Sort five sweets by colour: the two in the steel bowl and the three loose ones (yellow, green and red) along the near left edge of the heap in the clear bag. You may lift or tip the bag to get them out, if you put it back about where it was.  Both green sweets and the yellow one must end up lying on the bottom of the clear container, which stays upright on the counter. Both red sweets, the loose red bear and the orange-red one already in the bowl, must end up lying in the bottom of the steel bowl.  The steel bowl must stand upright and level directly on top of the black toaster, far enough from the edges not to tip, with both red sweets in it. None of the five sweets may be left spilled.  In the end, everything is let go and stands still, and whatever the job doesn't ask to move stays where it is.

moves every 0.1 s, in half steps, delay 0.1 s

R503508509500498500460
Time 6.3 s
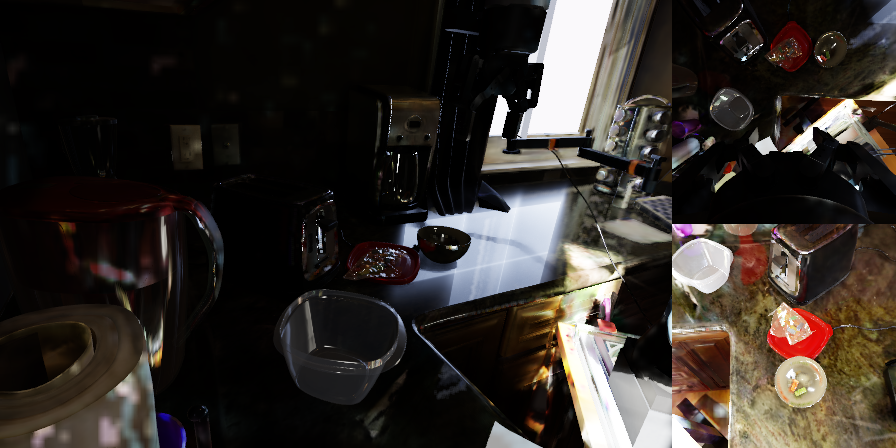C521 R553522391497600501589502546085

R505518520500494500460
R513542549503488501460
R519560567503482501460
R527582596503476503462
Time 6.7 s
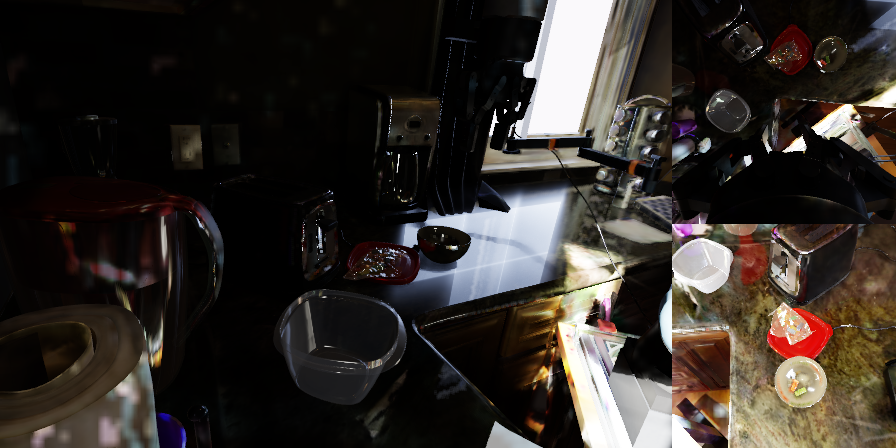C521 R555528399496600503585502552042

R530592606503472503475
R533602615505470502489
R533602614505468502500
R533602615503468503500
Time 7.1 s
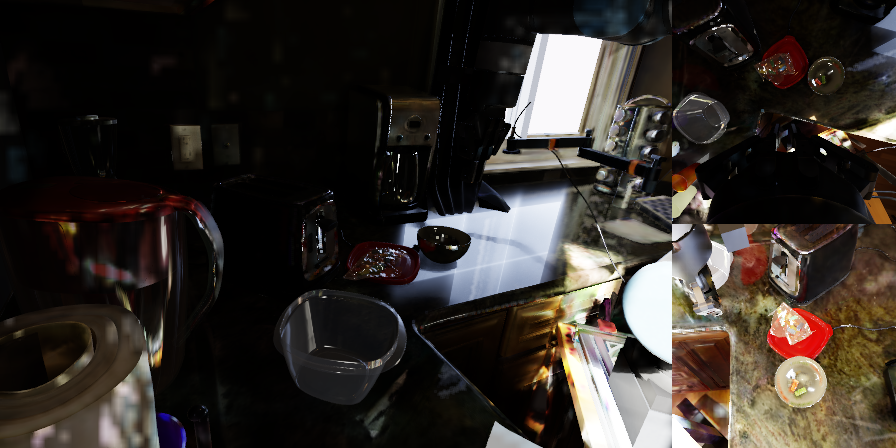C521 R560544419493600505574501567017

R533602614503470503500
R533604614503470503500
R532604612505470502500
R530592600503472501500
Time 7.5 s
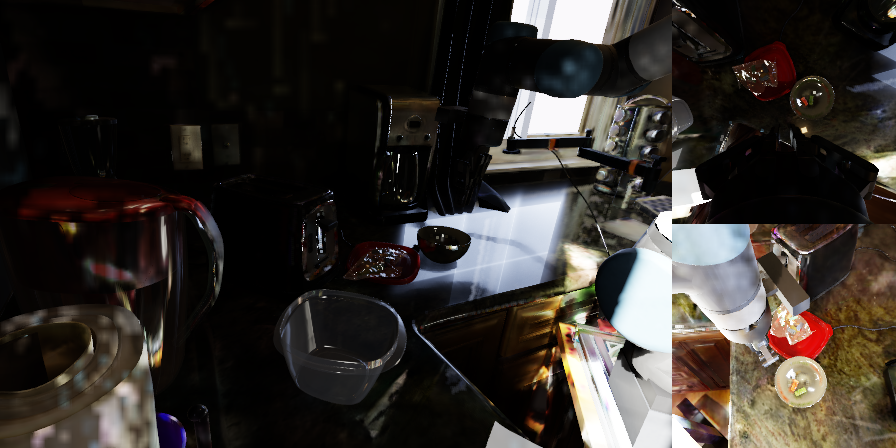C521 R565562441490599507559500580017

R526582588503476501500
R518558559501484502500
R514540540501490502500
R507516514
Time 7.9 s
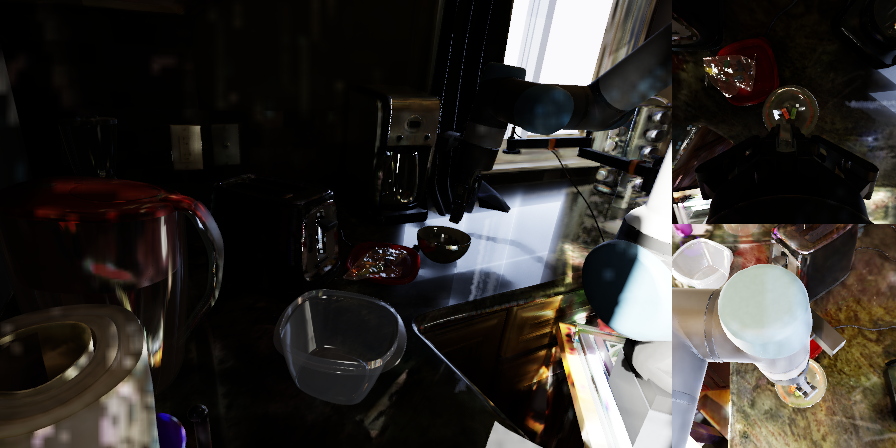C521 R569573454488599508550500587017

R504508505
hold
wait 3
R498512501502504499500
R495522504504508499500
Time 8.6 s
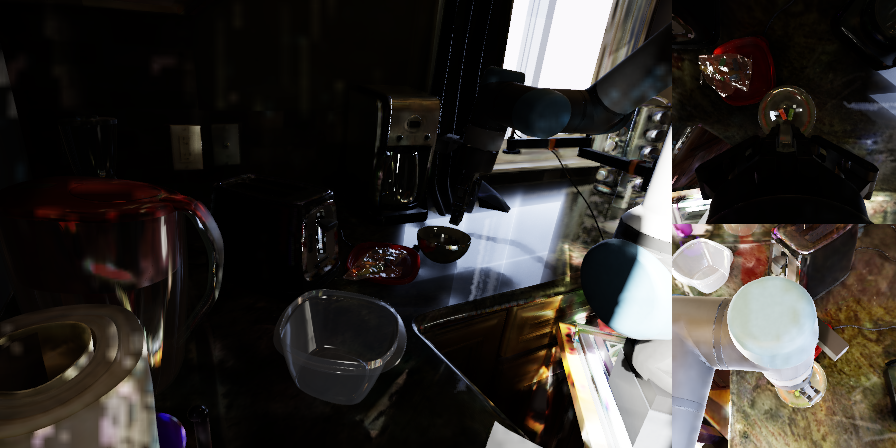C521 R569575455488599508549499587017

R486548515515530495500
R480568522523548492500
R481584524525552492500
R486586522519540493500
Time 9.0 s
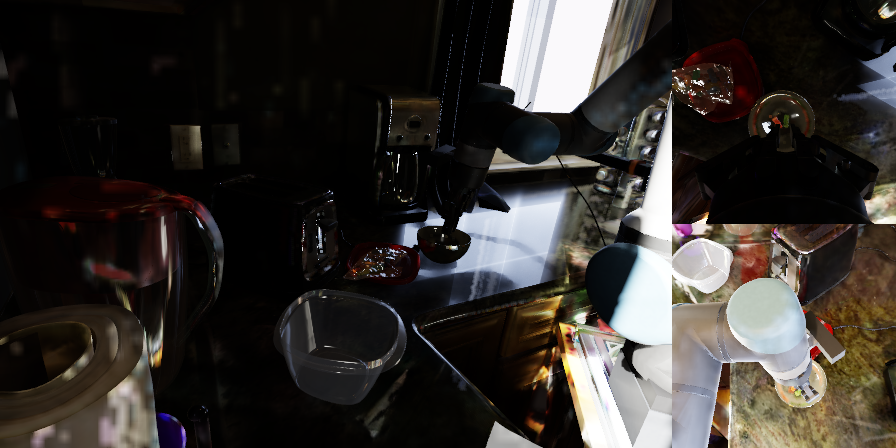C521 R566585459495598522569487572017

R493570515511520496500
R496552508504508499500
R499532503
R499526503
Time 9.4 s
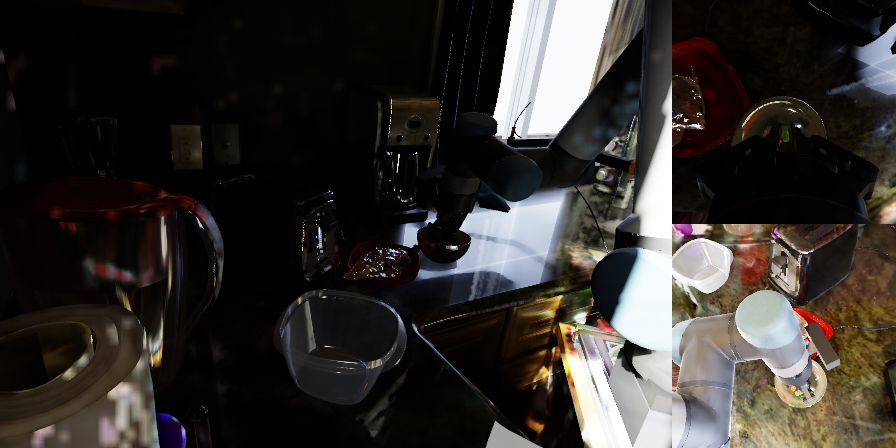C521 R565595461499596526575483564017

R501514502
R500508500
hold
hold
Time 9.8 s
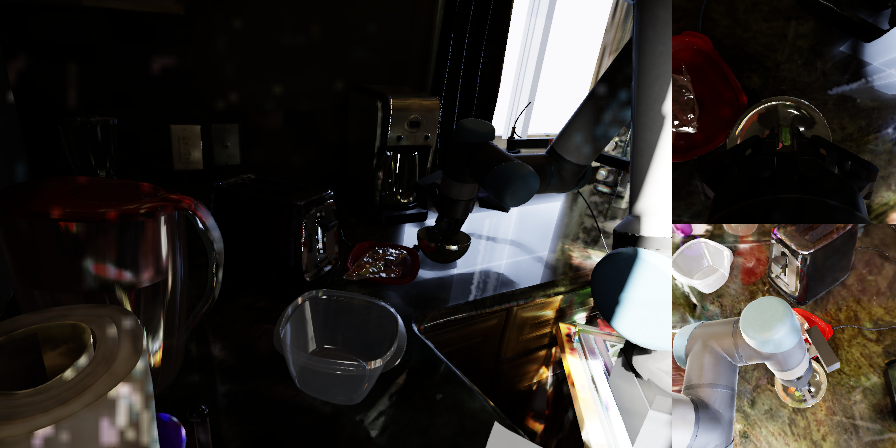C521 R565597462499596526575483564017

hold
hold
R499500498500500500492
R499500498500500500492
R500500500500500500492
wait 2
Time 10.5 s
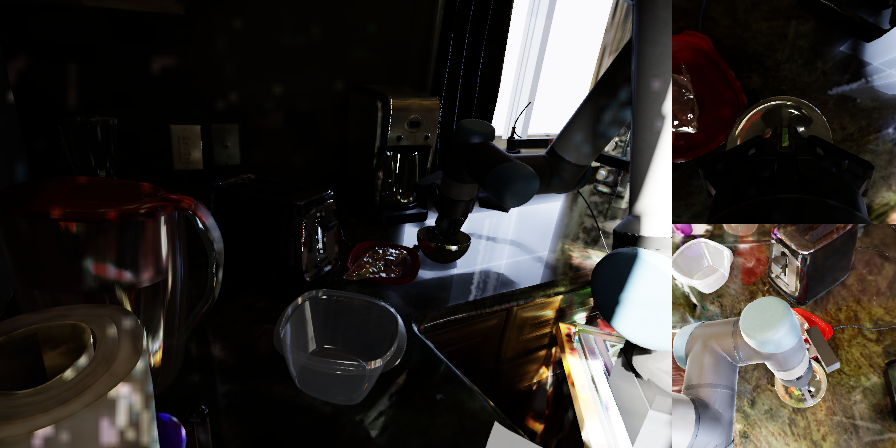C521 R565597462499596526575483564009

hold
R501492497
R501486496
R499468492
R498456488
R495430479
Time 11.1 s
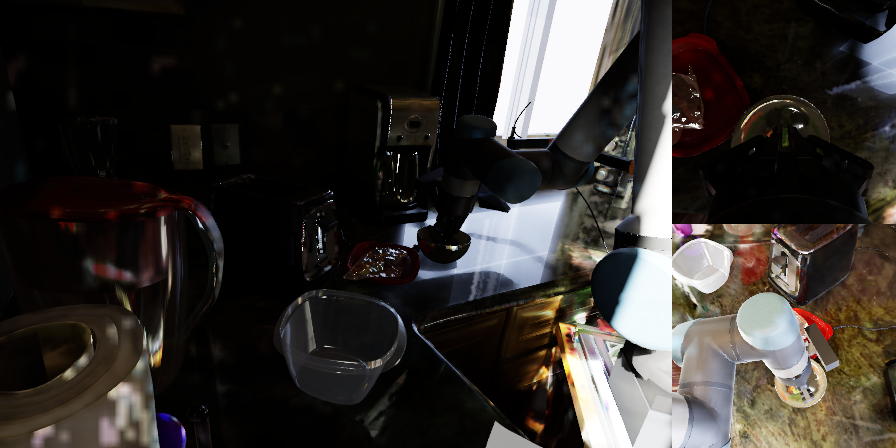C521 R565594460499597526575484565009

R491414474
R485410474
R483420476
R486444484
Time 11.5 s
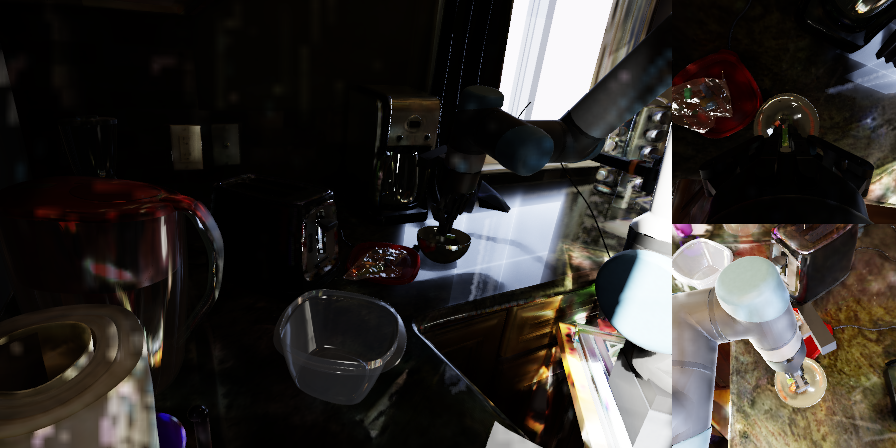C521 R563579455499597526575484565009

R490460489
R495480498
R496488501
R499494503
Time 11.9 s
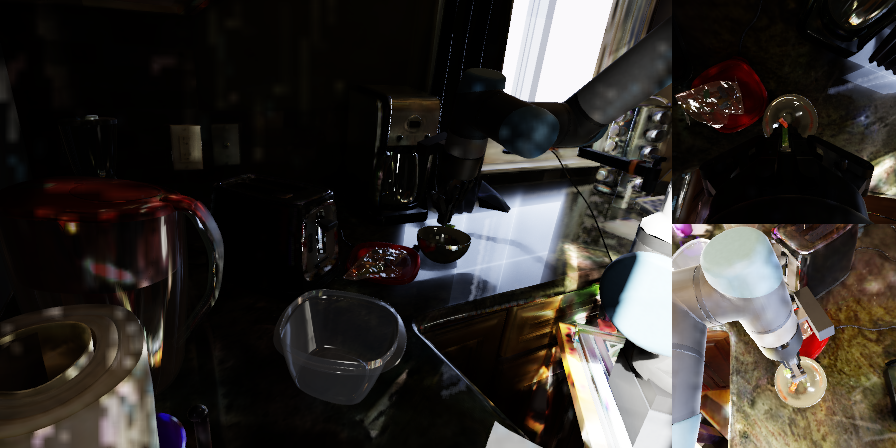C521 R562574453499597526575484565009

R499496503
R499496503
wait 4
R494498489
R486498477498500501500
R469496447496498499500
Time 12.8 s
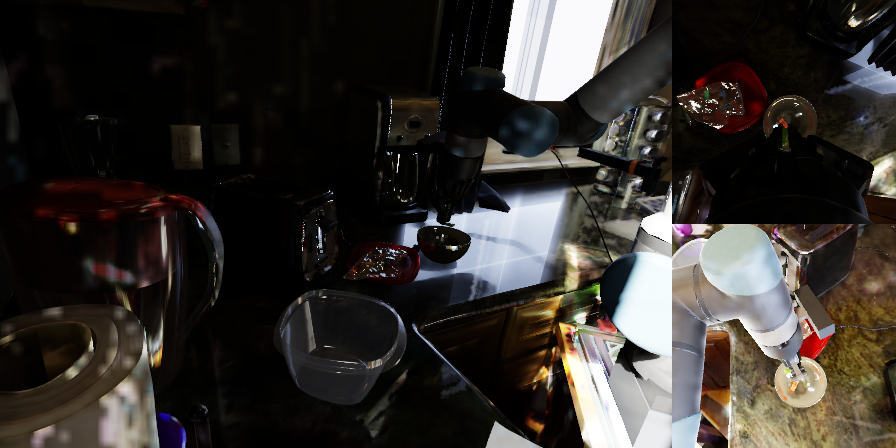C521 R562574453499596526575483564009

R456494426494496500500
R437490397491496499500
R430490382489496499500
R422490371487496500500
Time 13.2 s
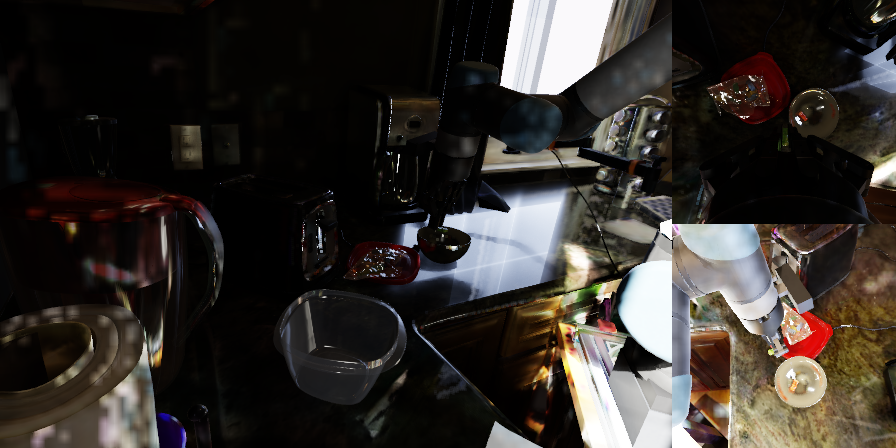C521 R551572436499598521573487567009

R422490371487494500500
R420492371487494500500
R422494372487494500500
R422498371488496502500
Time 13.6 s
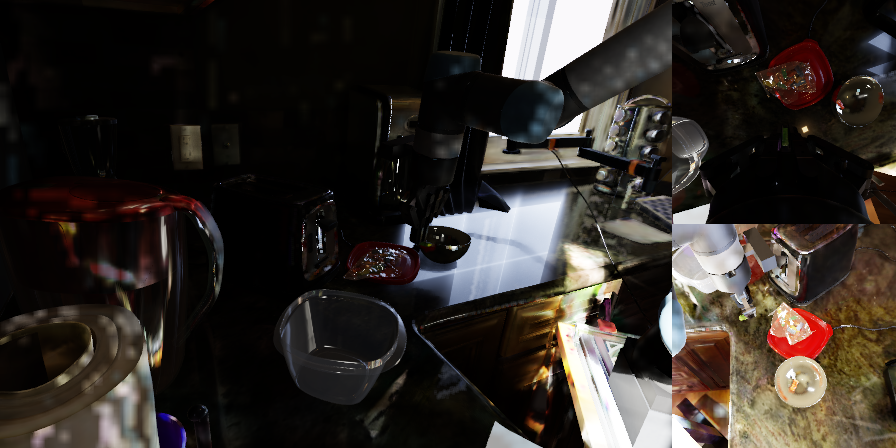C521 R537570412498599513571492570009

R422500371487496500500
R422504371487496500500
R422506372487494500500
R422508372487494500500
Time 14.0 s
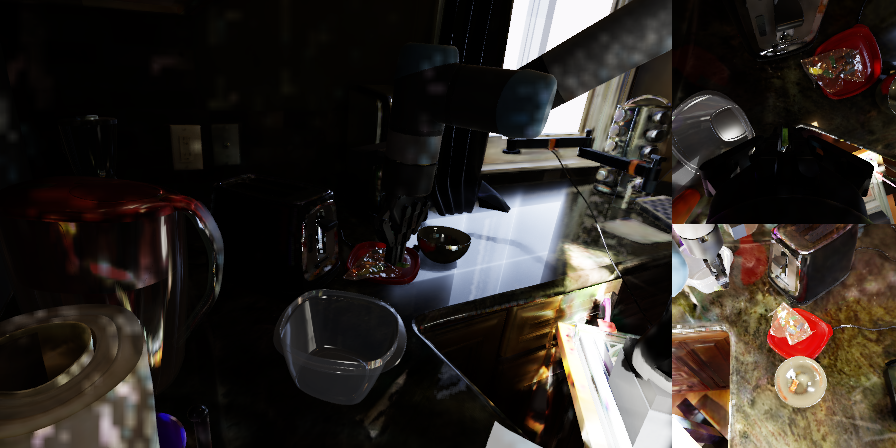C521 R522570389497600505569498573009

R422508372489494499500
R431510386489496499500
R440510400491496499500
R458508432493498498500
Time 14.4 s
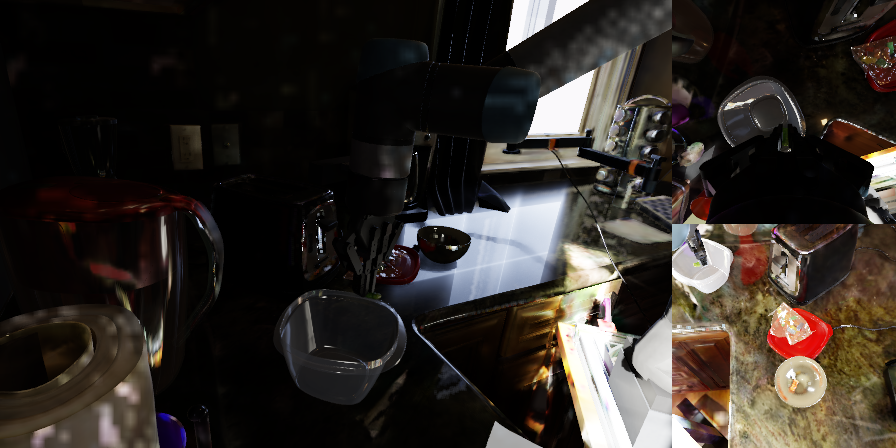C521 R509572368497600499566503575009

R471506453
R489504481
R497504491
hold
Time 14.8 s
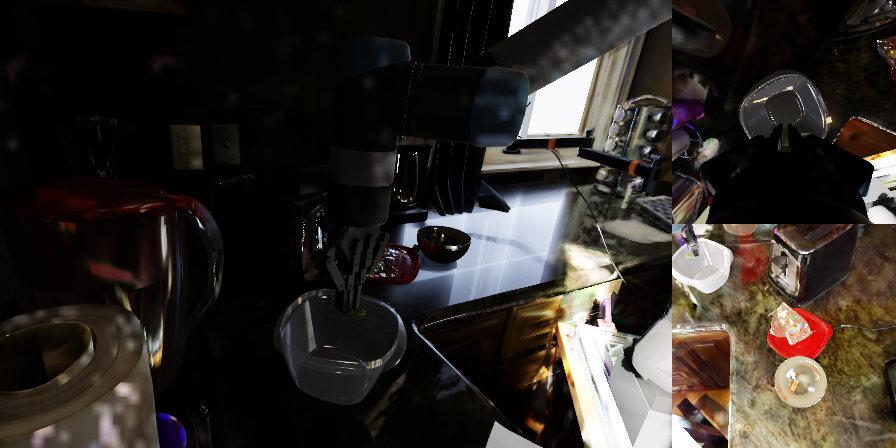C521 R506572362497600498566504575009

hold
R500510500
R499518498
R499538496
R500556494
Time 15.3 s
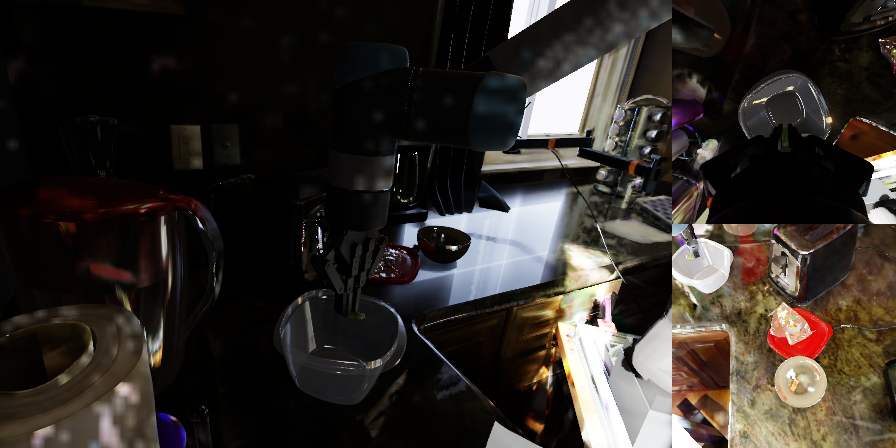C521 R506574362497600498566504575009

R500578494
R500588494
R501584496
R501574496
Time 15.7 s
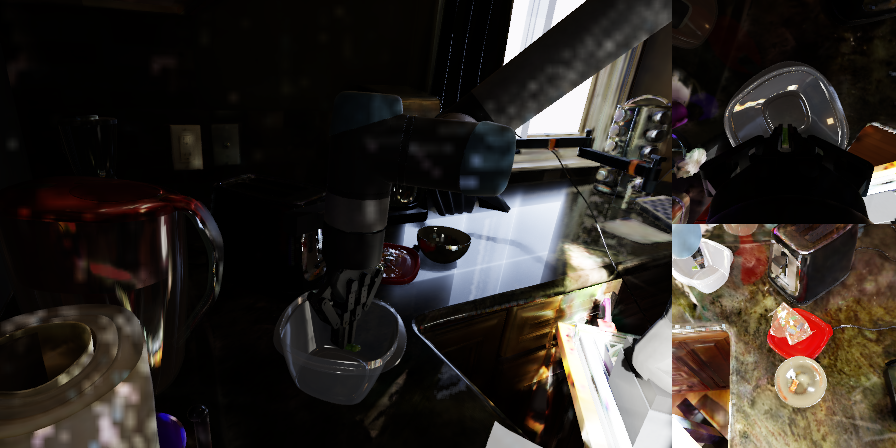C521 R505589361497600498566504575009

R501552497
R503538497
R504518499
R504510499
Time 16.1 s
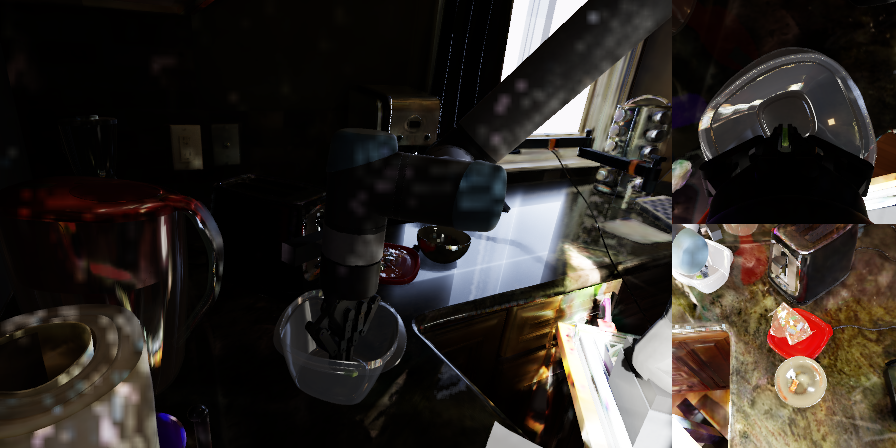C521 R505596360497600498566504575009

hold
hold
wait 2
R500500500498500501514
R500500500498500501514
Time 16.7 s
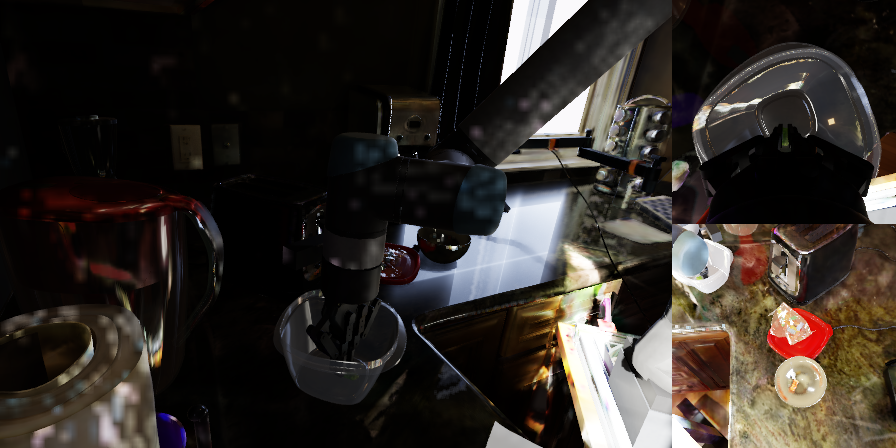C521 R505596360498600497566504575010

R500500500498500501513
hold
hold
hold
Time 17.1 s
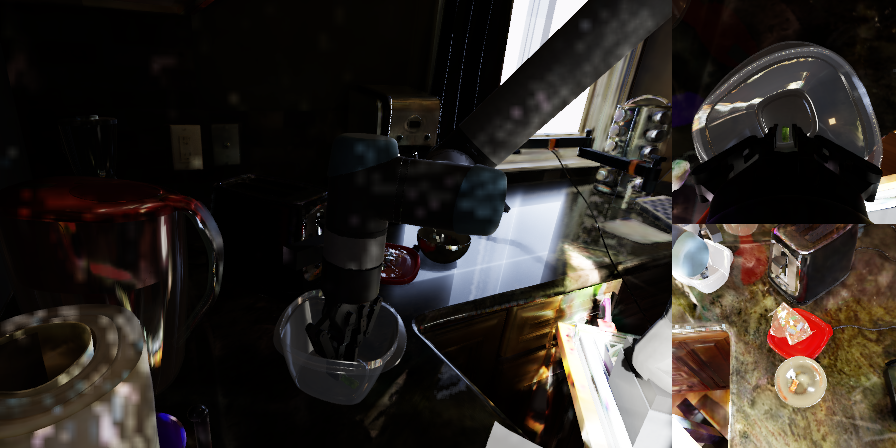C521 R505596360497600497566504575023

R501486502
R501476502
R501442502
R499418504
R508392529
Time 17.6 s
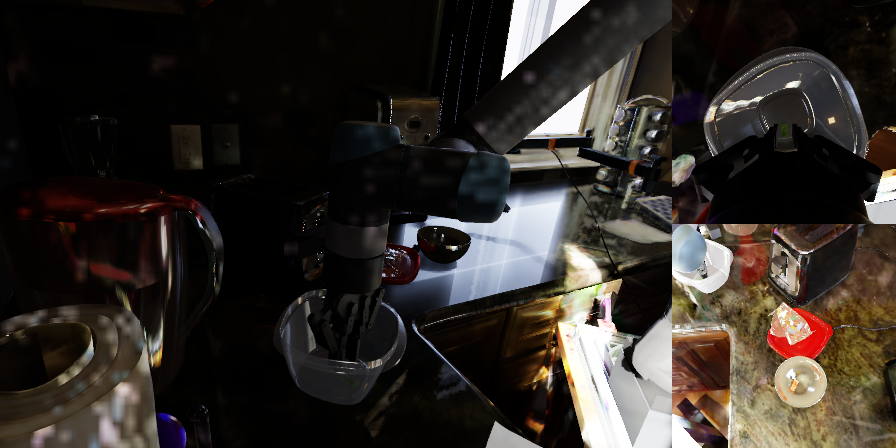C521 R506588360498600496566504575023

R517386555
R533416595503492501500
R541450619503486503500
R547488636506474504500
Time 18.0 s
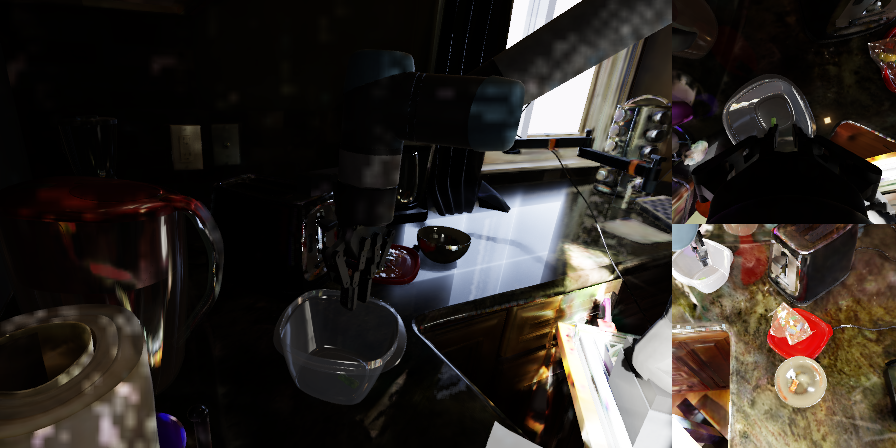C521 R511574375498600497563504578023

R548498638506470506500
R549514635506464506500
R551520635506462506500
R549530631506462506500
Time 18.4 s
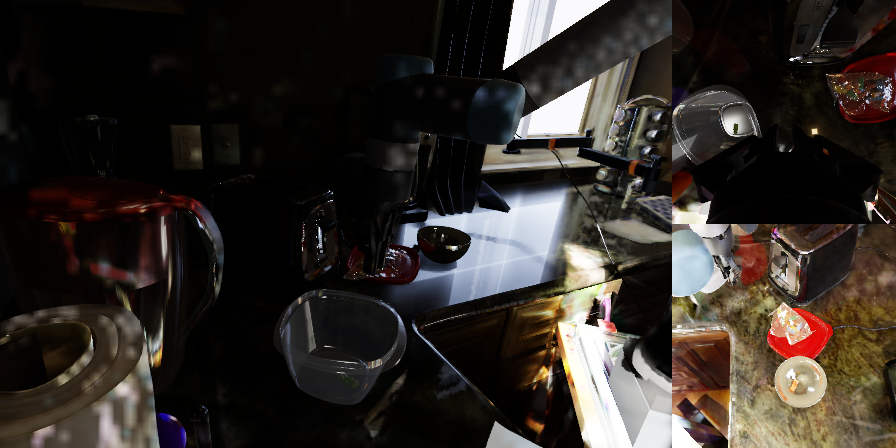C521 R520575400494600500545503589023

R549536629506464506500
R543536612506474504500
R538532597503480503500
R524522564503488501500
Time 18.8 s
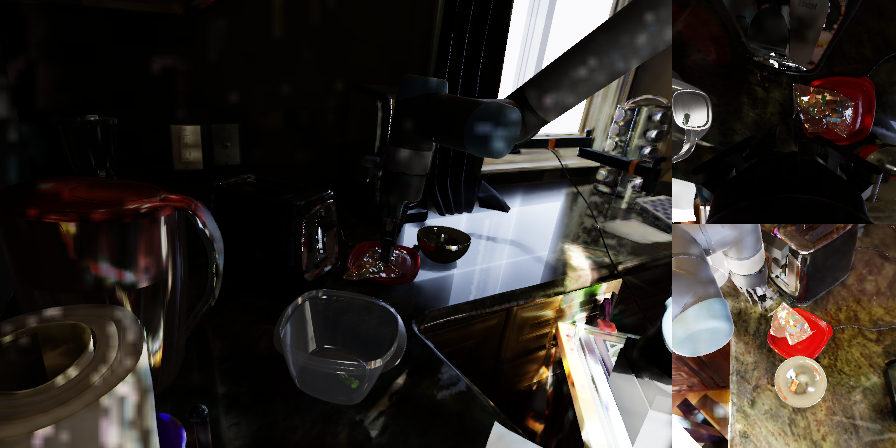C521 R528581421491600502528500596023

R517516543501492502500
R506506517
R503504509
hold
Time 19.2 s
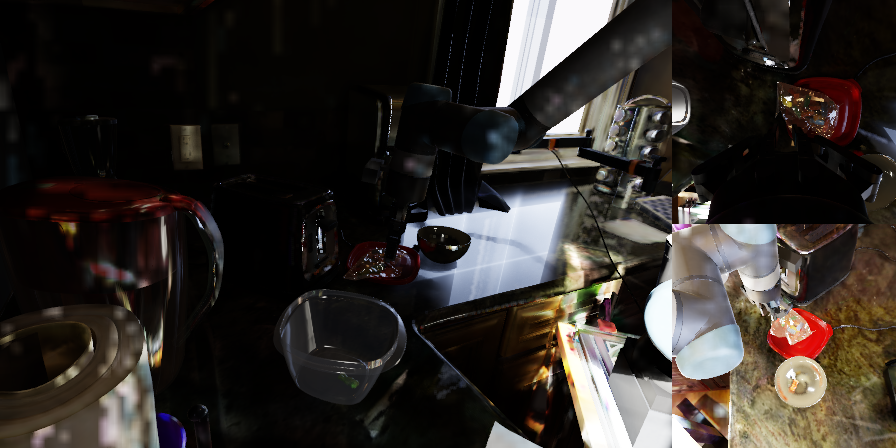C521 R530583426490599503524500597023

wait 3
R501504510503494501500
R503510520507488502500
R504528535515472507500
R504542543522460509500
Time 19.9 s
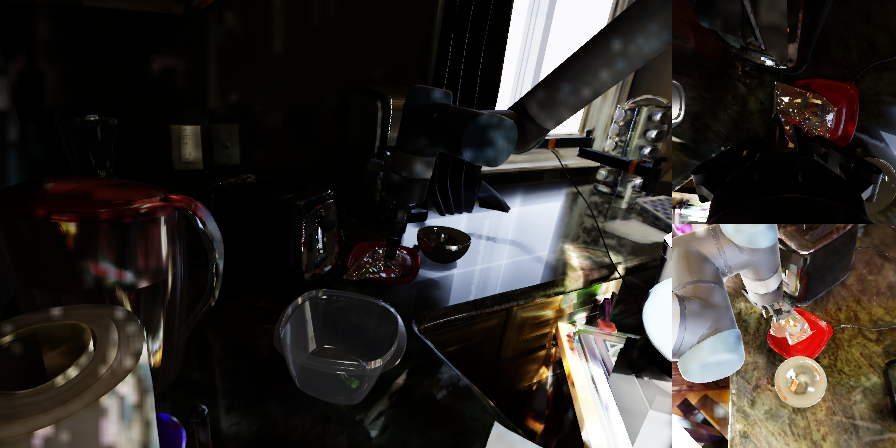C521 R530585429488599506517496598023

R500546532517468507500
R494540515507486502500
R492530503
R492524501
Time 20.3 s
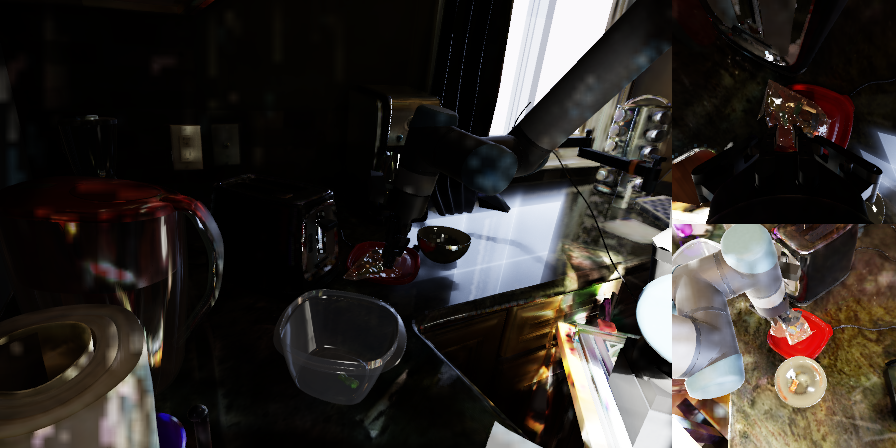C521 R530592434484598511504490599023

R494512500
R496504499
hold
hold
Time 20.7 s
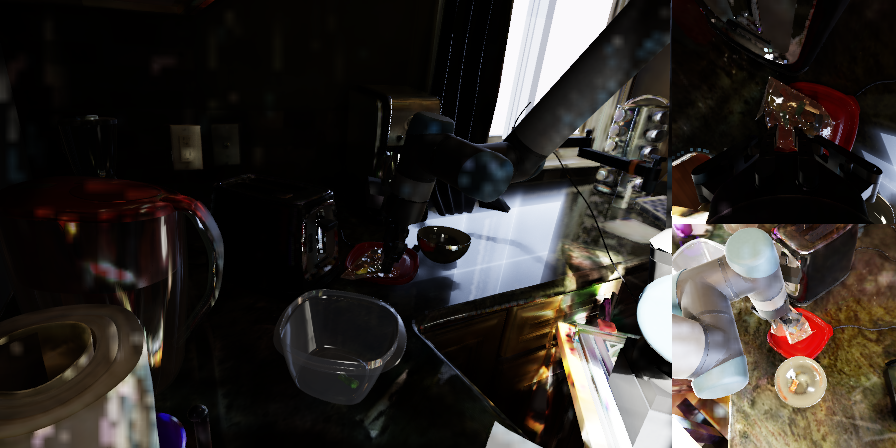C521 R529594434484598511504490599023

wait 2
R498496501500500500493
R498494501500500500493
R498494501500500500494
R500494500
R500494500
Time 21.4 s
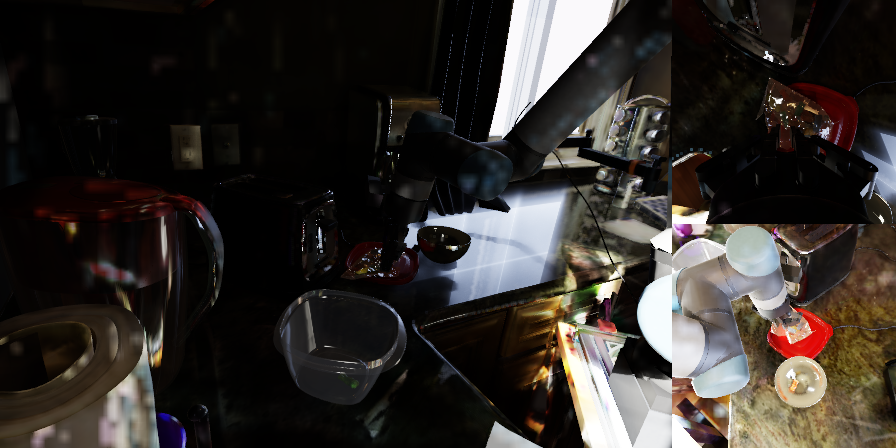C521 R529593434484598511504490599016

R497494499
R496496499
R494496500
R494498500
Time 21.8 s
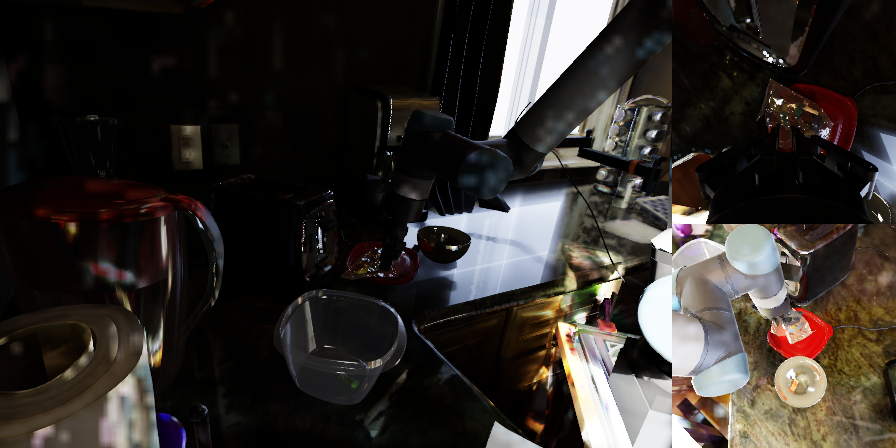C521 R529593434484598511504490599016

R494500500
hold
hold
R499504498
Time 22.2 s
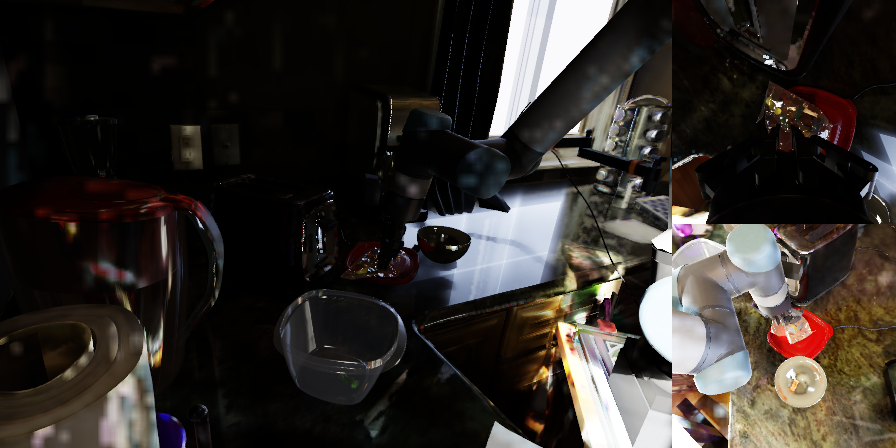C521 R528593434484598511504490599016

R499506498
R500506500
R502506499
R502508499
R502506499
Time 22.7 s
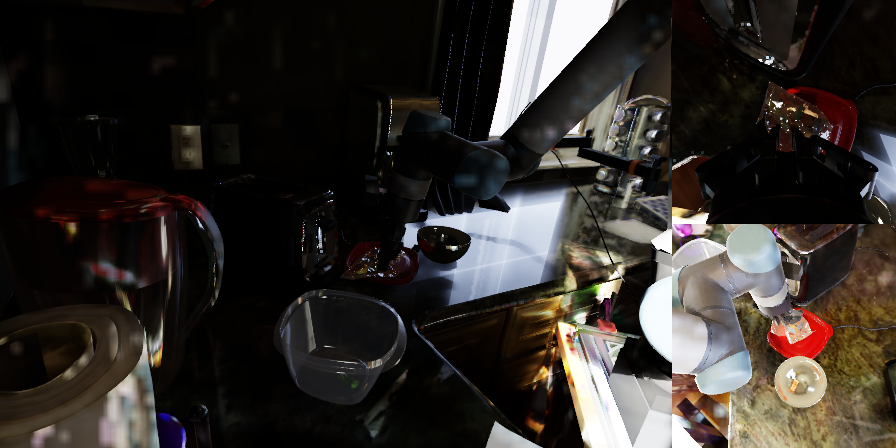C521 R528593434483598511504490599016

R502504499
hold
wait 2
R502504499500500500492
R502504499500500500492
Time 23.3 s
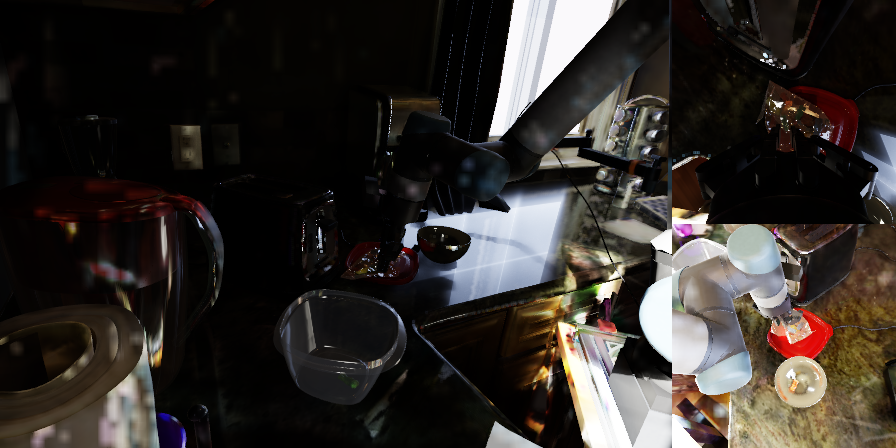C521 R528594434484598511503490599015

R502504499500500500492
hold
hold
hold
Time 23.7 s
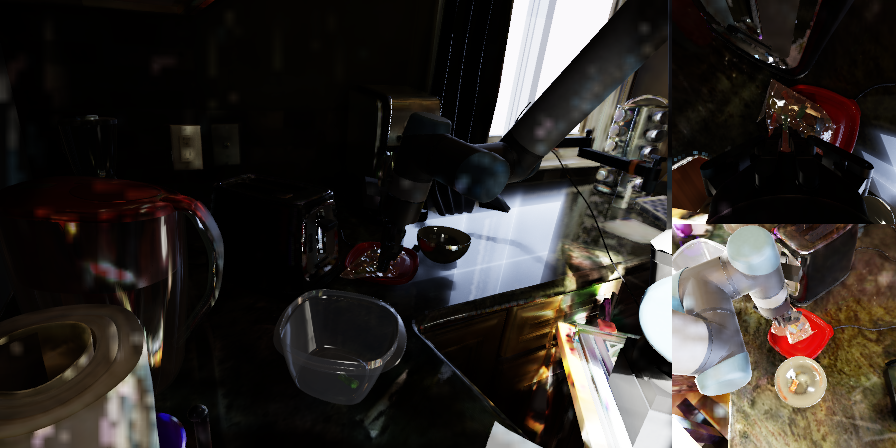C521 R528594434484598511503490599008

R500492500
R500484500
R499462498
R497446497
R492428490
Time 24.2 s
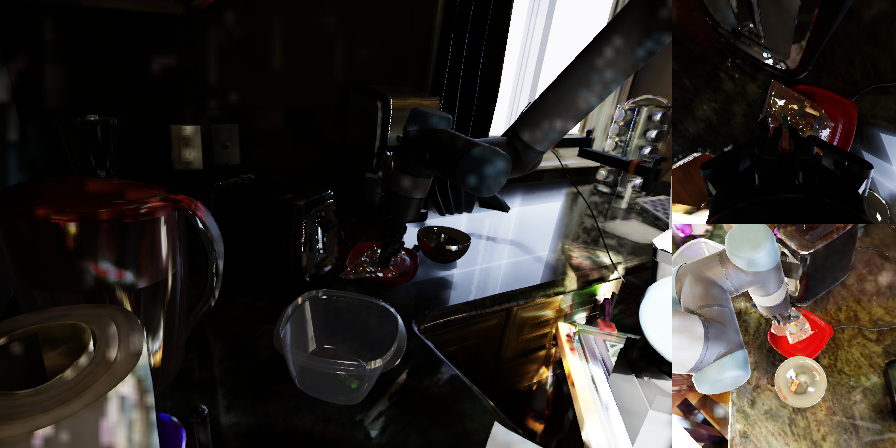C521 R528591433484598510503490599008

R490420482
R490434482
R492452488
R494478496
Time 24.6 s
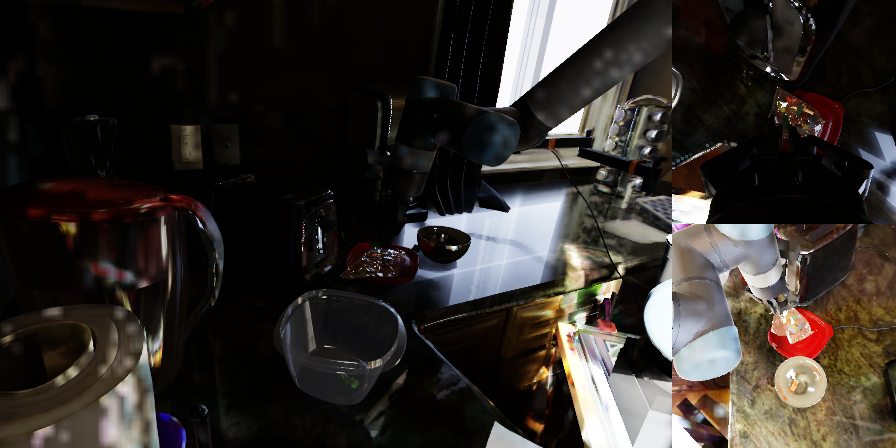C521 R527579430484598510504490599008

R496486499
R496494501
R496494501
R497496499
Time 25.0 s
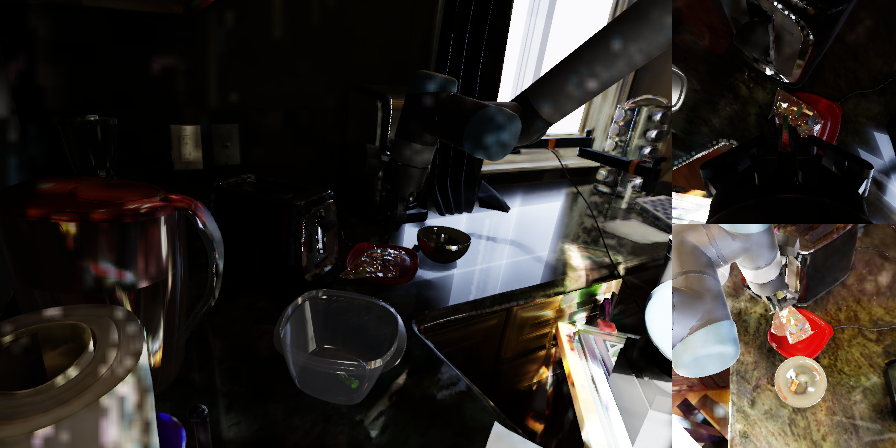C521 R527577430484598511504490599008

hold
hold
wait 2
R497496491500504500500
R495492479
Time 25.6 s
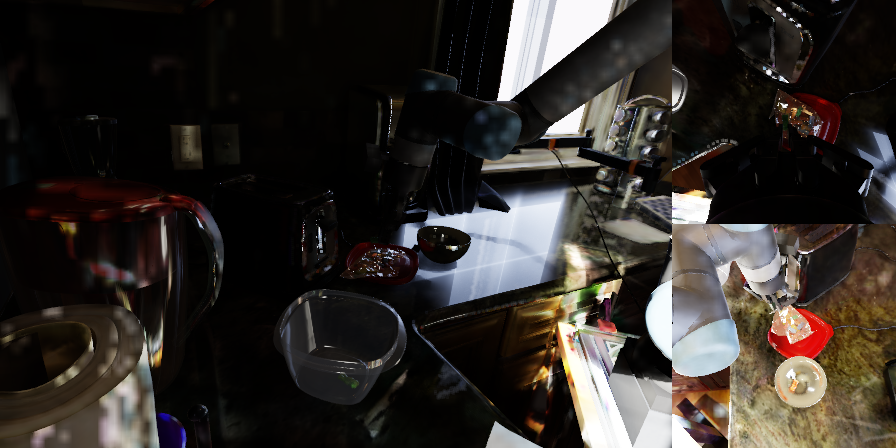C521 R526577430484598511504490599008

R487484450499516496500
R481480426498524494500
R469480392498544488500
R463482375497554486500
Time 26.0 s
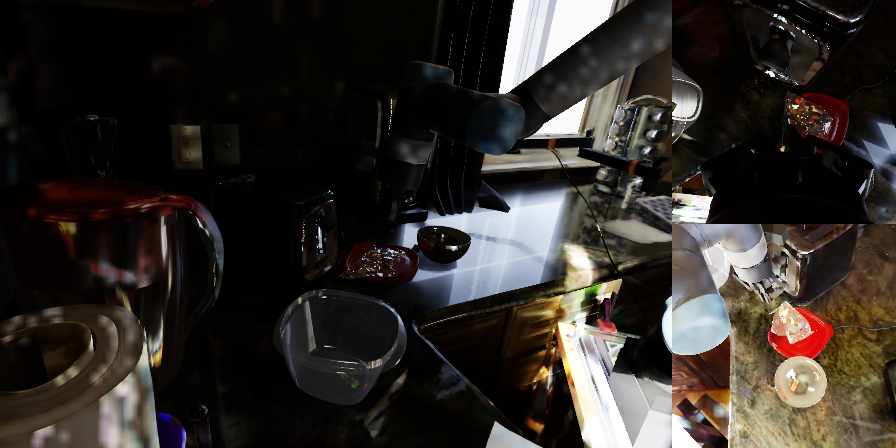C521 R524574420488599512515490598008

R459490362497562484500
R459496364497564484500
R459502362497558486500
R459502362497554486500
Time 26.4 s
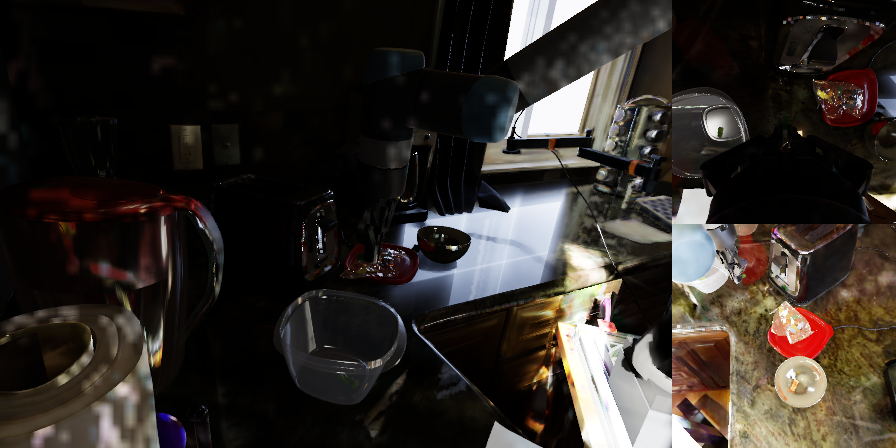C521 R515572393503599512554488583008

R461510361497532492500
R459516362499518496500
R469560390
R478596419
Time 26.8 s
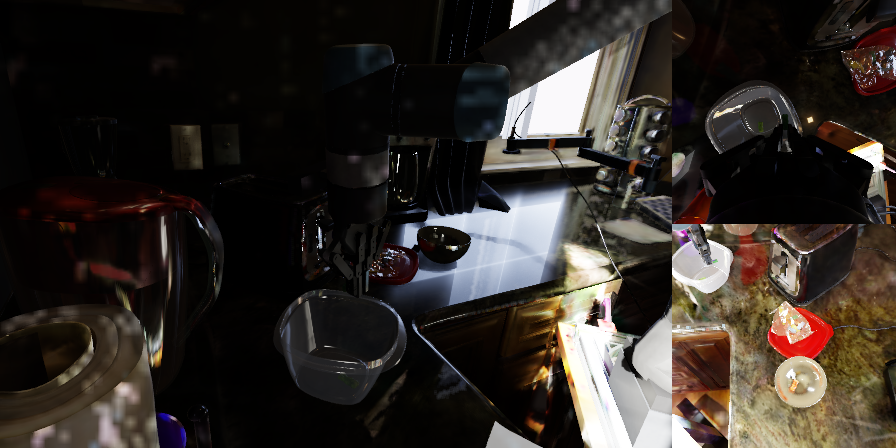C521 R508574368508599510566487574008

R494616464
R502608487
R507580502
R507556502
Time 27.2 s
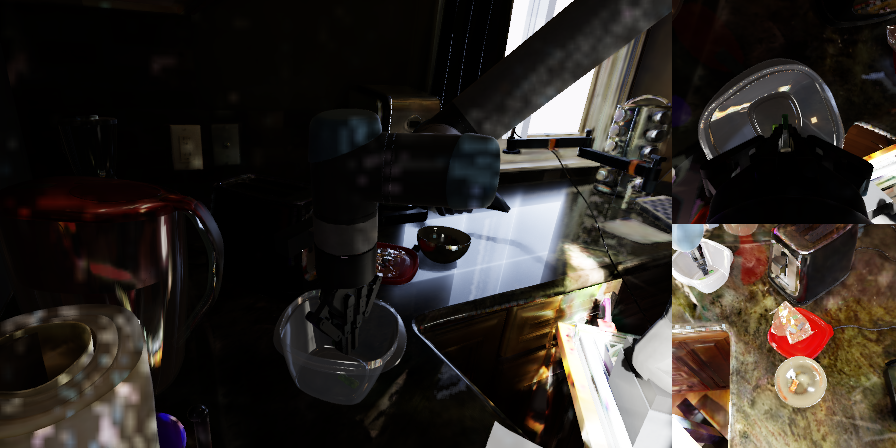C521 R507593364508599510566487574008

R505526502
R505514502
R504506501
R504506501
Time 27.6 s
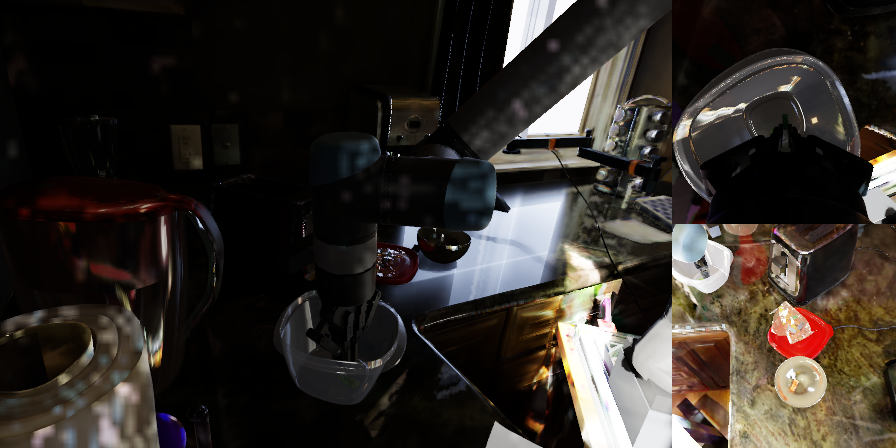C521 R507596364508599510566487574008

R504506501
R504506501
R503504501
hold
R501502502499500498515
R500502500499500498515
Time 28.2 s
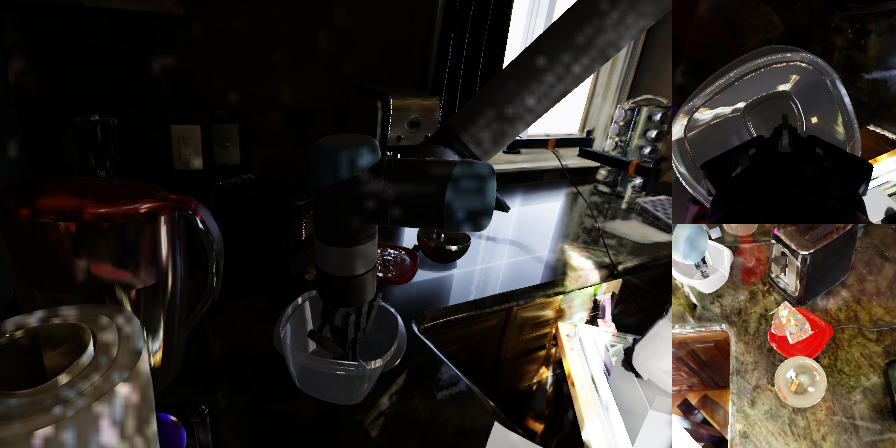C521 R508596364509599510565487574009

R500500500500500500514
hold
hold
hold
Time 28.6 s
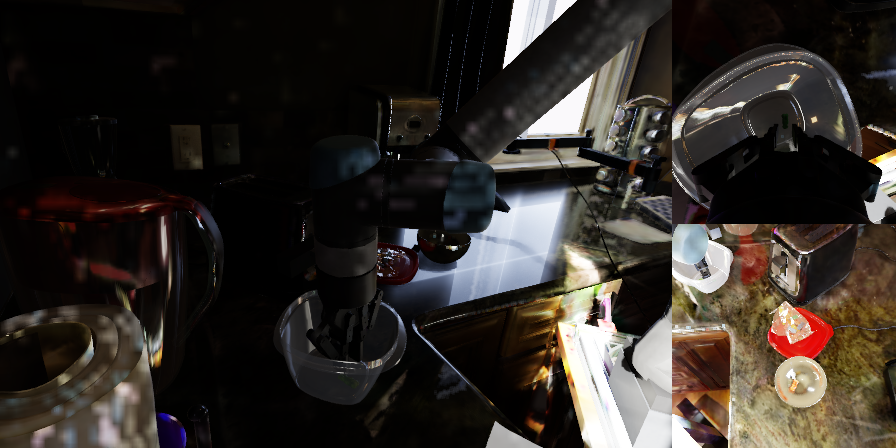C521 R508597364509599510565487574023

hold
R499486498
R497472499
R494434496
R492404494
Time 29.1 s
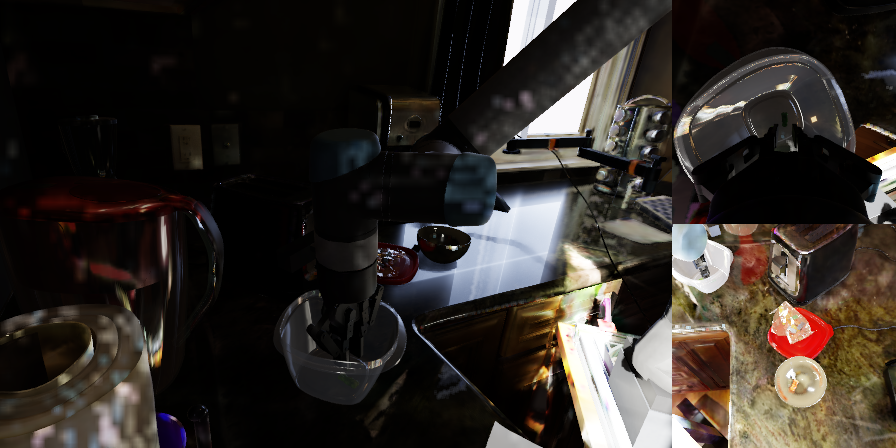C521 R508592364509599510565487574023

R502384529500498500500
R514386565501496502500
R530426612498482505500
R538464635497468510500
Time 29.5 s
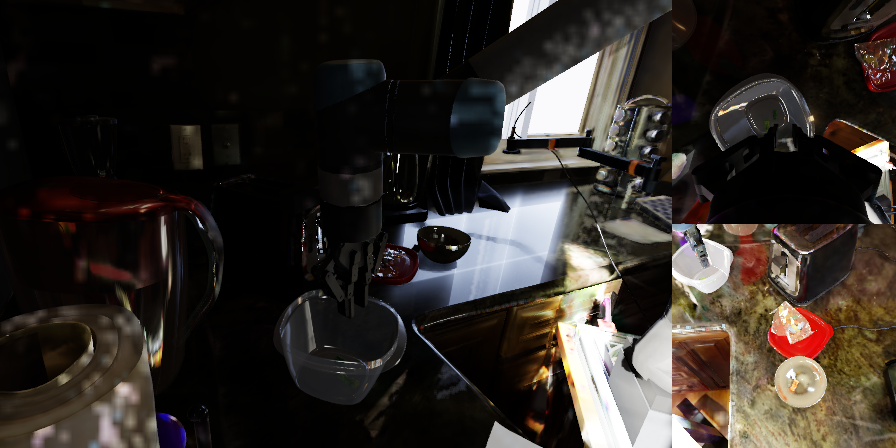C521 R510573373508599510563487577023

R545502649494452513500
R545510648494448513500
R543528644492446513500
R541538643494446513500
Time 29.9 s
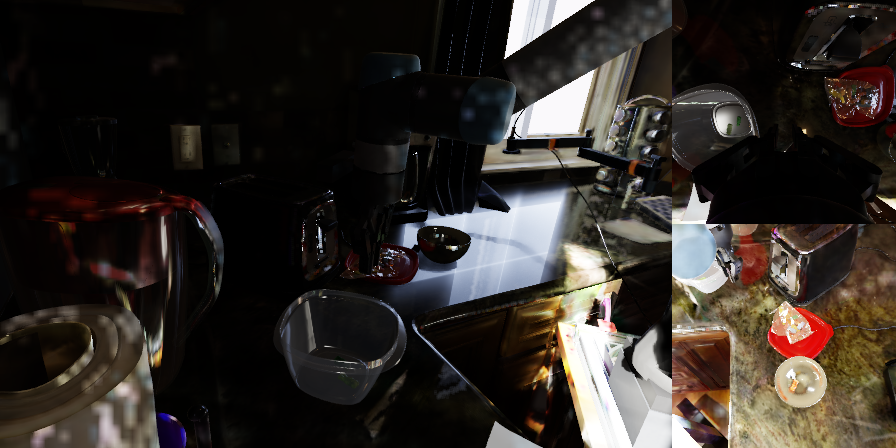C521 R518575401498600506537495593023

R535546627494454513500
R532544612496464508500
R524534574498480505500
R517524549499488503500
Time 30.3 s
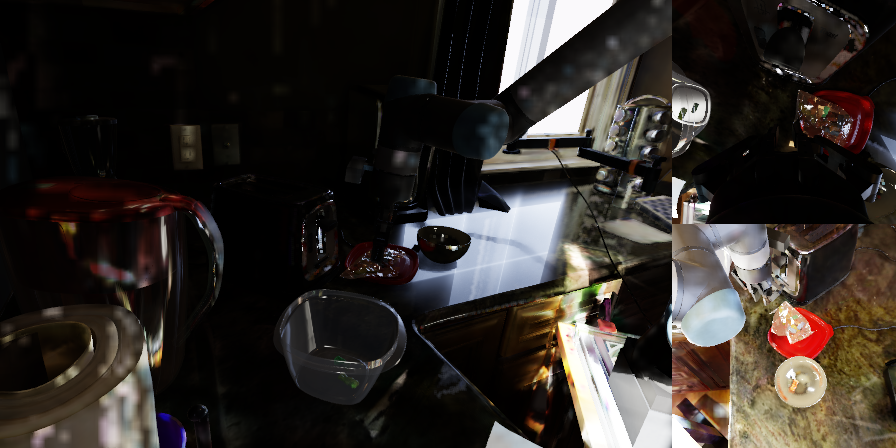C521 R524582422490600502513499599023

R507512519
R503506508
hold
hold
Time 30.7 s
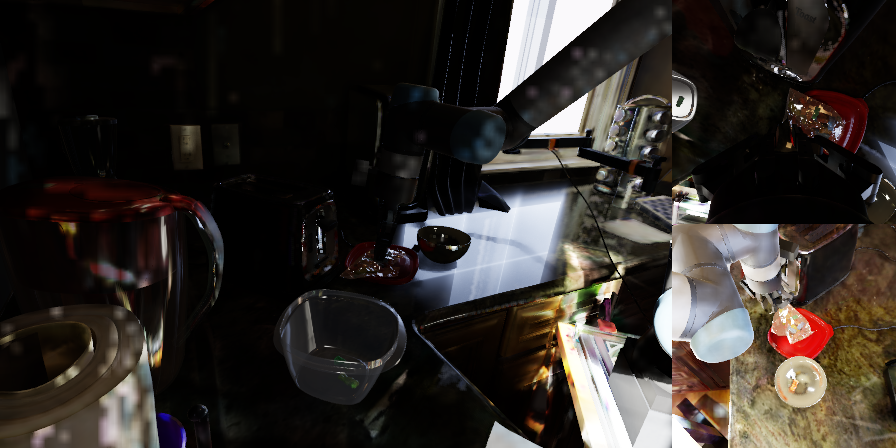C521 R524583424490599502511500599023

R493504504503488501500
R484506508504476501500
R472510512513448502500
R465514514518426502500
R465524514521414505500
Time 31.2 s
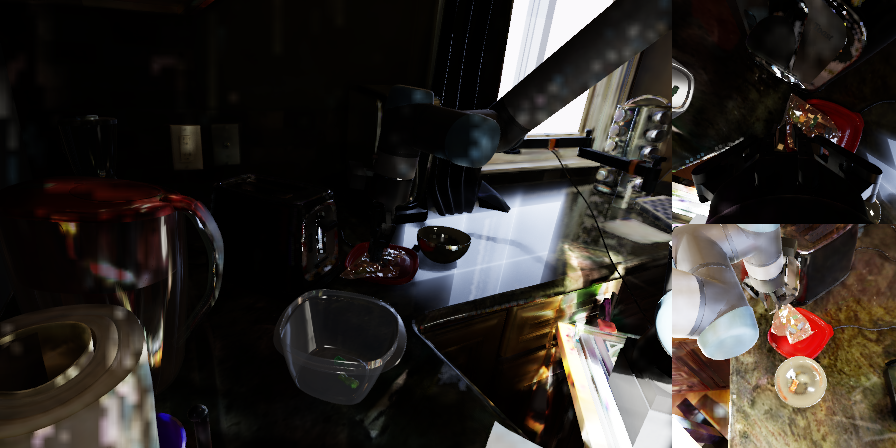C521 R521584426488599504491495599023

R469534513520418504500
R479536507513450502500
R488536502504478501500
R496530499
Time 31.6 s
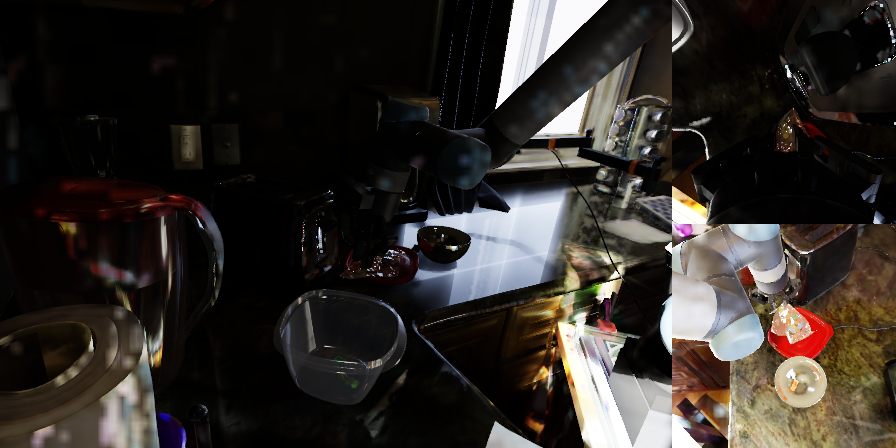C521 R516590428483598509451484585023

R496524499
R498514501
R499508498
hold
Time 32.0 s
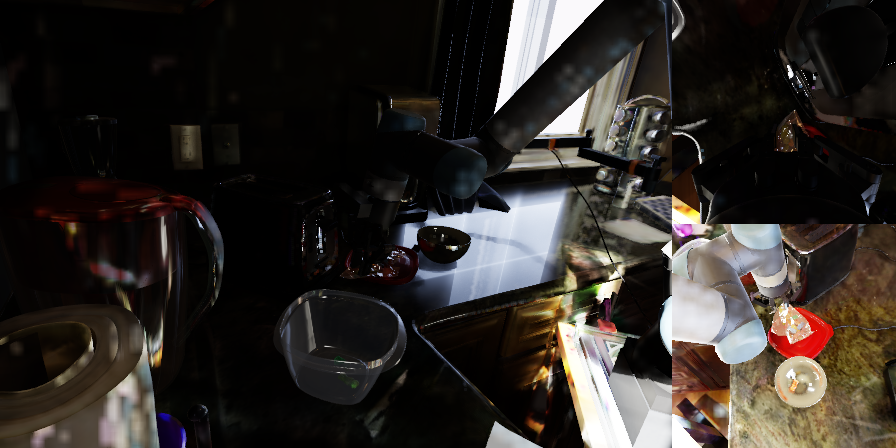C521 R515593428483598508450484585023

hold
R500502500500500500485
R500504500500500500485
R499504498500500500486
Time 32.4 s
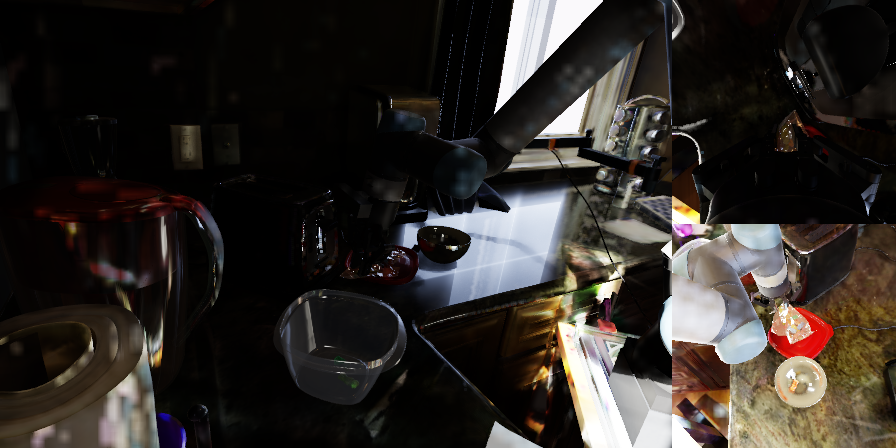C521 R515593428483598508450484585009

hold
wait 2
R502492499
R502484499
R499462498
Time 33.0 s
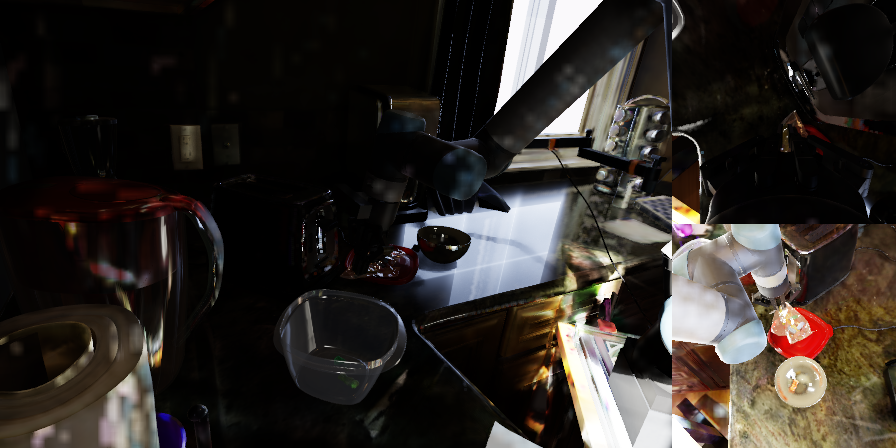C521 R516593428483598508450485585008

R497446499
R495426491
R494420483
R494432483
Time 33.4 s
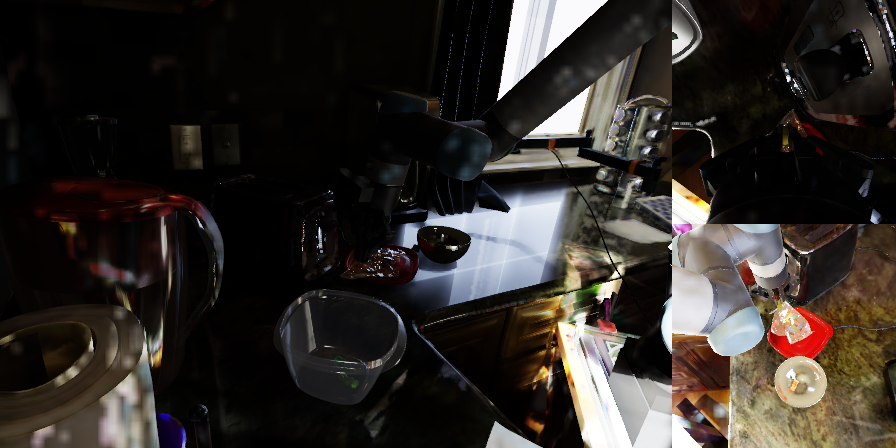C521 R515582426483598507450485586008

R494452489
R496476495
R496486499
R496492501
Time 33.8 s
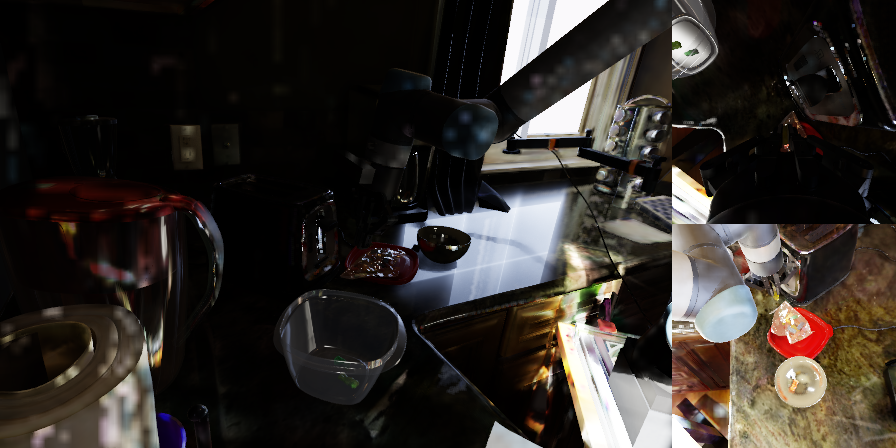C521 R515577424483598508450485585008

R497492503
R498494501
R499494503
R499494503
R499496503
hold
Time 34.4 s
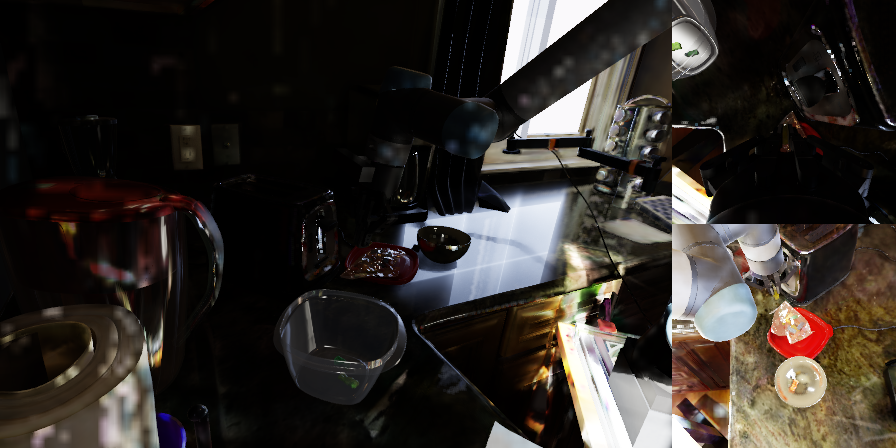C521 R515577424483598508450484585008

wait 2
R496494489500504500500
R494490477498508501500
R484482440492526503500
R478478412489542504500
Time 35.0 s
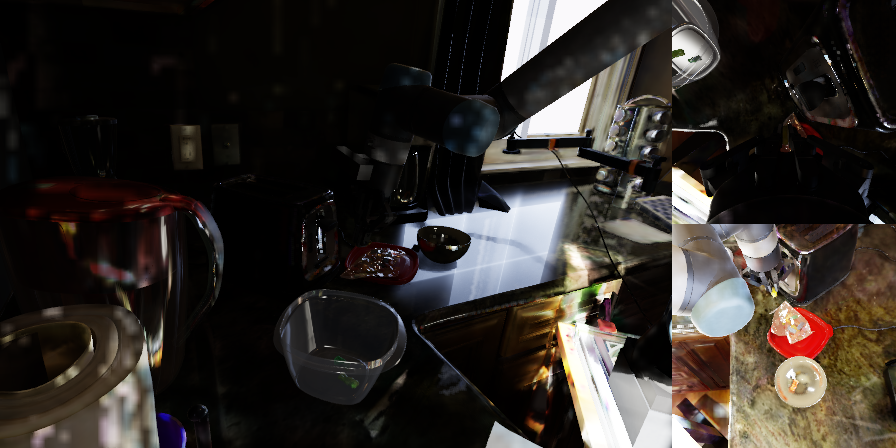C521 R514575421483598508455485588008

R471482379481566507500
R471492366477578506500
R469500356473586507500
R470502352473586507500
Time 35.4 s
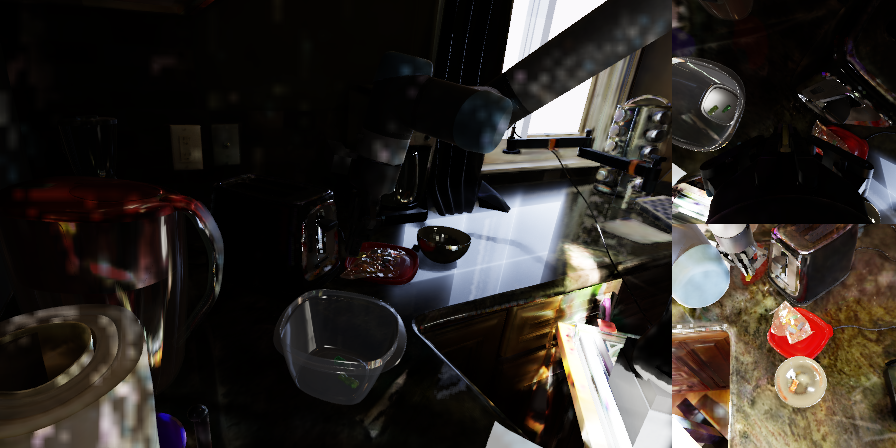C521 R508572398481598503500497600008

R469506350479568507500
R469508348485550505500
R467548368492524503500
R468586388496510501500
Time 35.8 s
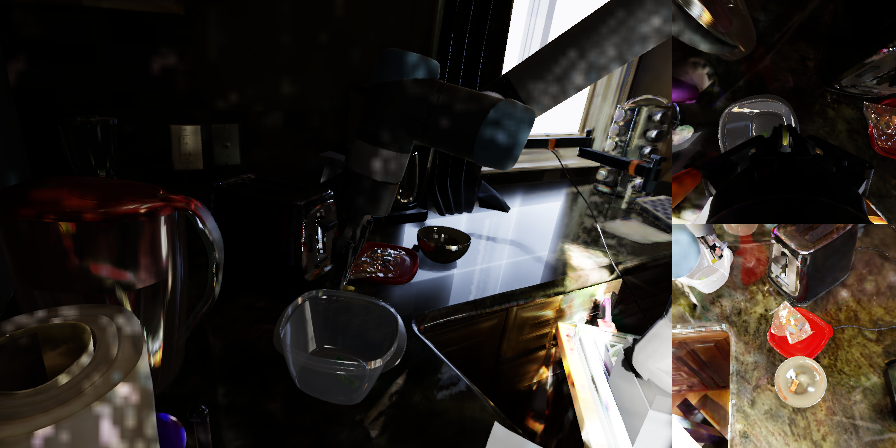C521 R501574371477597500535508593008

R474614437
R481614469
R490588495
R494562496
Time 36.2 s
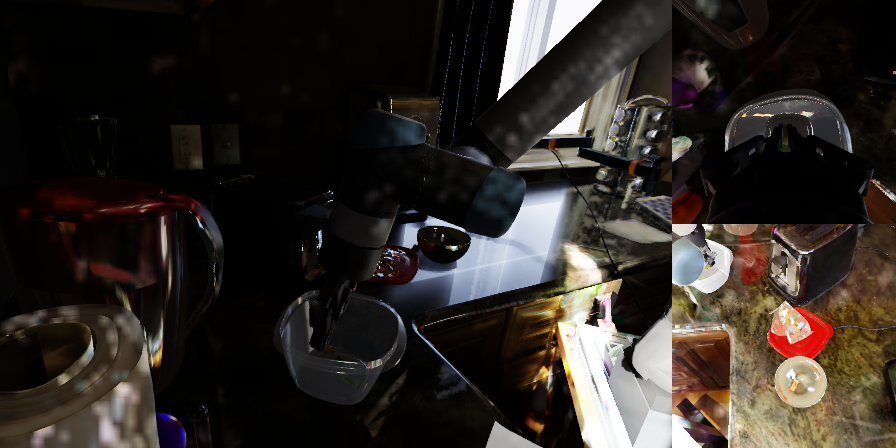C521 R497593364477597500535508593008

R501528496
R502518495
R505508496
R505506496
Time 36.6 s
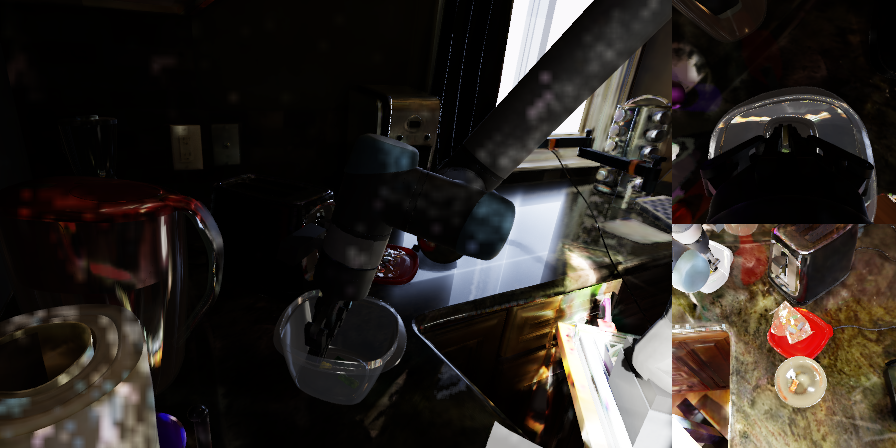C521 R496596363477597500535508593008

R505506496
R503506497
R502504499
hold
R502500499499500498514
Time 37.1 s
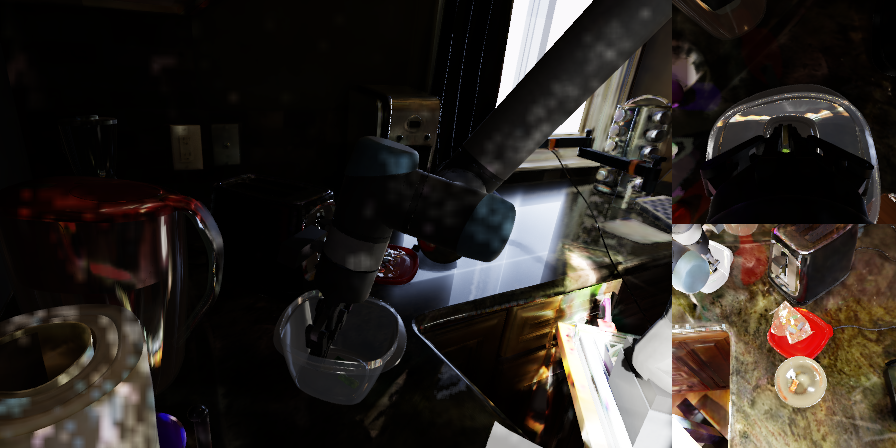C521 R497596363477597500535508593008

R502500499499500498514
R500500500500500500514
hold
hold
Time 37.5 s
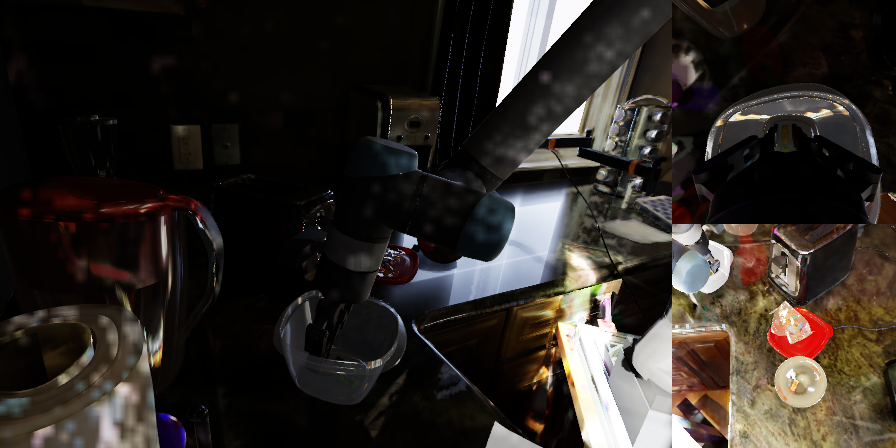C521 R497596363478597500535508593022

hold
hold
hold
R502488499
R504476501
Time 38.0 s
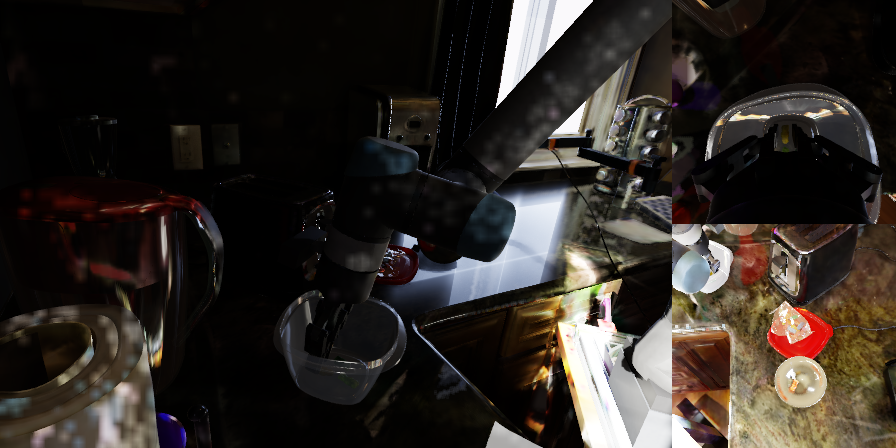C521 R497596363478598500535508593023

R511442501
R516416503
R527392529
R536388555
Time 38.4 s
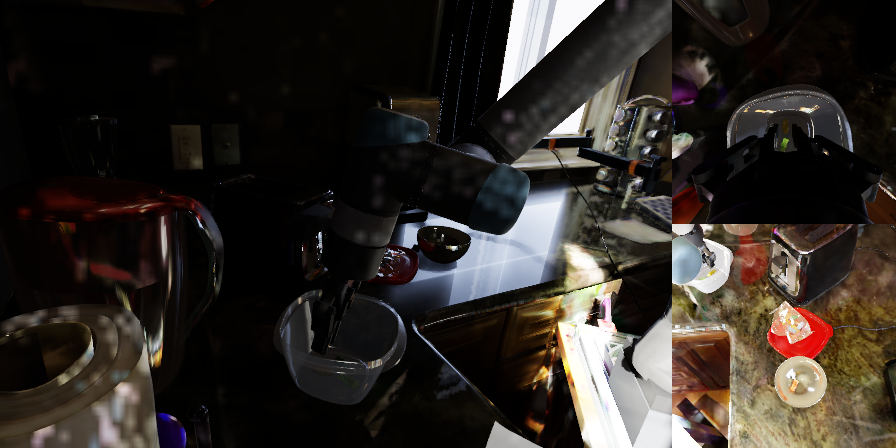C521 R500583364478598500535508593023

R544420597502502499500
R546454622501502497500
R549492642502504493500
R553502641501504491500
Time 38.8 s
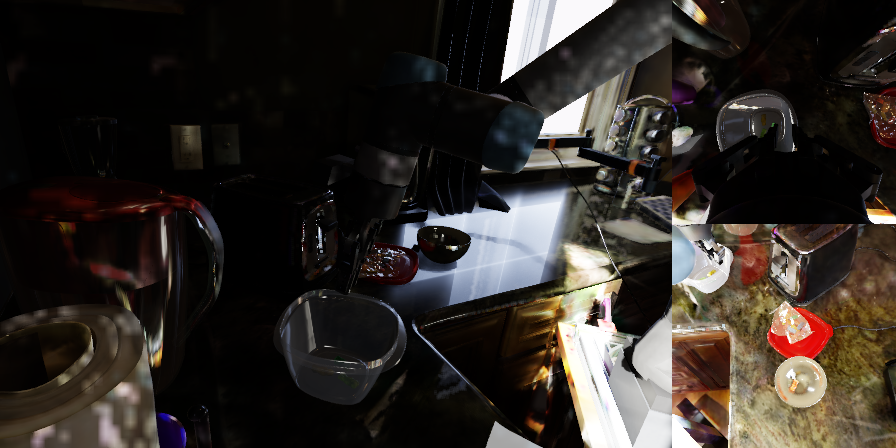C521 R508573384480598500537507593023

R556518637503506490500
R557526635503506490500
R561536633503506490500
R562542631503504490500
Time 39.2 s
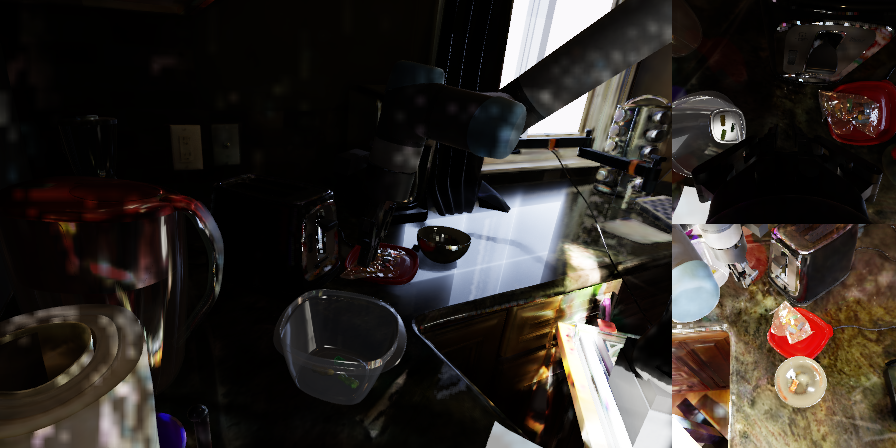C521 R517576405485599503540504592023

R556538614504504492500
R548534598502502493500
R534524567
R523518547
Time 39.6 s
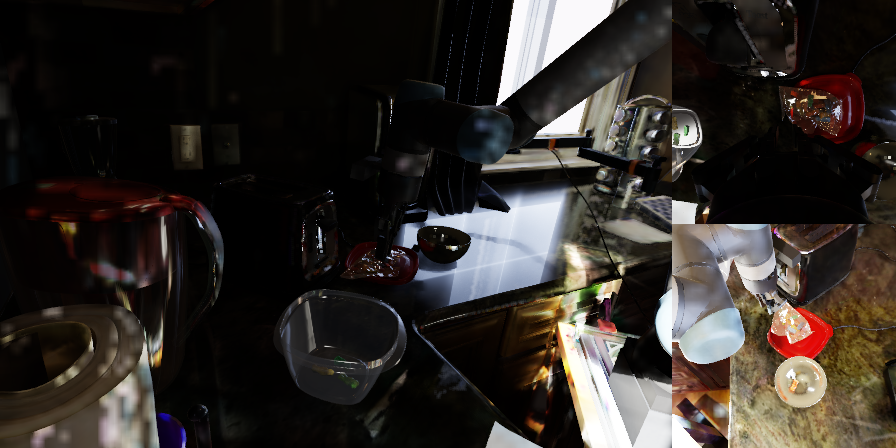C521 R527583427490599504542500591023

R509508520
R505504509
hold
hold
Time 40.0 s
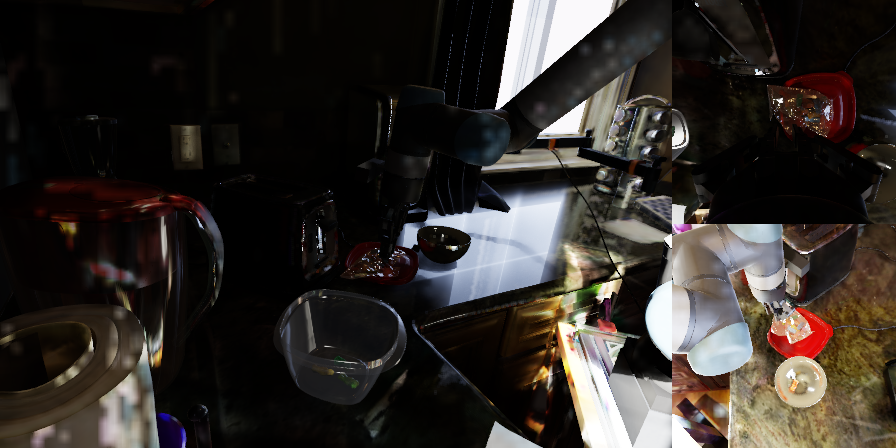C521 R529584429491599504542500591023

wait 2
R504504511500500500494
R507510519501500502494
R509528531501498504494
R508544535504498505500
R505548526
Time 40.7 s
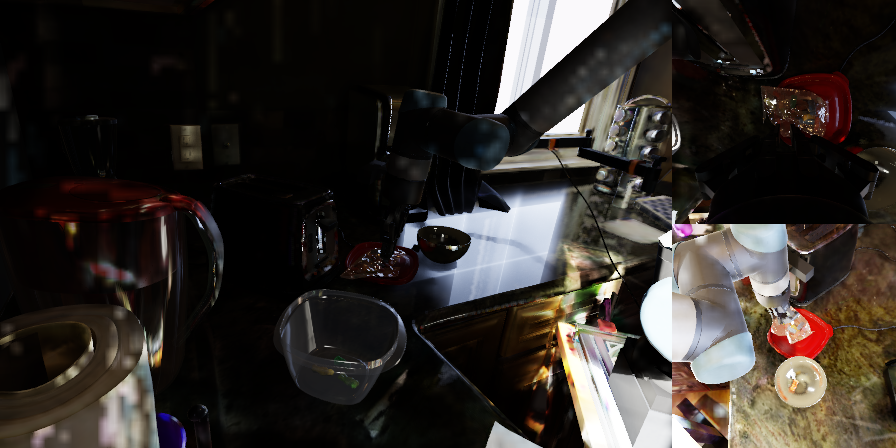C521 R530588434489599505541500591017

R502542512
R499532503
R498526501
R500514500
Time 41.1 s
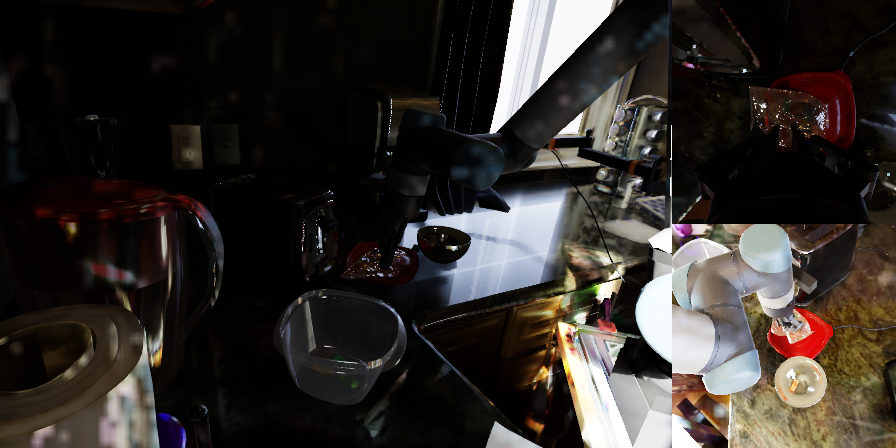C521 R530594436488599506541499591017

R501508497
R501502497
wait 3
R499502498500500500490
R499502498500500500490
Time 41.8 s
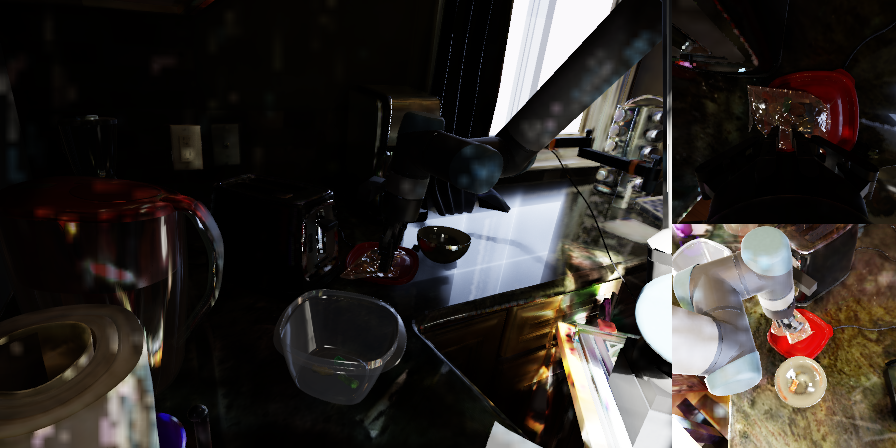C521 R530595435488599506541499591016

R500502500500498500491
R500502500
hold
hold
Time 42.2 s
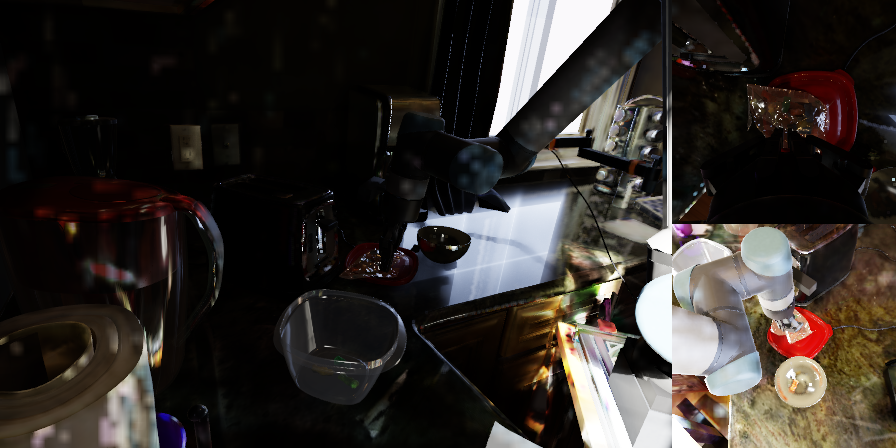C521 R530595435488599506540499592007

R509498495
R516496492
R526472489
R528450490
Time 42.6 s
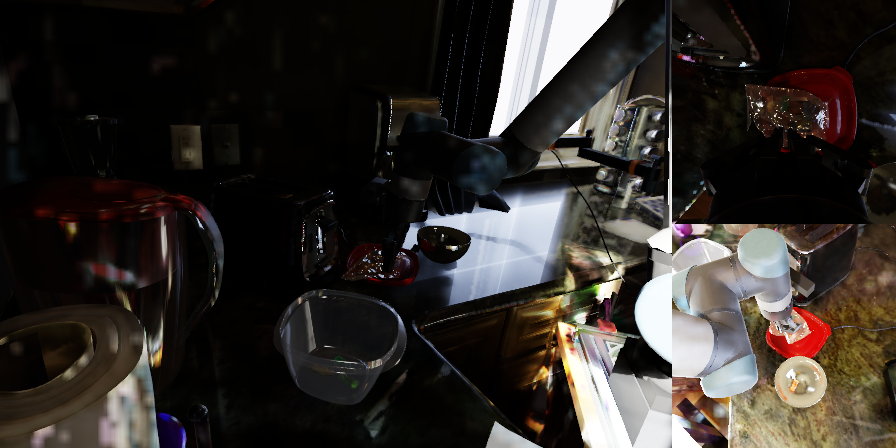C521 R532594434488599506540499592007

R528424497
R527414504
R520428508
R515448507
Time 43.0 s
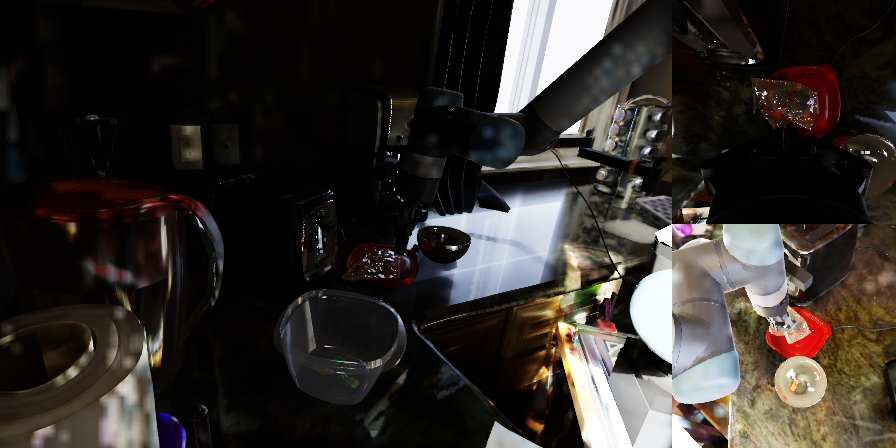C521 R537581433488599506540500592007

R506476504
R501486504
R499494504
R499494504
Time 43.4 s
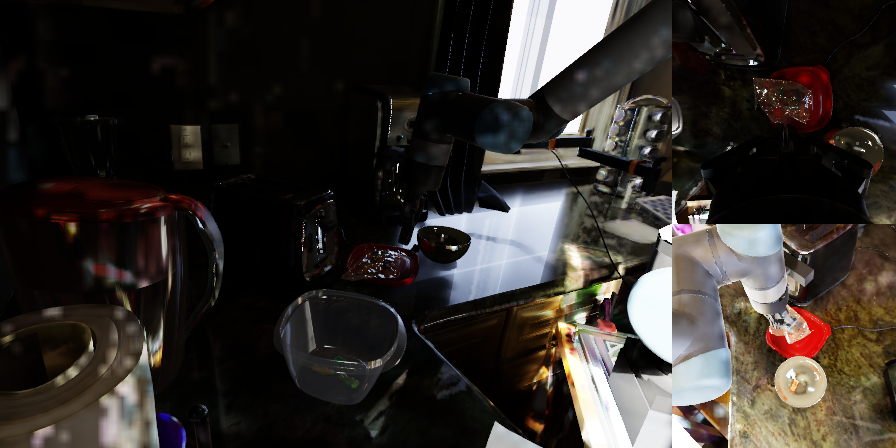C521 R538578434488599506540500592007

R499496504
R499496503
hold
hold
hold
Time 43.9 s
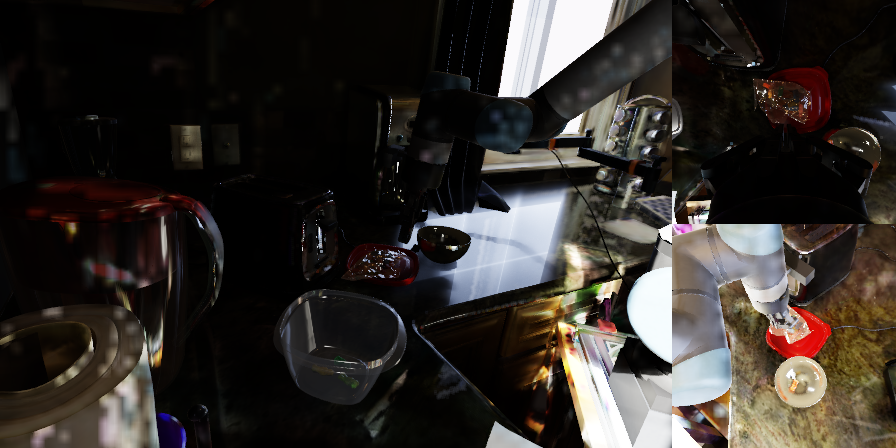C521 R538578434488599506540499592007

hold
R494508500500500500510
R489514499500500500510
R476536498498498501509
R467552497
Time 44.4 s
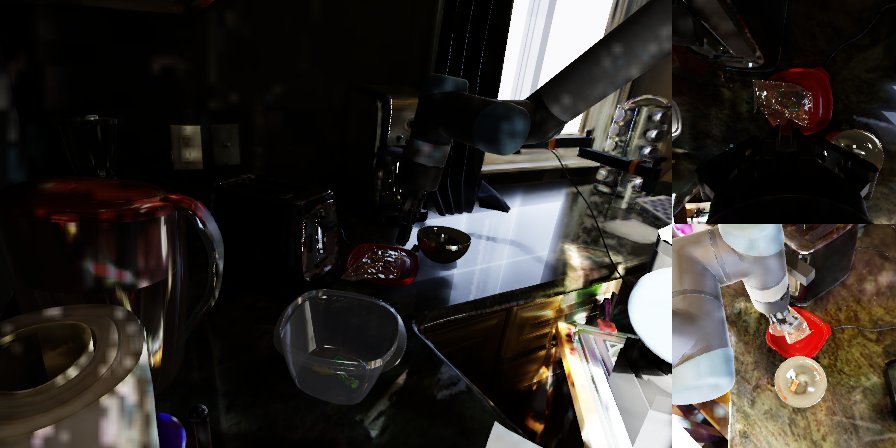C521 R536580434488599506540499592017

R465568497
R472570499500498500500
R483558500
R490544497
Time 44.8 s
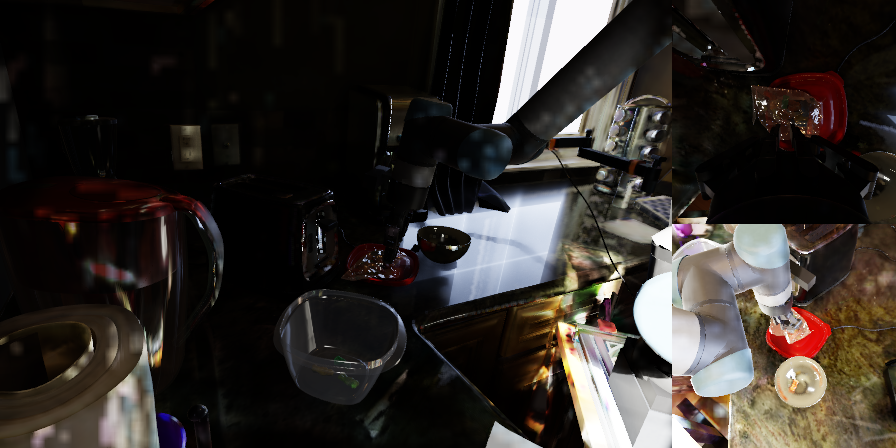C521 R531592435487599506539500592017

R497530497
R499526496
R501518496
R500510494
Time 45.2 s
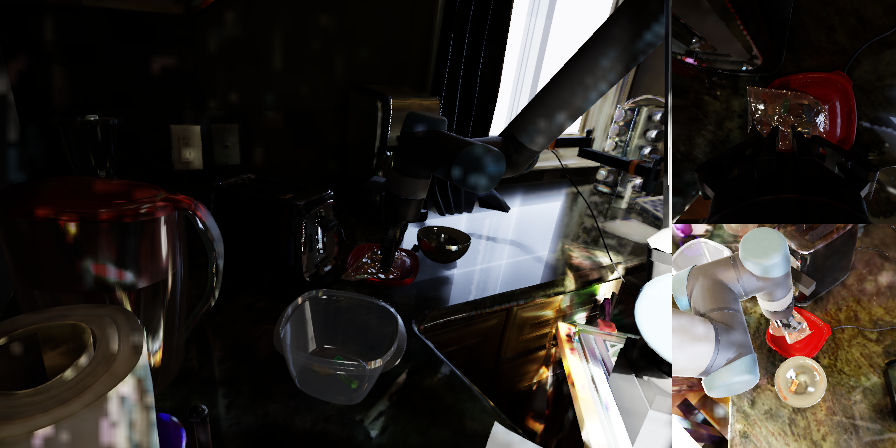C521 R530595435487599506539500592017

R502506493
R502506493
R502506495
R501506496
R501504497
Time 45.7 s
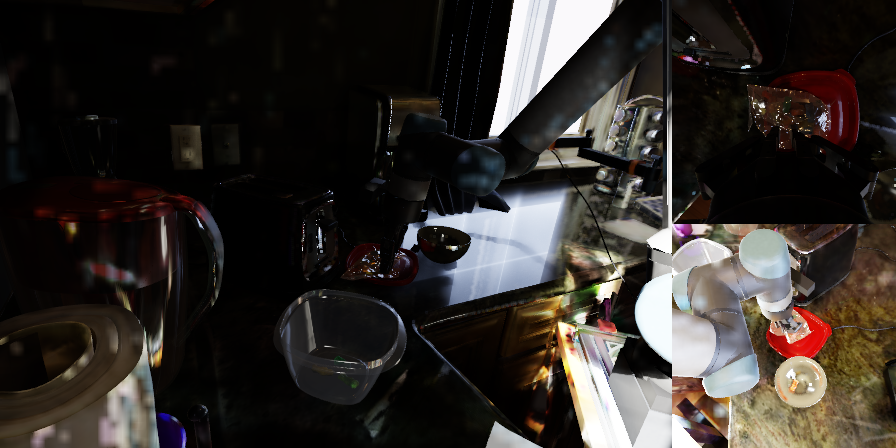C521 R530596434487599505539500592017

hold
hold
hold
R500502500500500500490
R500502500500500500490
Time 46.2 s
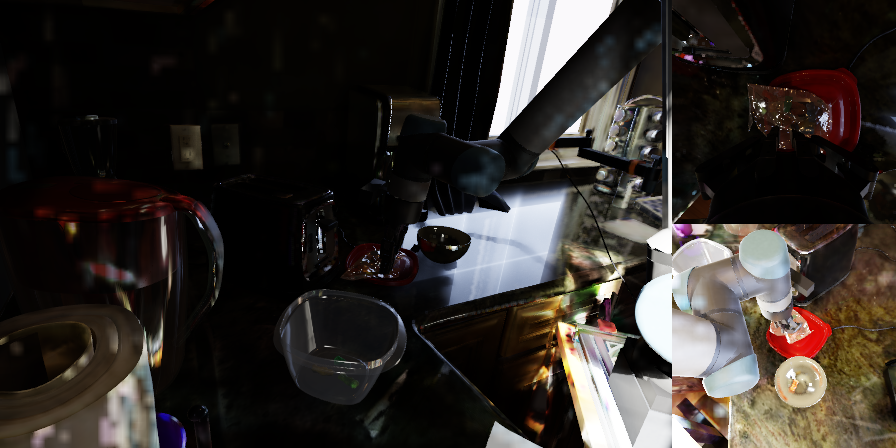C521 R530596434487599505538500592016

R500502500500500500491
hold
hold
hold
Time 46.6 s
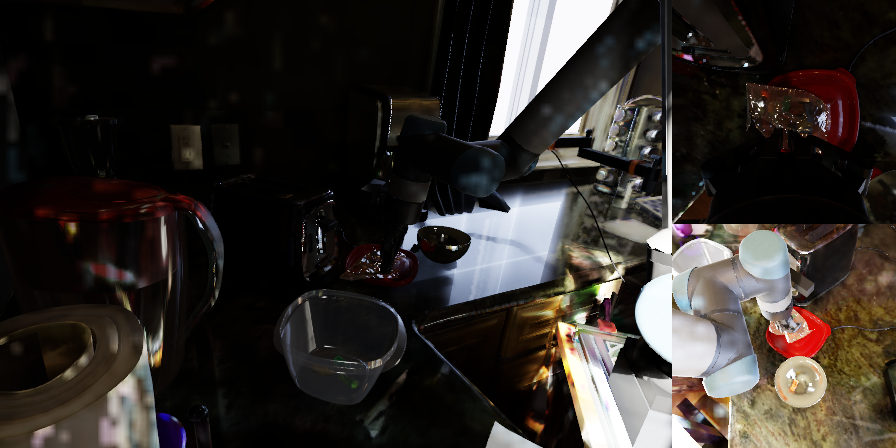C521 R530596434487599505538500592007

R508498497
R516494492
R526472489
R528450490
R528424497
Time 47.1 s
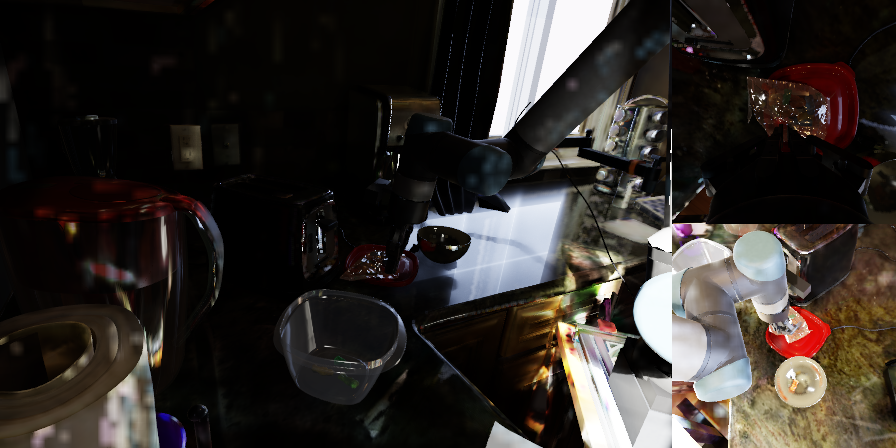C521 R534592432488599505538500592007

R527412504
R520428508
R513448508
R506476506
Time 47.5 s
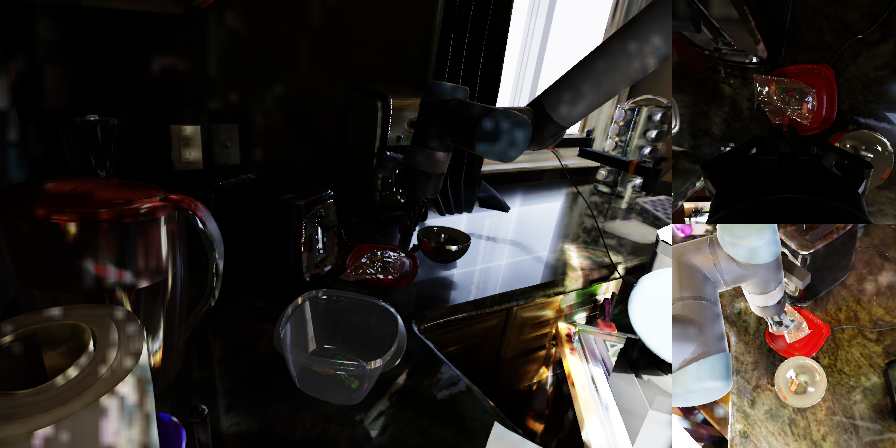C521 R538581432488599505538500592007

R502486506
R499494504
R499494503
R499494503
R499496504
R499496503
hold
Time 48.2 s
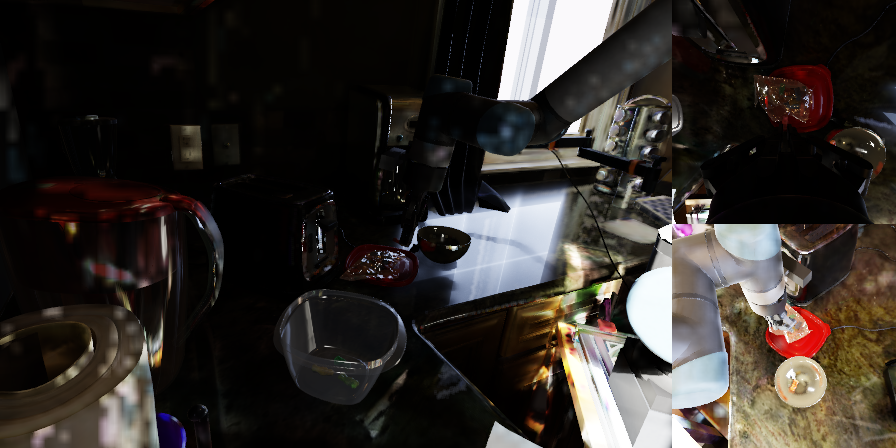C521 R538579433488599505538500592007

hold
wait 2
R510500509500496500500
R521498518500492500500
R552498541499480498500
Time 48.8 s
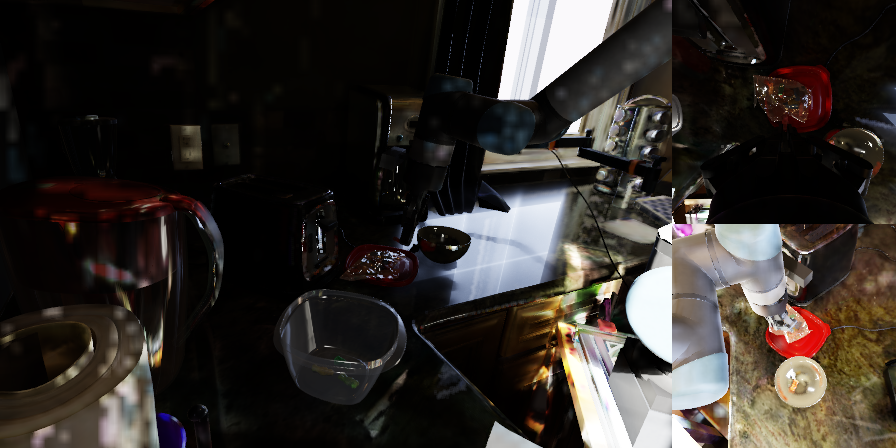C521 R540579435487599505536500593007

R576496554499470498500
R605496576499458496500
R617496587499454496500
R613496584501456496500
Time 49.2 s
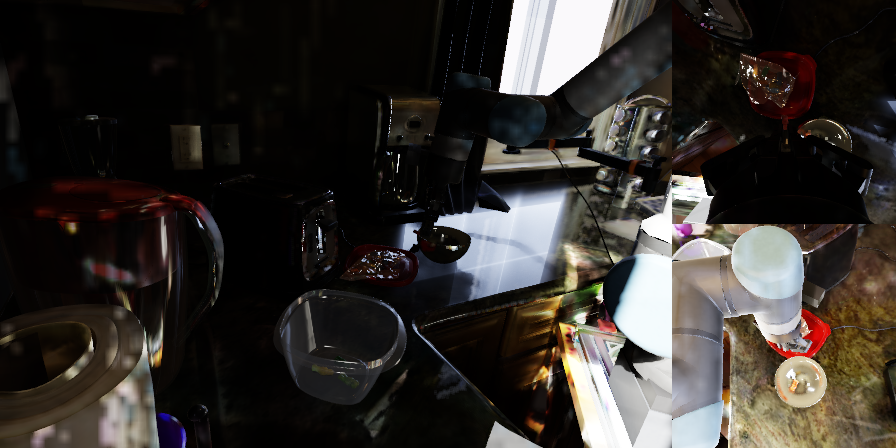C521 R556578447488599502514500599007

R602496575501462497500
R570498550499474498500
R548500536499482498500
R520502514499492498500
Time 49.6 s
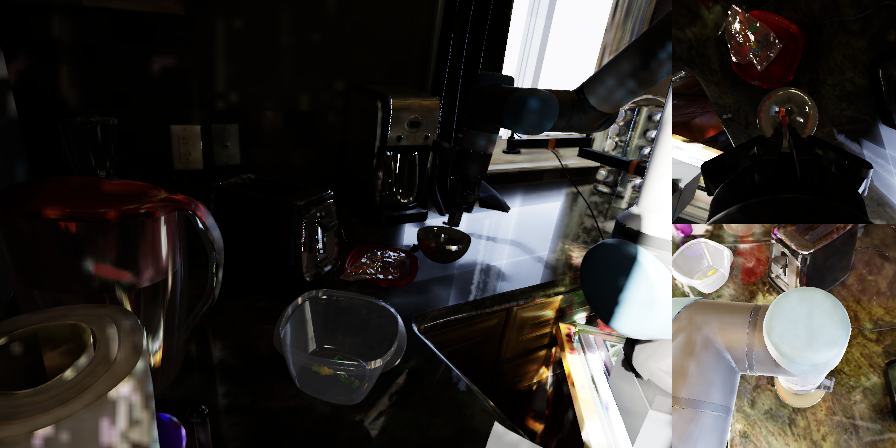C521 R570577457489599500496499600007

R508502506
hold
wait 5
R498512501
R494522502
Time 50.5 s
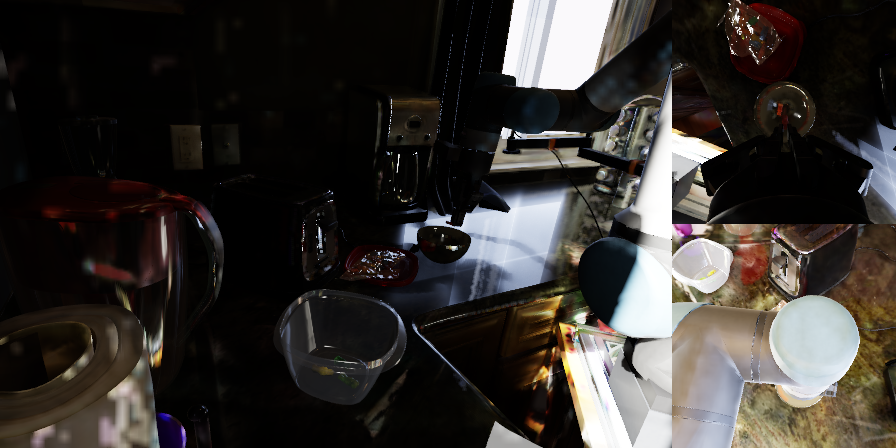C521 R571577459490600500493499600007

R488550502499500498500
R485570501500500494500
R487578500
R493570498
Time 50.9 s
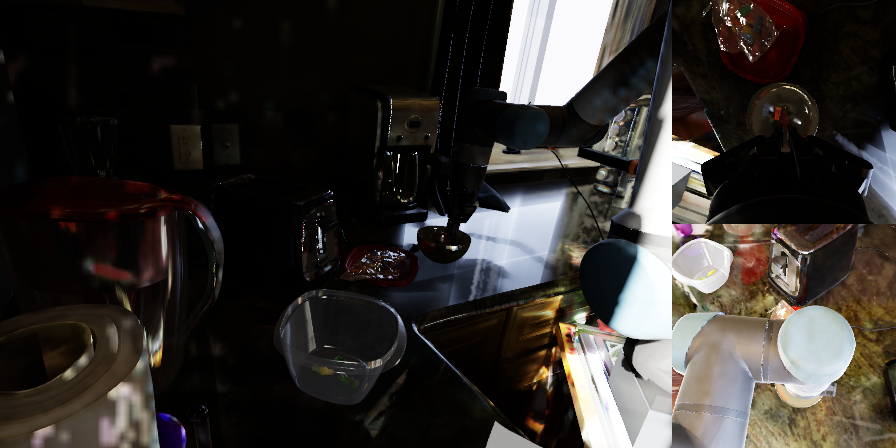C521 R569588460493600500493499600007

R497550497
R499536496
R501518496
R501510496
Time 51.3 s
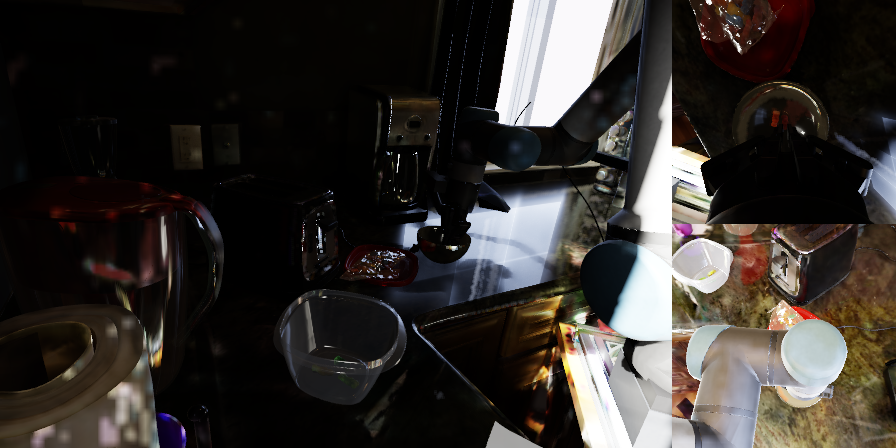C521 R569595460493600500493499600007

R501504496
hold
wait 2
R499500498500500500516
R499500498500500500516
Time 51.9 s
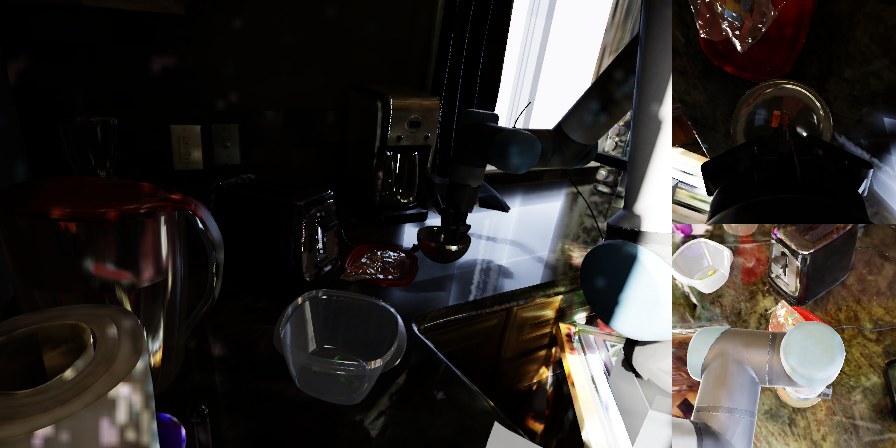C521 R569595459493600500493500600008

R499500498500500500516
hold
hold
hold
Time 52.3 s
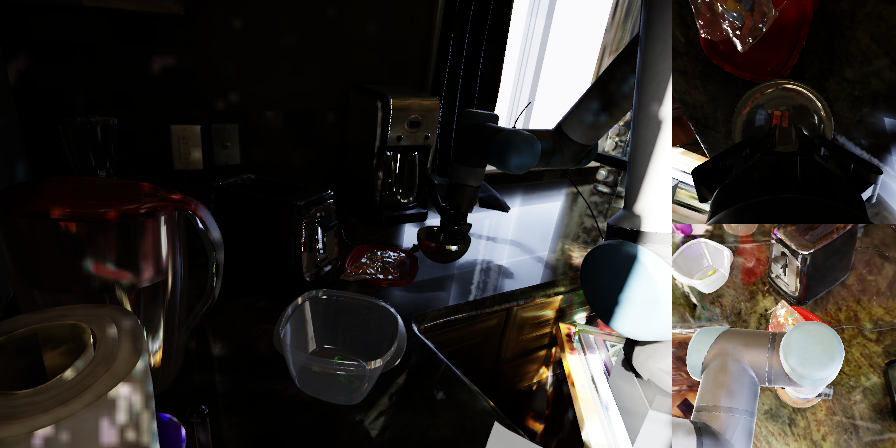C521 R569595459493600500493500600024

hold
R500492500
R501484497
R500462494502498499500
R500444494504496499500
R499432485512490498500
R500430477520484495500
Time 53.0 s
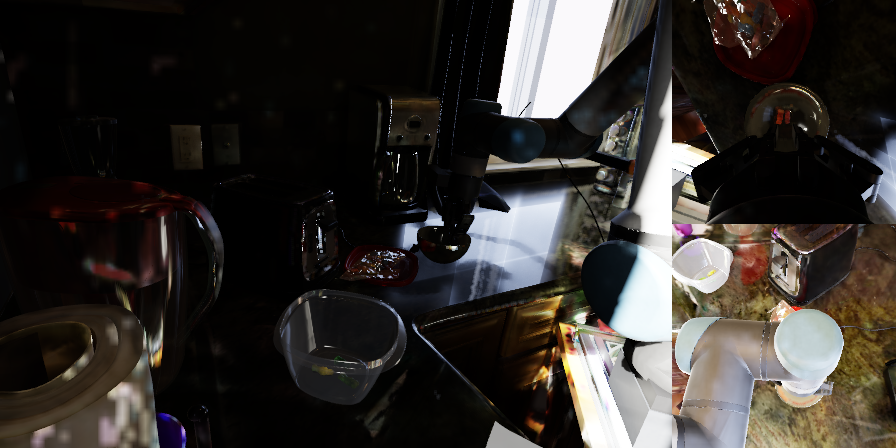C521 R569587457494600502491498600024

R501452453524480496500
R500472439523478494500
R501506436518484496500
R498522446511488496500
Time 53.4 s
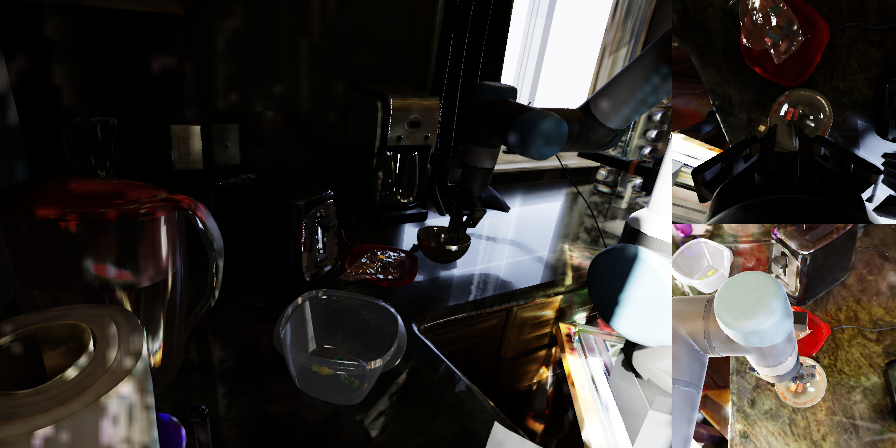C521 R569581449495599514480485597024

R498536471506496500500
R499536490
R499530504
R499526504
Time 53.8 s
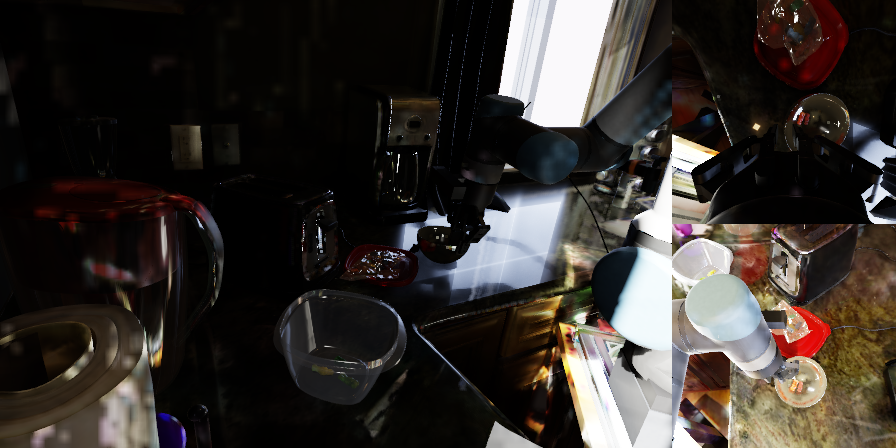C521 R568587444495598518477481595024

R501514504
R501508502
R502500499
hold
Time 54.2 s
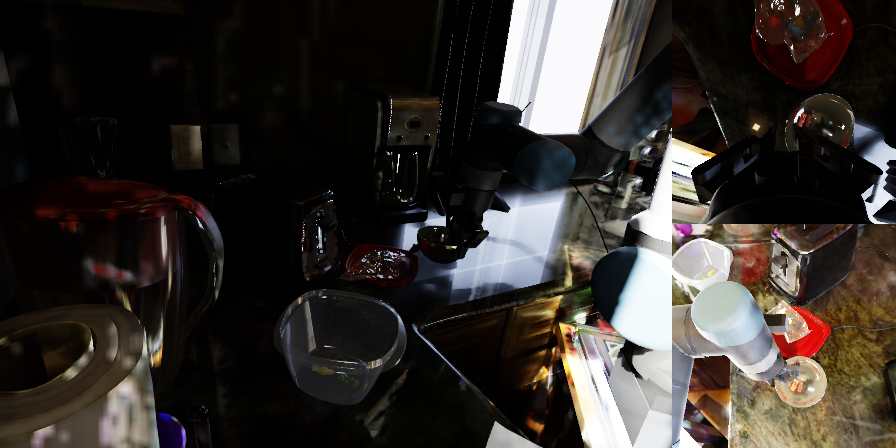C521 R568589444495598518477481595024

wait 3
R501500502499500498476
R501500502499500498476
R500500500500500500478
R500500500500500500492
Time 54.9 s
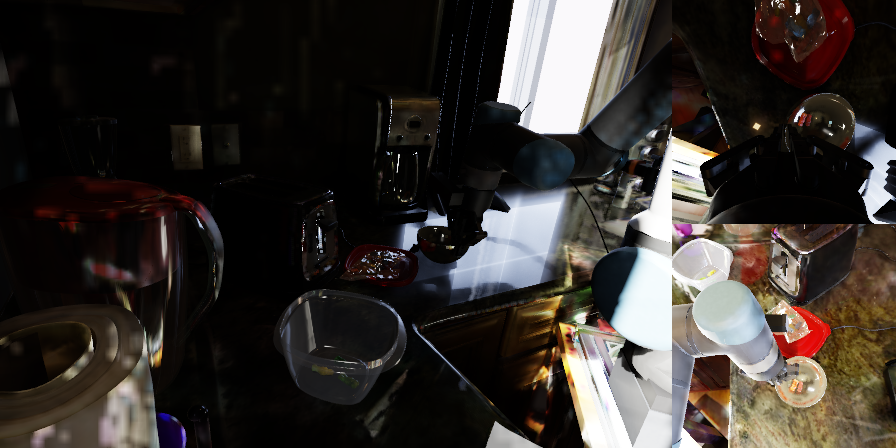C521 R569589444496598518477482596005

R500500500500500500495
R501500502500500500495
R498494501500500500495
R500488500
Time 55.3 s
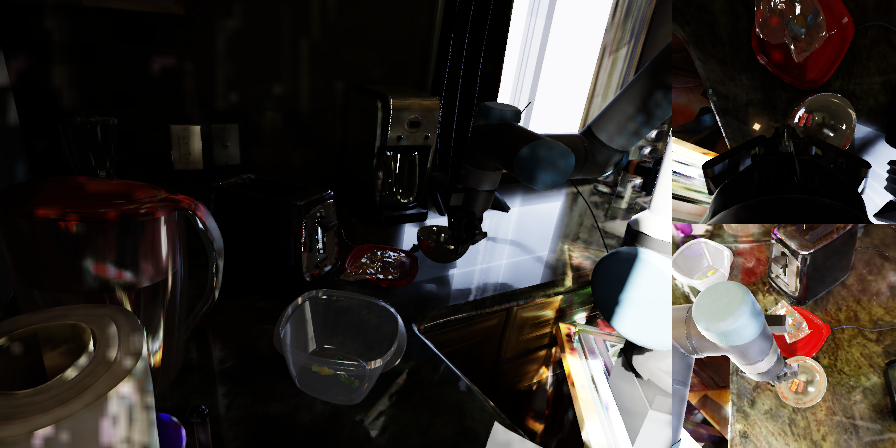C521 R569589444496598518477482596005

R498472501
R498460501
R492442501
R487434500
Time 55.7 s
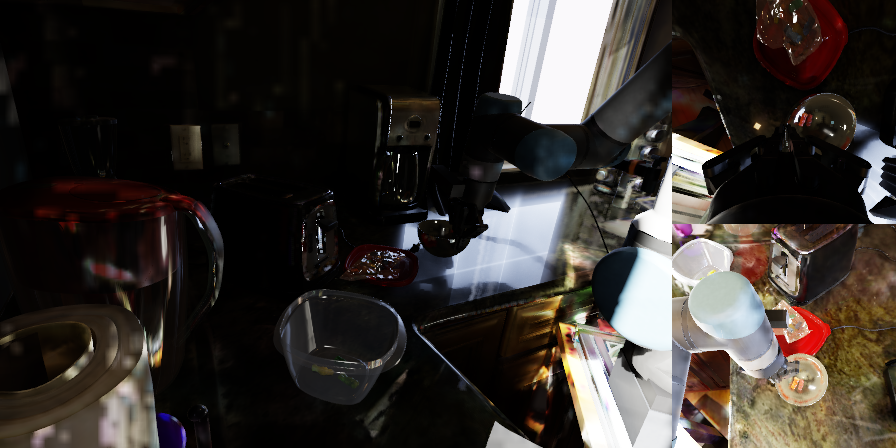C521 R568583444496598517477482596005

R481438500
R481446500
R485464501
R492474501
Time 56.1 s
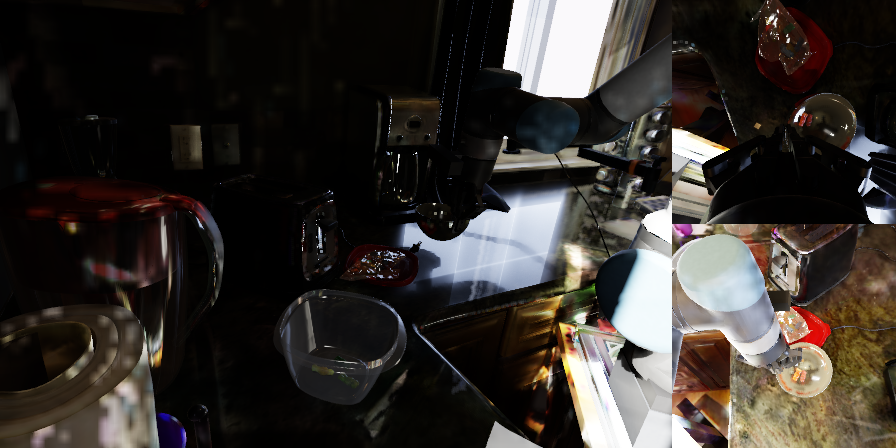C521 R565573444496598517477482596005

R496488501
R498492501
R498496501
R498496501
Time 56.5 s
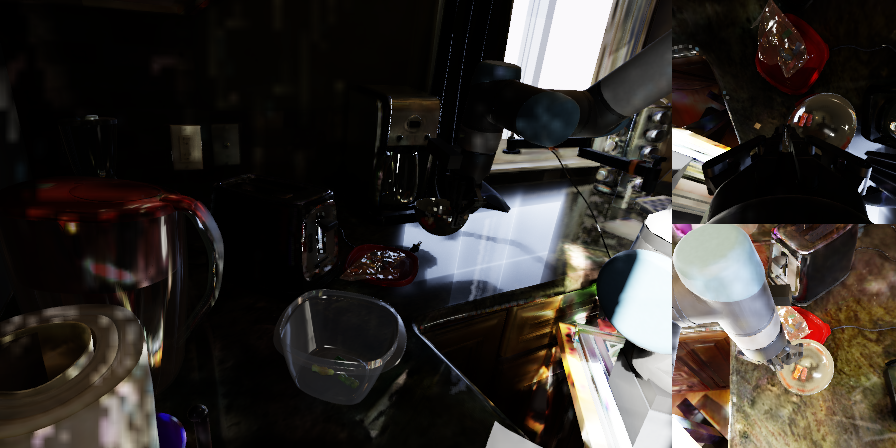C521 R565572444496598518477482596005

hold
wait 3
R496492499500498500495
R490484497500496500495
R479462495500492500495
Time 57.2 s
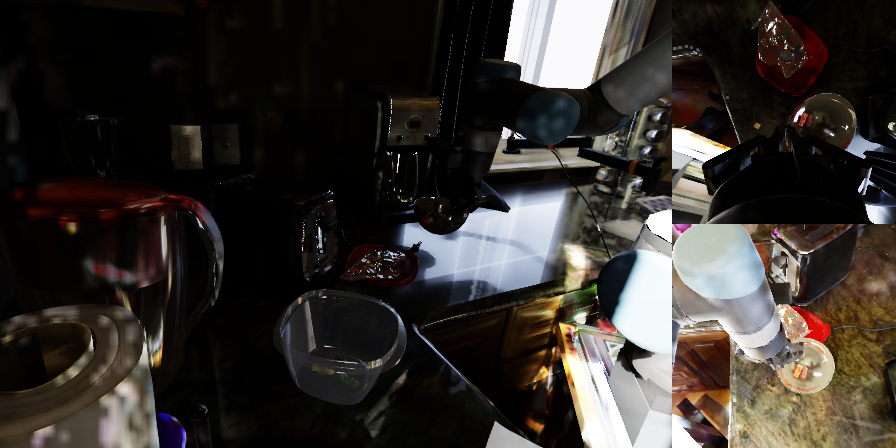C521 R564570444496598518476482595005

R470446491500488500495
R453418487501482502495
R445404483501478502495
R431392479500474500495
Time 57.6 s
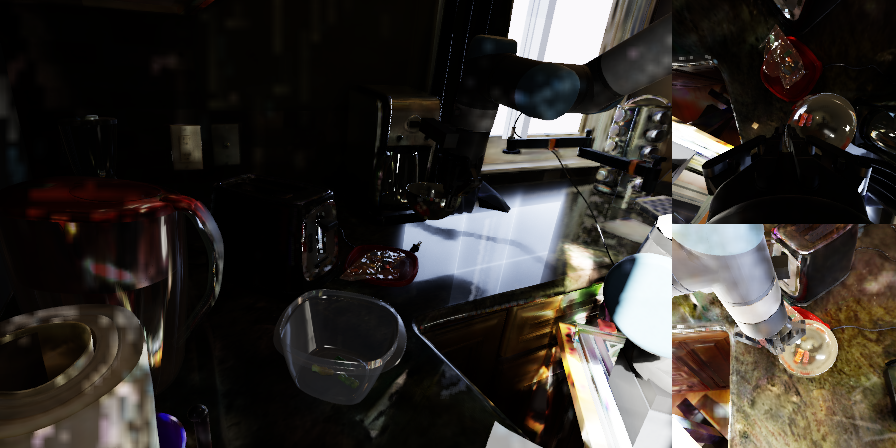C521 R557557442494598517467482593005

R425394477500474500495
R405410471500472500495
R393428467500474500495
R377464462500472500495
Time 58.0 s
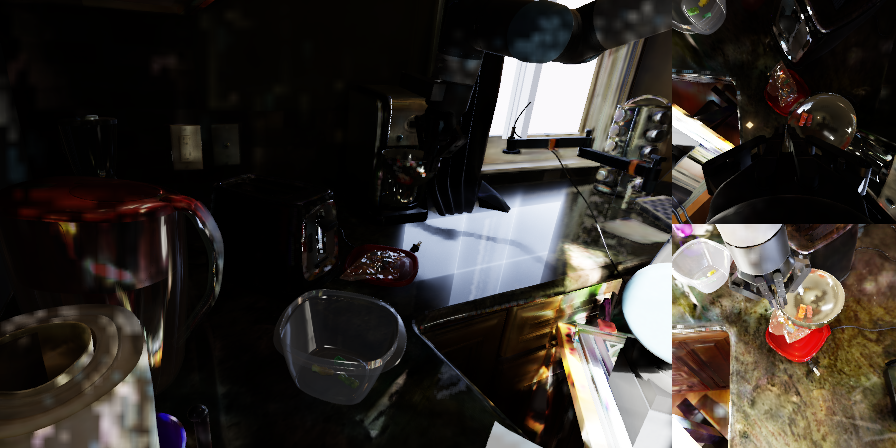C521 R541540437491598516452481586005

R371486462500474500495
R368504461498472501495
R368504461497474499495
R372504461499474498495
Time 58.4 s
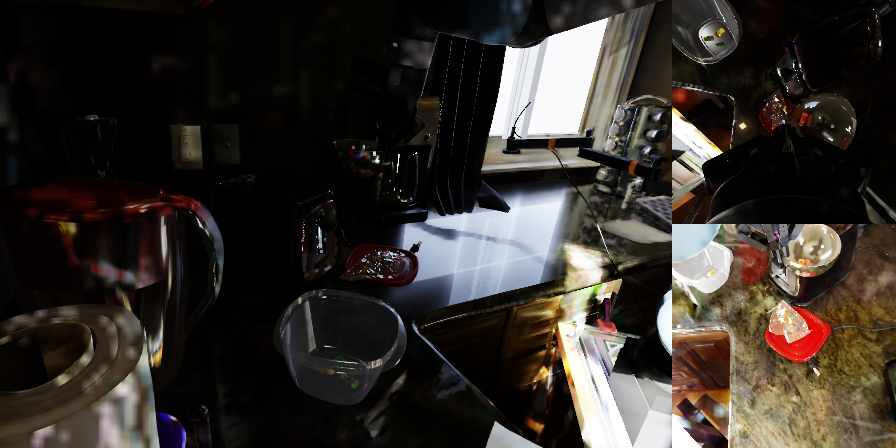C521 R517538430488598514438482576004

R377504462500476500495
R398506469500480500495
R415506474498484501495
R444506485499488498495
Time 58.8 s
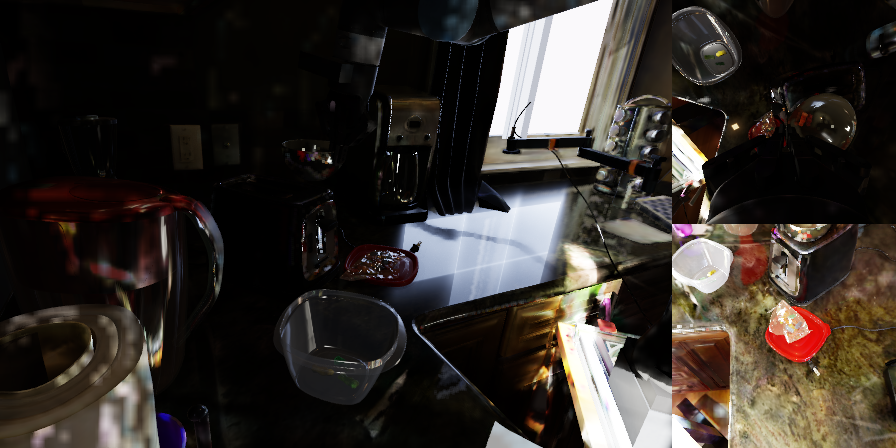C521 R498538424486598513429481567004

R463504490500492500495
R484504497
R493506498
R498506501
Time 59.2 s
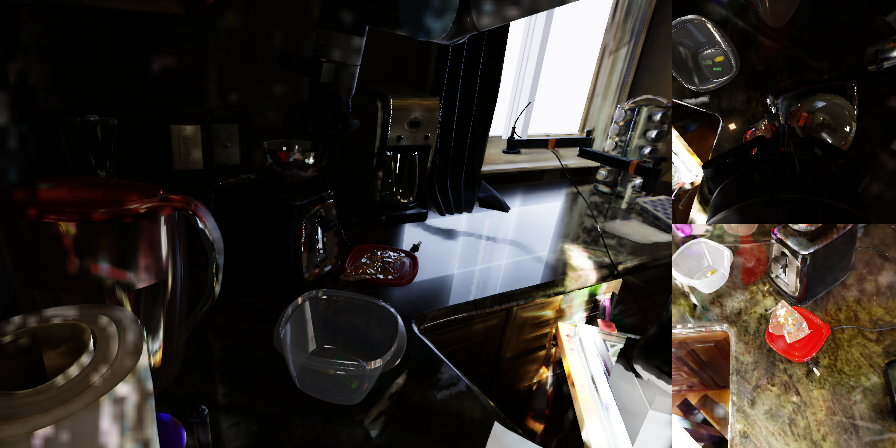C521 R493538423486598512426481565004

R498506501
R500506500
R500506500
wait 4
R500504500
R500508500
R500516500
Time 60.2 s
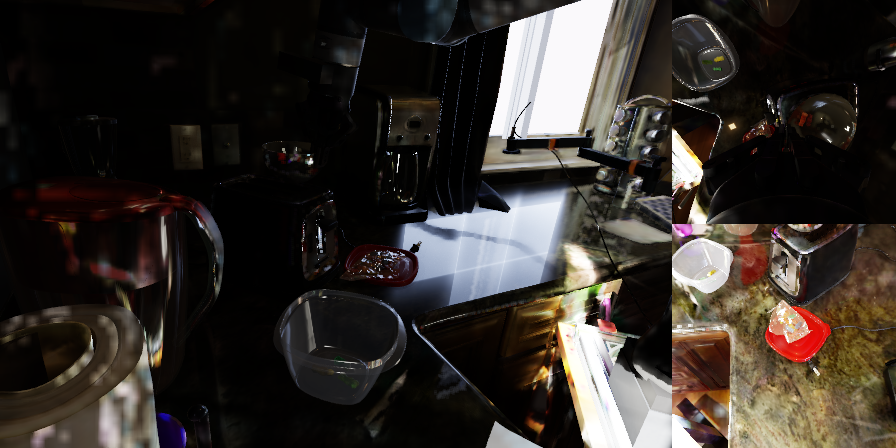C521 R493539423486598512426481565004

R500520500
R500518500
R500514500
R500510500
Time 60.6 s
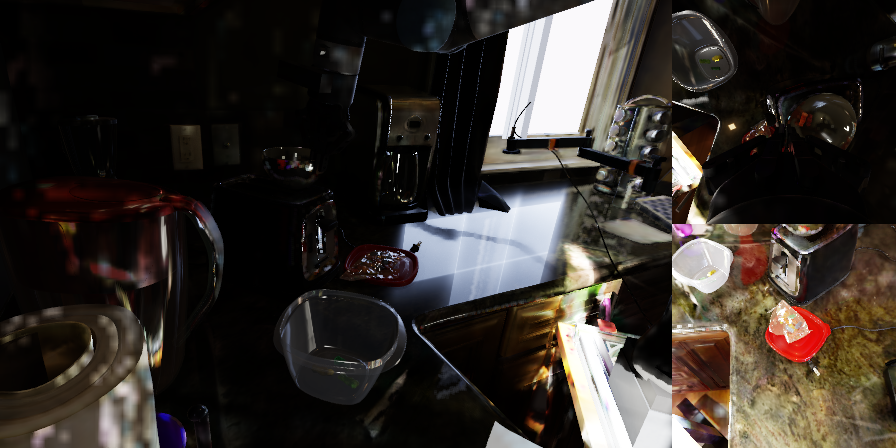C521 R493542423486598512426481565004

R502510499
R502506499
hold
hold
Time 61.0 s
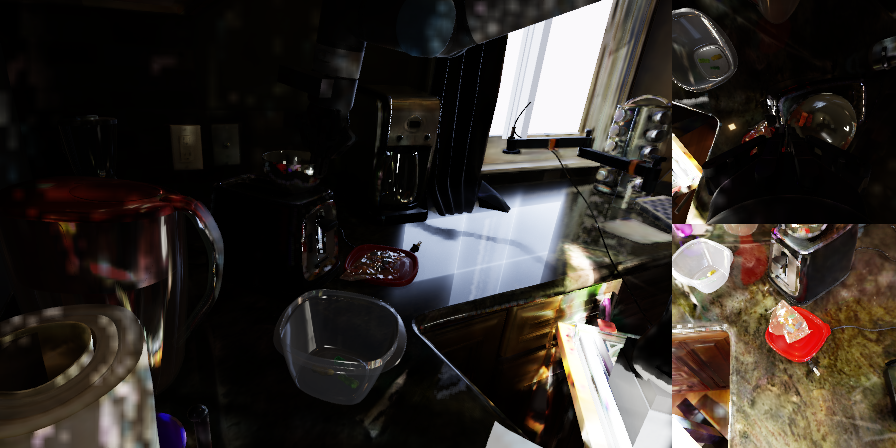C521 R493543423486598512426481565004

hold
R500500500499500498521
R500500500499500498521
R500500500500500500521
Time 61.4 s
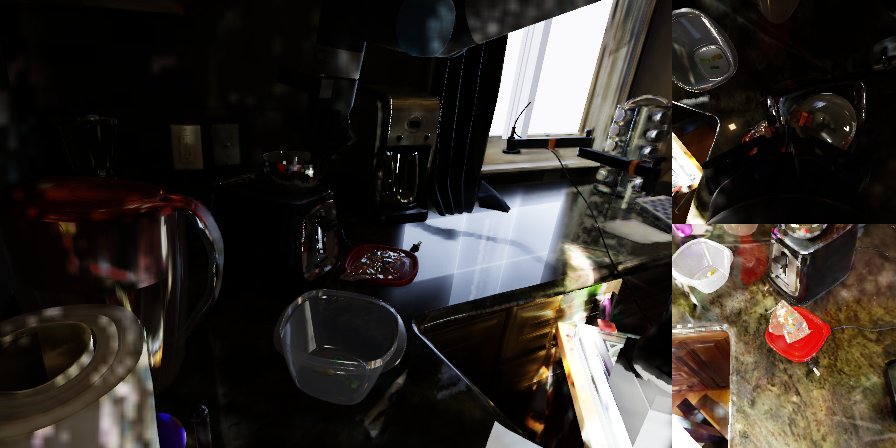C521 R493543423487598512426482565015

R500498500500500500510
R499490498
R502480499
R505466496
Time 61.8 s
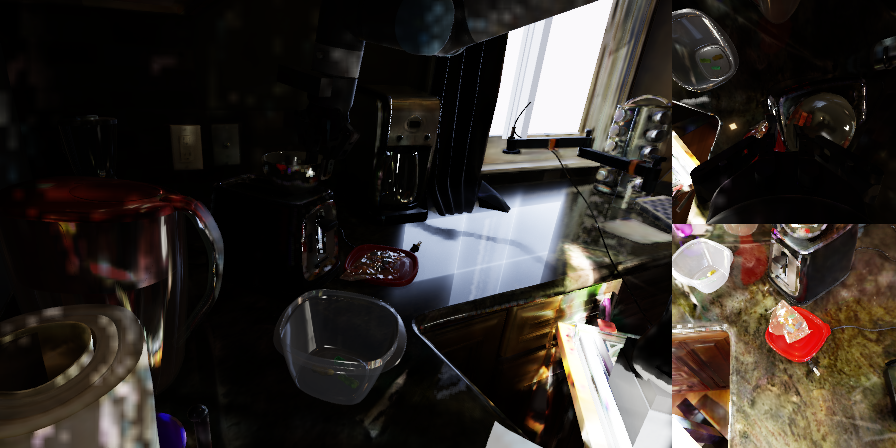C521 R493542422487598512426483565025

R506452494
R519434483
R531422472
R544426462
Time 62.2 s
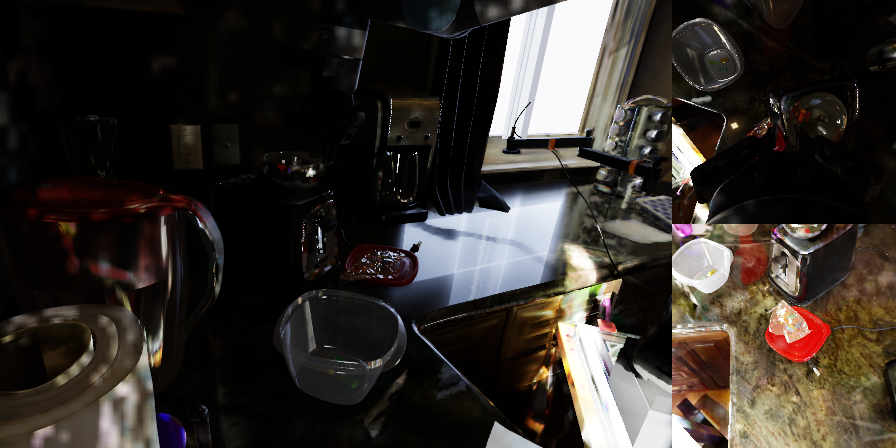C521 R496533420487599511426483565025

R545438459
R537460466
R526472476
R511486488
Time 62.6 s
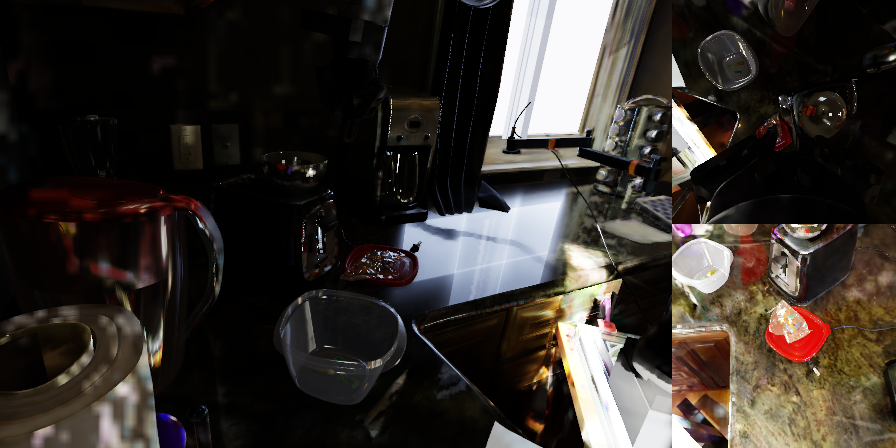C521 R502524414487598512426482565025

R506492494
hold
hold
hold
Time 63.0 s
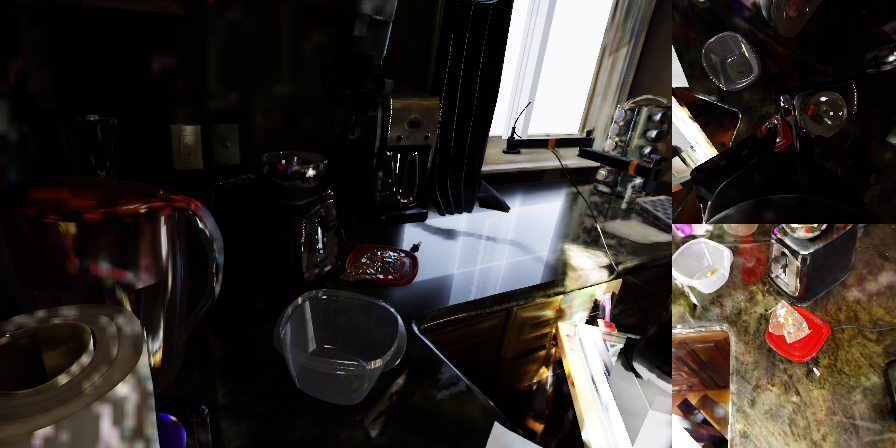C521 R503523413487598512426482565025

hold
hold
hold
hold
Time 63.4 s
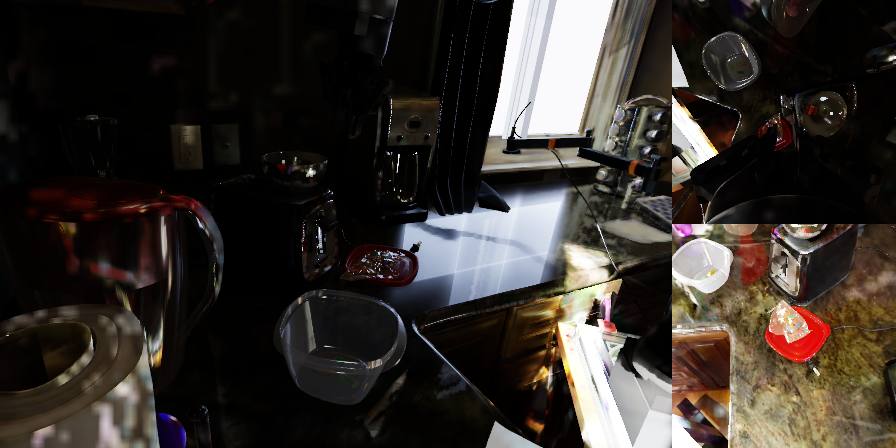C521 R504523413487598512426482565025

hold
hold
hold
hold
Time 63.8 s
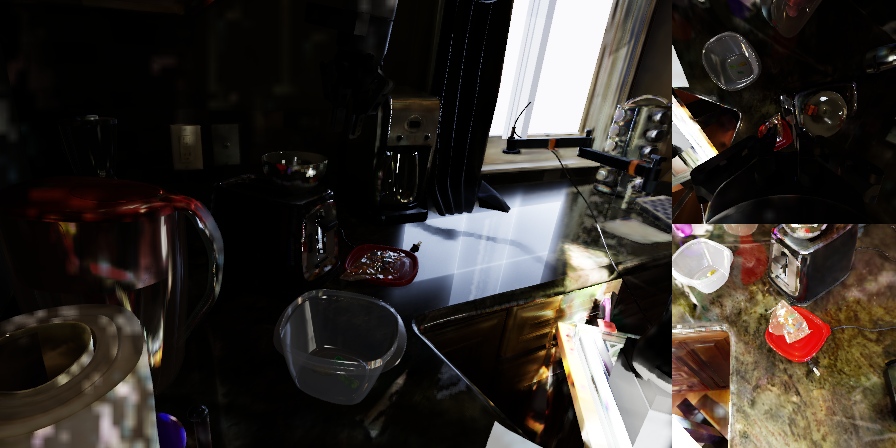C521 R504523413487598512426482565025

hold
hold
hold
hold
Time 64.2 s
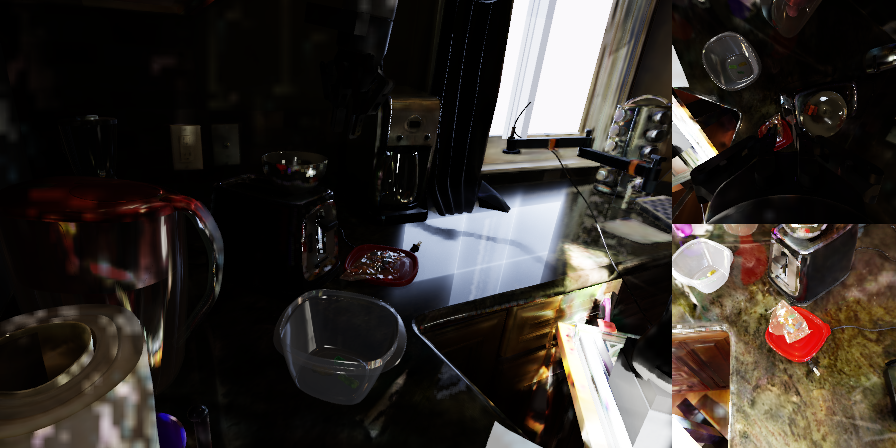C521 R504523413487598512426482565025

done
